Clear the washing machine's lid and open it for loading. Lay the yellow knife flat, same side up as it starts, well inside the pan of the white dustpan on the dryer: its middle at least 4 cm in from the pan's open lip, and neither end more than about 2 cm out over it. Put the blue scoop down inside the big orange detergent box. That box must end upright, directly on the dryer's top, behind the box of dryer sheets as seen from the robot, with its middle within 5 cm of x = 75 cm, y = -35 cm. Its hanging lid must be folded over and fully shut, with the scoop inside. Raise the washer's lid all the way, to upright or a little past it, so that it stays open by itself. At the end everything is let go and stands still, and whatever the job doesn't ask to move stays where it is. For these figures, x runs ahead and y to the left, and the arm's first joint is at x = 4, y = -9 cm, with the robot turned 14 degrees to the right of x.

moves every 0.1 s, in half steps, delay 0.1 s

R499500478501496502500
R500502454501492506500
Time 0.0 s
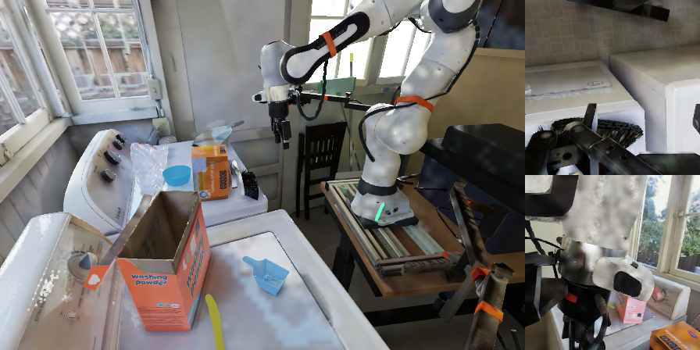C531 R517599466512599488527485405088e618488449

R501502410504486511492
R500502372505480518492
R505498335504476523488
R508496315504474528494
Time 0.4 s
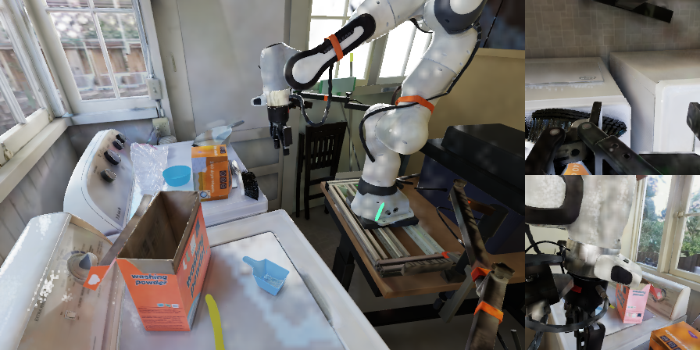C531 R516600454510599492536489407079e620489449

R511496309502472529489
R514498310502472529493
R513502312504472528489
R511504313503472526494
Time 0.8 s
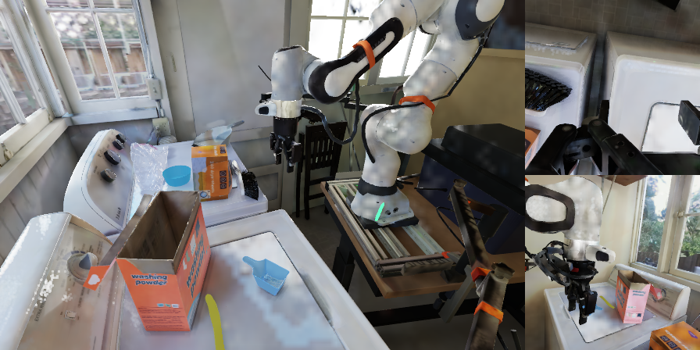C531 R516600426499600496551497414066e626490449

R510510314503472526489
R506516316502474524493
R504526317503474521491
R502534316503474519500
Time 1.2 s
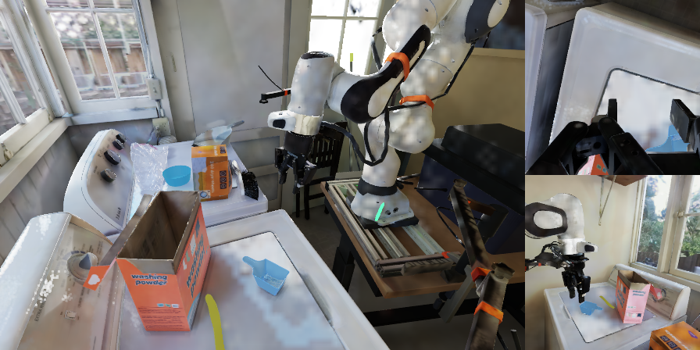C531 R518601398485599498564508424053e625490448

R496542315505474518495
R490544312505474518500
R487546322506476515495
R483548333504478511500
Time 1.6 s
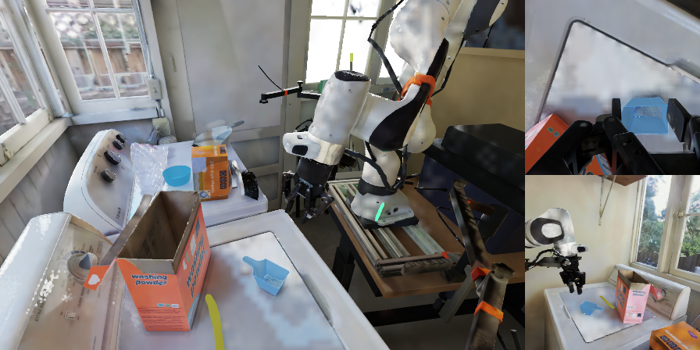C531 R520606372474597498573518434047e616488441

R480540369502484508500
R478532398501490506500
R476520436499494503500
R479508461
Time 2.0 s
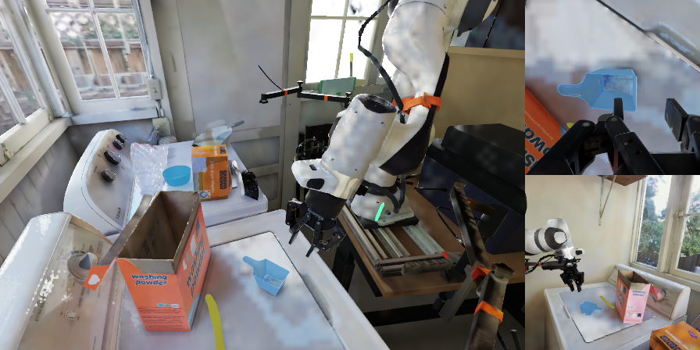C531 R520612354470595497577523441045e603487432

R482500480
R484496488
R486494492
R489494492
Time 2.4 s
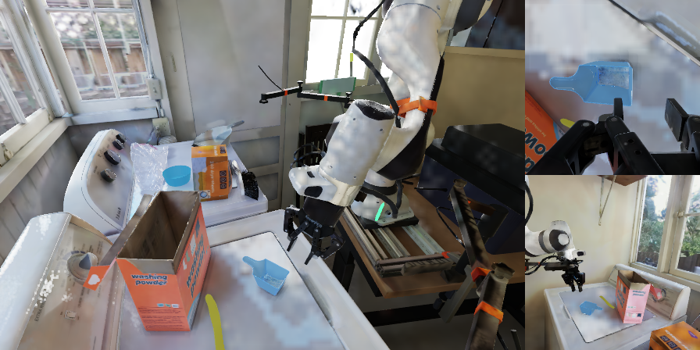C531 R519614351470595497578522442045e599487430

R490496494
R494498497
R496500497
hold
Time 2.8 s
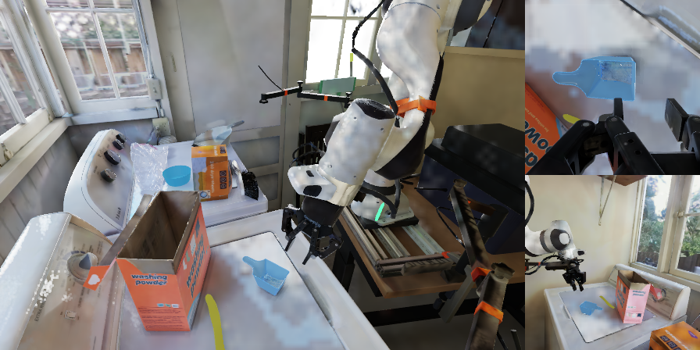C531 R518613350469595496578523442045e599487429

hold
hold
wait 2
R496516502
R492534502
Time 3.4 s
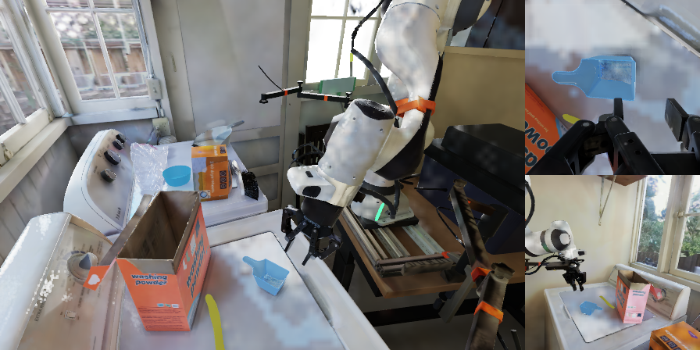C531 R518613350469595496578523442045e598487429

R485558502500498500500
R482578501
R484580500
R484574495
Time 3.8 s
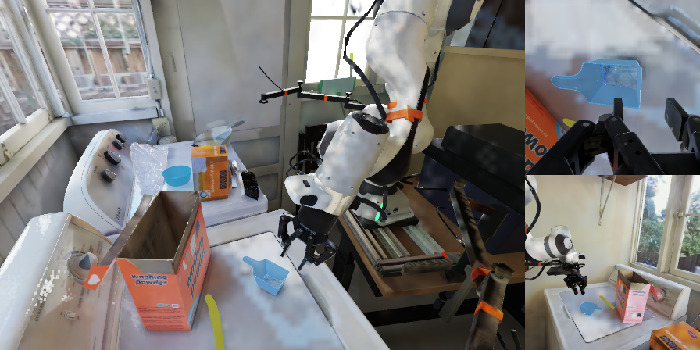C531 R516620351467594497578525443045e592488427

R484562491
R481554490
R482548492
R481546494
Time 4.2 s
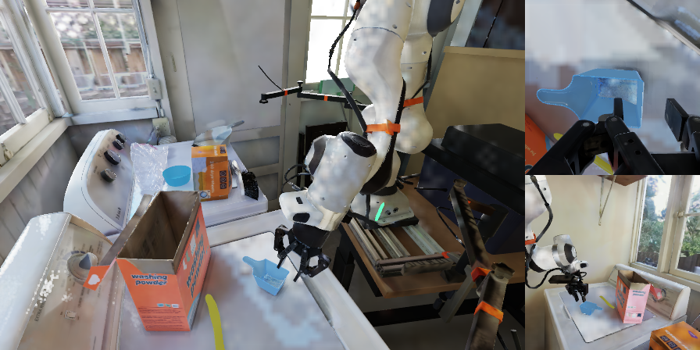C531 R514629350468595496578524443045e581491425

R486534496
R493520495
R497510495
R498502496
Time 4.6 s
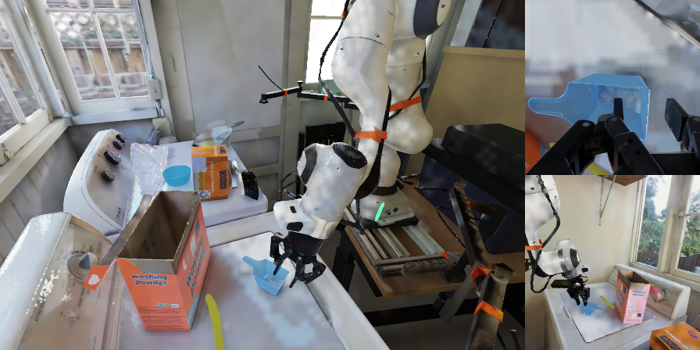C531 R512634350469595496578523442045e574493424

hold
hold
hold
hold
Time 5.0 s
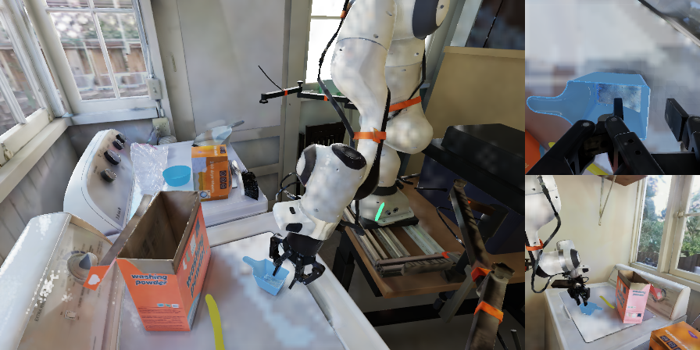C531 R511634350469595496578523442045e574493424

hold
R501498502500498500460
R501498502500498500460
R501498502501498502460
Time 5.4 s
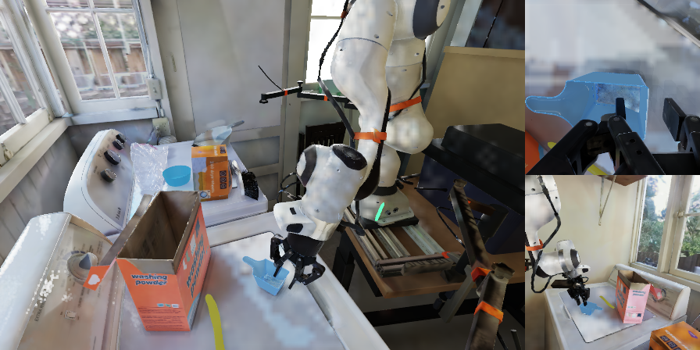C531 R512634350469595496578523442036e574493423

R501498502501498502469
R501498502500500500479
R501498502500500500489
hold
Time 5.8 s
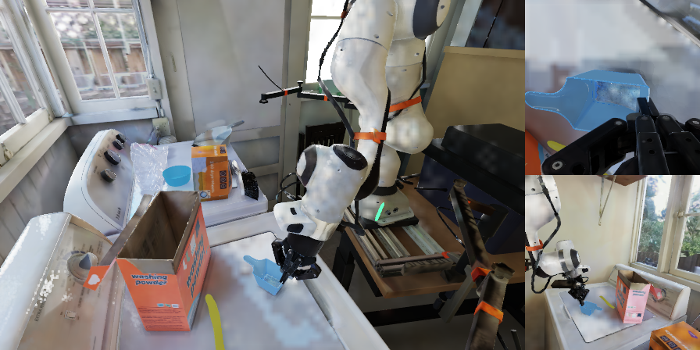C531 R512634349469595496579523443002e574493423

hold
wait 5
R504478503
R508458502
R514426504
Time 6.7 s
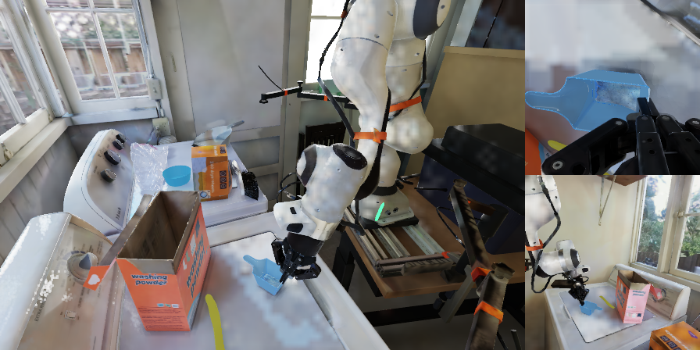C531 R511633349469595496579523443002e575493424

R520402507
R522382515
R522372524508500502498
R522354527508500502498
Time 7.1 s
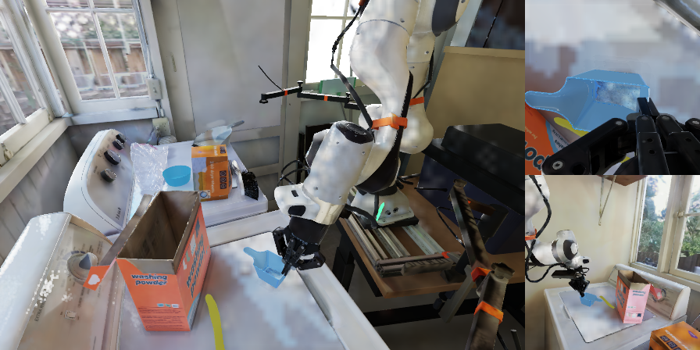C531 R512620347470595493579521442002e586489426

R522340524508498502498
R522328520507498501498
R519320514506498499498
R513322511
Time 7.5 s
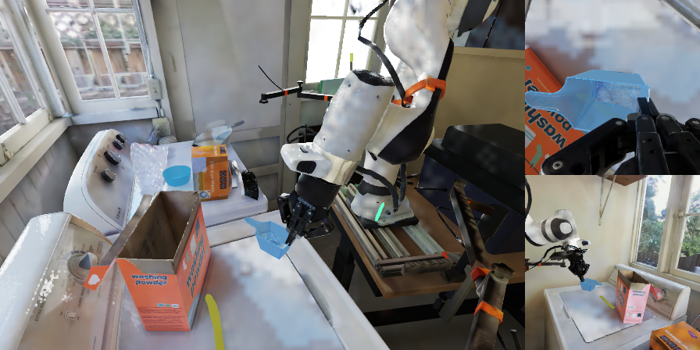C531 R514597349467594495578524442002e605487432

R508330507504500495498
R489362504501506490498
R470388500499514487498
R433430498497526481498
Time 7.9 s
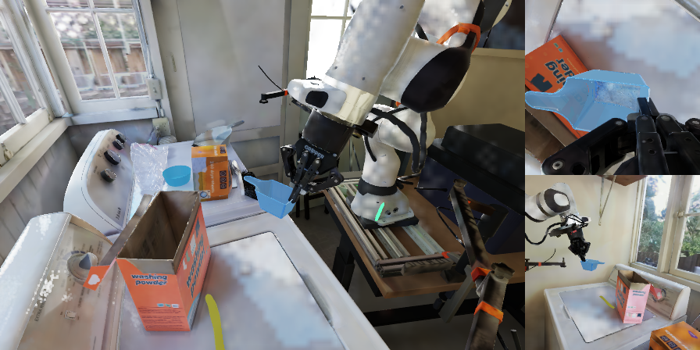C531 R513571350465594496576525440002e616488438

R401462495496538477498
R363496491494552473498
R335518486493562470498
R314532482492568468498
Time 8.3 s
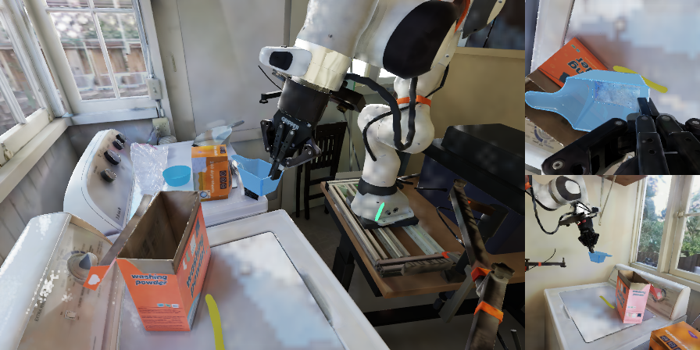C531 R501561352470595498564518426002e608487435

R302536481492572468498
R300534480492574468498
R300532480492574468498
R314528482493568472498
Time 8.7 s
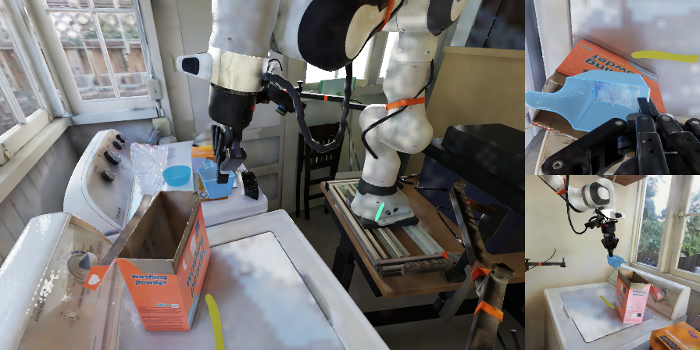C531 R476564352482598500536507407002e582490428

R328528483494562473498
R363526484496550477498
R393524484498540480498
R431520483499524487498
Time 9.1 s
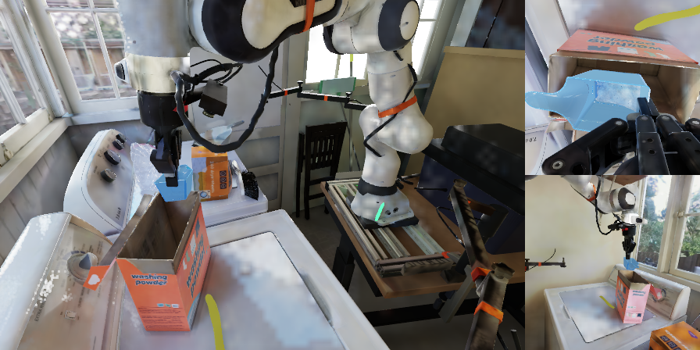C531 R454566352492600499508499400002e559501422

R458518486502514492498
R477516492503508494498
R487514498506506494498
R492514502506504494498
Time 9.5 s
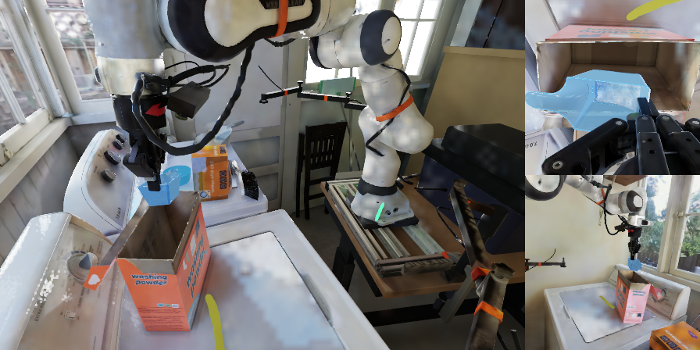C531 R448566349495600497501497400002e551508418

R492516507506504494498
R490516503505504497498
R489512501
R493504499
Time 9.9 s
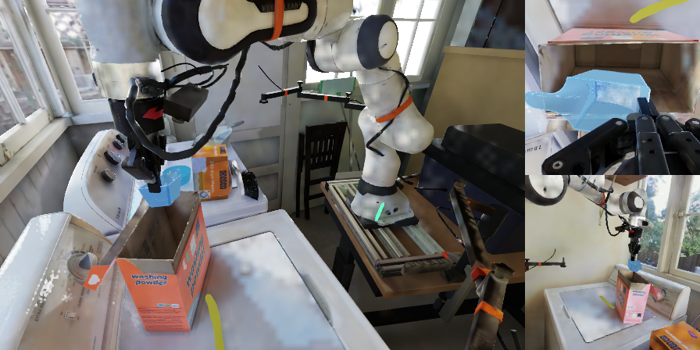C531 R448568350497600500499500400002e549510417

hold
R503494501
R504494503
R504496503
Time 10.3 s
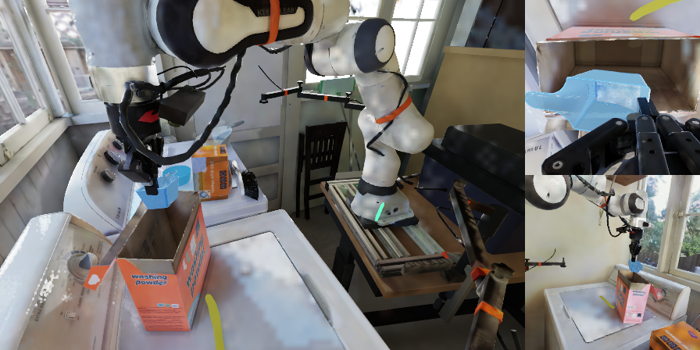C531 R446568349497600500499500400002e548512416

R506498503
R506498503
R506498503
R505498504
R505498504
R505500504
R505500504
R505502504
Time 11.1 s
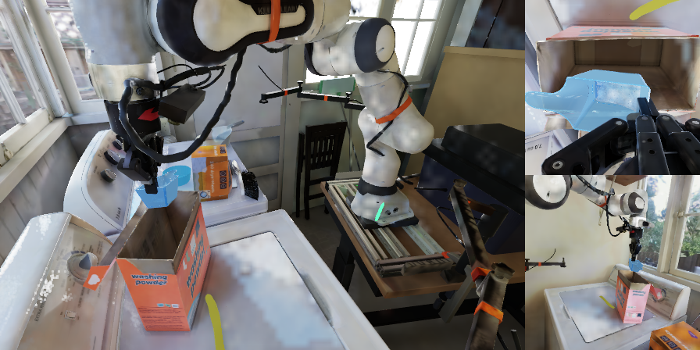C531 R446568349496600500499500400002e548512416

R504504503
R504504503
R501502502
hold
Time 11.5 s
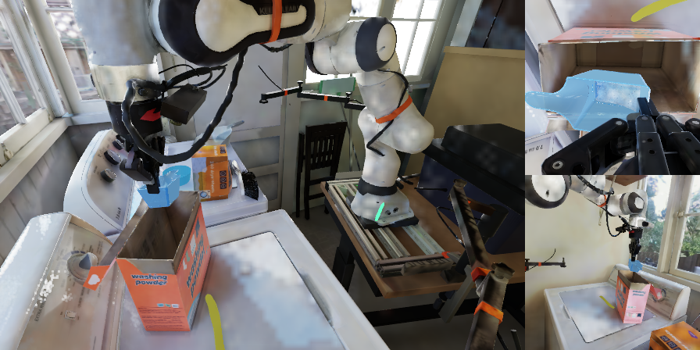C531 R447568350497600501499501400002e549511417

hold
R496500497
R496500497
R496500497
R498516488497496499498
R496534477497494499498
R496560472497492499498
R495580471497490499498
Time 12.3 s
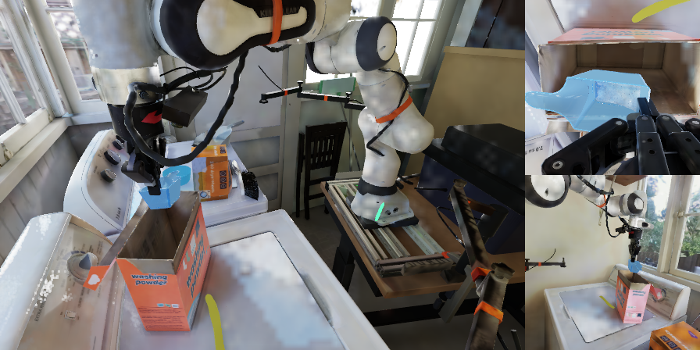C531 R447570350497600501499501400002e549511417

R494604473497492499498
R494622481498494501498
R492632486
R492636493
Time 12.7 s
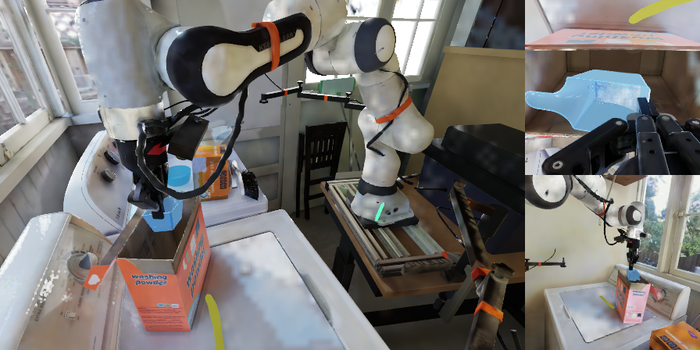C531 R447584347497600500502500400002e548512416

R493634495
R493632495
R492628493
R491624491
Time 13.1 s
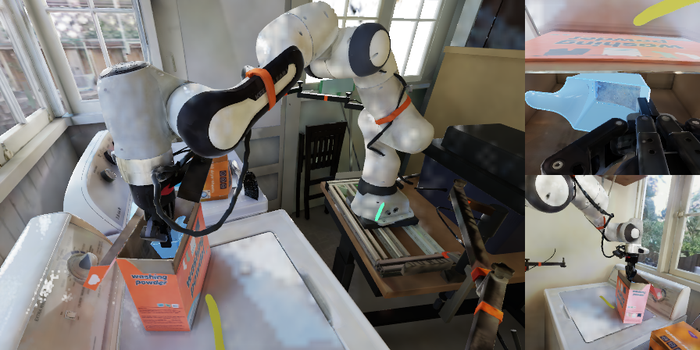C531 R447604347497600500502500400002e546514416

R490606490
R490592490
R489572488
R489562488
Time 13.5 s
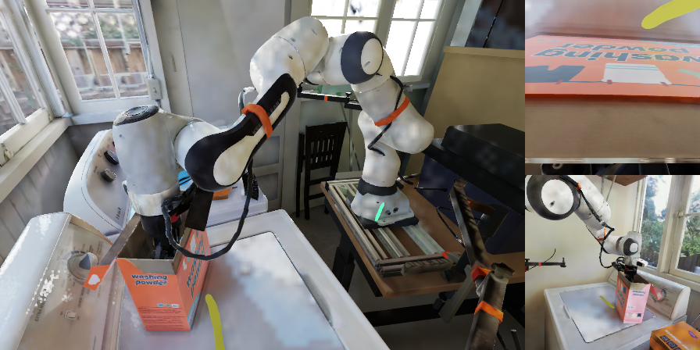C531 R448619348498600500503500400002e543518415

R490540485
R490524485
R490512485501500502520
R491508487501500502520
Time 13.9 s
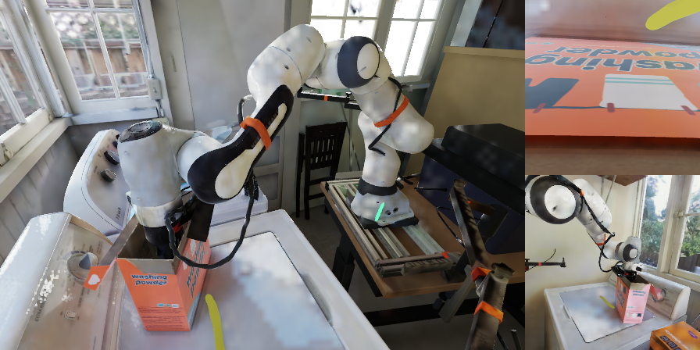C531 R447625348498600499503500400003e541520415

R491506487501500502518
R489506488501500502508
R489506488
R489506492
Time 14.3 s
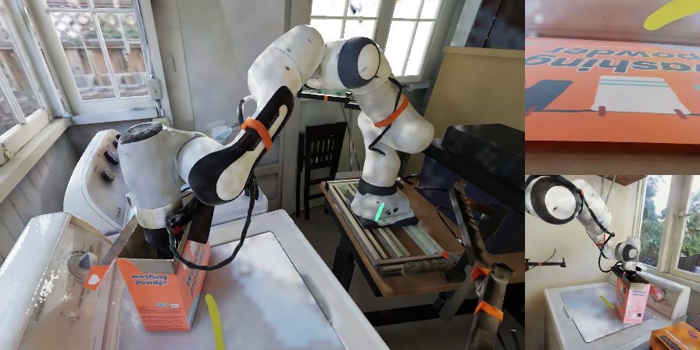C531 R447625347497600500503500400022e541520414

R491504496
R495502498
hold
hold
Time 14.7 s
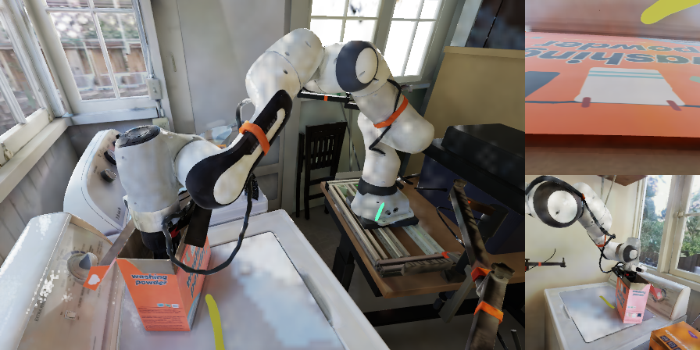C531 R446626346497600500503500400022e541522414

R504496503
R504496503
R506498503
R506498503
R506498503
R506498503
R506498503
R505498502
R504498503
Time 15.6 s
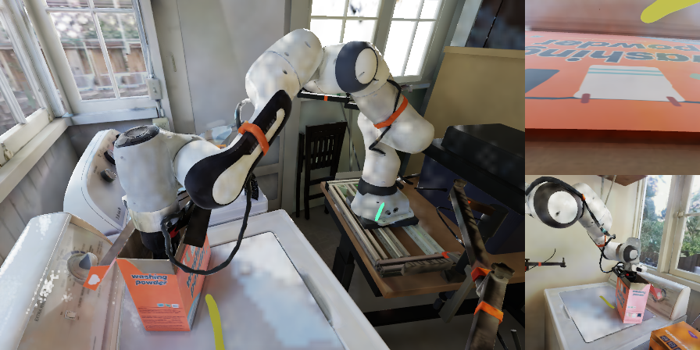C531 R446626346497600500502500400022e540522413

R503498501
R503496501
R503496501
R503496501
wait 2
R503478501
R503458501
R504418500
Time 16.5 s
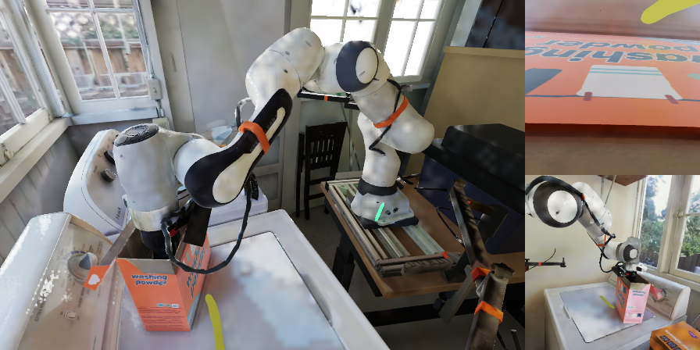C531 R446625346497600500502500400022e541521414

R504384500
R504350498
R504330495
R505324493
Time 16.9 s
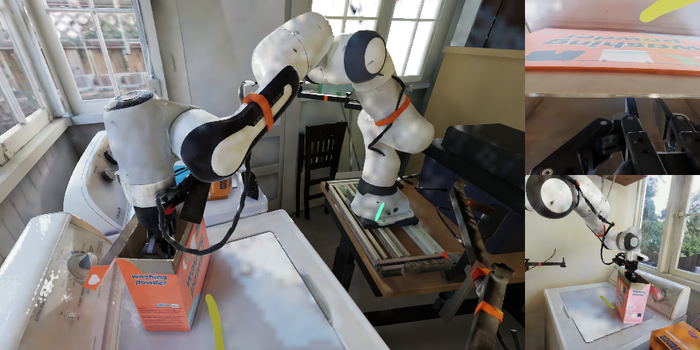C531 R446608347496600502502502400022e545516415

R506328490494500497500
R508362489494510497500
R508394489492522498500
R510442492492546498504
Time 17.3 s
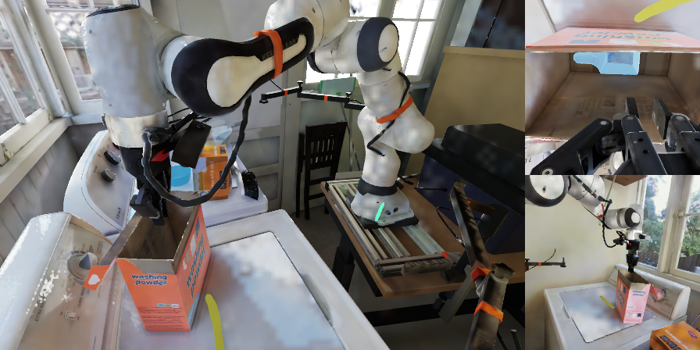C531 R448582348495600502500502400022e550511416

R512478498492566498500
R517502502492582498507
R523512505492590498500
R530514509492594498508
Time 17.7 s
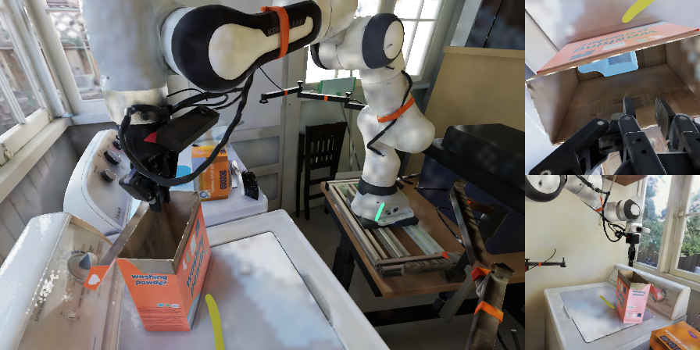C531 R449576349496600502469500405028e552509416

R533512509491596500500
R531510510489598501506
R532510512490600503500
R532510512490600503506
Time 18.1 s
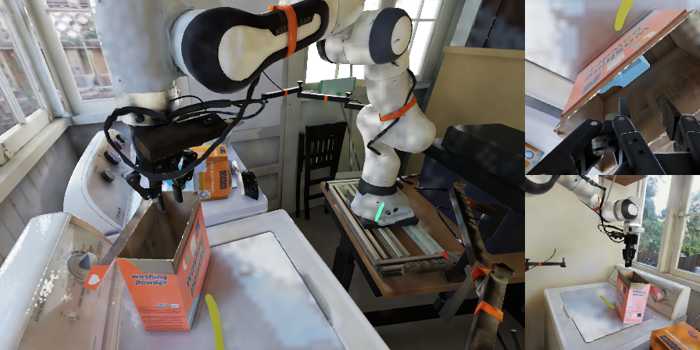C531 R454576351497600503429500429036e556505416

R532512512490598503500
R530512509489592501506
R528512505489584501500
R522512502489566501500
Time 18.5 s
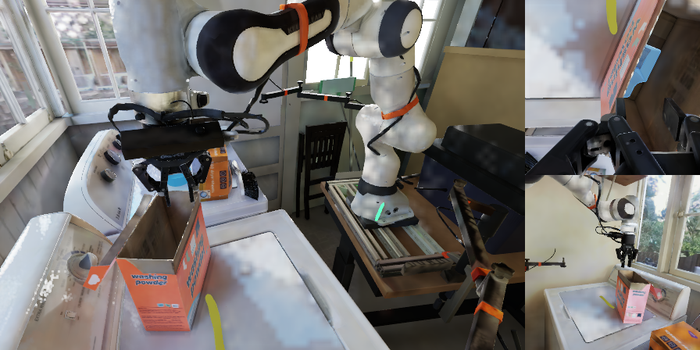C531 R458577354497600503405498470042e560502418

R516510500490552503500
R509510495490532503500
R505510493492520502500
R503508489491512500500
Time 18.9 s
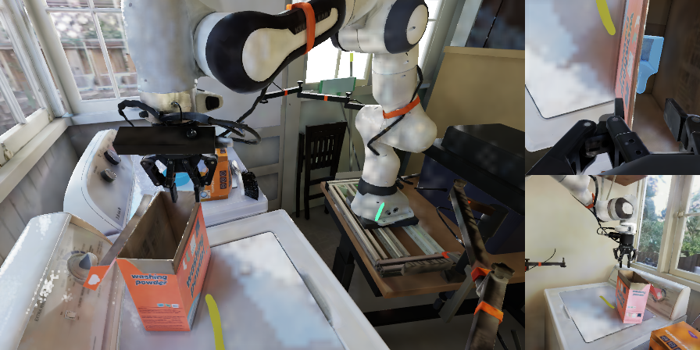C531 R460577356497600504400497493043e563500419

R500508488491508500500
R499508487491506500500
R498508488491504500500
R499506489494502501500
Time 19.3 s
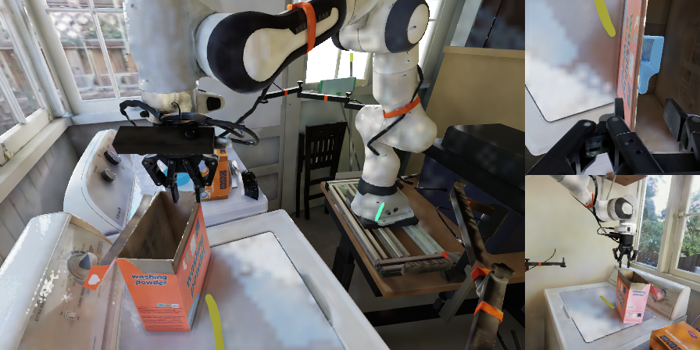C531 R460577355497600502400497496043e563500419

R499504494
R500502496
hold
hold
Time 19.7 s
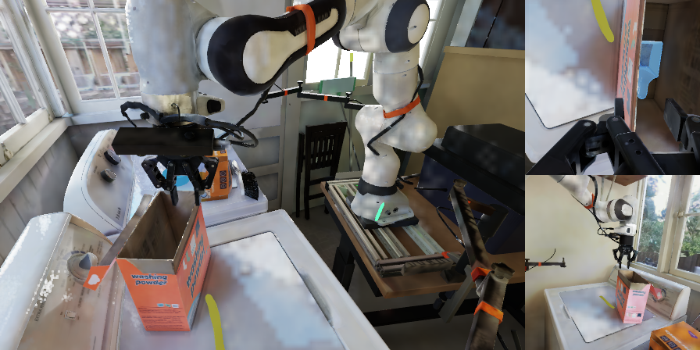C531 R460578354497600500400497497043e564499419

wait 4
R500520500
R500540500
R500562500
R498576501
R497578499
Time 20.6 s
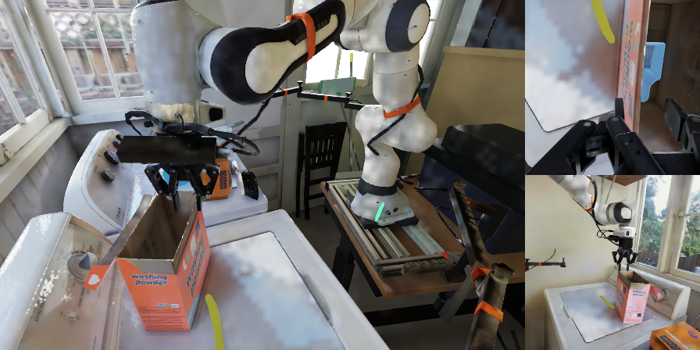C531 R461583354496600500400496497043e564499419

R496574497
R495564496
R493558495
R493538495
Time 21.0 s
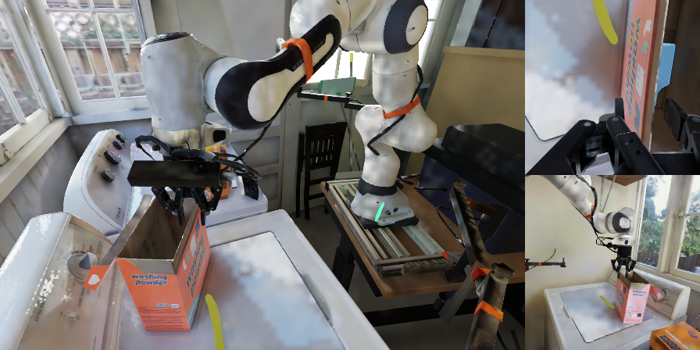C531 R461593355497600500400497497043e563500418

R492524493
R492512493
R492506493
R492506493
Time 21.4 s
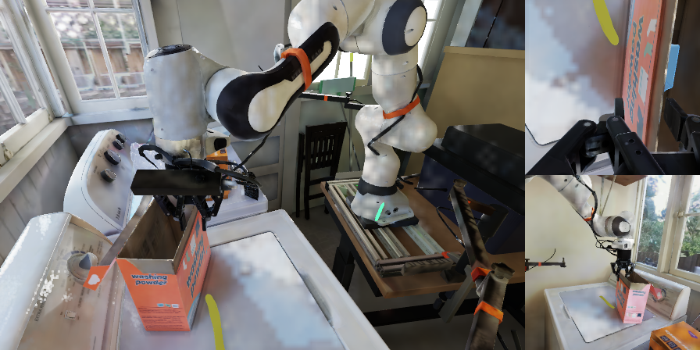C531 R461596355497600500400497497043e562501418

R492506493
R492506493
R493506495
R493504495
R492500498
R492498498
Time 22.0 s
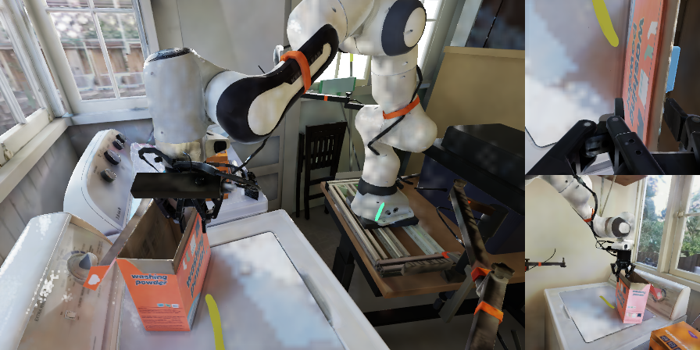C531 R461597354497600500400497497043e562501418

R495496498
hold
hold
hold
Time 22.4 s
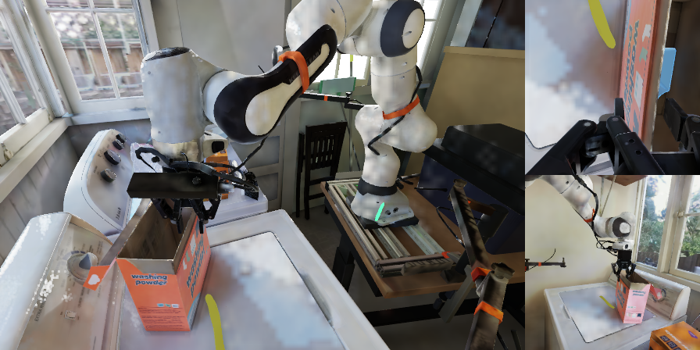C531 R460597354496600500400496497043e561501417

R504500503
R504500503
R502500504
R503500505
R503500505
R502500504
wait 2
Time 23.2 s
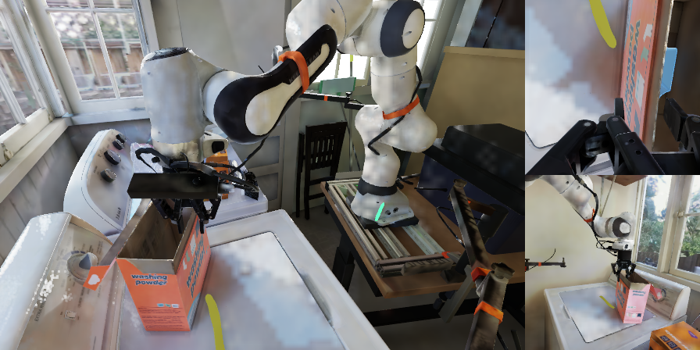C531 R460597354497600500400497497043e561502417

hold
R499498503500500500460
R499498503500500500460
R499498503500500500460
R500498500500500500471
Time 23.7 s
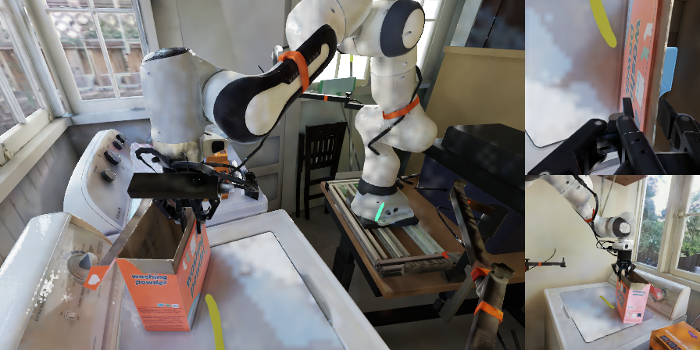C531 R460597354497600500400497497024e561502417

R500498500500500500481
R500500500500500500491
hold
hold
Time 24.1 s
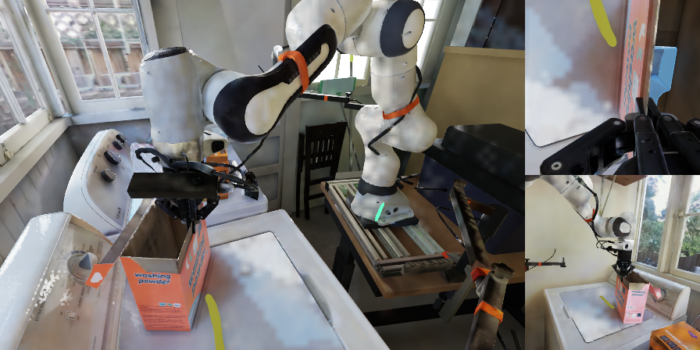C531 R460597354497600500400497497004e561502417

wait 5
R500480500
R499462503
R492450514500496500496
R485440527498492501496
R469450560498482501496
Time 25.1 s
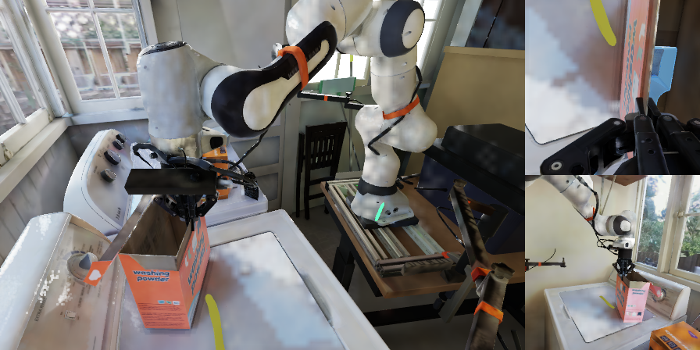C531 R460594355497600500400497497004e561501418

R456462590498472501496
R446476617498464501496
R441484629497460499496
R442486630497460499496
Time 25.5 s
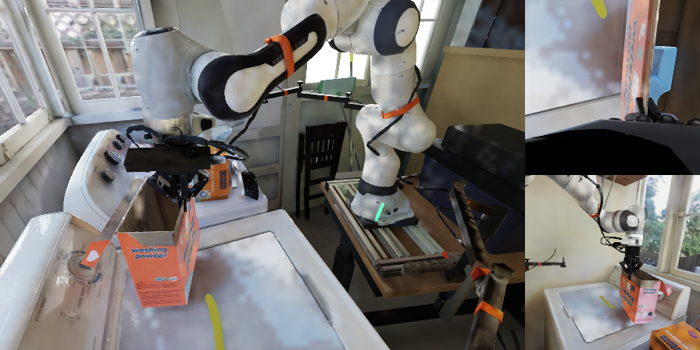C531 R452590367496600501401496485004e560501421

R443488625495460498496
R445488619495464498496
R445488615493468499496
R446490610492474498496
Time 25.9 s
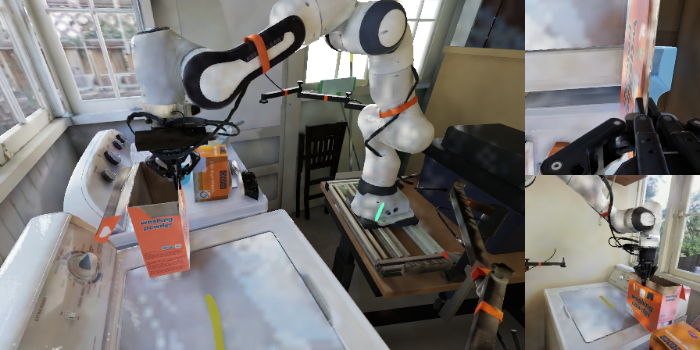C531 R443590389496600502406497467004e558501427

R446494605492478498496
R448498604492484498496
R447500602492488498496
R448500604492492498496
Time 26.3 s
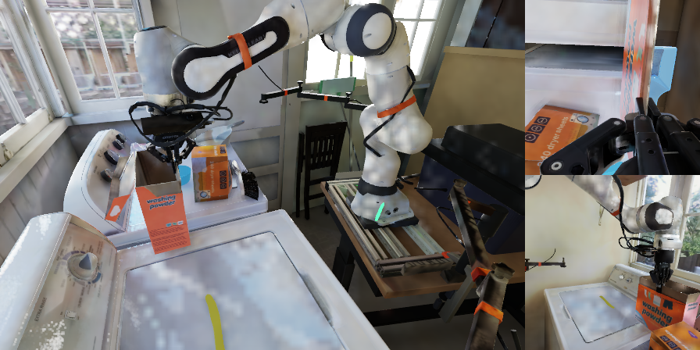C531 R436589409496600502409497459004e555502431

R446498605493494499496
R446498605491494500496
R444498606491496500496
R451502589491496500496
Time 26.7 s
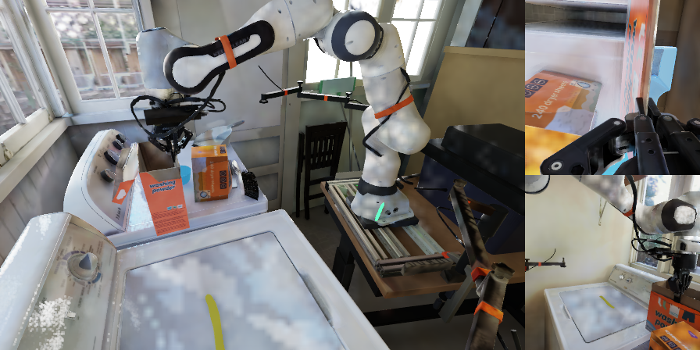C531 R429590427497600502409498458004e550505435

R455506573491496500496
R467516539493496499496
R475524514493496499496
R484524495493496499496
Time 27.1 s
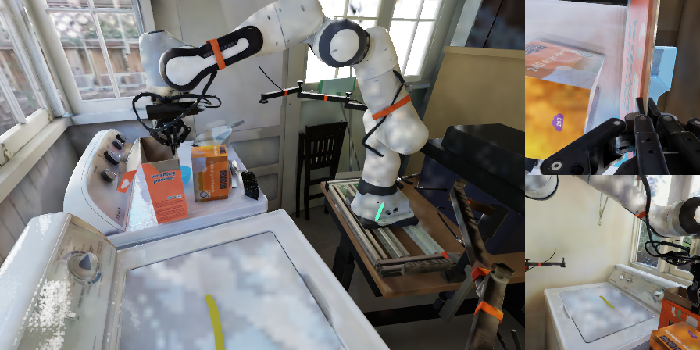C531 R424592440497600502409498458004e546508439

R486522487492496502496
R489518488492496502496
R487514489491496505496
R486508487492496507496
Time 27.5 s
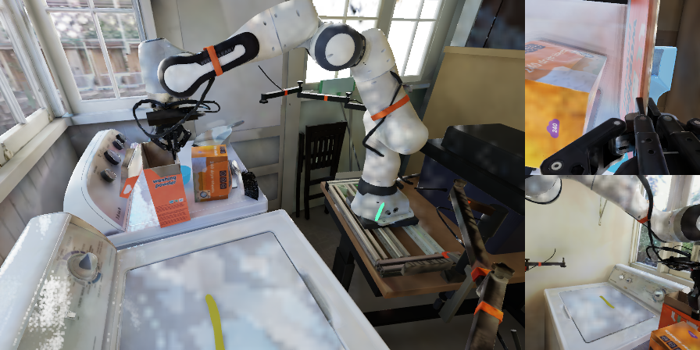C531 R424597441499600502410500457004e544510439

R485502490492498507496
R487500489492498507496
R489500488492498507496
R490500490492498507496
R490500490493498504496
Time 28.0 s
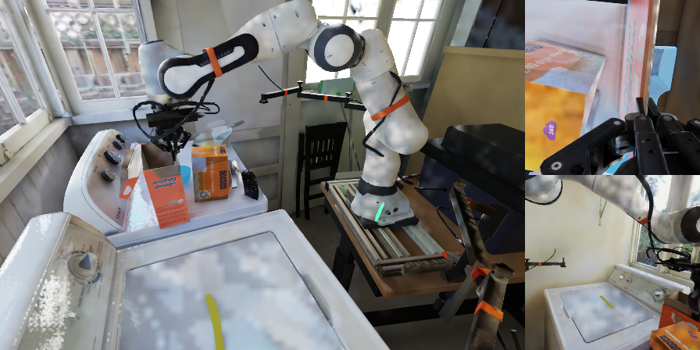C531 R424597440499600501410499457004e544511439

R493500492495498503496
R496500497
hold
hold
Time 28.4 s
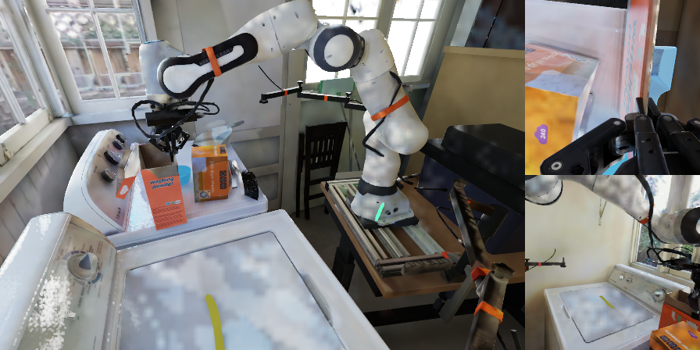C531 R422597439497600499410497456004e544511439

hold
hold
hold
R502500499500500500518
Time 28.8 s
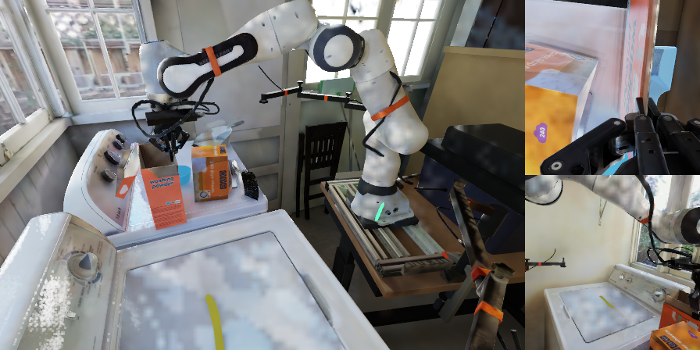C531 R422597439497600498410497456004e544511439

R502500499500500500518
R502500499500500500517
R504500500500500500507
R504500500
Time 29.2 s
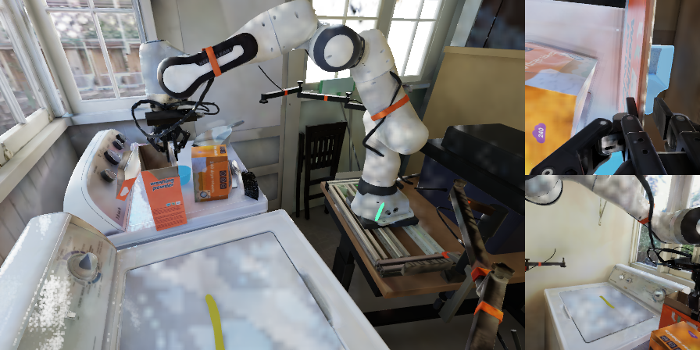C531 R422597439497600498410496456022e544511439

R504502500
R504502500
R504502500
R504500500
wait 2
R503478501
R503456501
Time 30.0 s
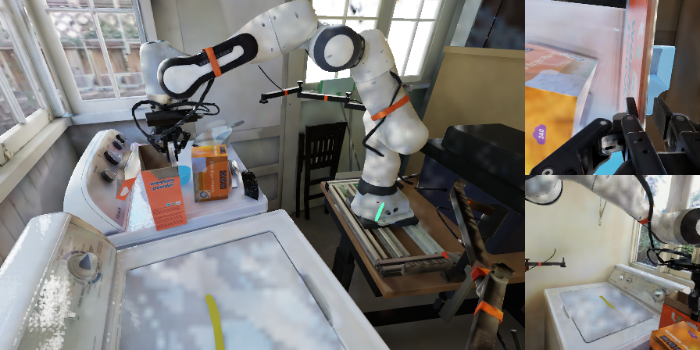C531 R422597439497600498410496456022e544510439

R501428497
R502406495504500500500
R500412475514498504500
R495426457523496508500
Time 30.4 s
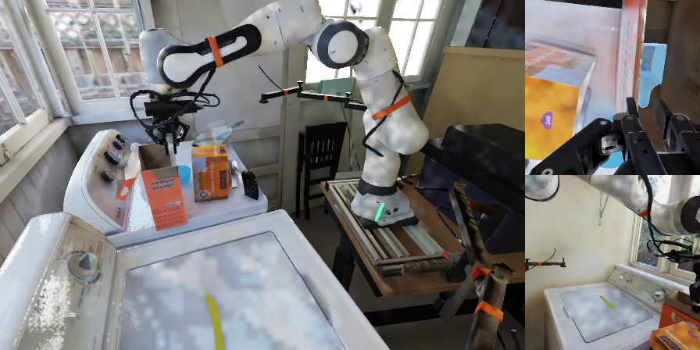C531 R422588438494600498411494456022e546508438

R492458427544494517492
R489484401559494524492
R484504372572492536489
R484512356578490542495
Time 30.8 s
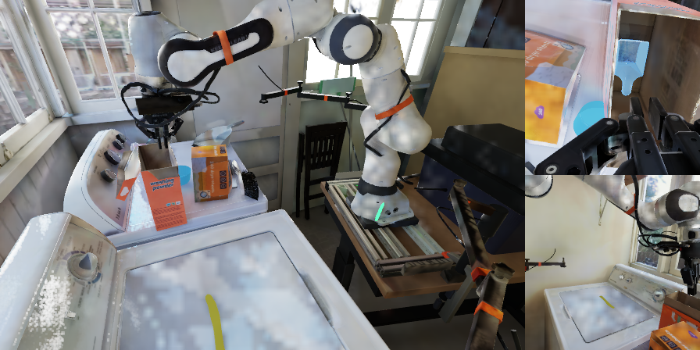C531 R420581427485597517413495450013e550506431

R482510355580490545491
R476506360579488548495
R463516383571490545491
R452530405564492542500
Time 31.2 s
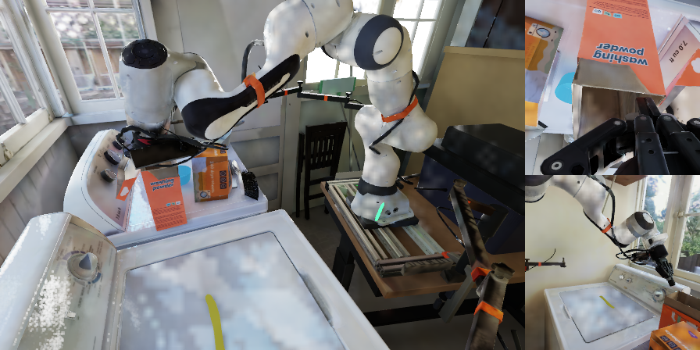C531 R421582402464579549418498442003e554507416

R446552439554498536500
R436562462547500531500
R429578480539502529500
R425588489533504527500
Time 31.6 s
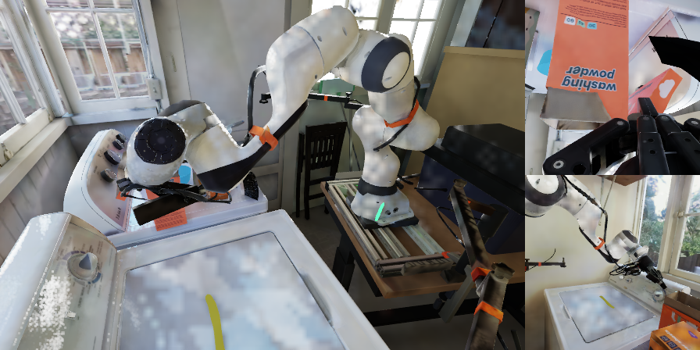C531 R418592392451559564421501439000e552516404

R427582497530504525500
R429572503527502524500
R433546514521500521500
R437524526517500518500
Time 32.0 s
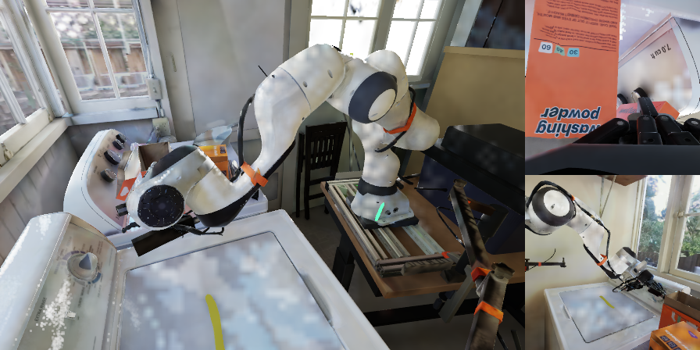C531 R412606393448548571420502440000e546528397

R439504538513500516500
R438496545510498515500
R438496545507496512500
R442500544507496512500
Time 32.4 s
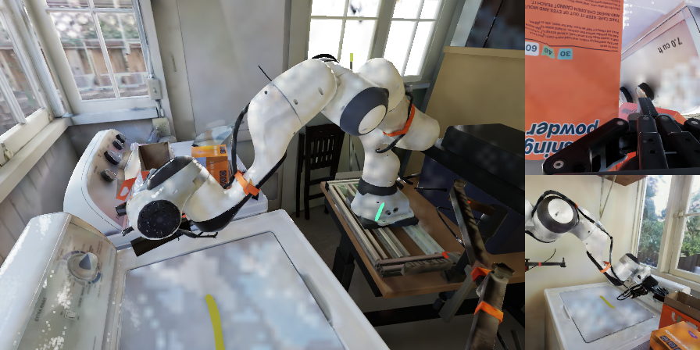C531 R407608400447542574419502441000e543533397

R454502525506496511500
R464502506505496509500
R460494485504496507500
R449482473504496507500
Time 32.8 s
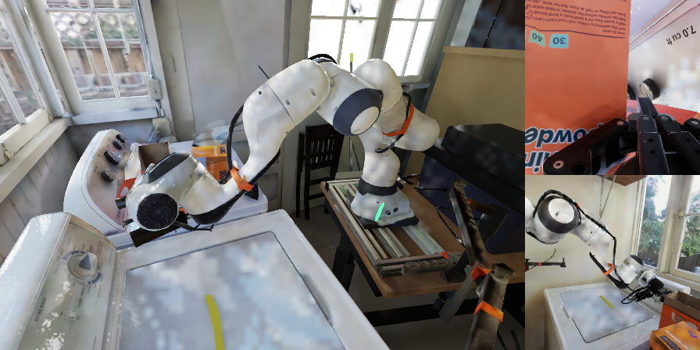C531 R404608407447541574419502441000e541534398

R435470469504496507500
R429464471503496505500
R428452473505498504500
R429442471504498503500
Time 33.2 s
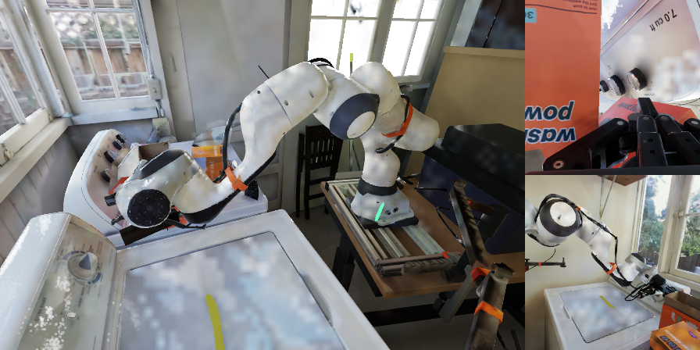C531 R398603404444539573421500439000e540537399

R439430472
R450422475503498501500
R466416484
R482412492500498500500
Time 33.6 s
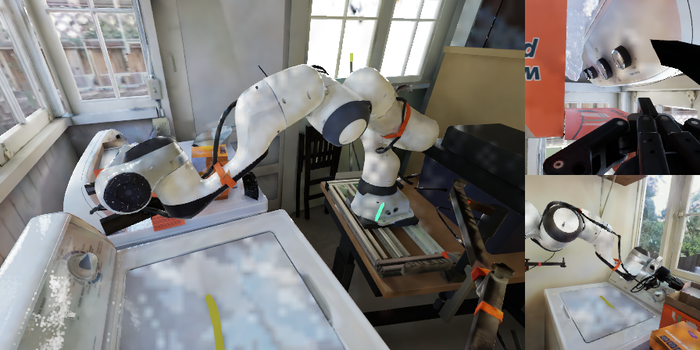C531 R391591401442538572422500437000e537540400

R503412501499502498500
R522410511495506496500
R543414520494510494500
R561424524492512490500
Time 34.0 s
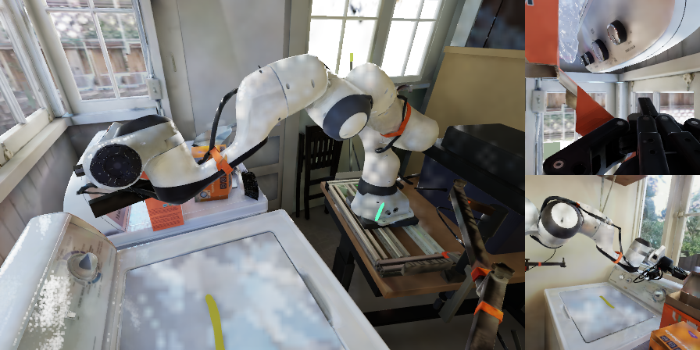C531 R390577401441537572422499437000e539536401

R583444530491512489500
R596460534491510487500
R607482537487508484500
R613498543484506484500
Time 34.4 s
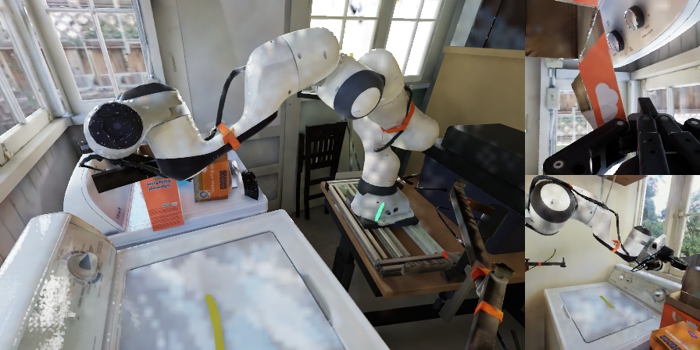C531 R398567405446542573420499441000e544525404

R613518547476502481500
R608534548470496478500
R590548544466490475500
R578552542466488475500
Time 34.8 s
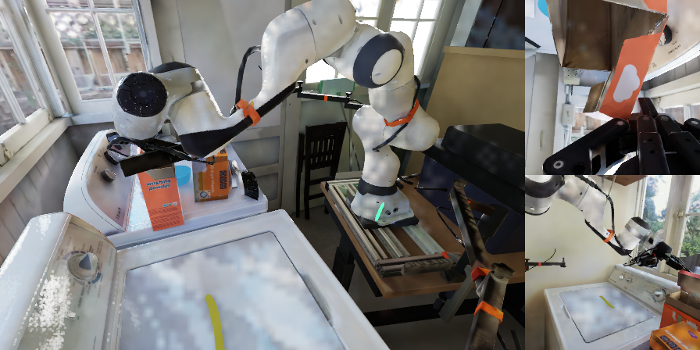C531 R411569413451553569418501442000e553511410

R557554537466484475500
R542552534468482474500
R527546528472484479500
R517540523477486483500
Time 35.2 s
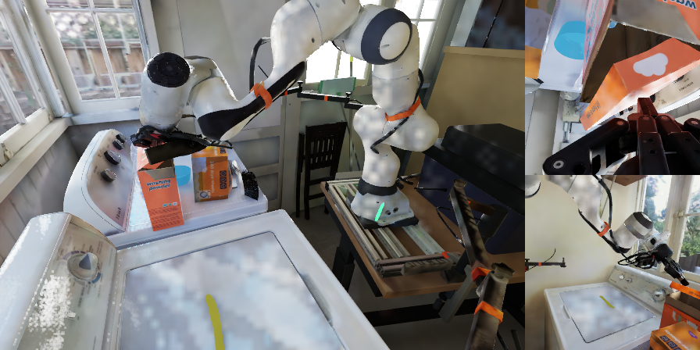C531 R419577421456570556422501438000e559502419

R510536515483486486500
R505534509487488489500
R499526503492490493500
R497518499495494496500
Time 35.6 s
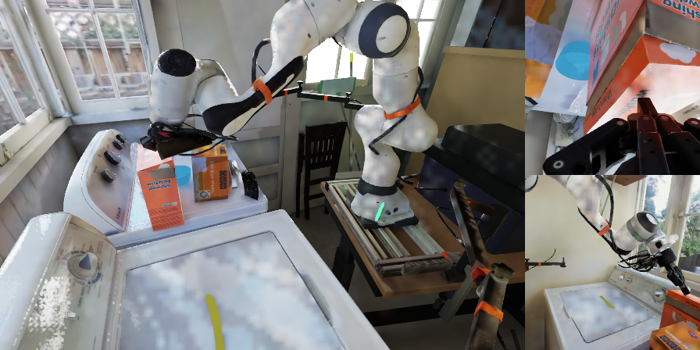C531 R421583425458577548425500434000e560500423

R495514496496496497500
R493512495
R491512496
R490512499
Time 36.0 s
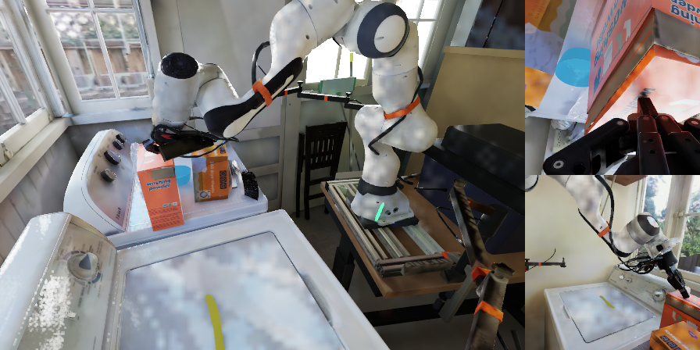C531 R421586426459579546426500433000e559500424

R489508497
R488506495
R490506494
R490506494
R490506494
R490506494
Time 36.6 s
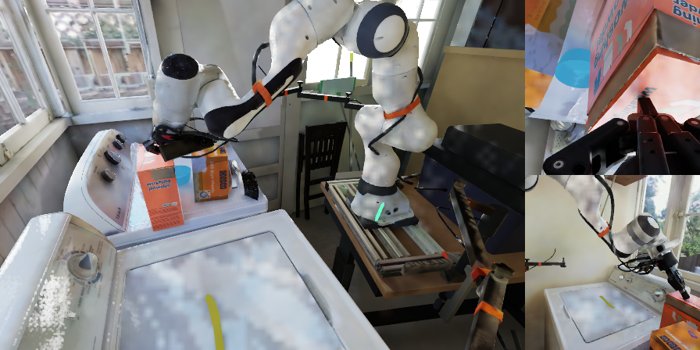C531 R421586426458579545426499433000e559500424

R490506494
R491506496
R491506496
R491506496
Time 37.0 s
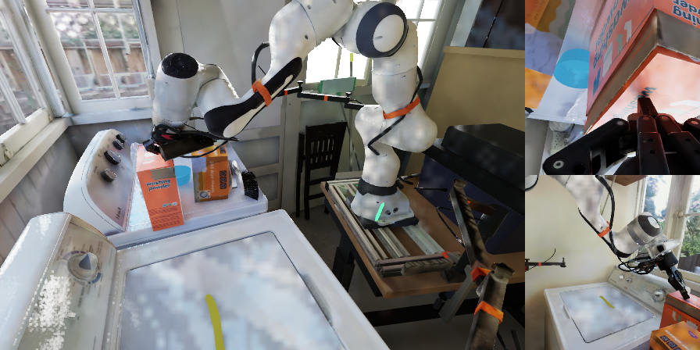C531 R421586426458579545426499432000e559500425

R491506496
R494506497
R495506498
R495506498
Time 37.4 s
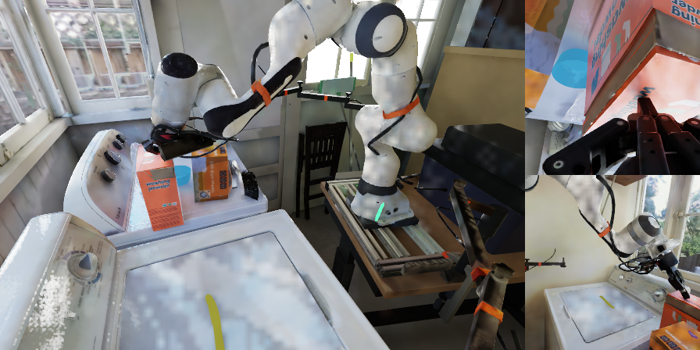C531 R420586426458579544427499432000e559501425

R496506500
R497506499
R497508499
R497508499
R497508499
R497508499
R497508499
R497508499
R506492490
R516476480
R532456462502498499500
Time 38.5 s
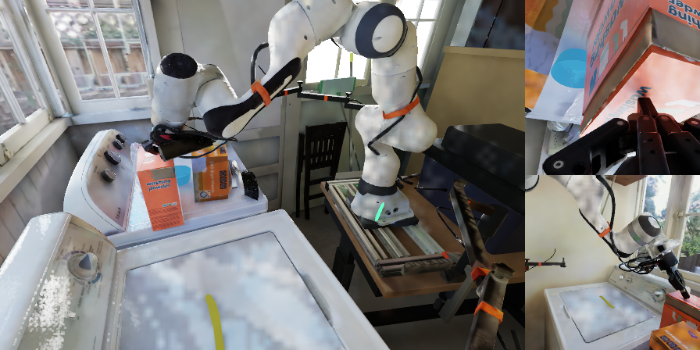C531 R420586425458579544427499432000e559501425

R546434454502496499500
R561428446503484494514
R574428443502474492500
R587452438502452483506
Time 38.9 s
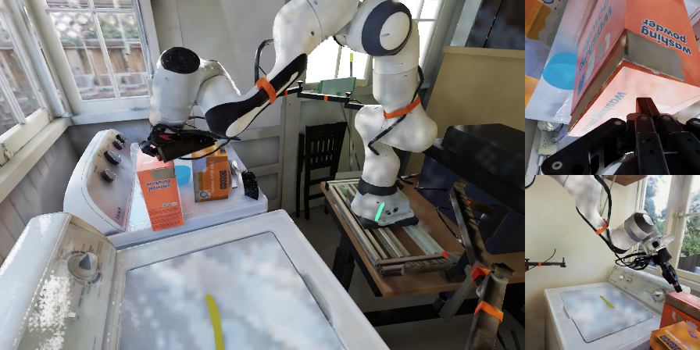C531 R422582415456580541432500427008e561499424

R600478433501436477500
R605498426499422473500
R608508422497416474505
R608510422497412474511
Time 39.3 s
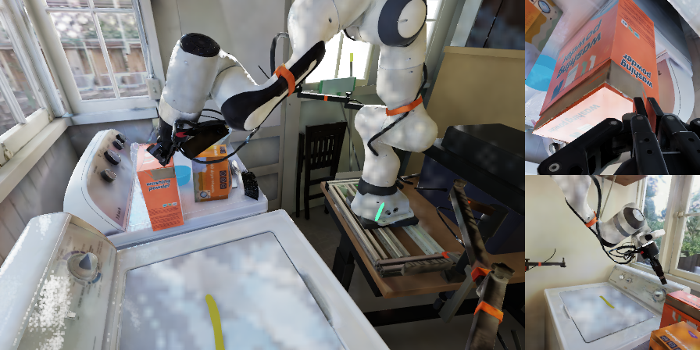C531 R432581402454584527459507409009e568495427

R606510423497410474509
R604510424498410476509
R600510424496410477505
R594514423496408480511
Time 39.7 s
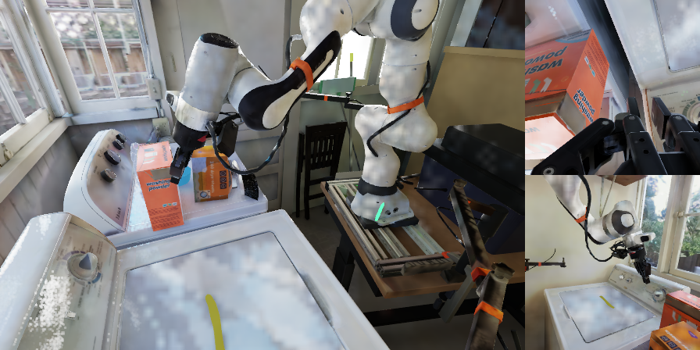C531 R444586387459591505505508400022e574492429

R588518424495408482506
R579526424493408488510
R573530425491410491505
R564538426488410495506
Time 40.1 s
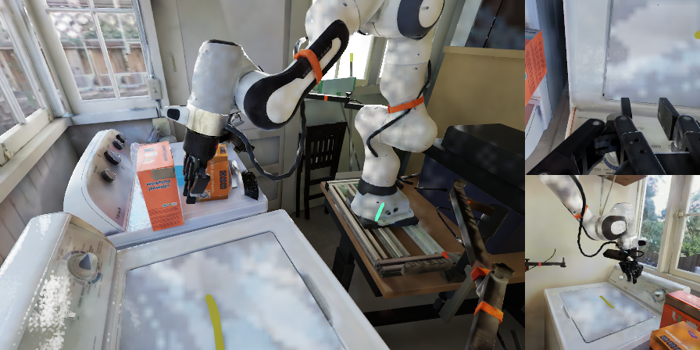C531 R455591372471595485551502414034e575492429

R554546424486410499500
R545556425483410502500
R540564423480410504500
R533568423476410506506
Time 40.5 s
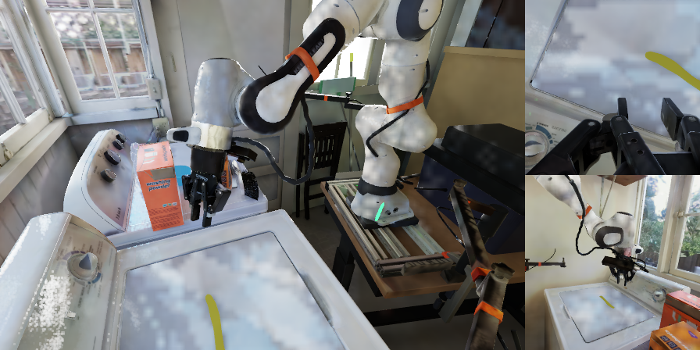C531 R464599360484593466584495446037e572493427

R525568420474410507506
R518568417473410508506
R514566414470408507500
R512560418470416507500
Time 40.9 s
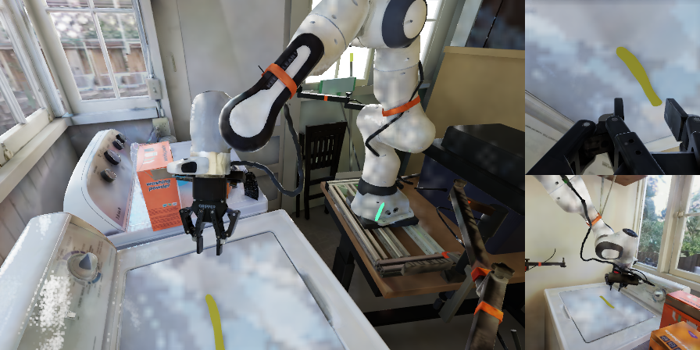C531 R470612348500588452599494489045e563499423

R508552423471422505500
R502536437477440504500
R500522450481454503500
R498504467488470502500
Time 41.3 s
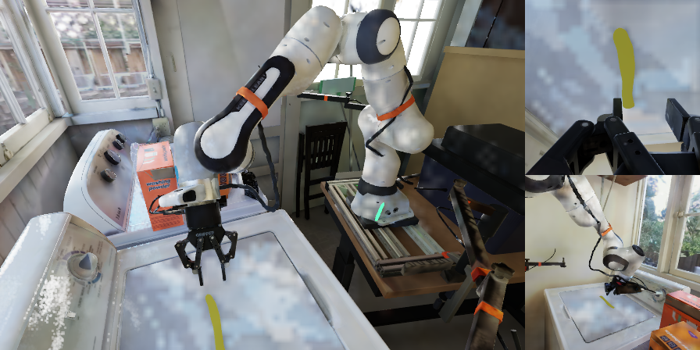C531 R472623339517581444596498526046e552507421

R498490480491482500500
R499480489495490498500
R502476495497494499500
R504478498
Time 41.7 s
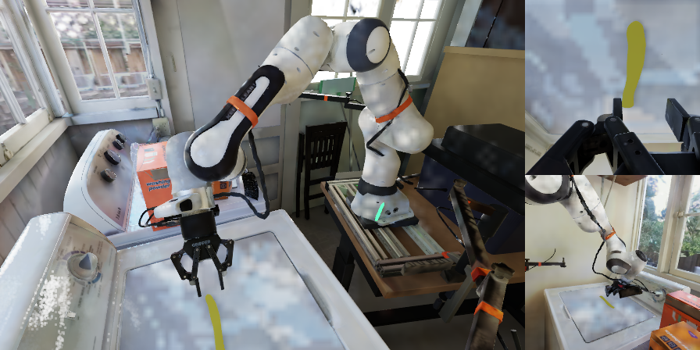C531 R471625335520579443594501534046e548511420

R506480499
R507484501
R505488504
R505492504
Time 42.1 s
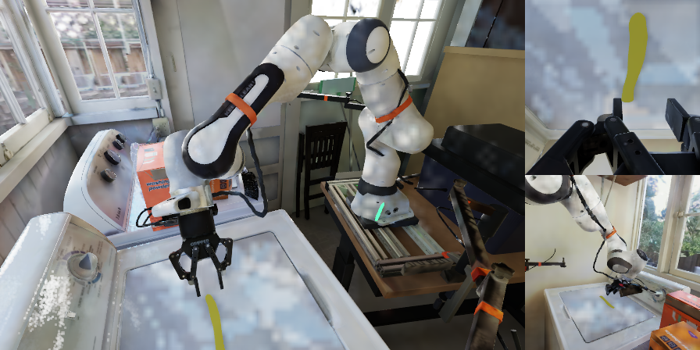C531 R471623335522579442593500536046e548511420

R504494507
R504496507
R504498507
R505500504
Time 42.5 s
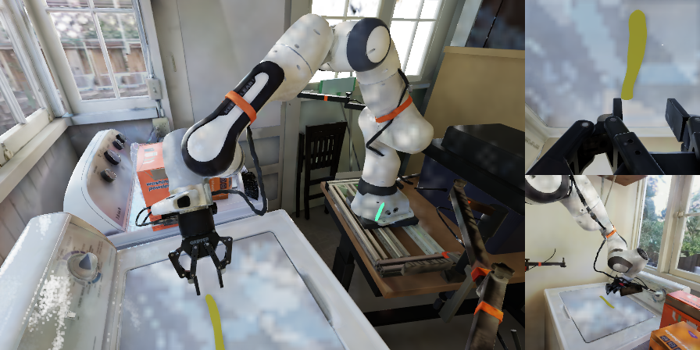C531 R471622335522578442593500536046e548511420

R506502503
R506504503
R506504503
R504502503
hold
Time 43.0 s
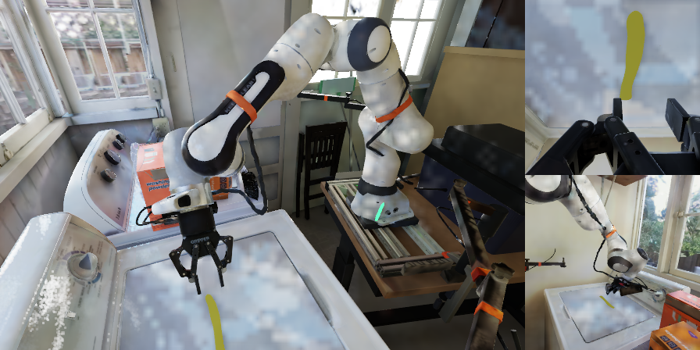C531 R472622335522579442593500536046e548510420

hold
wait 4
R502520487
R504538475
R507562459
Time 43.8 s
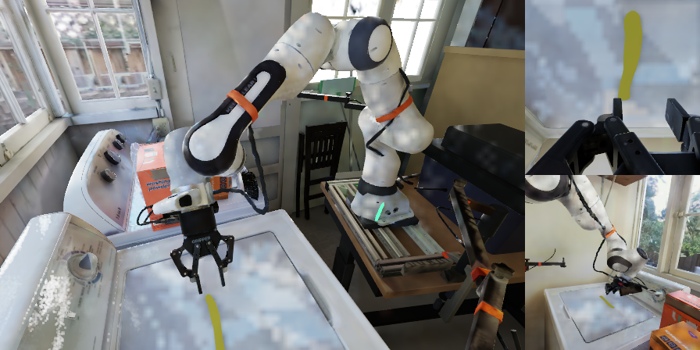C531 R472623335522579443593500536046e548510420

R506582444500498500500
R503584439
R500578438
R491562443
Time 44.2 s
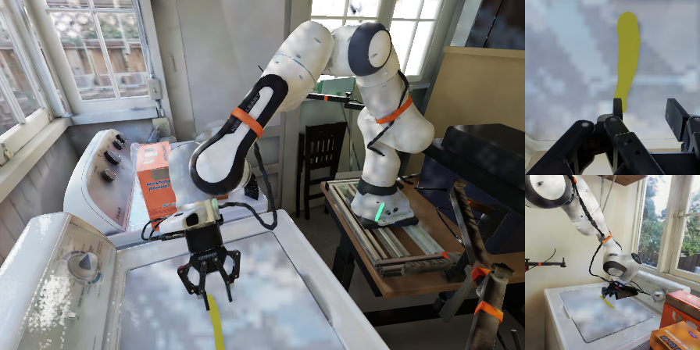C531 R476632331523580445593499538046e547513417

R485546449494502501500
R480534459494502501500
R477526467494502501500
R478524473493502499500
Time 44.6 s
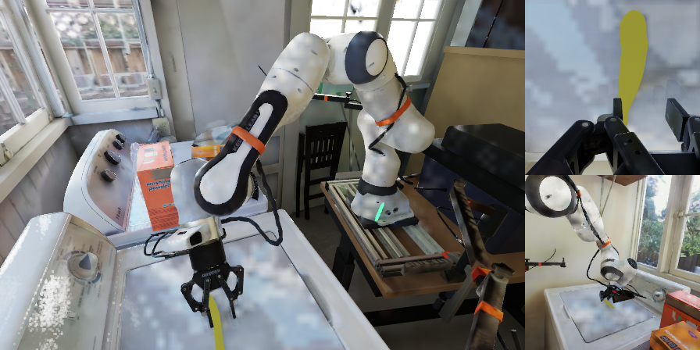C531 R478638326524581446592499538046e544517414

R478524476493502499500
R479520478494502501500
R479516478494502501500
R480512477494502501500
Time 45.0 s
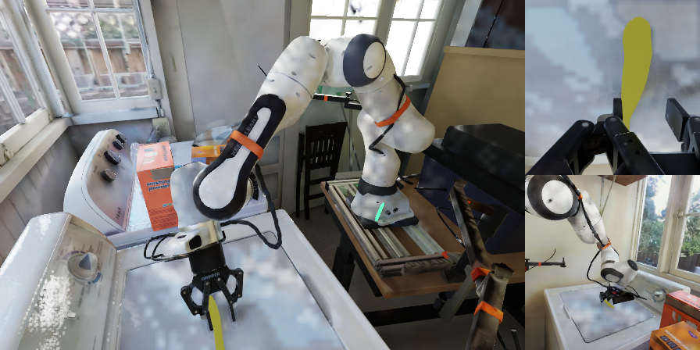C531 R478640326524580446592498538046e544518413

R480510477494502501500
R480510477494502501500
R480510477494502501500
R484510479493502499500
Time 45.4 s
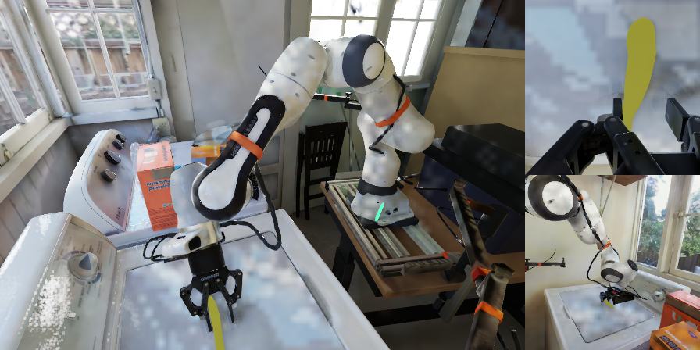C531 R477640325523580445593499538046e543519413

R488508486
R492504493
R495500498
R499500503
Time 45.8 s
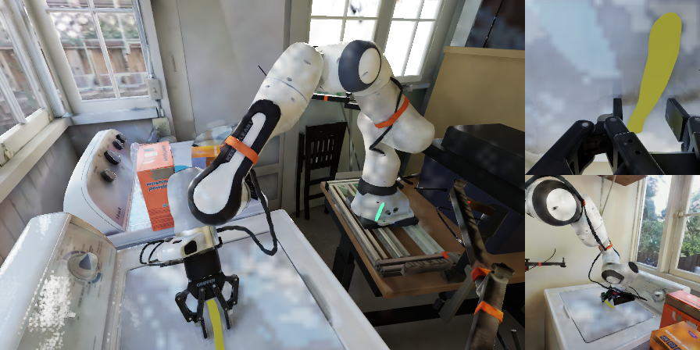C531 R475641323523579443593500537046e541521413

R504500503
R505500504
R506500503
R506500503
R506500503
R506500503
R506500503
R506500503
R506504503
R506506503
R506510503
R506512503
R506512503
R506512503
R506512503
R505512504
R506512503
R506512503
R506512503
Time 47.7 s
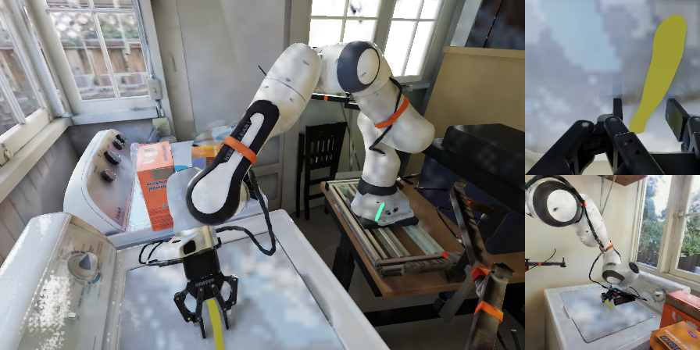C531 R474641323523578442593500537046e541522413

R505512504
R505512504
R506512503
R506512503
R506512503
R505512504
R506504503502500499494
R506494503502500499494
R506494503
R506492503
R506492503502500499460
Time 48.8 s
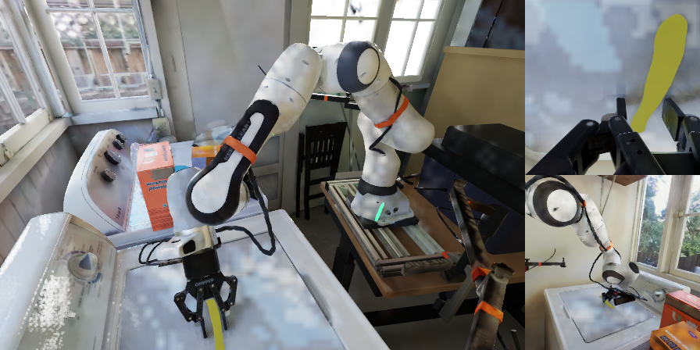C531 R474641323523578442593501537040e541522413

R506492503502500499460
R505490504502500499463
R506490506502500499474
R506490506503500501483
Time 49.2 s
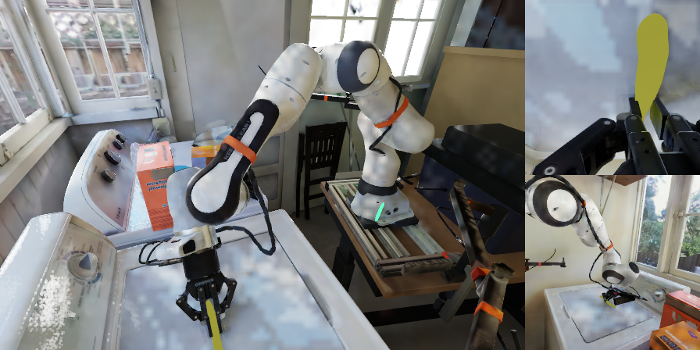C531 R474641322523578442593500537017e541522413

R506490506503500501483
R506490506503500501483
R506490506
R506490506
R506490506
R503490505
R502468508
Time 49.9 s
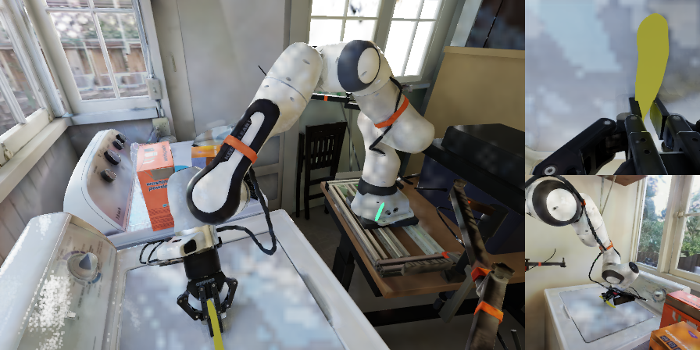C531 R475641323523578442593500537017e542521413

R499446510
R498420517503502501490
R500400525504506498490
R504390544505512497490
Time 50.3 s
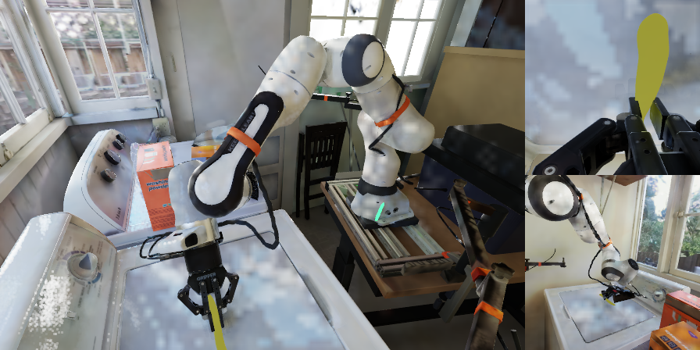C531 R475635323522579442593501536017e544517414

R508388560508518498490
R514384593511534499490
R522380618514550497490
R525376641517564498490
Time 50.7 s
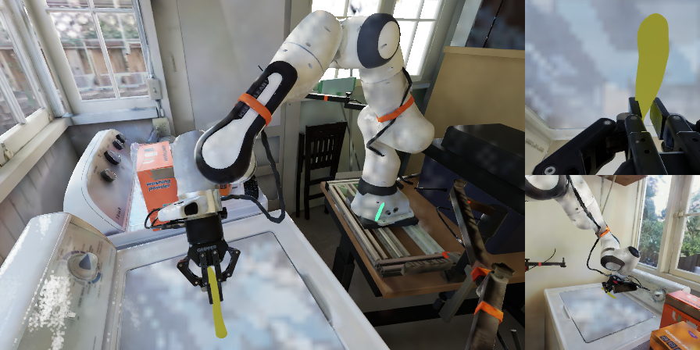C531 R475621331517580443596499526017e553507419

R529372653517572498490
R533370655516576500490
R534370657516578500490
R529378660516578500490
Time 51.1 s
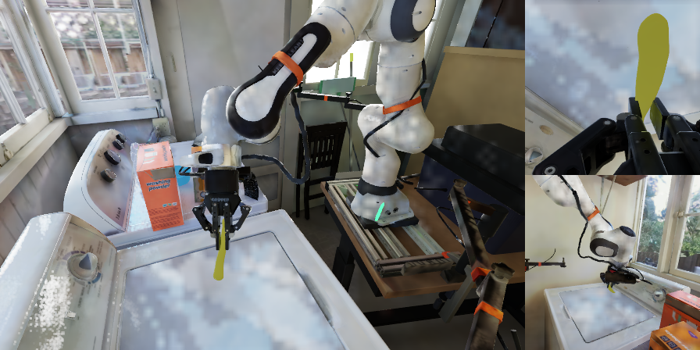C531 R478604352499585447600496492017e573493428

R523384661516576500490
R510394663516574500490
R498402666513574499490
R484414666512572500490
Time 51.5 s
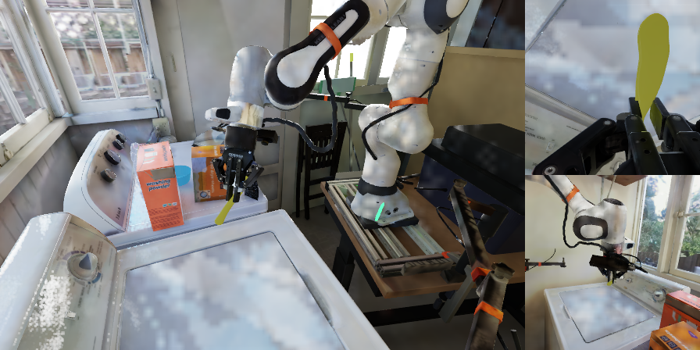C531 R480589376483589458589496455017e595487437

R474422668509572500490
R463434669507568496490
R454440669506568494490
R443448671504566495490
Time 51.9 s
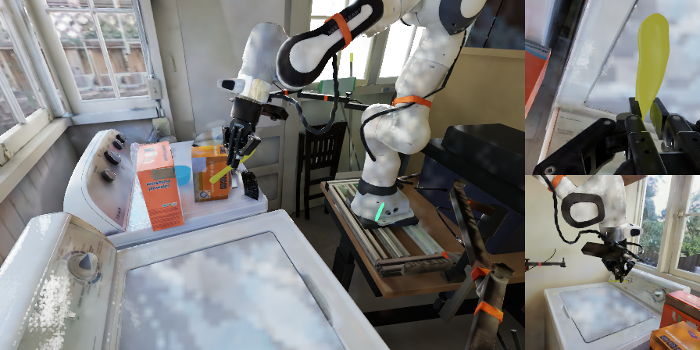C531 R477580402470591471568499427017e608486441

R437452672503564494490
R430452671503564494490
R424448670503564494490
R418452671503564494490
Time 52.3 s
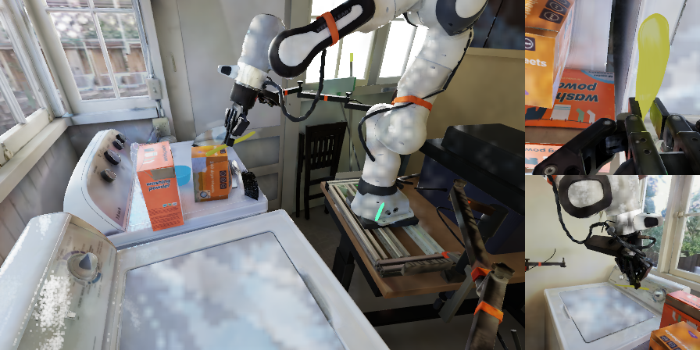C531 R471575429465592483540499408017e609487440

R414460671502564495490
R412474672502562495490
R410486673503562496490
R411498675505560497490
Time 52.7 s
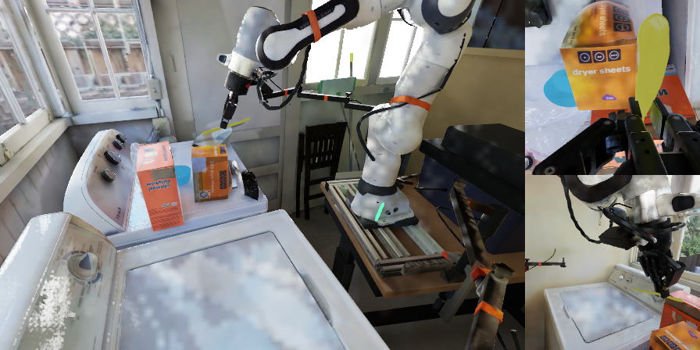C531 R464571454462592496509499400017e604486441

R411506675506560499490
R409516676506560503490
R408524676507560505490
R409536678508558507490
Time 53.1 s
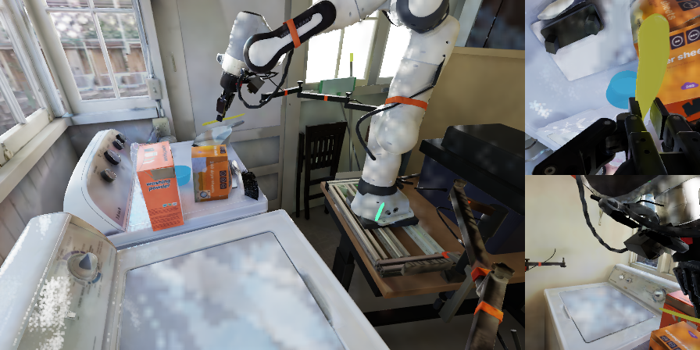C531 R458574479464593509479501402017e593487444

R409546678509556509490
R410558677510556510490
R411566679513556511490
R414572680514554513490
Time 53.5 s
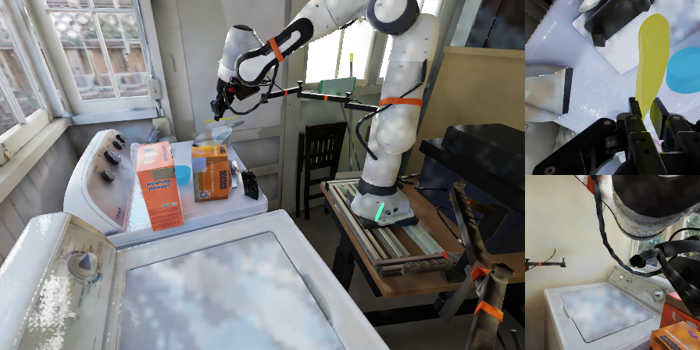C531 R451582504466591522452503413017e580490450

R414574680514554513490
R413576683514554513490
R412576683516554512490
R410576684517552514490
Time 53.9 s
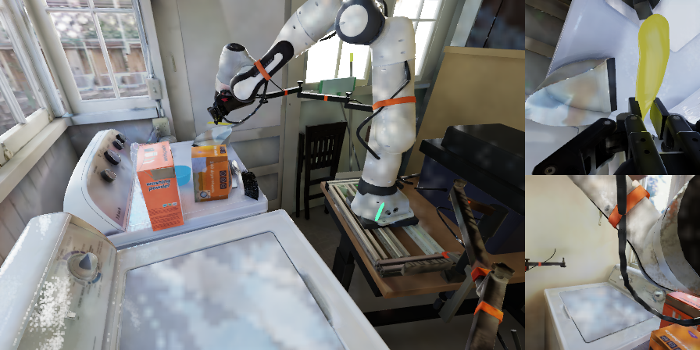C531 R446594528470588535429504430017e565497457

R408578681518552513490
R408580681518552513490
R405580680520550512490
R408576669520546512490
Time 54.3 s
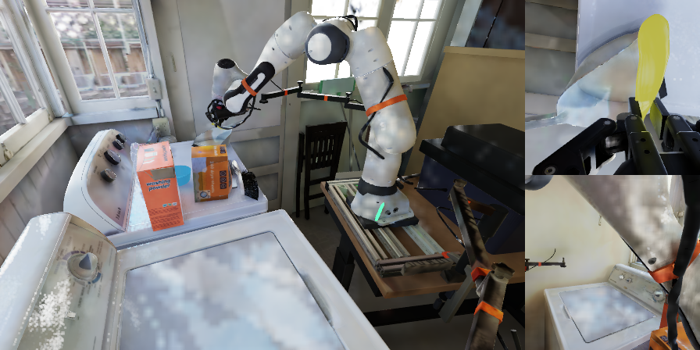C531 R441606553477585547412502452017e549510464

R412572656517544511490
R421560621514536508490
R429546594511528508490
R439528559507516505490
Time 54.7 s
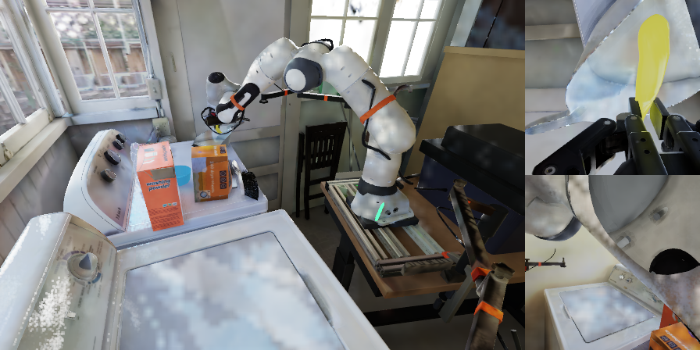C531 R435616574484581557404501472017e537528470

R449514532505508504490
R459504516
R468500508
R473500506
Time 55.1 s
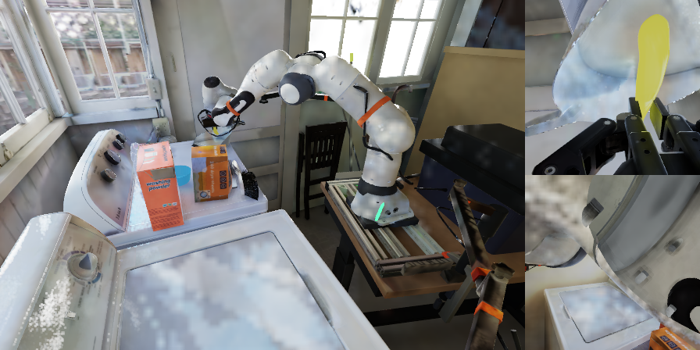C531 R432619579486579559403500476017e533537473

R477504504
R475502505
R472492504
R475482505
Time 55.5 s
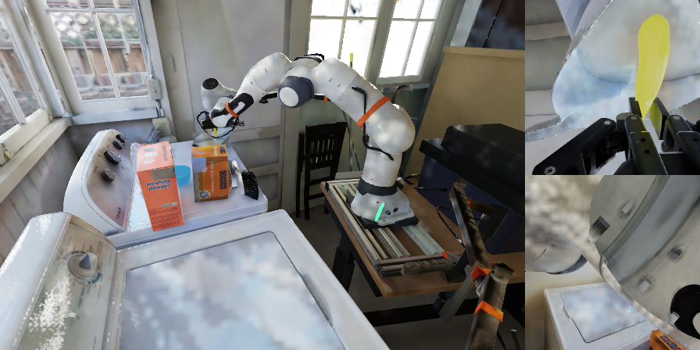C531 R431621579488580559403501478017e533540474

R481476503
R489478501
R497486499
R502496499
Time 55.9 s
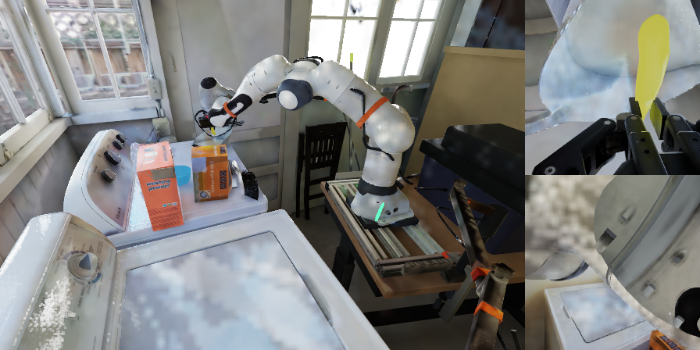C531 R428619580486579560403500477017e532542475

R505502497
R505502497
R505502497
R504502495
R504502495
R504502495
R504502495
R503502496
R503500496
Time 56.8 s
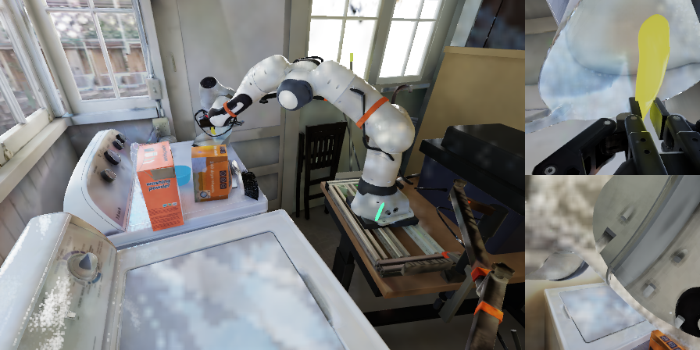C531 R428619580486579560403500477017e532542475

R501498497
R500496496
R500496496
R500496496
R501496497
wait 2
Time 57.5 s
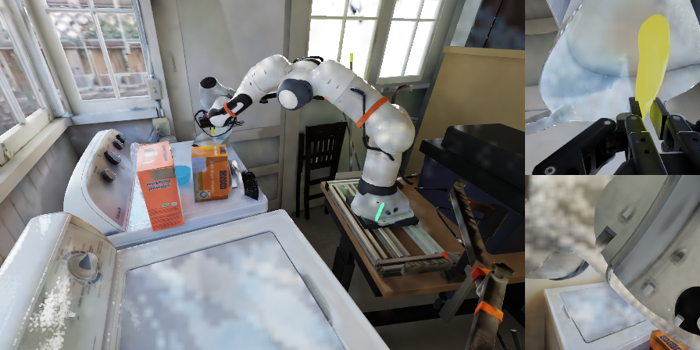C531 R428619580486579560403500477017e532541474

hold
hold
hold
hold
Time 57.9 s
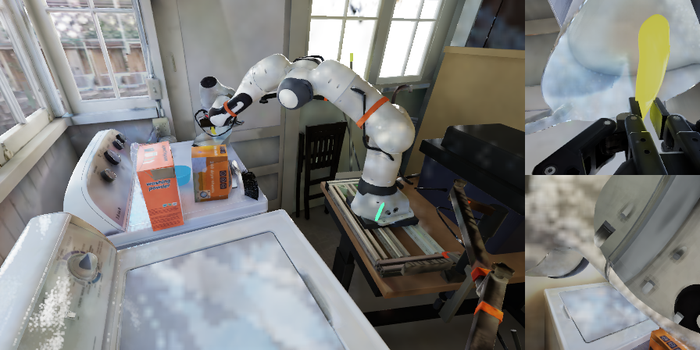C531 R429619579486579560403500477017e532541474

hold
R495520503
R492542507
R488568511
R482588517501502502490
R479592521
R472584524
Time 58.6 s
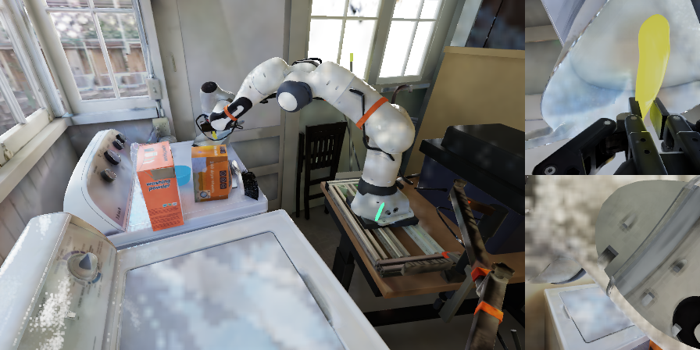C531 R430626579488580559403501477017e531544475

R472566524505502504490
R472552524505502504490
R475542521505500504490
R477536520505500504490
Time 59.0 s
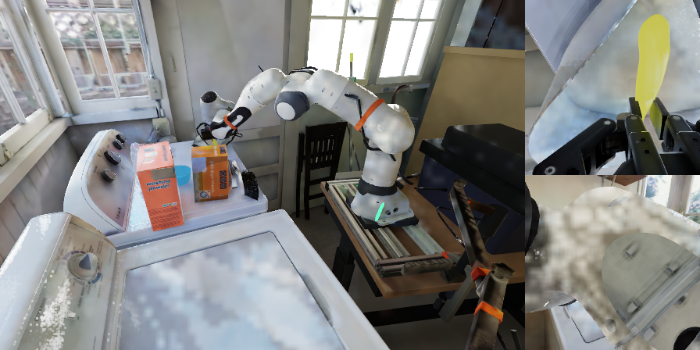C531 R429636579488580558403502478017e530551476

R480526518503502505490
R480518518504502507490
R482512517504502507523
R482510517503502505523
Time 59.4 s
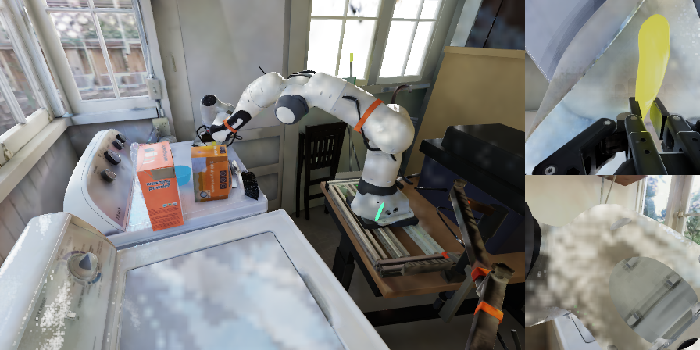C531 R428639580488580559403502478017e530554477

R484508516503502505523
R484510516505500504514
R484508513
R482498508
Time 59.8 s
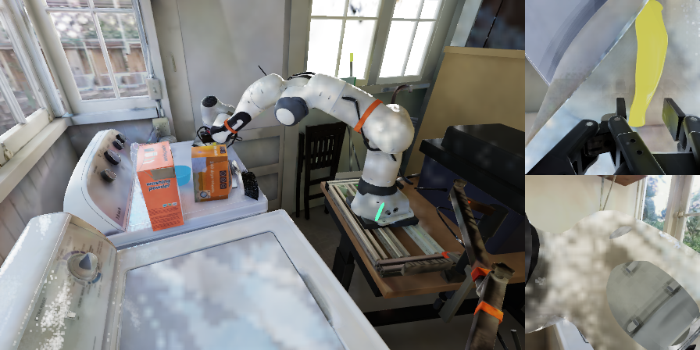C531 R429641581488580559402501479040e530556478

R478486505
R480480502
R487482501
R494486501
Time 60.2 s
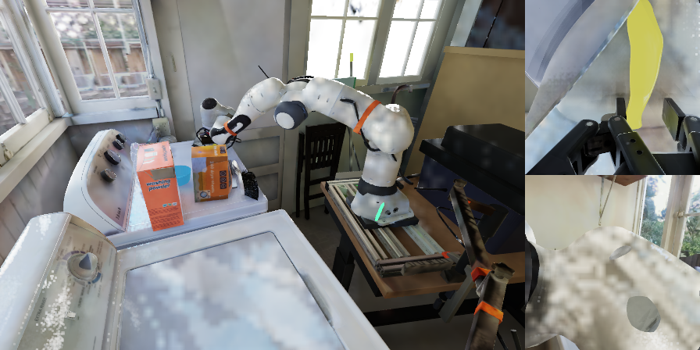C531 R427641582487579560402500478040e530559479

R500492500
R504498500
R505500497
R505500497
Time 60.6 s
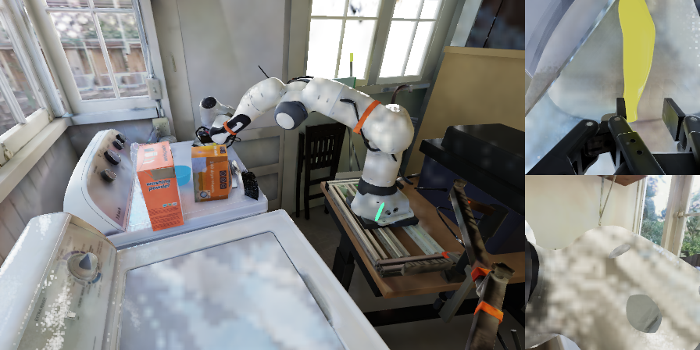C531 R426640582486578560403500478040e530559479

R505502497
R505502497
R505502497
R505502497
R503500496
R503500496
R501498497
R501498497
R501496497
R502496499
R502496499
R505478493
R508458486
R514432476
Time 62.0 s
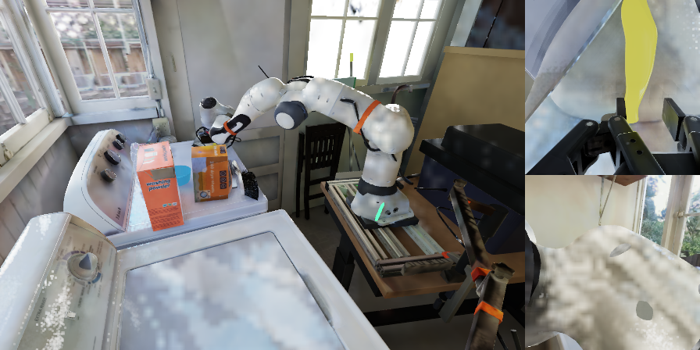C531 R426640582486578561403500478040e530558478

R518414467
R527408458496498497500
R534408449494496497500
R544412435493488495505
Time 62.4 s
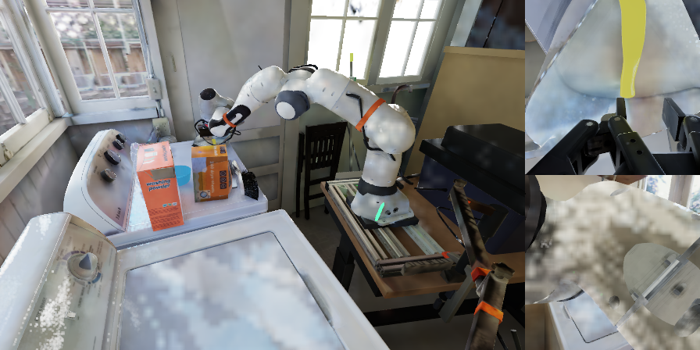C531 R427628579486578561402499478040e530547474

R553412423491482491505
R569410398487472489513
R580408376481464486508
R590404357478456485514
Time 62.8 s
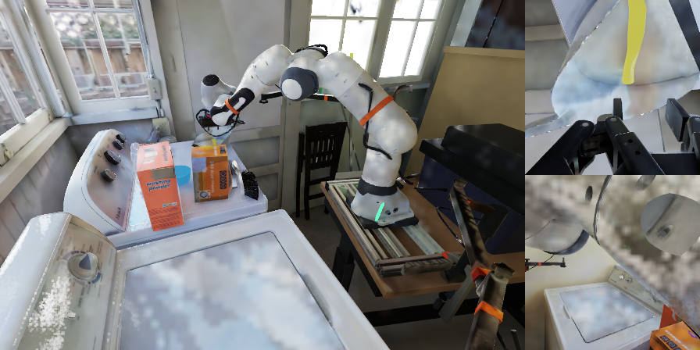C531 R432615570484581557404501472049e535529468

R593400346476452486507
R597396341476450486513
R597396341476450486508
R600400342477450483513
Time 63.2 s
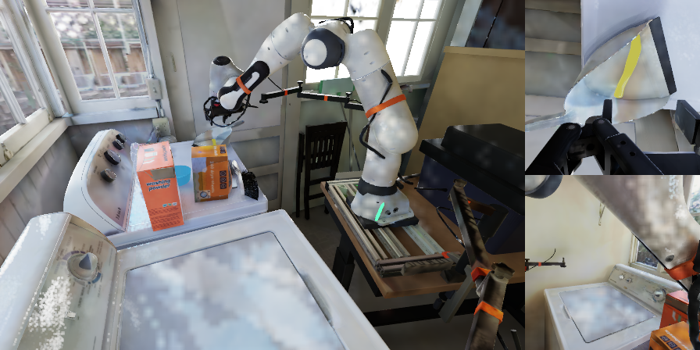C531 R443602550480588544412503453065e550508461

R599402347477450483508
R598406350478448485513
R594412352481446486508
R594420355482442485510
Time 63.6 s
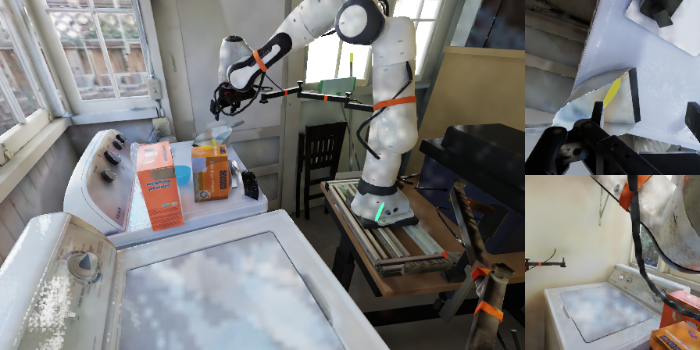C531 R455589527479593529426504433080e570494455

R591426354484438484505
R588434353486434483500
R584440351487430484500
R583448349489426483500
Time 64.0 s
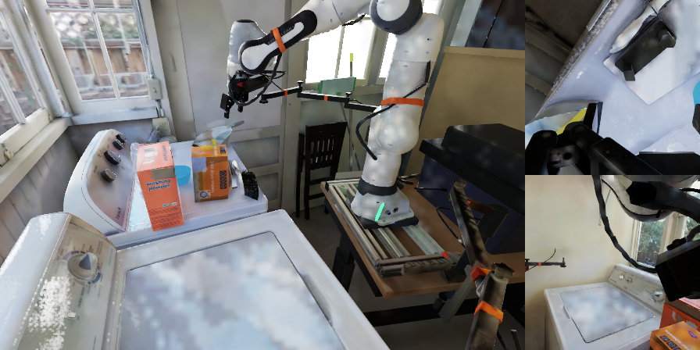C531 R469580505482597515450504414088e587488449

R581454348490422485500
R574462361492426486500
R566466375493430488500
R550472404495444491500
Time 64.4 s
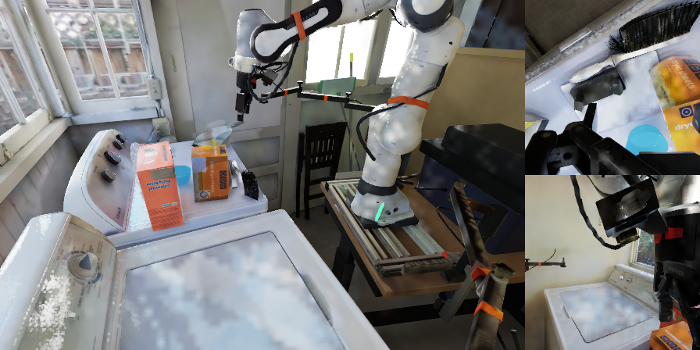C531 R481576482489599504485502401088e601486445

R535474431495456496500
R516478464497472499500
R504480486498484501500
R496480500499492503500
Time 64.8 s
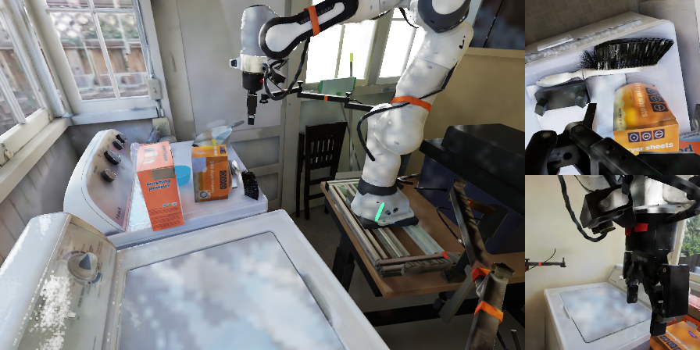C531 R488575470492600500506500400088e608486444

R489478506
R487478505
R488478507
R488482507
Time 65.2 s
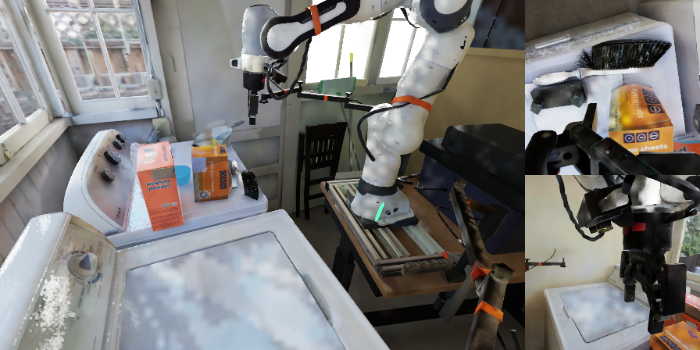C531 R488575470492600499509500400088e609487444

R490486508
R494494506
R497498504
R498504501
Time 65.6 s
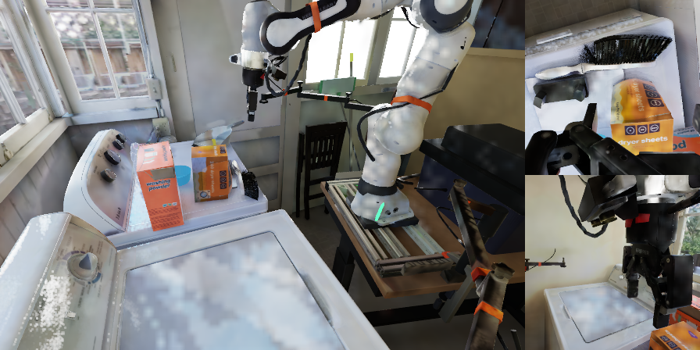C531 R487572470490600499509500400088e609487444

R497506499
R496506500
R496504502
R496504502
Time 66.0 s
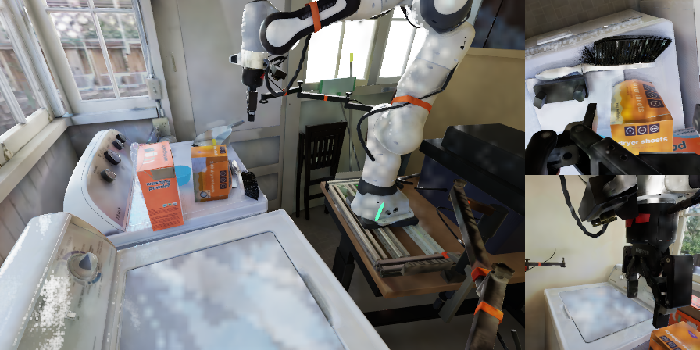C531 R487573470491600499509500400088e609487444

hold
hold
hold
hold
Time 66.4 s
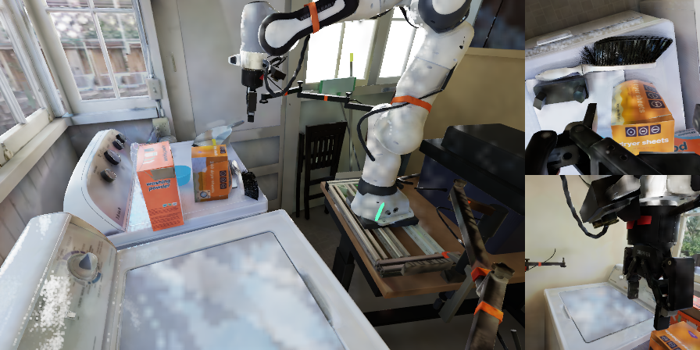C531 R487573471491600499509500400088e608486444

R498502496502498499500e498500501
R491510489506494499500e494500501
R479524475515486498500e486500503
R464540456525476500500e475498505
R449556437538464502500e466498505
R438570409545454507500e458500503
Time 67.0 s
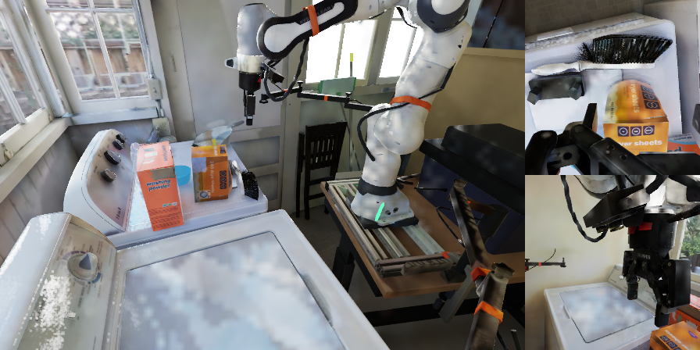C531 R484575466492600504517505402088e605486444

R434580376548444512500e454500500
R436586343548434517500e453500494
R444588307544422522500e451502486
R461592272539412524500e453504478
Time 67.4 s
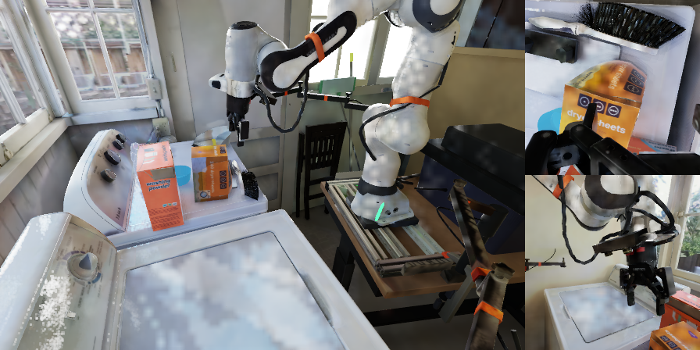C531 R474586448484596523543528414088e598486443

R489596239532404526500e454504471
R505570310520430519500e472504479
R533572295513426516500e475504475
R563576278510416515500e479506470
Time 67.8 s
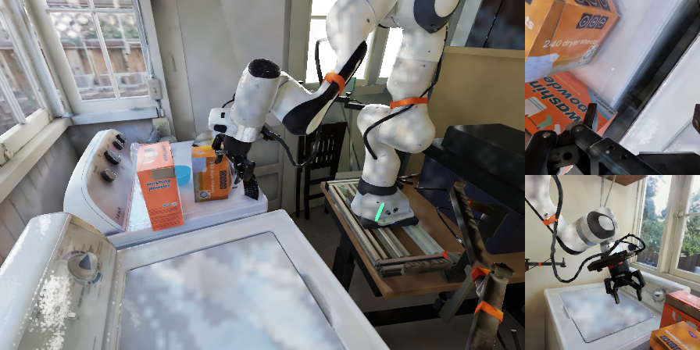C531 R471599413465589527571545445088e590487438

R604590242508400514500e479506461
R599574302503426510500e486504471
R629580308500426504500e489506467
R650578321498422501500e492506465
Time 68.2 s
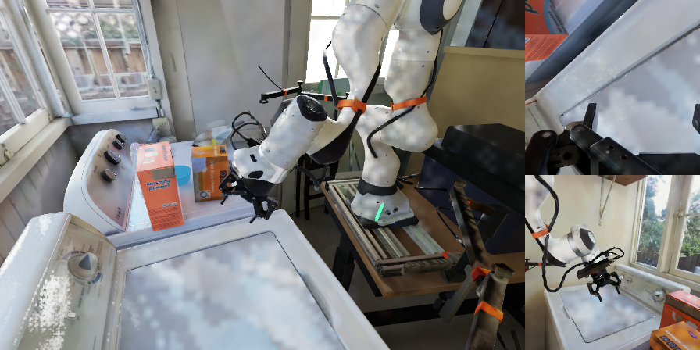C531 R482610380451586514584551480088e586488432

R683586319496414497500e495506462
R651566371497438495500e499504473
R654562394496444493500e502504474
R645552415496446493500e505504477
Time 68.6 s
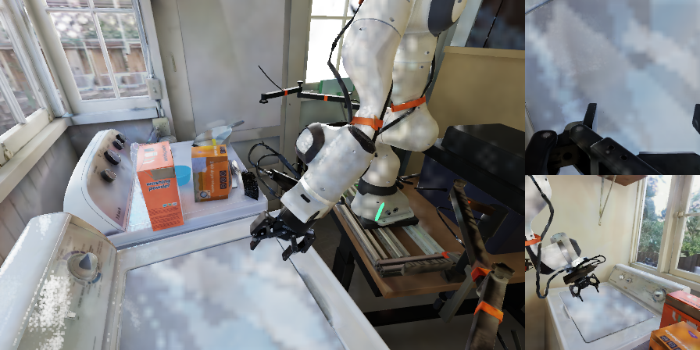C531 R503621355450587497586550512088e584490427

R643548428496450493500e507502480
R620540452496462493500e510502485
R580524476496476493500e511500494
R549512494495486496500
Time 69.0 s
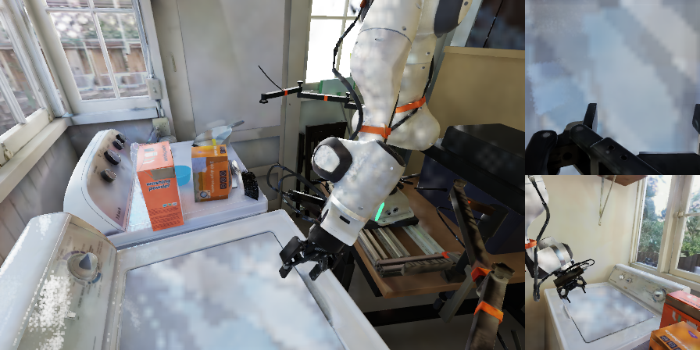C531 R519628345454588487583548530088e584490423

R532504500495492496500
R527502503496492497500
R529502502496494497500
R530502501496492497500
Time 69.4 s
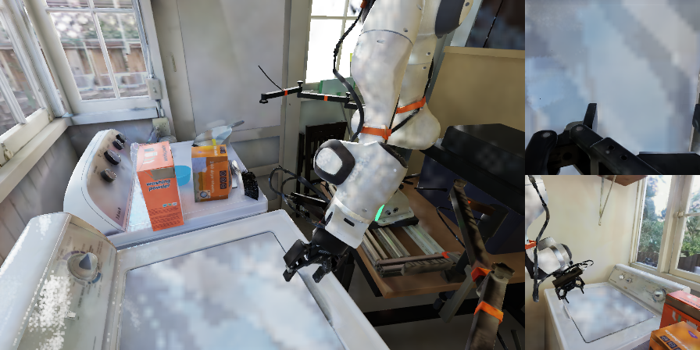C531 R520629344455588485582547531088e584491422

R527500503496494497500
R520498503
R509494504
R504490503
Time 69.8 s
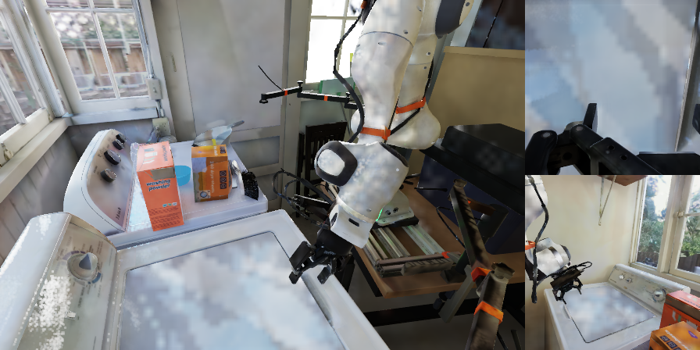C531 R524630344457589483582546533088e584491422

R499490503
R499492503
R498496501
hold
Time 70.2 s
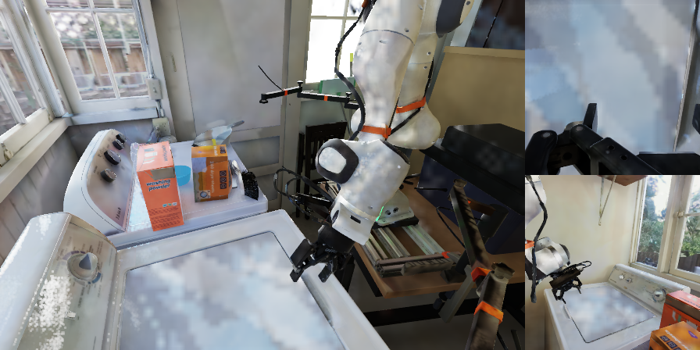C531 R524629344456588482582547533088e585490423

hold
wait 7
R498520501
R497538499
R495554498
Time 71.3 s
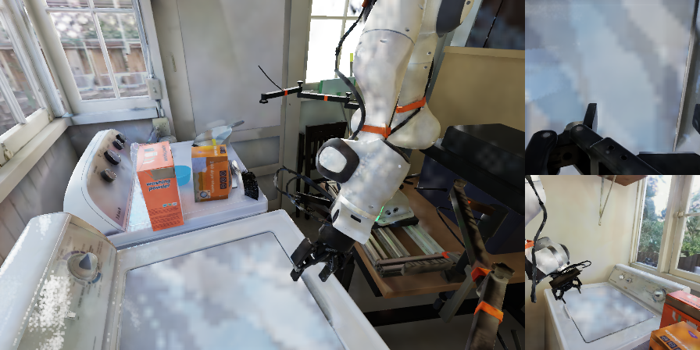C531 R524629345456588482582547533088e585490423

R490562494
R485560485
R482554480
R480550477
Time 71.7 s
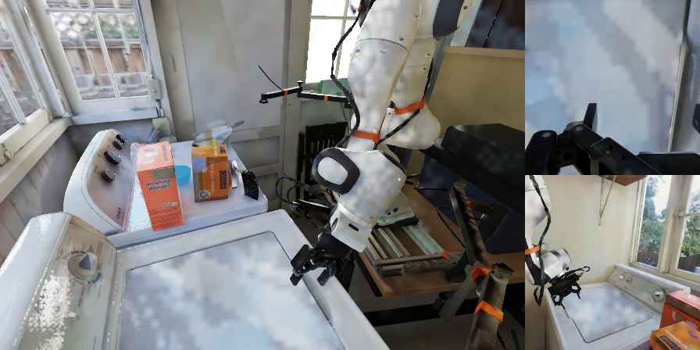C531 R524636346455588483582547533088e581492419

R479546475
R480540477
R483534477
R486528478
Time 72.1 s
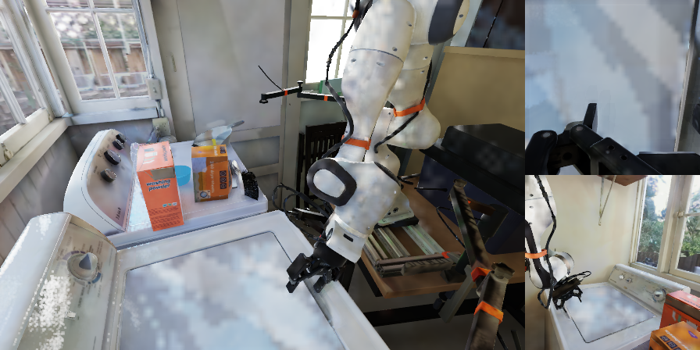C531 R522641346455588484581548533088e578495414

R487524480
R488522482
R488520482
R488520482
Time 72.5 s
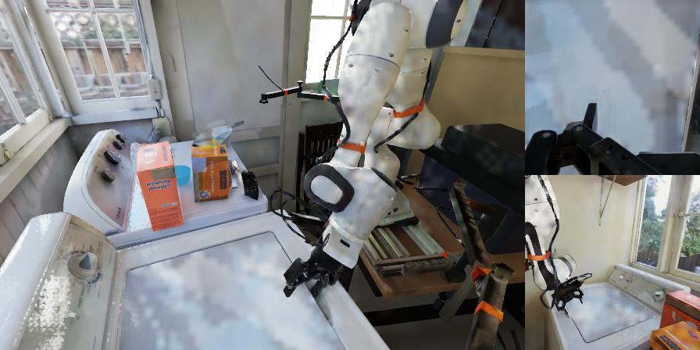C531 R521644345455588484581548533088e576497412

R489518481
R489518481
R489518483
R491516484
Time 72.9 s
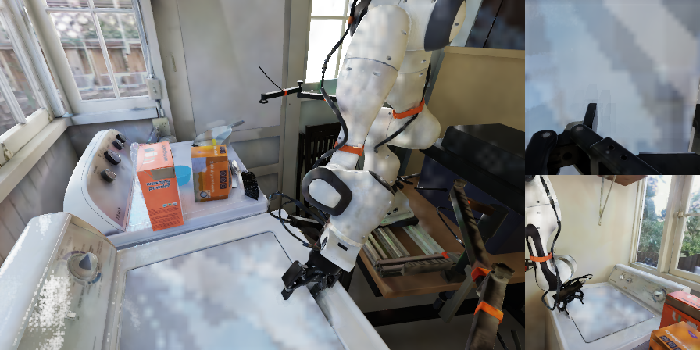C531 R519645344455588484581548533088e574498410

R492514486
R493512488
R495512487
R495512487
R493512488
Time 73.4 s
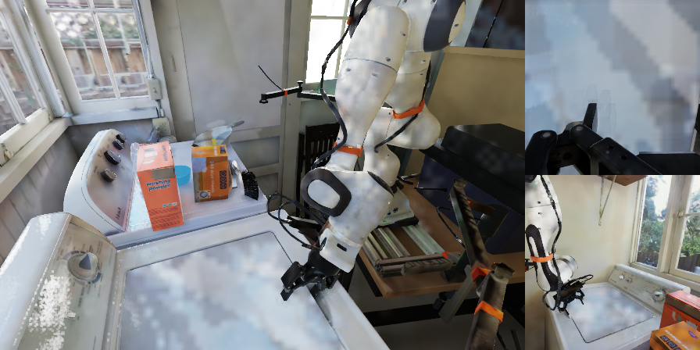C531 R519645344455588484581548533088e574498410

R493512488
R493512488
R493512488
R493512488
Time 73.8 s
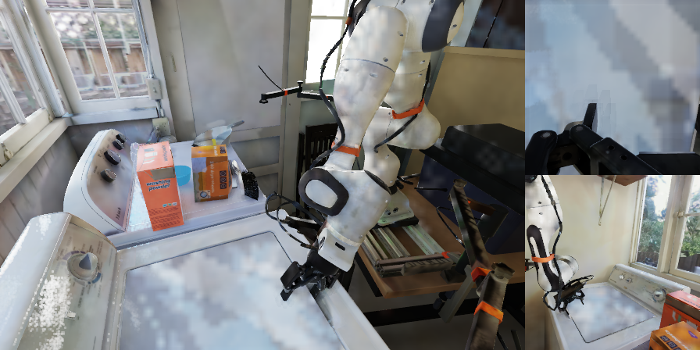C531 R519646344456588483582547533088e574498410

R493512488
R493512488
R493512488
R493508488497500504500
R494502489496500509500
R493498492494500515500
R494494494494502519500
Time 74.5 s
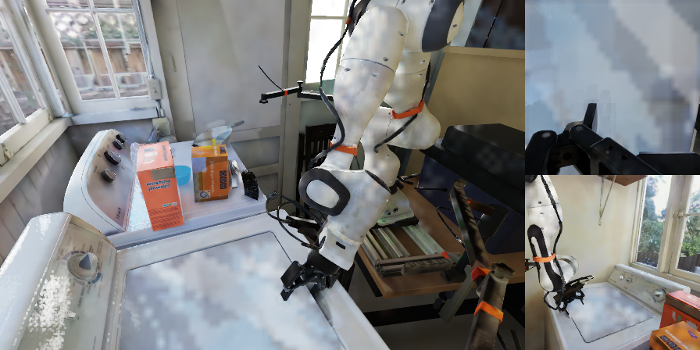C531 R519645344455587481581549533088e574498410

R493490495494504522500
R494488497493504524500
R494484497494504526500
R492482498492504527500
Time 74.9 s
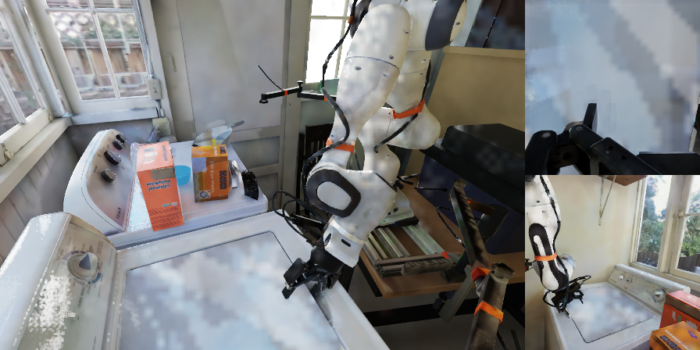C531 R519645344449583478577555531088e575497410

R492478498492504527500
R492476498492504527500
R492474498492502527500
R491470496490502528500
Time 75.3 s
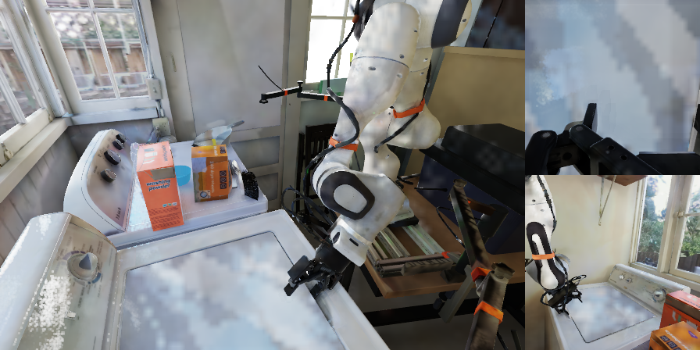C531 R520643344442578476572563529088e577496411

R491468496490502528500
R491466496490502531500
R491464496490502531500
R491462496490502531500
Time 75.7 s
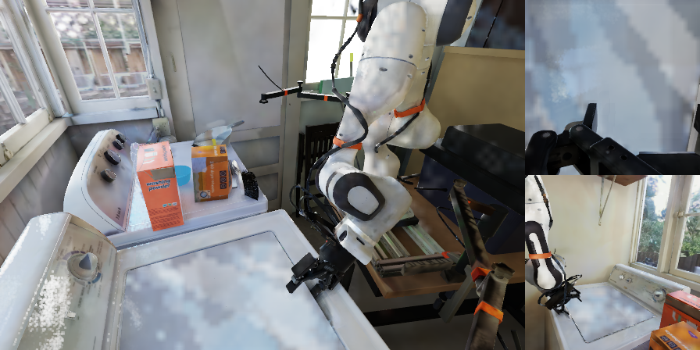C531 R520642344436572474567569527088e579496411

R491460496490502531500
R490458494490502531500
R490458494488500532500
R490456494488500532500
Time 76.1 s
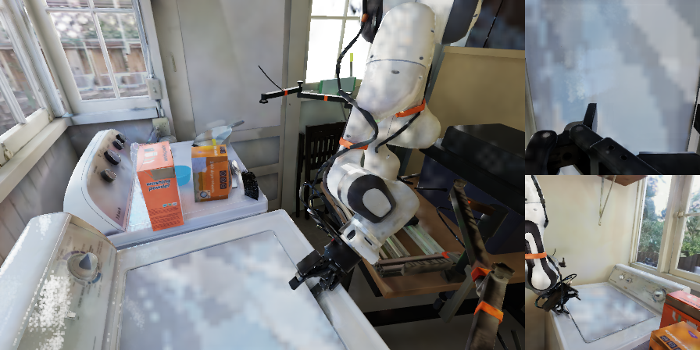C531 R520640344429565472560576524088e581495411

R490454494488500532500
R490452494487500530500
R491452496487500530500
R491452496487500530500
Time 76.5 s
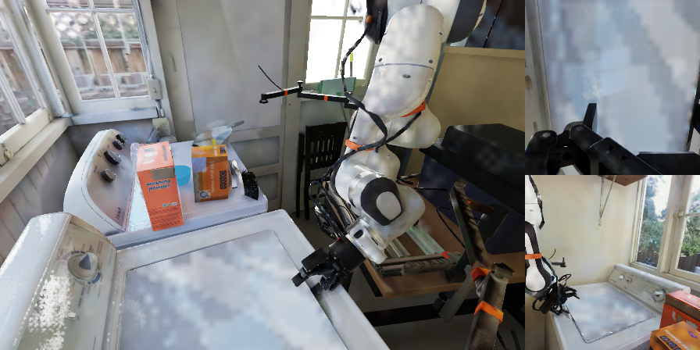C531 R521638345423557470553582522088e583495410

R490456494489500526500
R488460495491500521500
R487464493493500516500
R487466493494500515500
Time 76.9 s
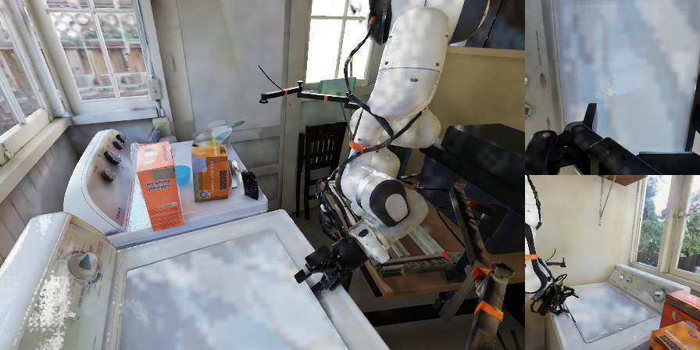C531 R521637345420551468548586519088e584495410

R487466493494500515500
R487466493494500515500
R487468493495500512500
R484470493497500511500
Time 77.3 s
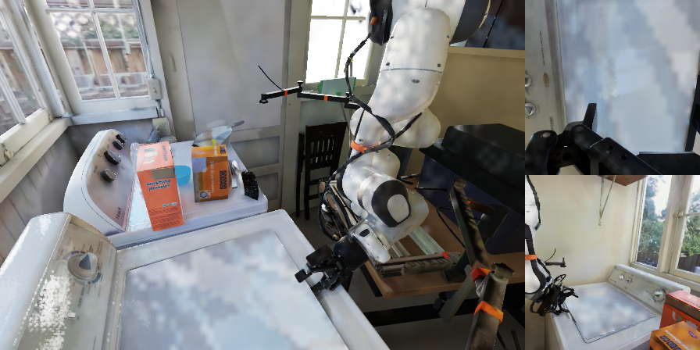C531 R522636345419549468546587518088e584495409

R484472493498500508500
R484472493498500508500
R484472493497500506500
R484474493498500505500
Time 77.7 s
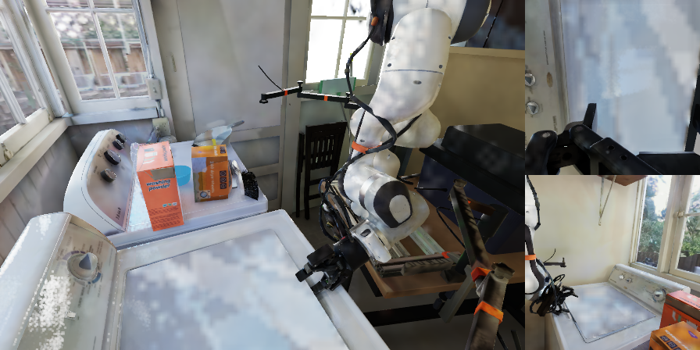C531 R522636345418548468544588518088e584495409

R484474493
R484474493
R484474493
R484474493
R484474493
R484474493
R484474493
R484462493
R484450493
R484440491
R482428492
R481416490
R479404491
R476388490498500505500
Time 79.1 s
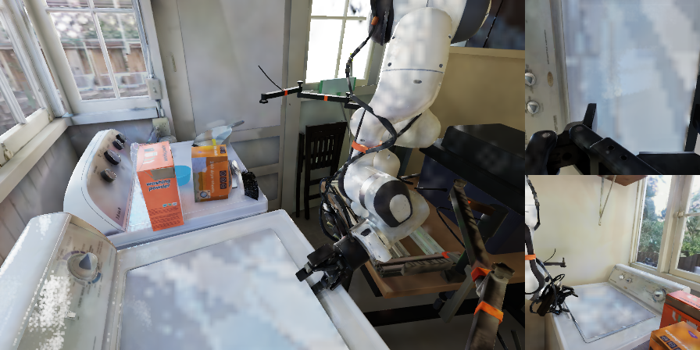C531 R522635345418548467544588518088e585495410

R474374489497502506500
R471362489497502506500
R467354486497502506500
R462350485497502506500
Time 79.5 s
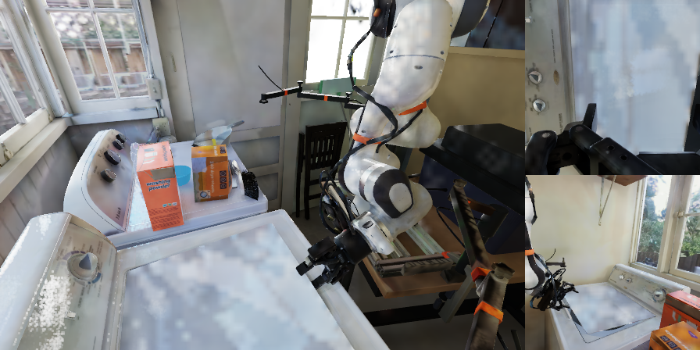C531 R521629345419549468545587519088e588492416

R459348484495502507500
R455346481493502508500
R453346480494502510500
R455368481494502510500
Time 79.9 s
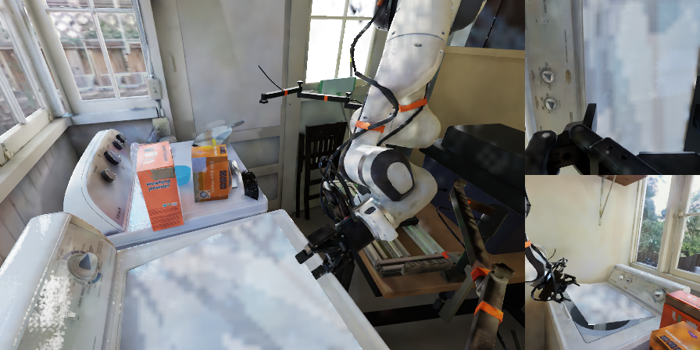C531 R520618344419549468545587519088e592489425

R450364480494502510500
R445360478494500510500
R438352475494500510500
R442366477494502510500
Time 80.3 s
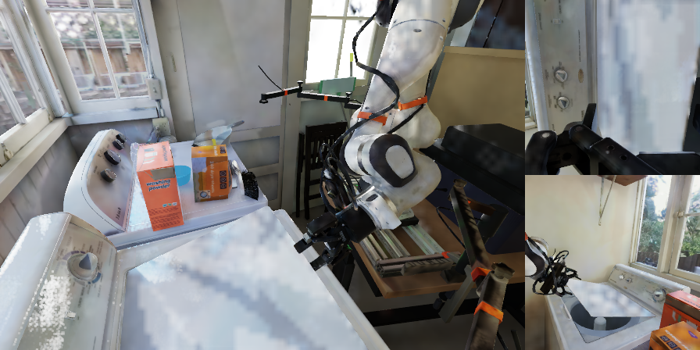C531 R519610344419548467544588519088e596487431

R436360476494502510500
R430358472494502510500
R435374474496502509500
R429368471494502510500
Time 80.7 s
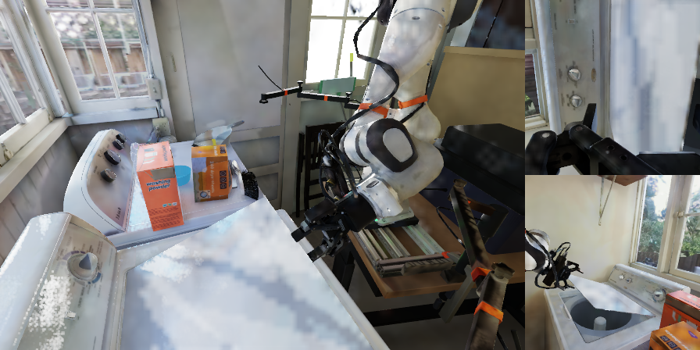C531 R516601343418547467543588518088e599486437

R424362469493502513500
R427376472495502512500
R421370468493502513500
R414364465493502513500
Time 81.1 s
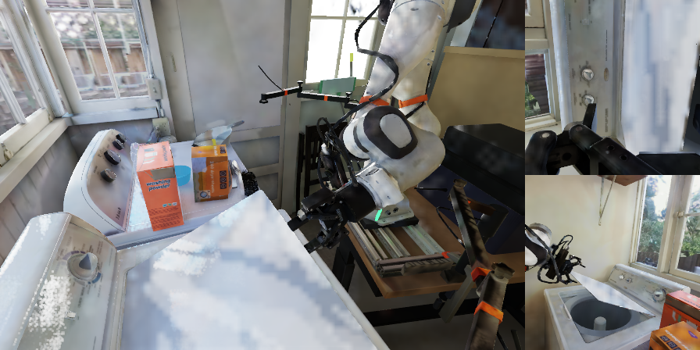C531 R514593342417545467541589517088e601486441

R421380468495502512500
R414374465495502512500
R412372464493502513500
R417388466495502512500
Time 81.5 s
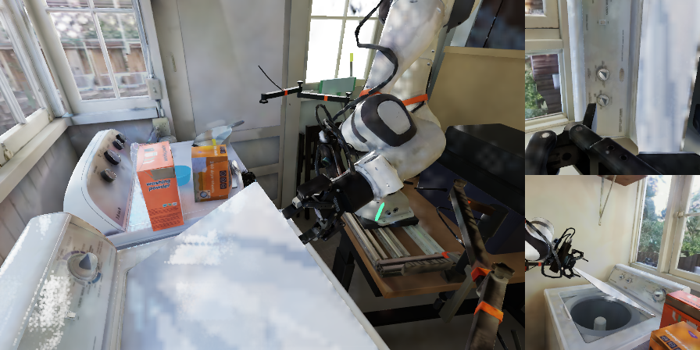C531 R510585340416541466538591516088e602486444

R414382465495500512500
R416388464497500511500
R414388465497500511500
R424406469496500509500
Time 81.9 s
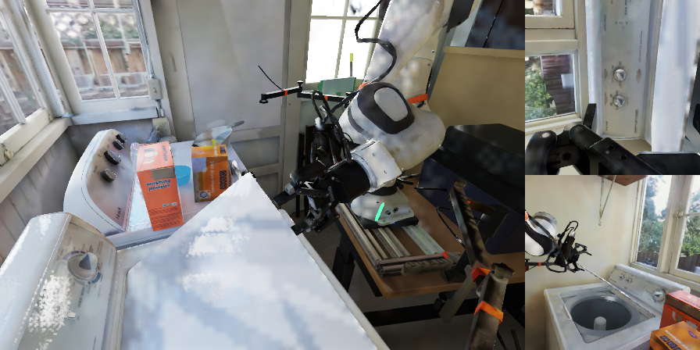C531 R505576338414538466535593514088e603486445

R434424472497500506500
R453450480
R466466484
R472474486
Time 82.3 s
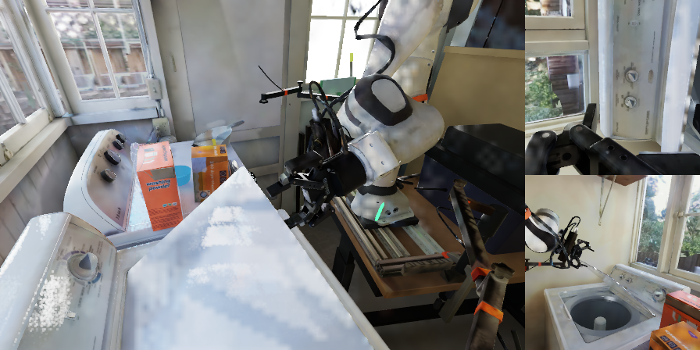C531 R503572337413535465533594513088e603486445

R473476488
R477480487
R481484490
R484488493
R489494492
R493498495
R493498495
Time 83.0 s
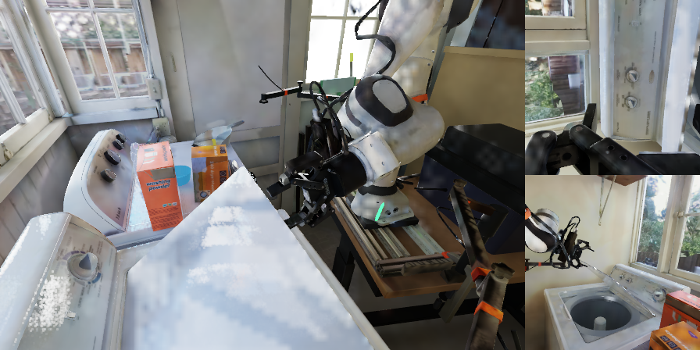C531 R503572337413534465532594513088e603486445

R493498495
R493500495
R493500495
R493500495
R493500495
R493500495
R493500495
R493500495
R493500495
R493500495
R493500495
R493500495
R493500495
R496506497
R499512498498500501500
R502516499
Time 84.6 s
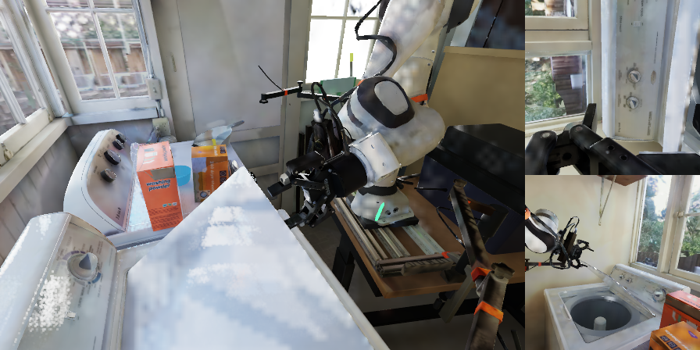C531 R503572337412533466531594513088e603486445

R504518498
R504524500500498500500
R507528501
R510534501500498500500
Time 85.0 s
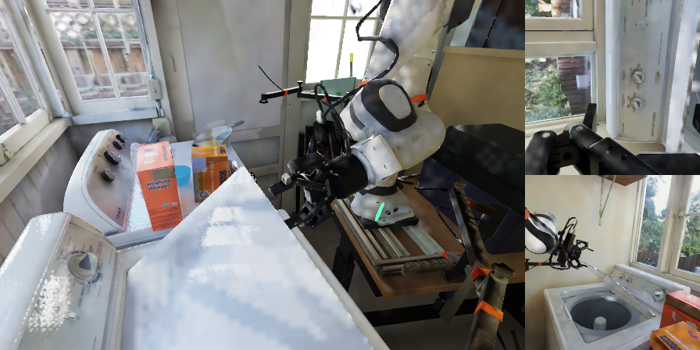C531 R503571338411530465528595511088e603486445

R510536501
R510536501
R510538501502498492500
R509538500504498491500
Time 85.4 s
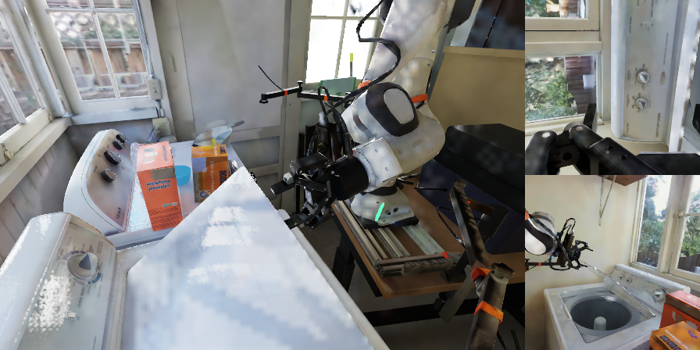C531 R503571338410527465525596510088e604486445

R509538500504498491500
R509538500504498491500
R509538500504498491500
R509538500504498491500
R509536500504498491500
R509534500504498491500
R509526500502498492500
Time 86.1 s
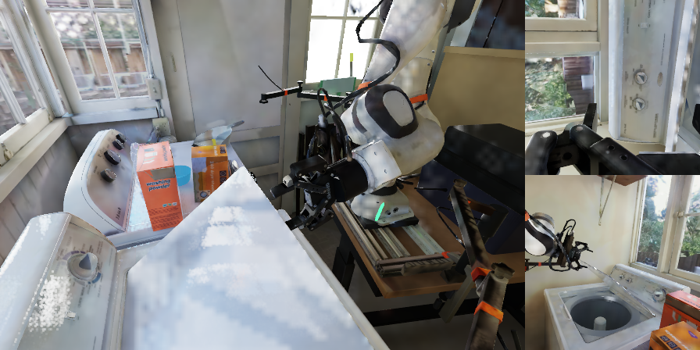C531 R503573338410528465526596511088e603486444

R508516498501498493500
R506506499
hold
R502496499
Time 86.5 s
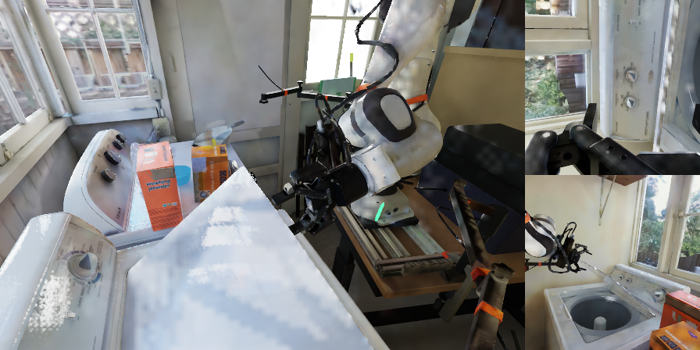C531 R504576338412531465529595512088e602486443

R500494500
R500494500
R500494500
R500494500
R500494500
R500494500
R500496500
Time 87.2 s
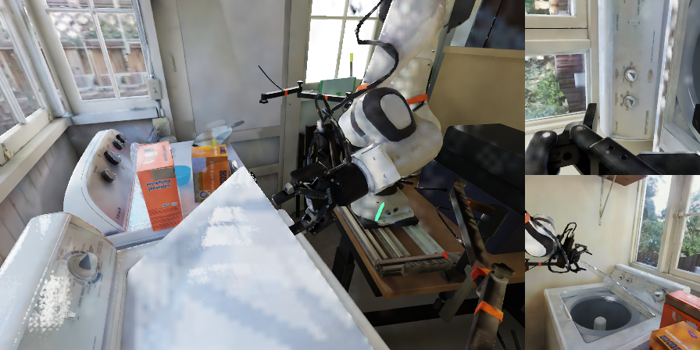C531 R505576338412531465529595512088e603486443

hold
hold
R491506496498500508500
R482514492494500517500
R474518489493500524500
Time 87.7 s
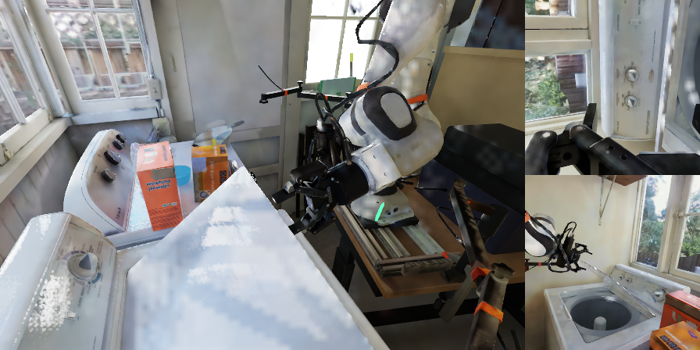C531 R504575338411530465528595511088e602486443

R473528485492500527500
R484528484494498522500
R495522482496496514500
R502512483497496511500
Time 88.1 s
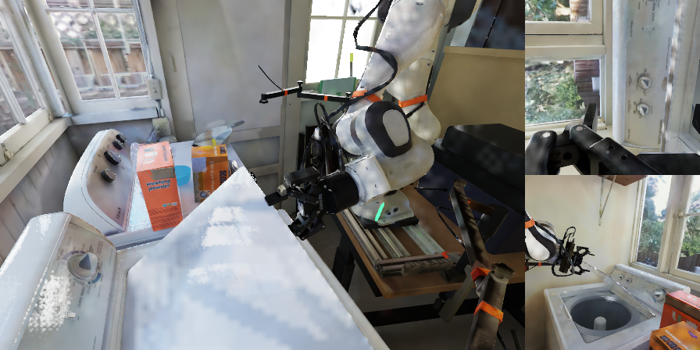C531 R500578338408521466520598508088e600486439

R498492483496496509500
R494480481497496511500
R488474479497494511500
R486470478497494511500
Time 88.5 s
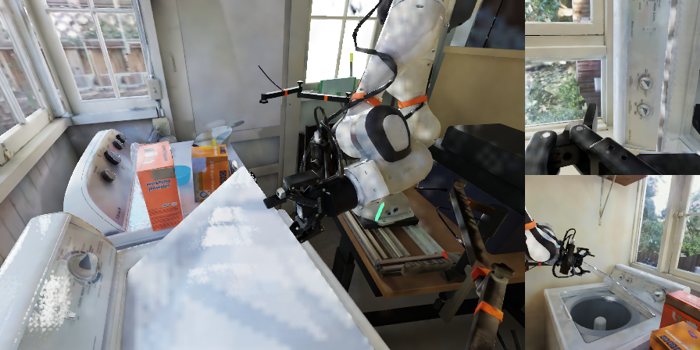C531 R499578338408520466519598507088e599486437

R488476482499496510500
R491484487498496508500
R494492489499496507500
R495494491499496507500
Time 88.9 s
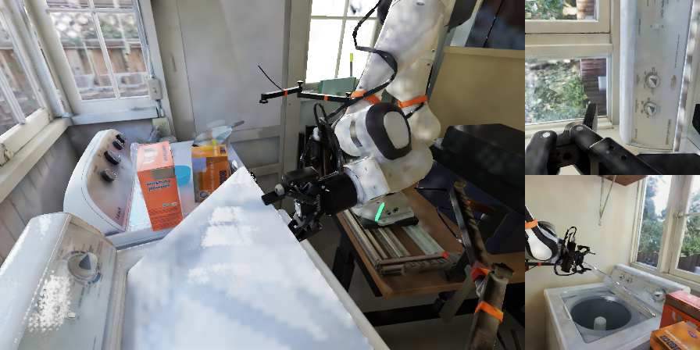C531 R498575336408518465517598506088e599486437

R495494491499496507500
R495494491499496507500
R493494492499496507500
R494494494
R494494494
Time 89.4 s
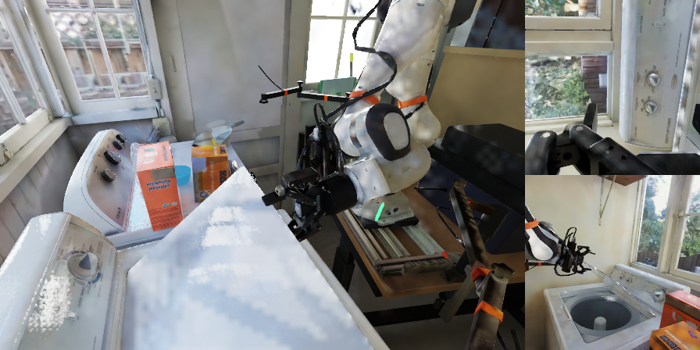C531 R498575336408517464516598507088e599486437

R495492496
R495492496
R495492496
R495492496
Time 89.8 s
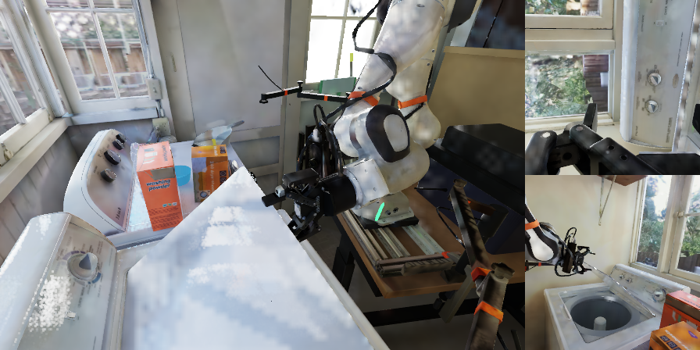C531 R498576336408516463515599507088e598486437

R495492496
R495492496
R495492496
R495492496
R490482494
R484472491
R475462488
R469454485
R463444482
R455436481
R446424477
R440412474498502505500
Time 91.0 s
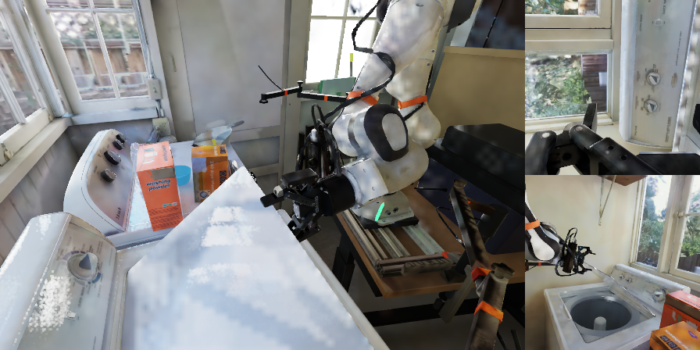C531 R498576335409518463517598507088e598486437

R429400471498502508500
R420388467497502511500
R409380463497504511500
R415388467497504511500
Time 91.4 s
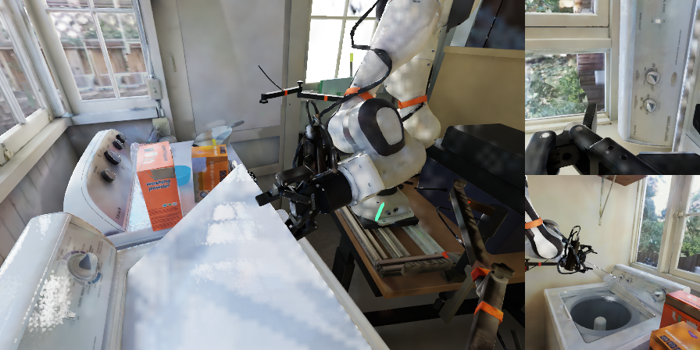C531 R496574334410520462519598508088e598486437

R412388464497504511500
R406390463498504513500
R398388460496504514500
R408400462498504513500
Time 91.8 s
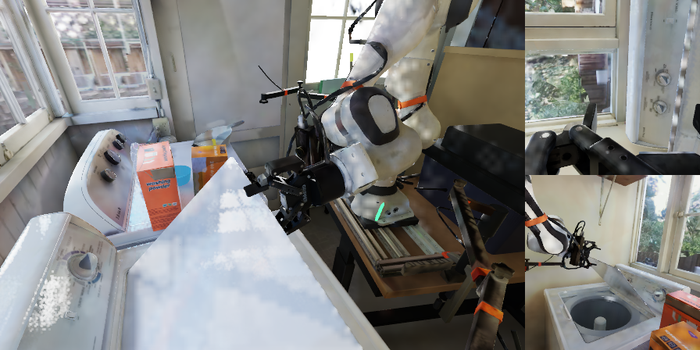C531 R491568332409519462518598507088e597486437

R400402459498504513500
R392404457498504513500
R382406451497502511500
R373410447499502510500
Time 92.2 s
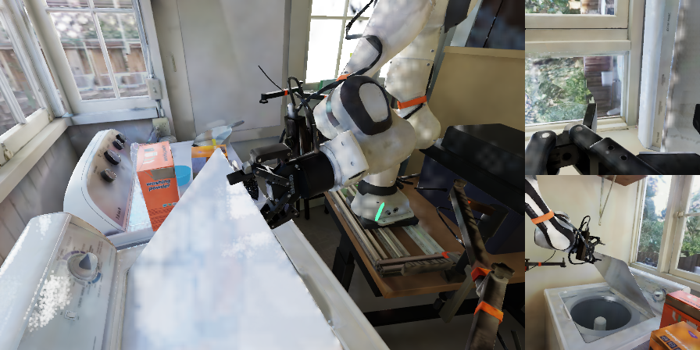C531 R484560330409517463516599506088e595487435

R364420445499502510500
R358430441500502509500
R355444440501502506500
R353456440
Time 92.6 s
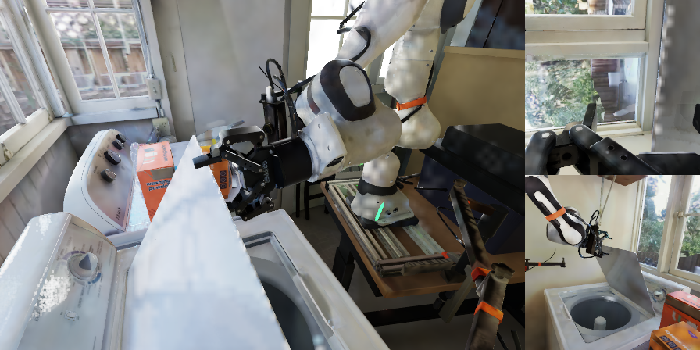C531 R472551325408513463513599504088e591488431

R353470440
R353482440
R355494440
R358504441
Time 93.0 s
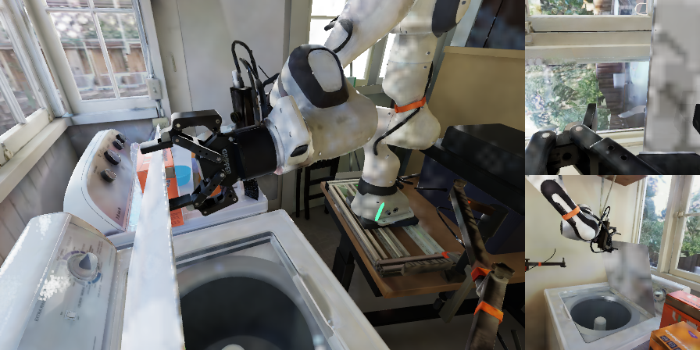C531 R458543320408511463511599503088e583490424

R363516443
R367524445505500497500
R373532447504500495500
R375538448505500493500
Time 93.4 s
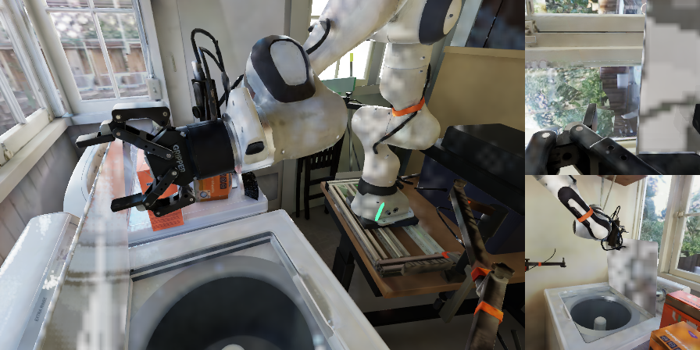C531 R444539314408509463508600503088e575495416

R384540452505500493500
R393534456503500494500
R500500500500500500500
hold
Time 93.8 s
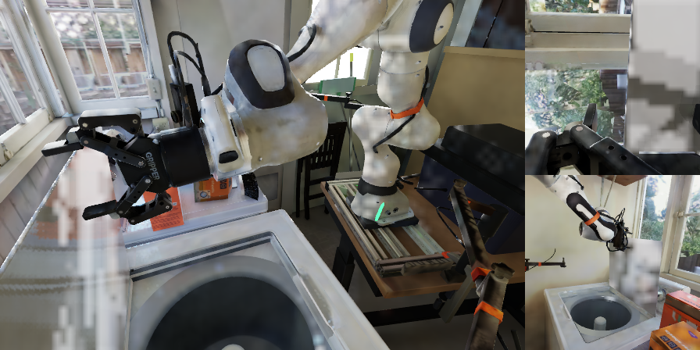C531 R438541312407509463508600504088e571498412

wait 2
R497500499
R494498497
R488498495
R484498493
R484498493
R484498493
R484498493
R484498493
R484498493
R484498493
R484498493
R484498493
R484498493
R484498493
R484498493
R484498493
R484498493
R484498493
R484498493
R484498493
R484498493
R466504484499502498500
R446512477500502496500
R428518469
R412524464501500493500
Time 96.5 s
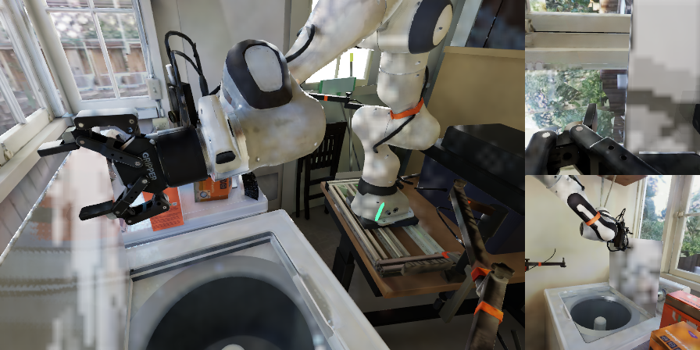C531 R437540311407508463507600504088e569499412

R411528462502500492500
R417532466502500492500
R424536466502500492500
R431540470502500492500
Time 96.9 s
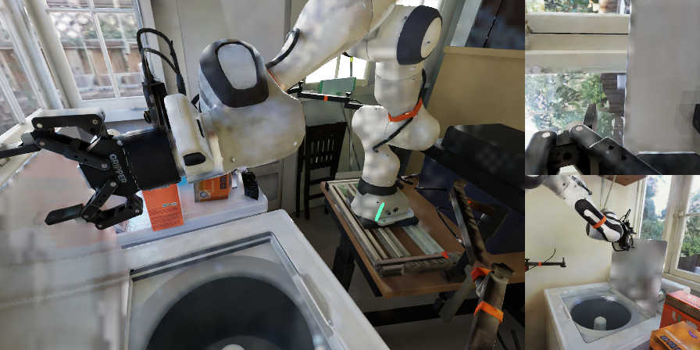C531 R429540308407509463508600504088e564504408

R433542470502500492500
R434542472502500492500
R437542473502498492500
R439544472502498492500
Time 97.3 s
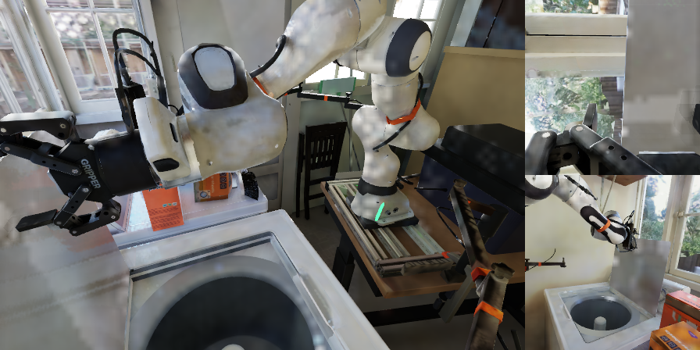C531 R422540306407509464508600504088e559509405

R469544485502498492500
R496544497502498492500
R500500500500500500500
hold
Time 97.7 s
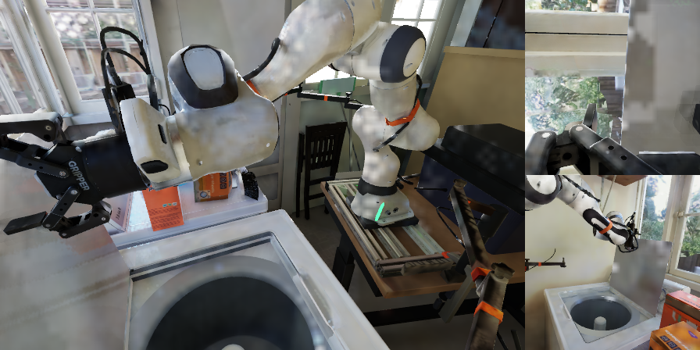C531 R421540305407510464508600505088e557511404

hold
hold
R516504507
R532508512500500496500
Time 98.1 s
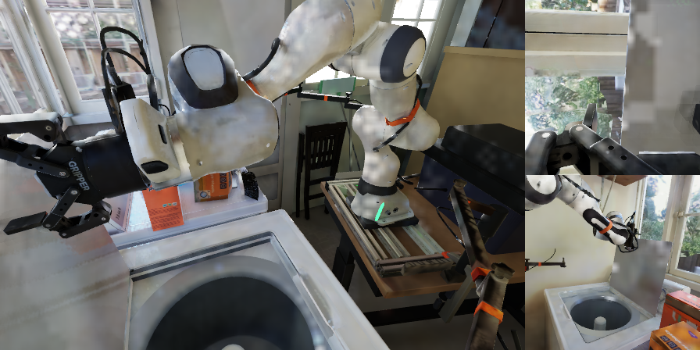C531 R421540305407509463508600506088e557511404

R550512520499500494500
R570518528501500490500
R588522531500500488500
R597524531501500486500
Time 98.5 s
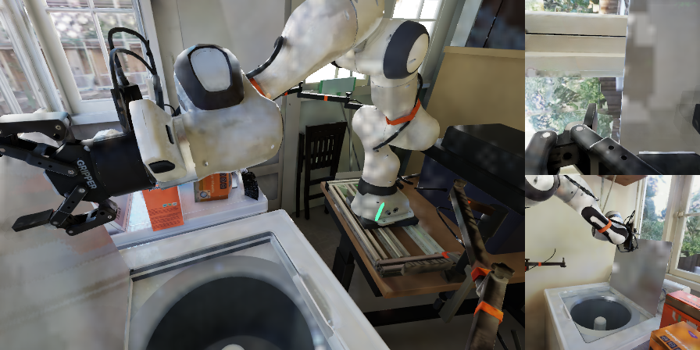C531 R423540306407509464508600506088e559509405

R586522528499498487500
R580524529500498488500
R573524528500500488500
R569526526500500488500
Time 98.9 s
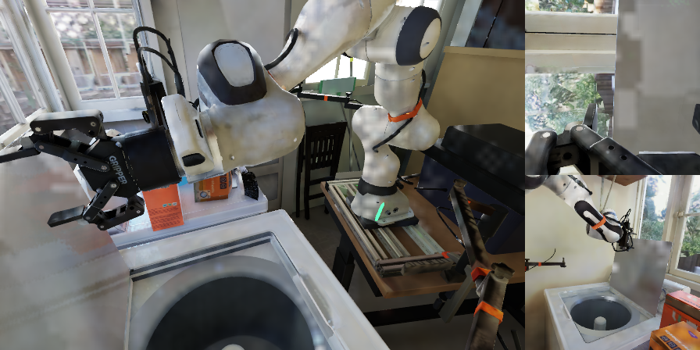C531 R430541309407512464510599506088e565503408

R566524521500500488500
R556522515500498491500
R552520515500498491500
R549520514500498491500
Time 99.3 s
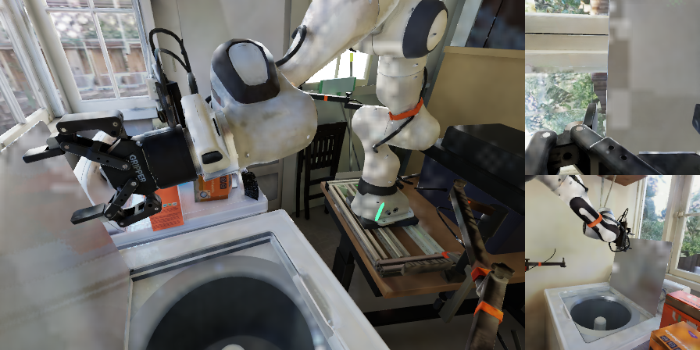C531 R435542311408513464512599506088e568501411

R551520513500500491500
R551518510500500491500
R551518510500498491500
R546516509500498491500
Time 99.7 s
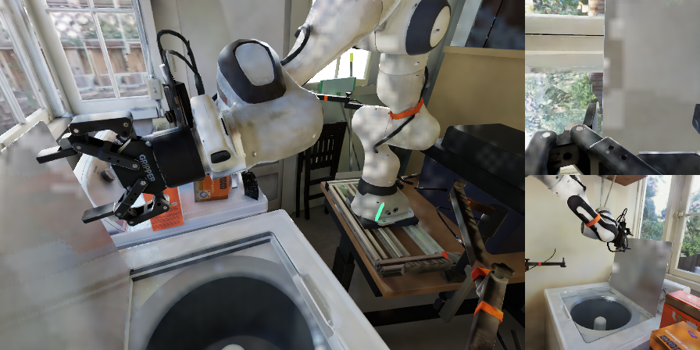C531 R437543312408514464513599507088e569499412

R542516509500498491500
R536516507498500492500
R534516504498500492500
R533516502498498492500
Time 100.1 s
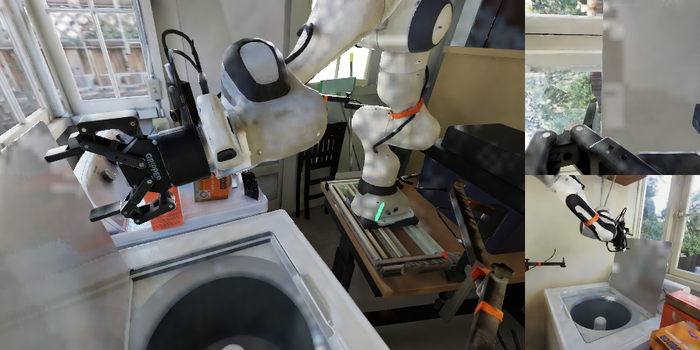C531 R438543313408515464513599507088e570498413

R533516502498498492500
R529512502499498494500
R521508505
R512504505
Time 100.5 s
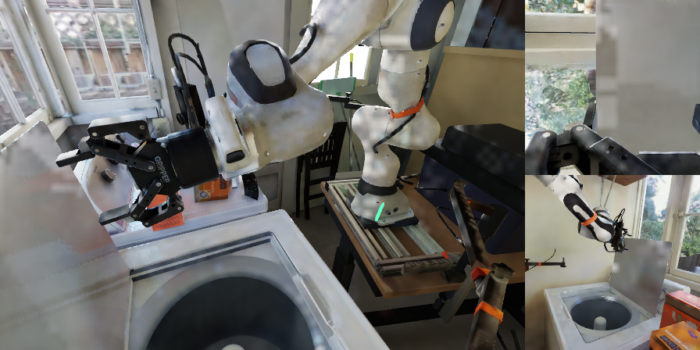C531 R442544313408516464515599506088e572497414

R504502503
hold
R496502497
R495502496
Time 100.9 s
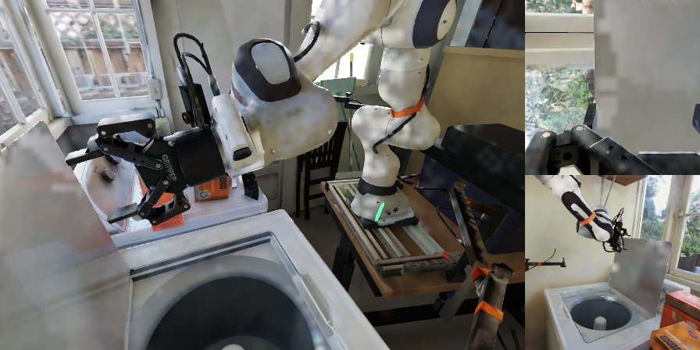C531 R443544314408517464516599506088e573496415

R495502496
R495502496
R495502496
R495502496
R495502496
R495502496
R495502496
R495502496
R495502496
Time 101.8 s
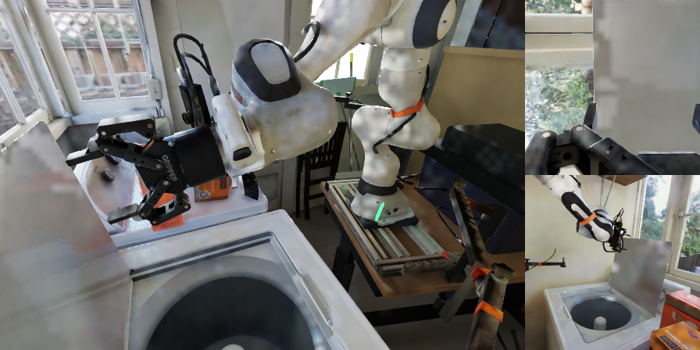C531 R443545314408517464516599506088e573496415

R496500497
R496498497
R496498497
hold
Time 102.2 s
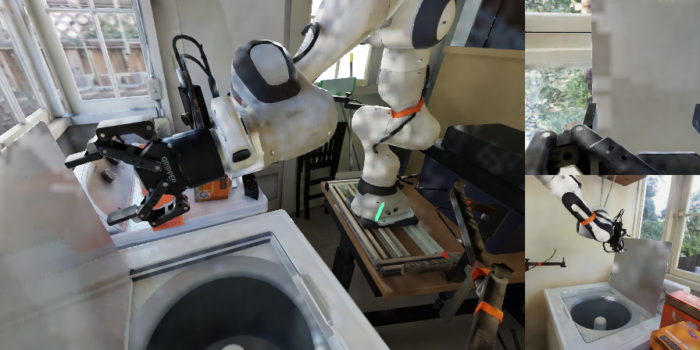C531 R443545313408517464516599506088e572497414

hold
hold
hold
hold
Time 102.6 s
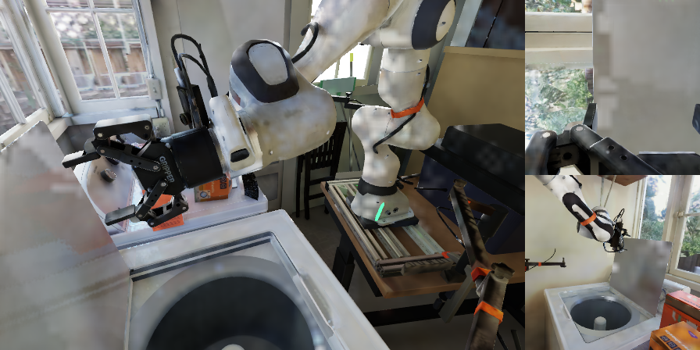C531 R442545313408517463516599506088e572497414

done
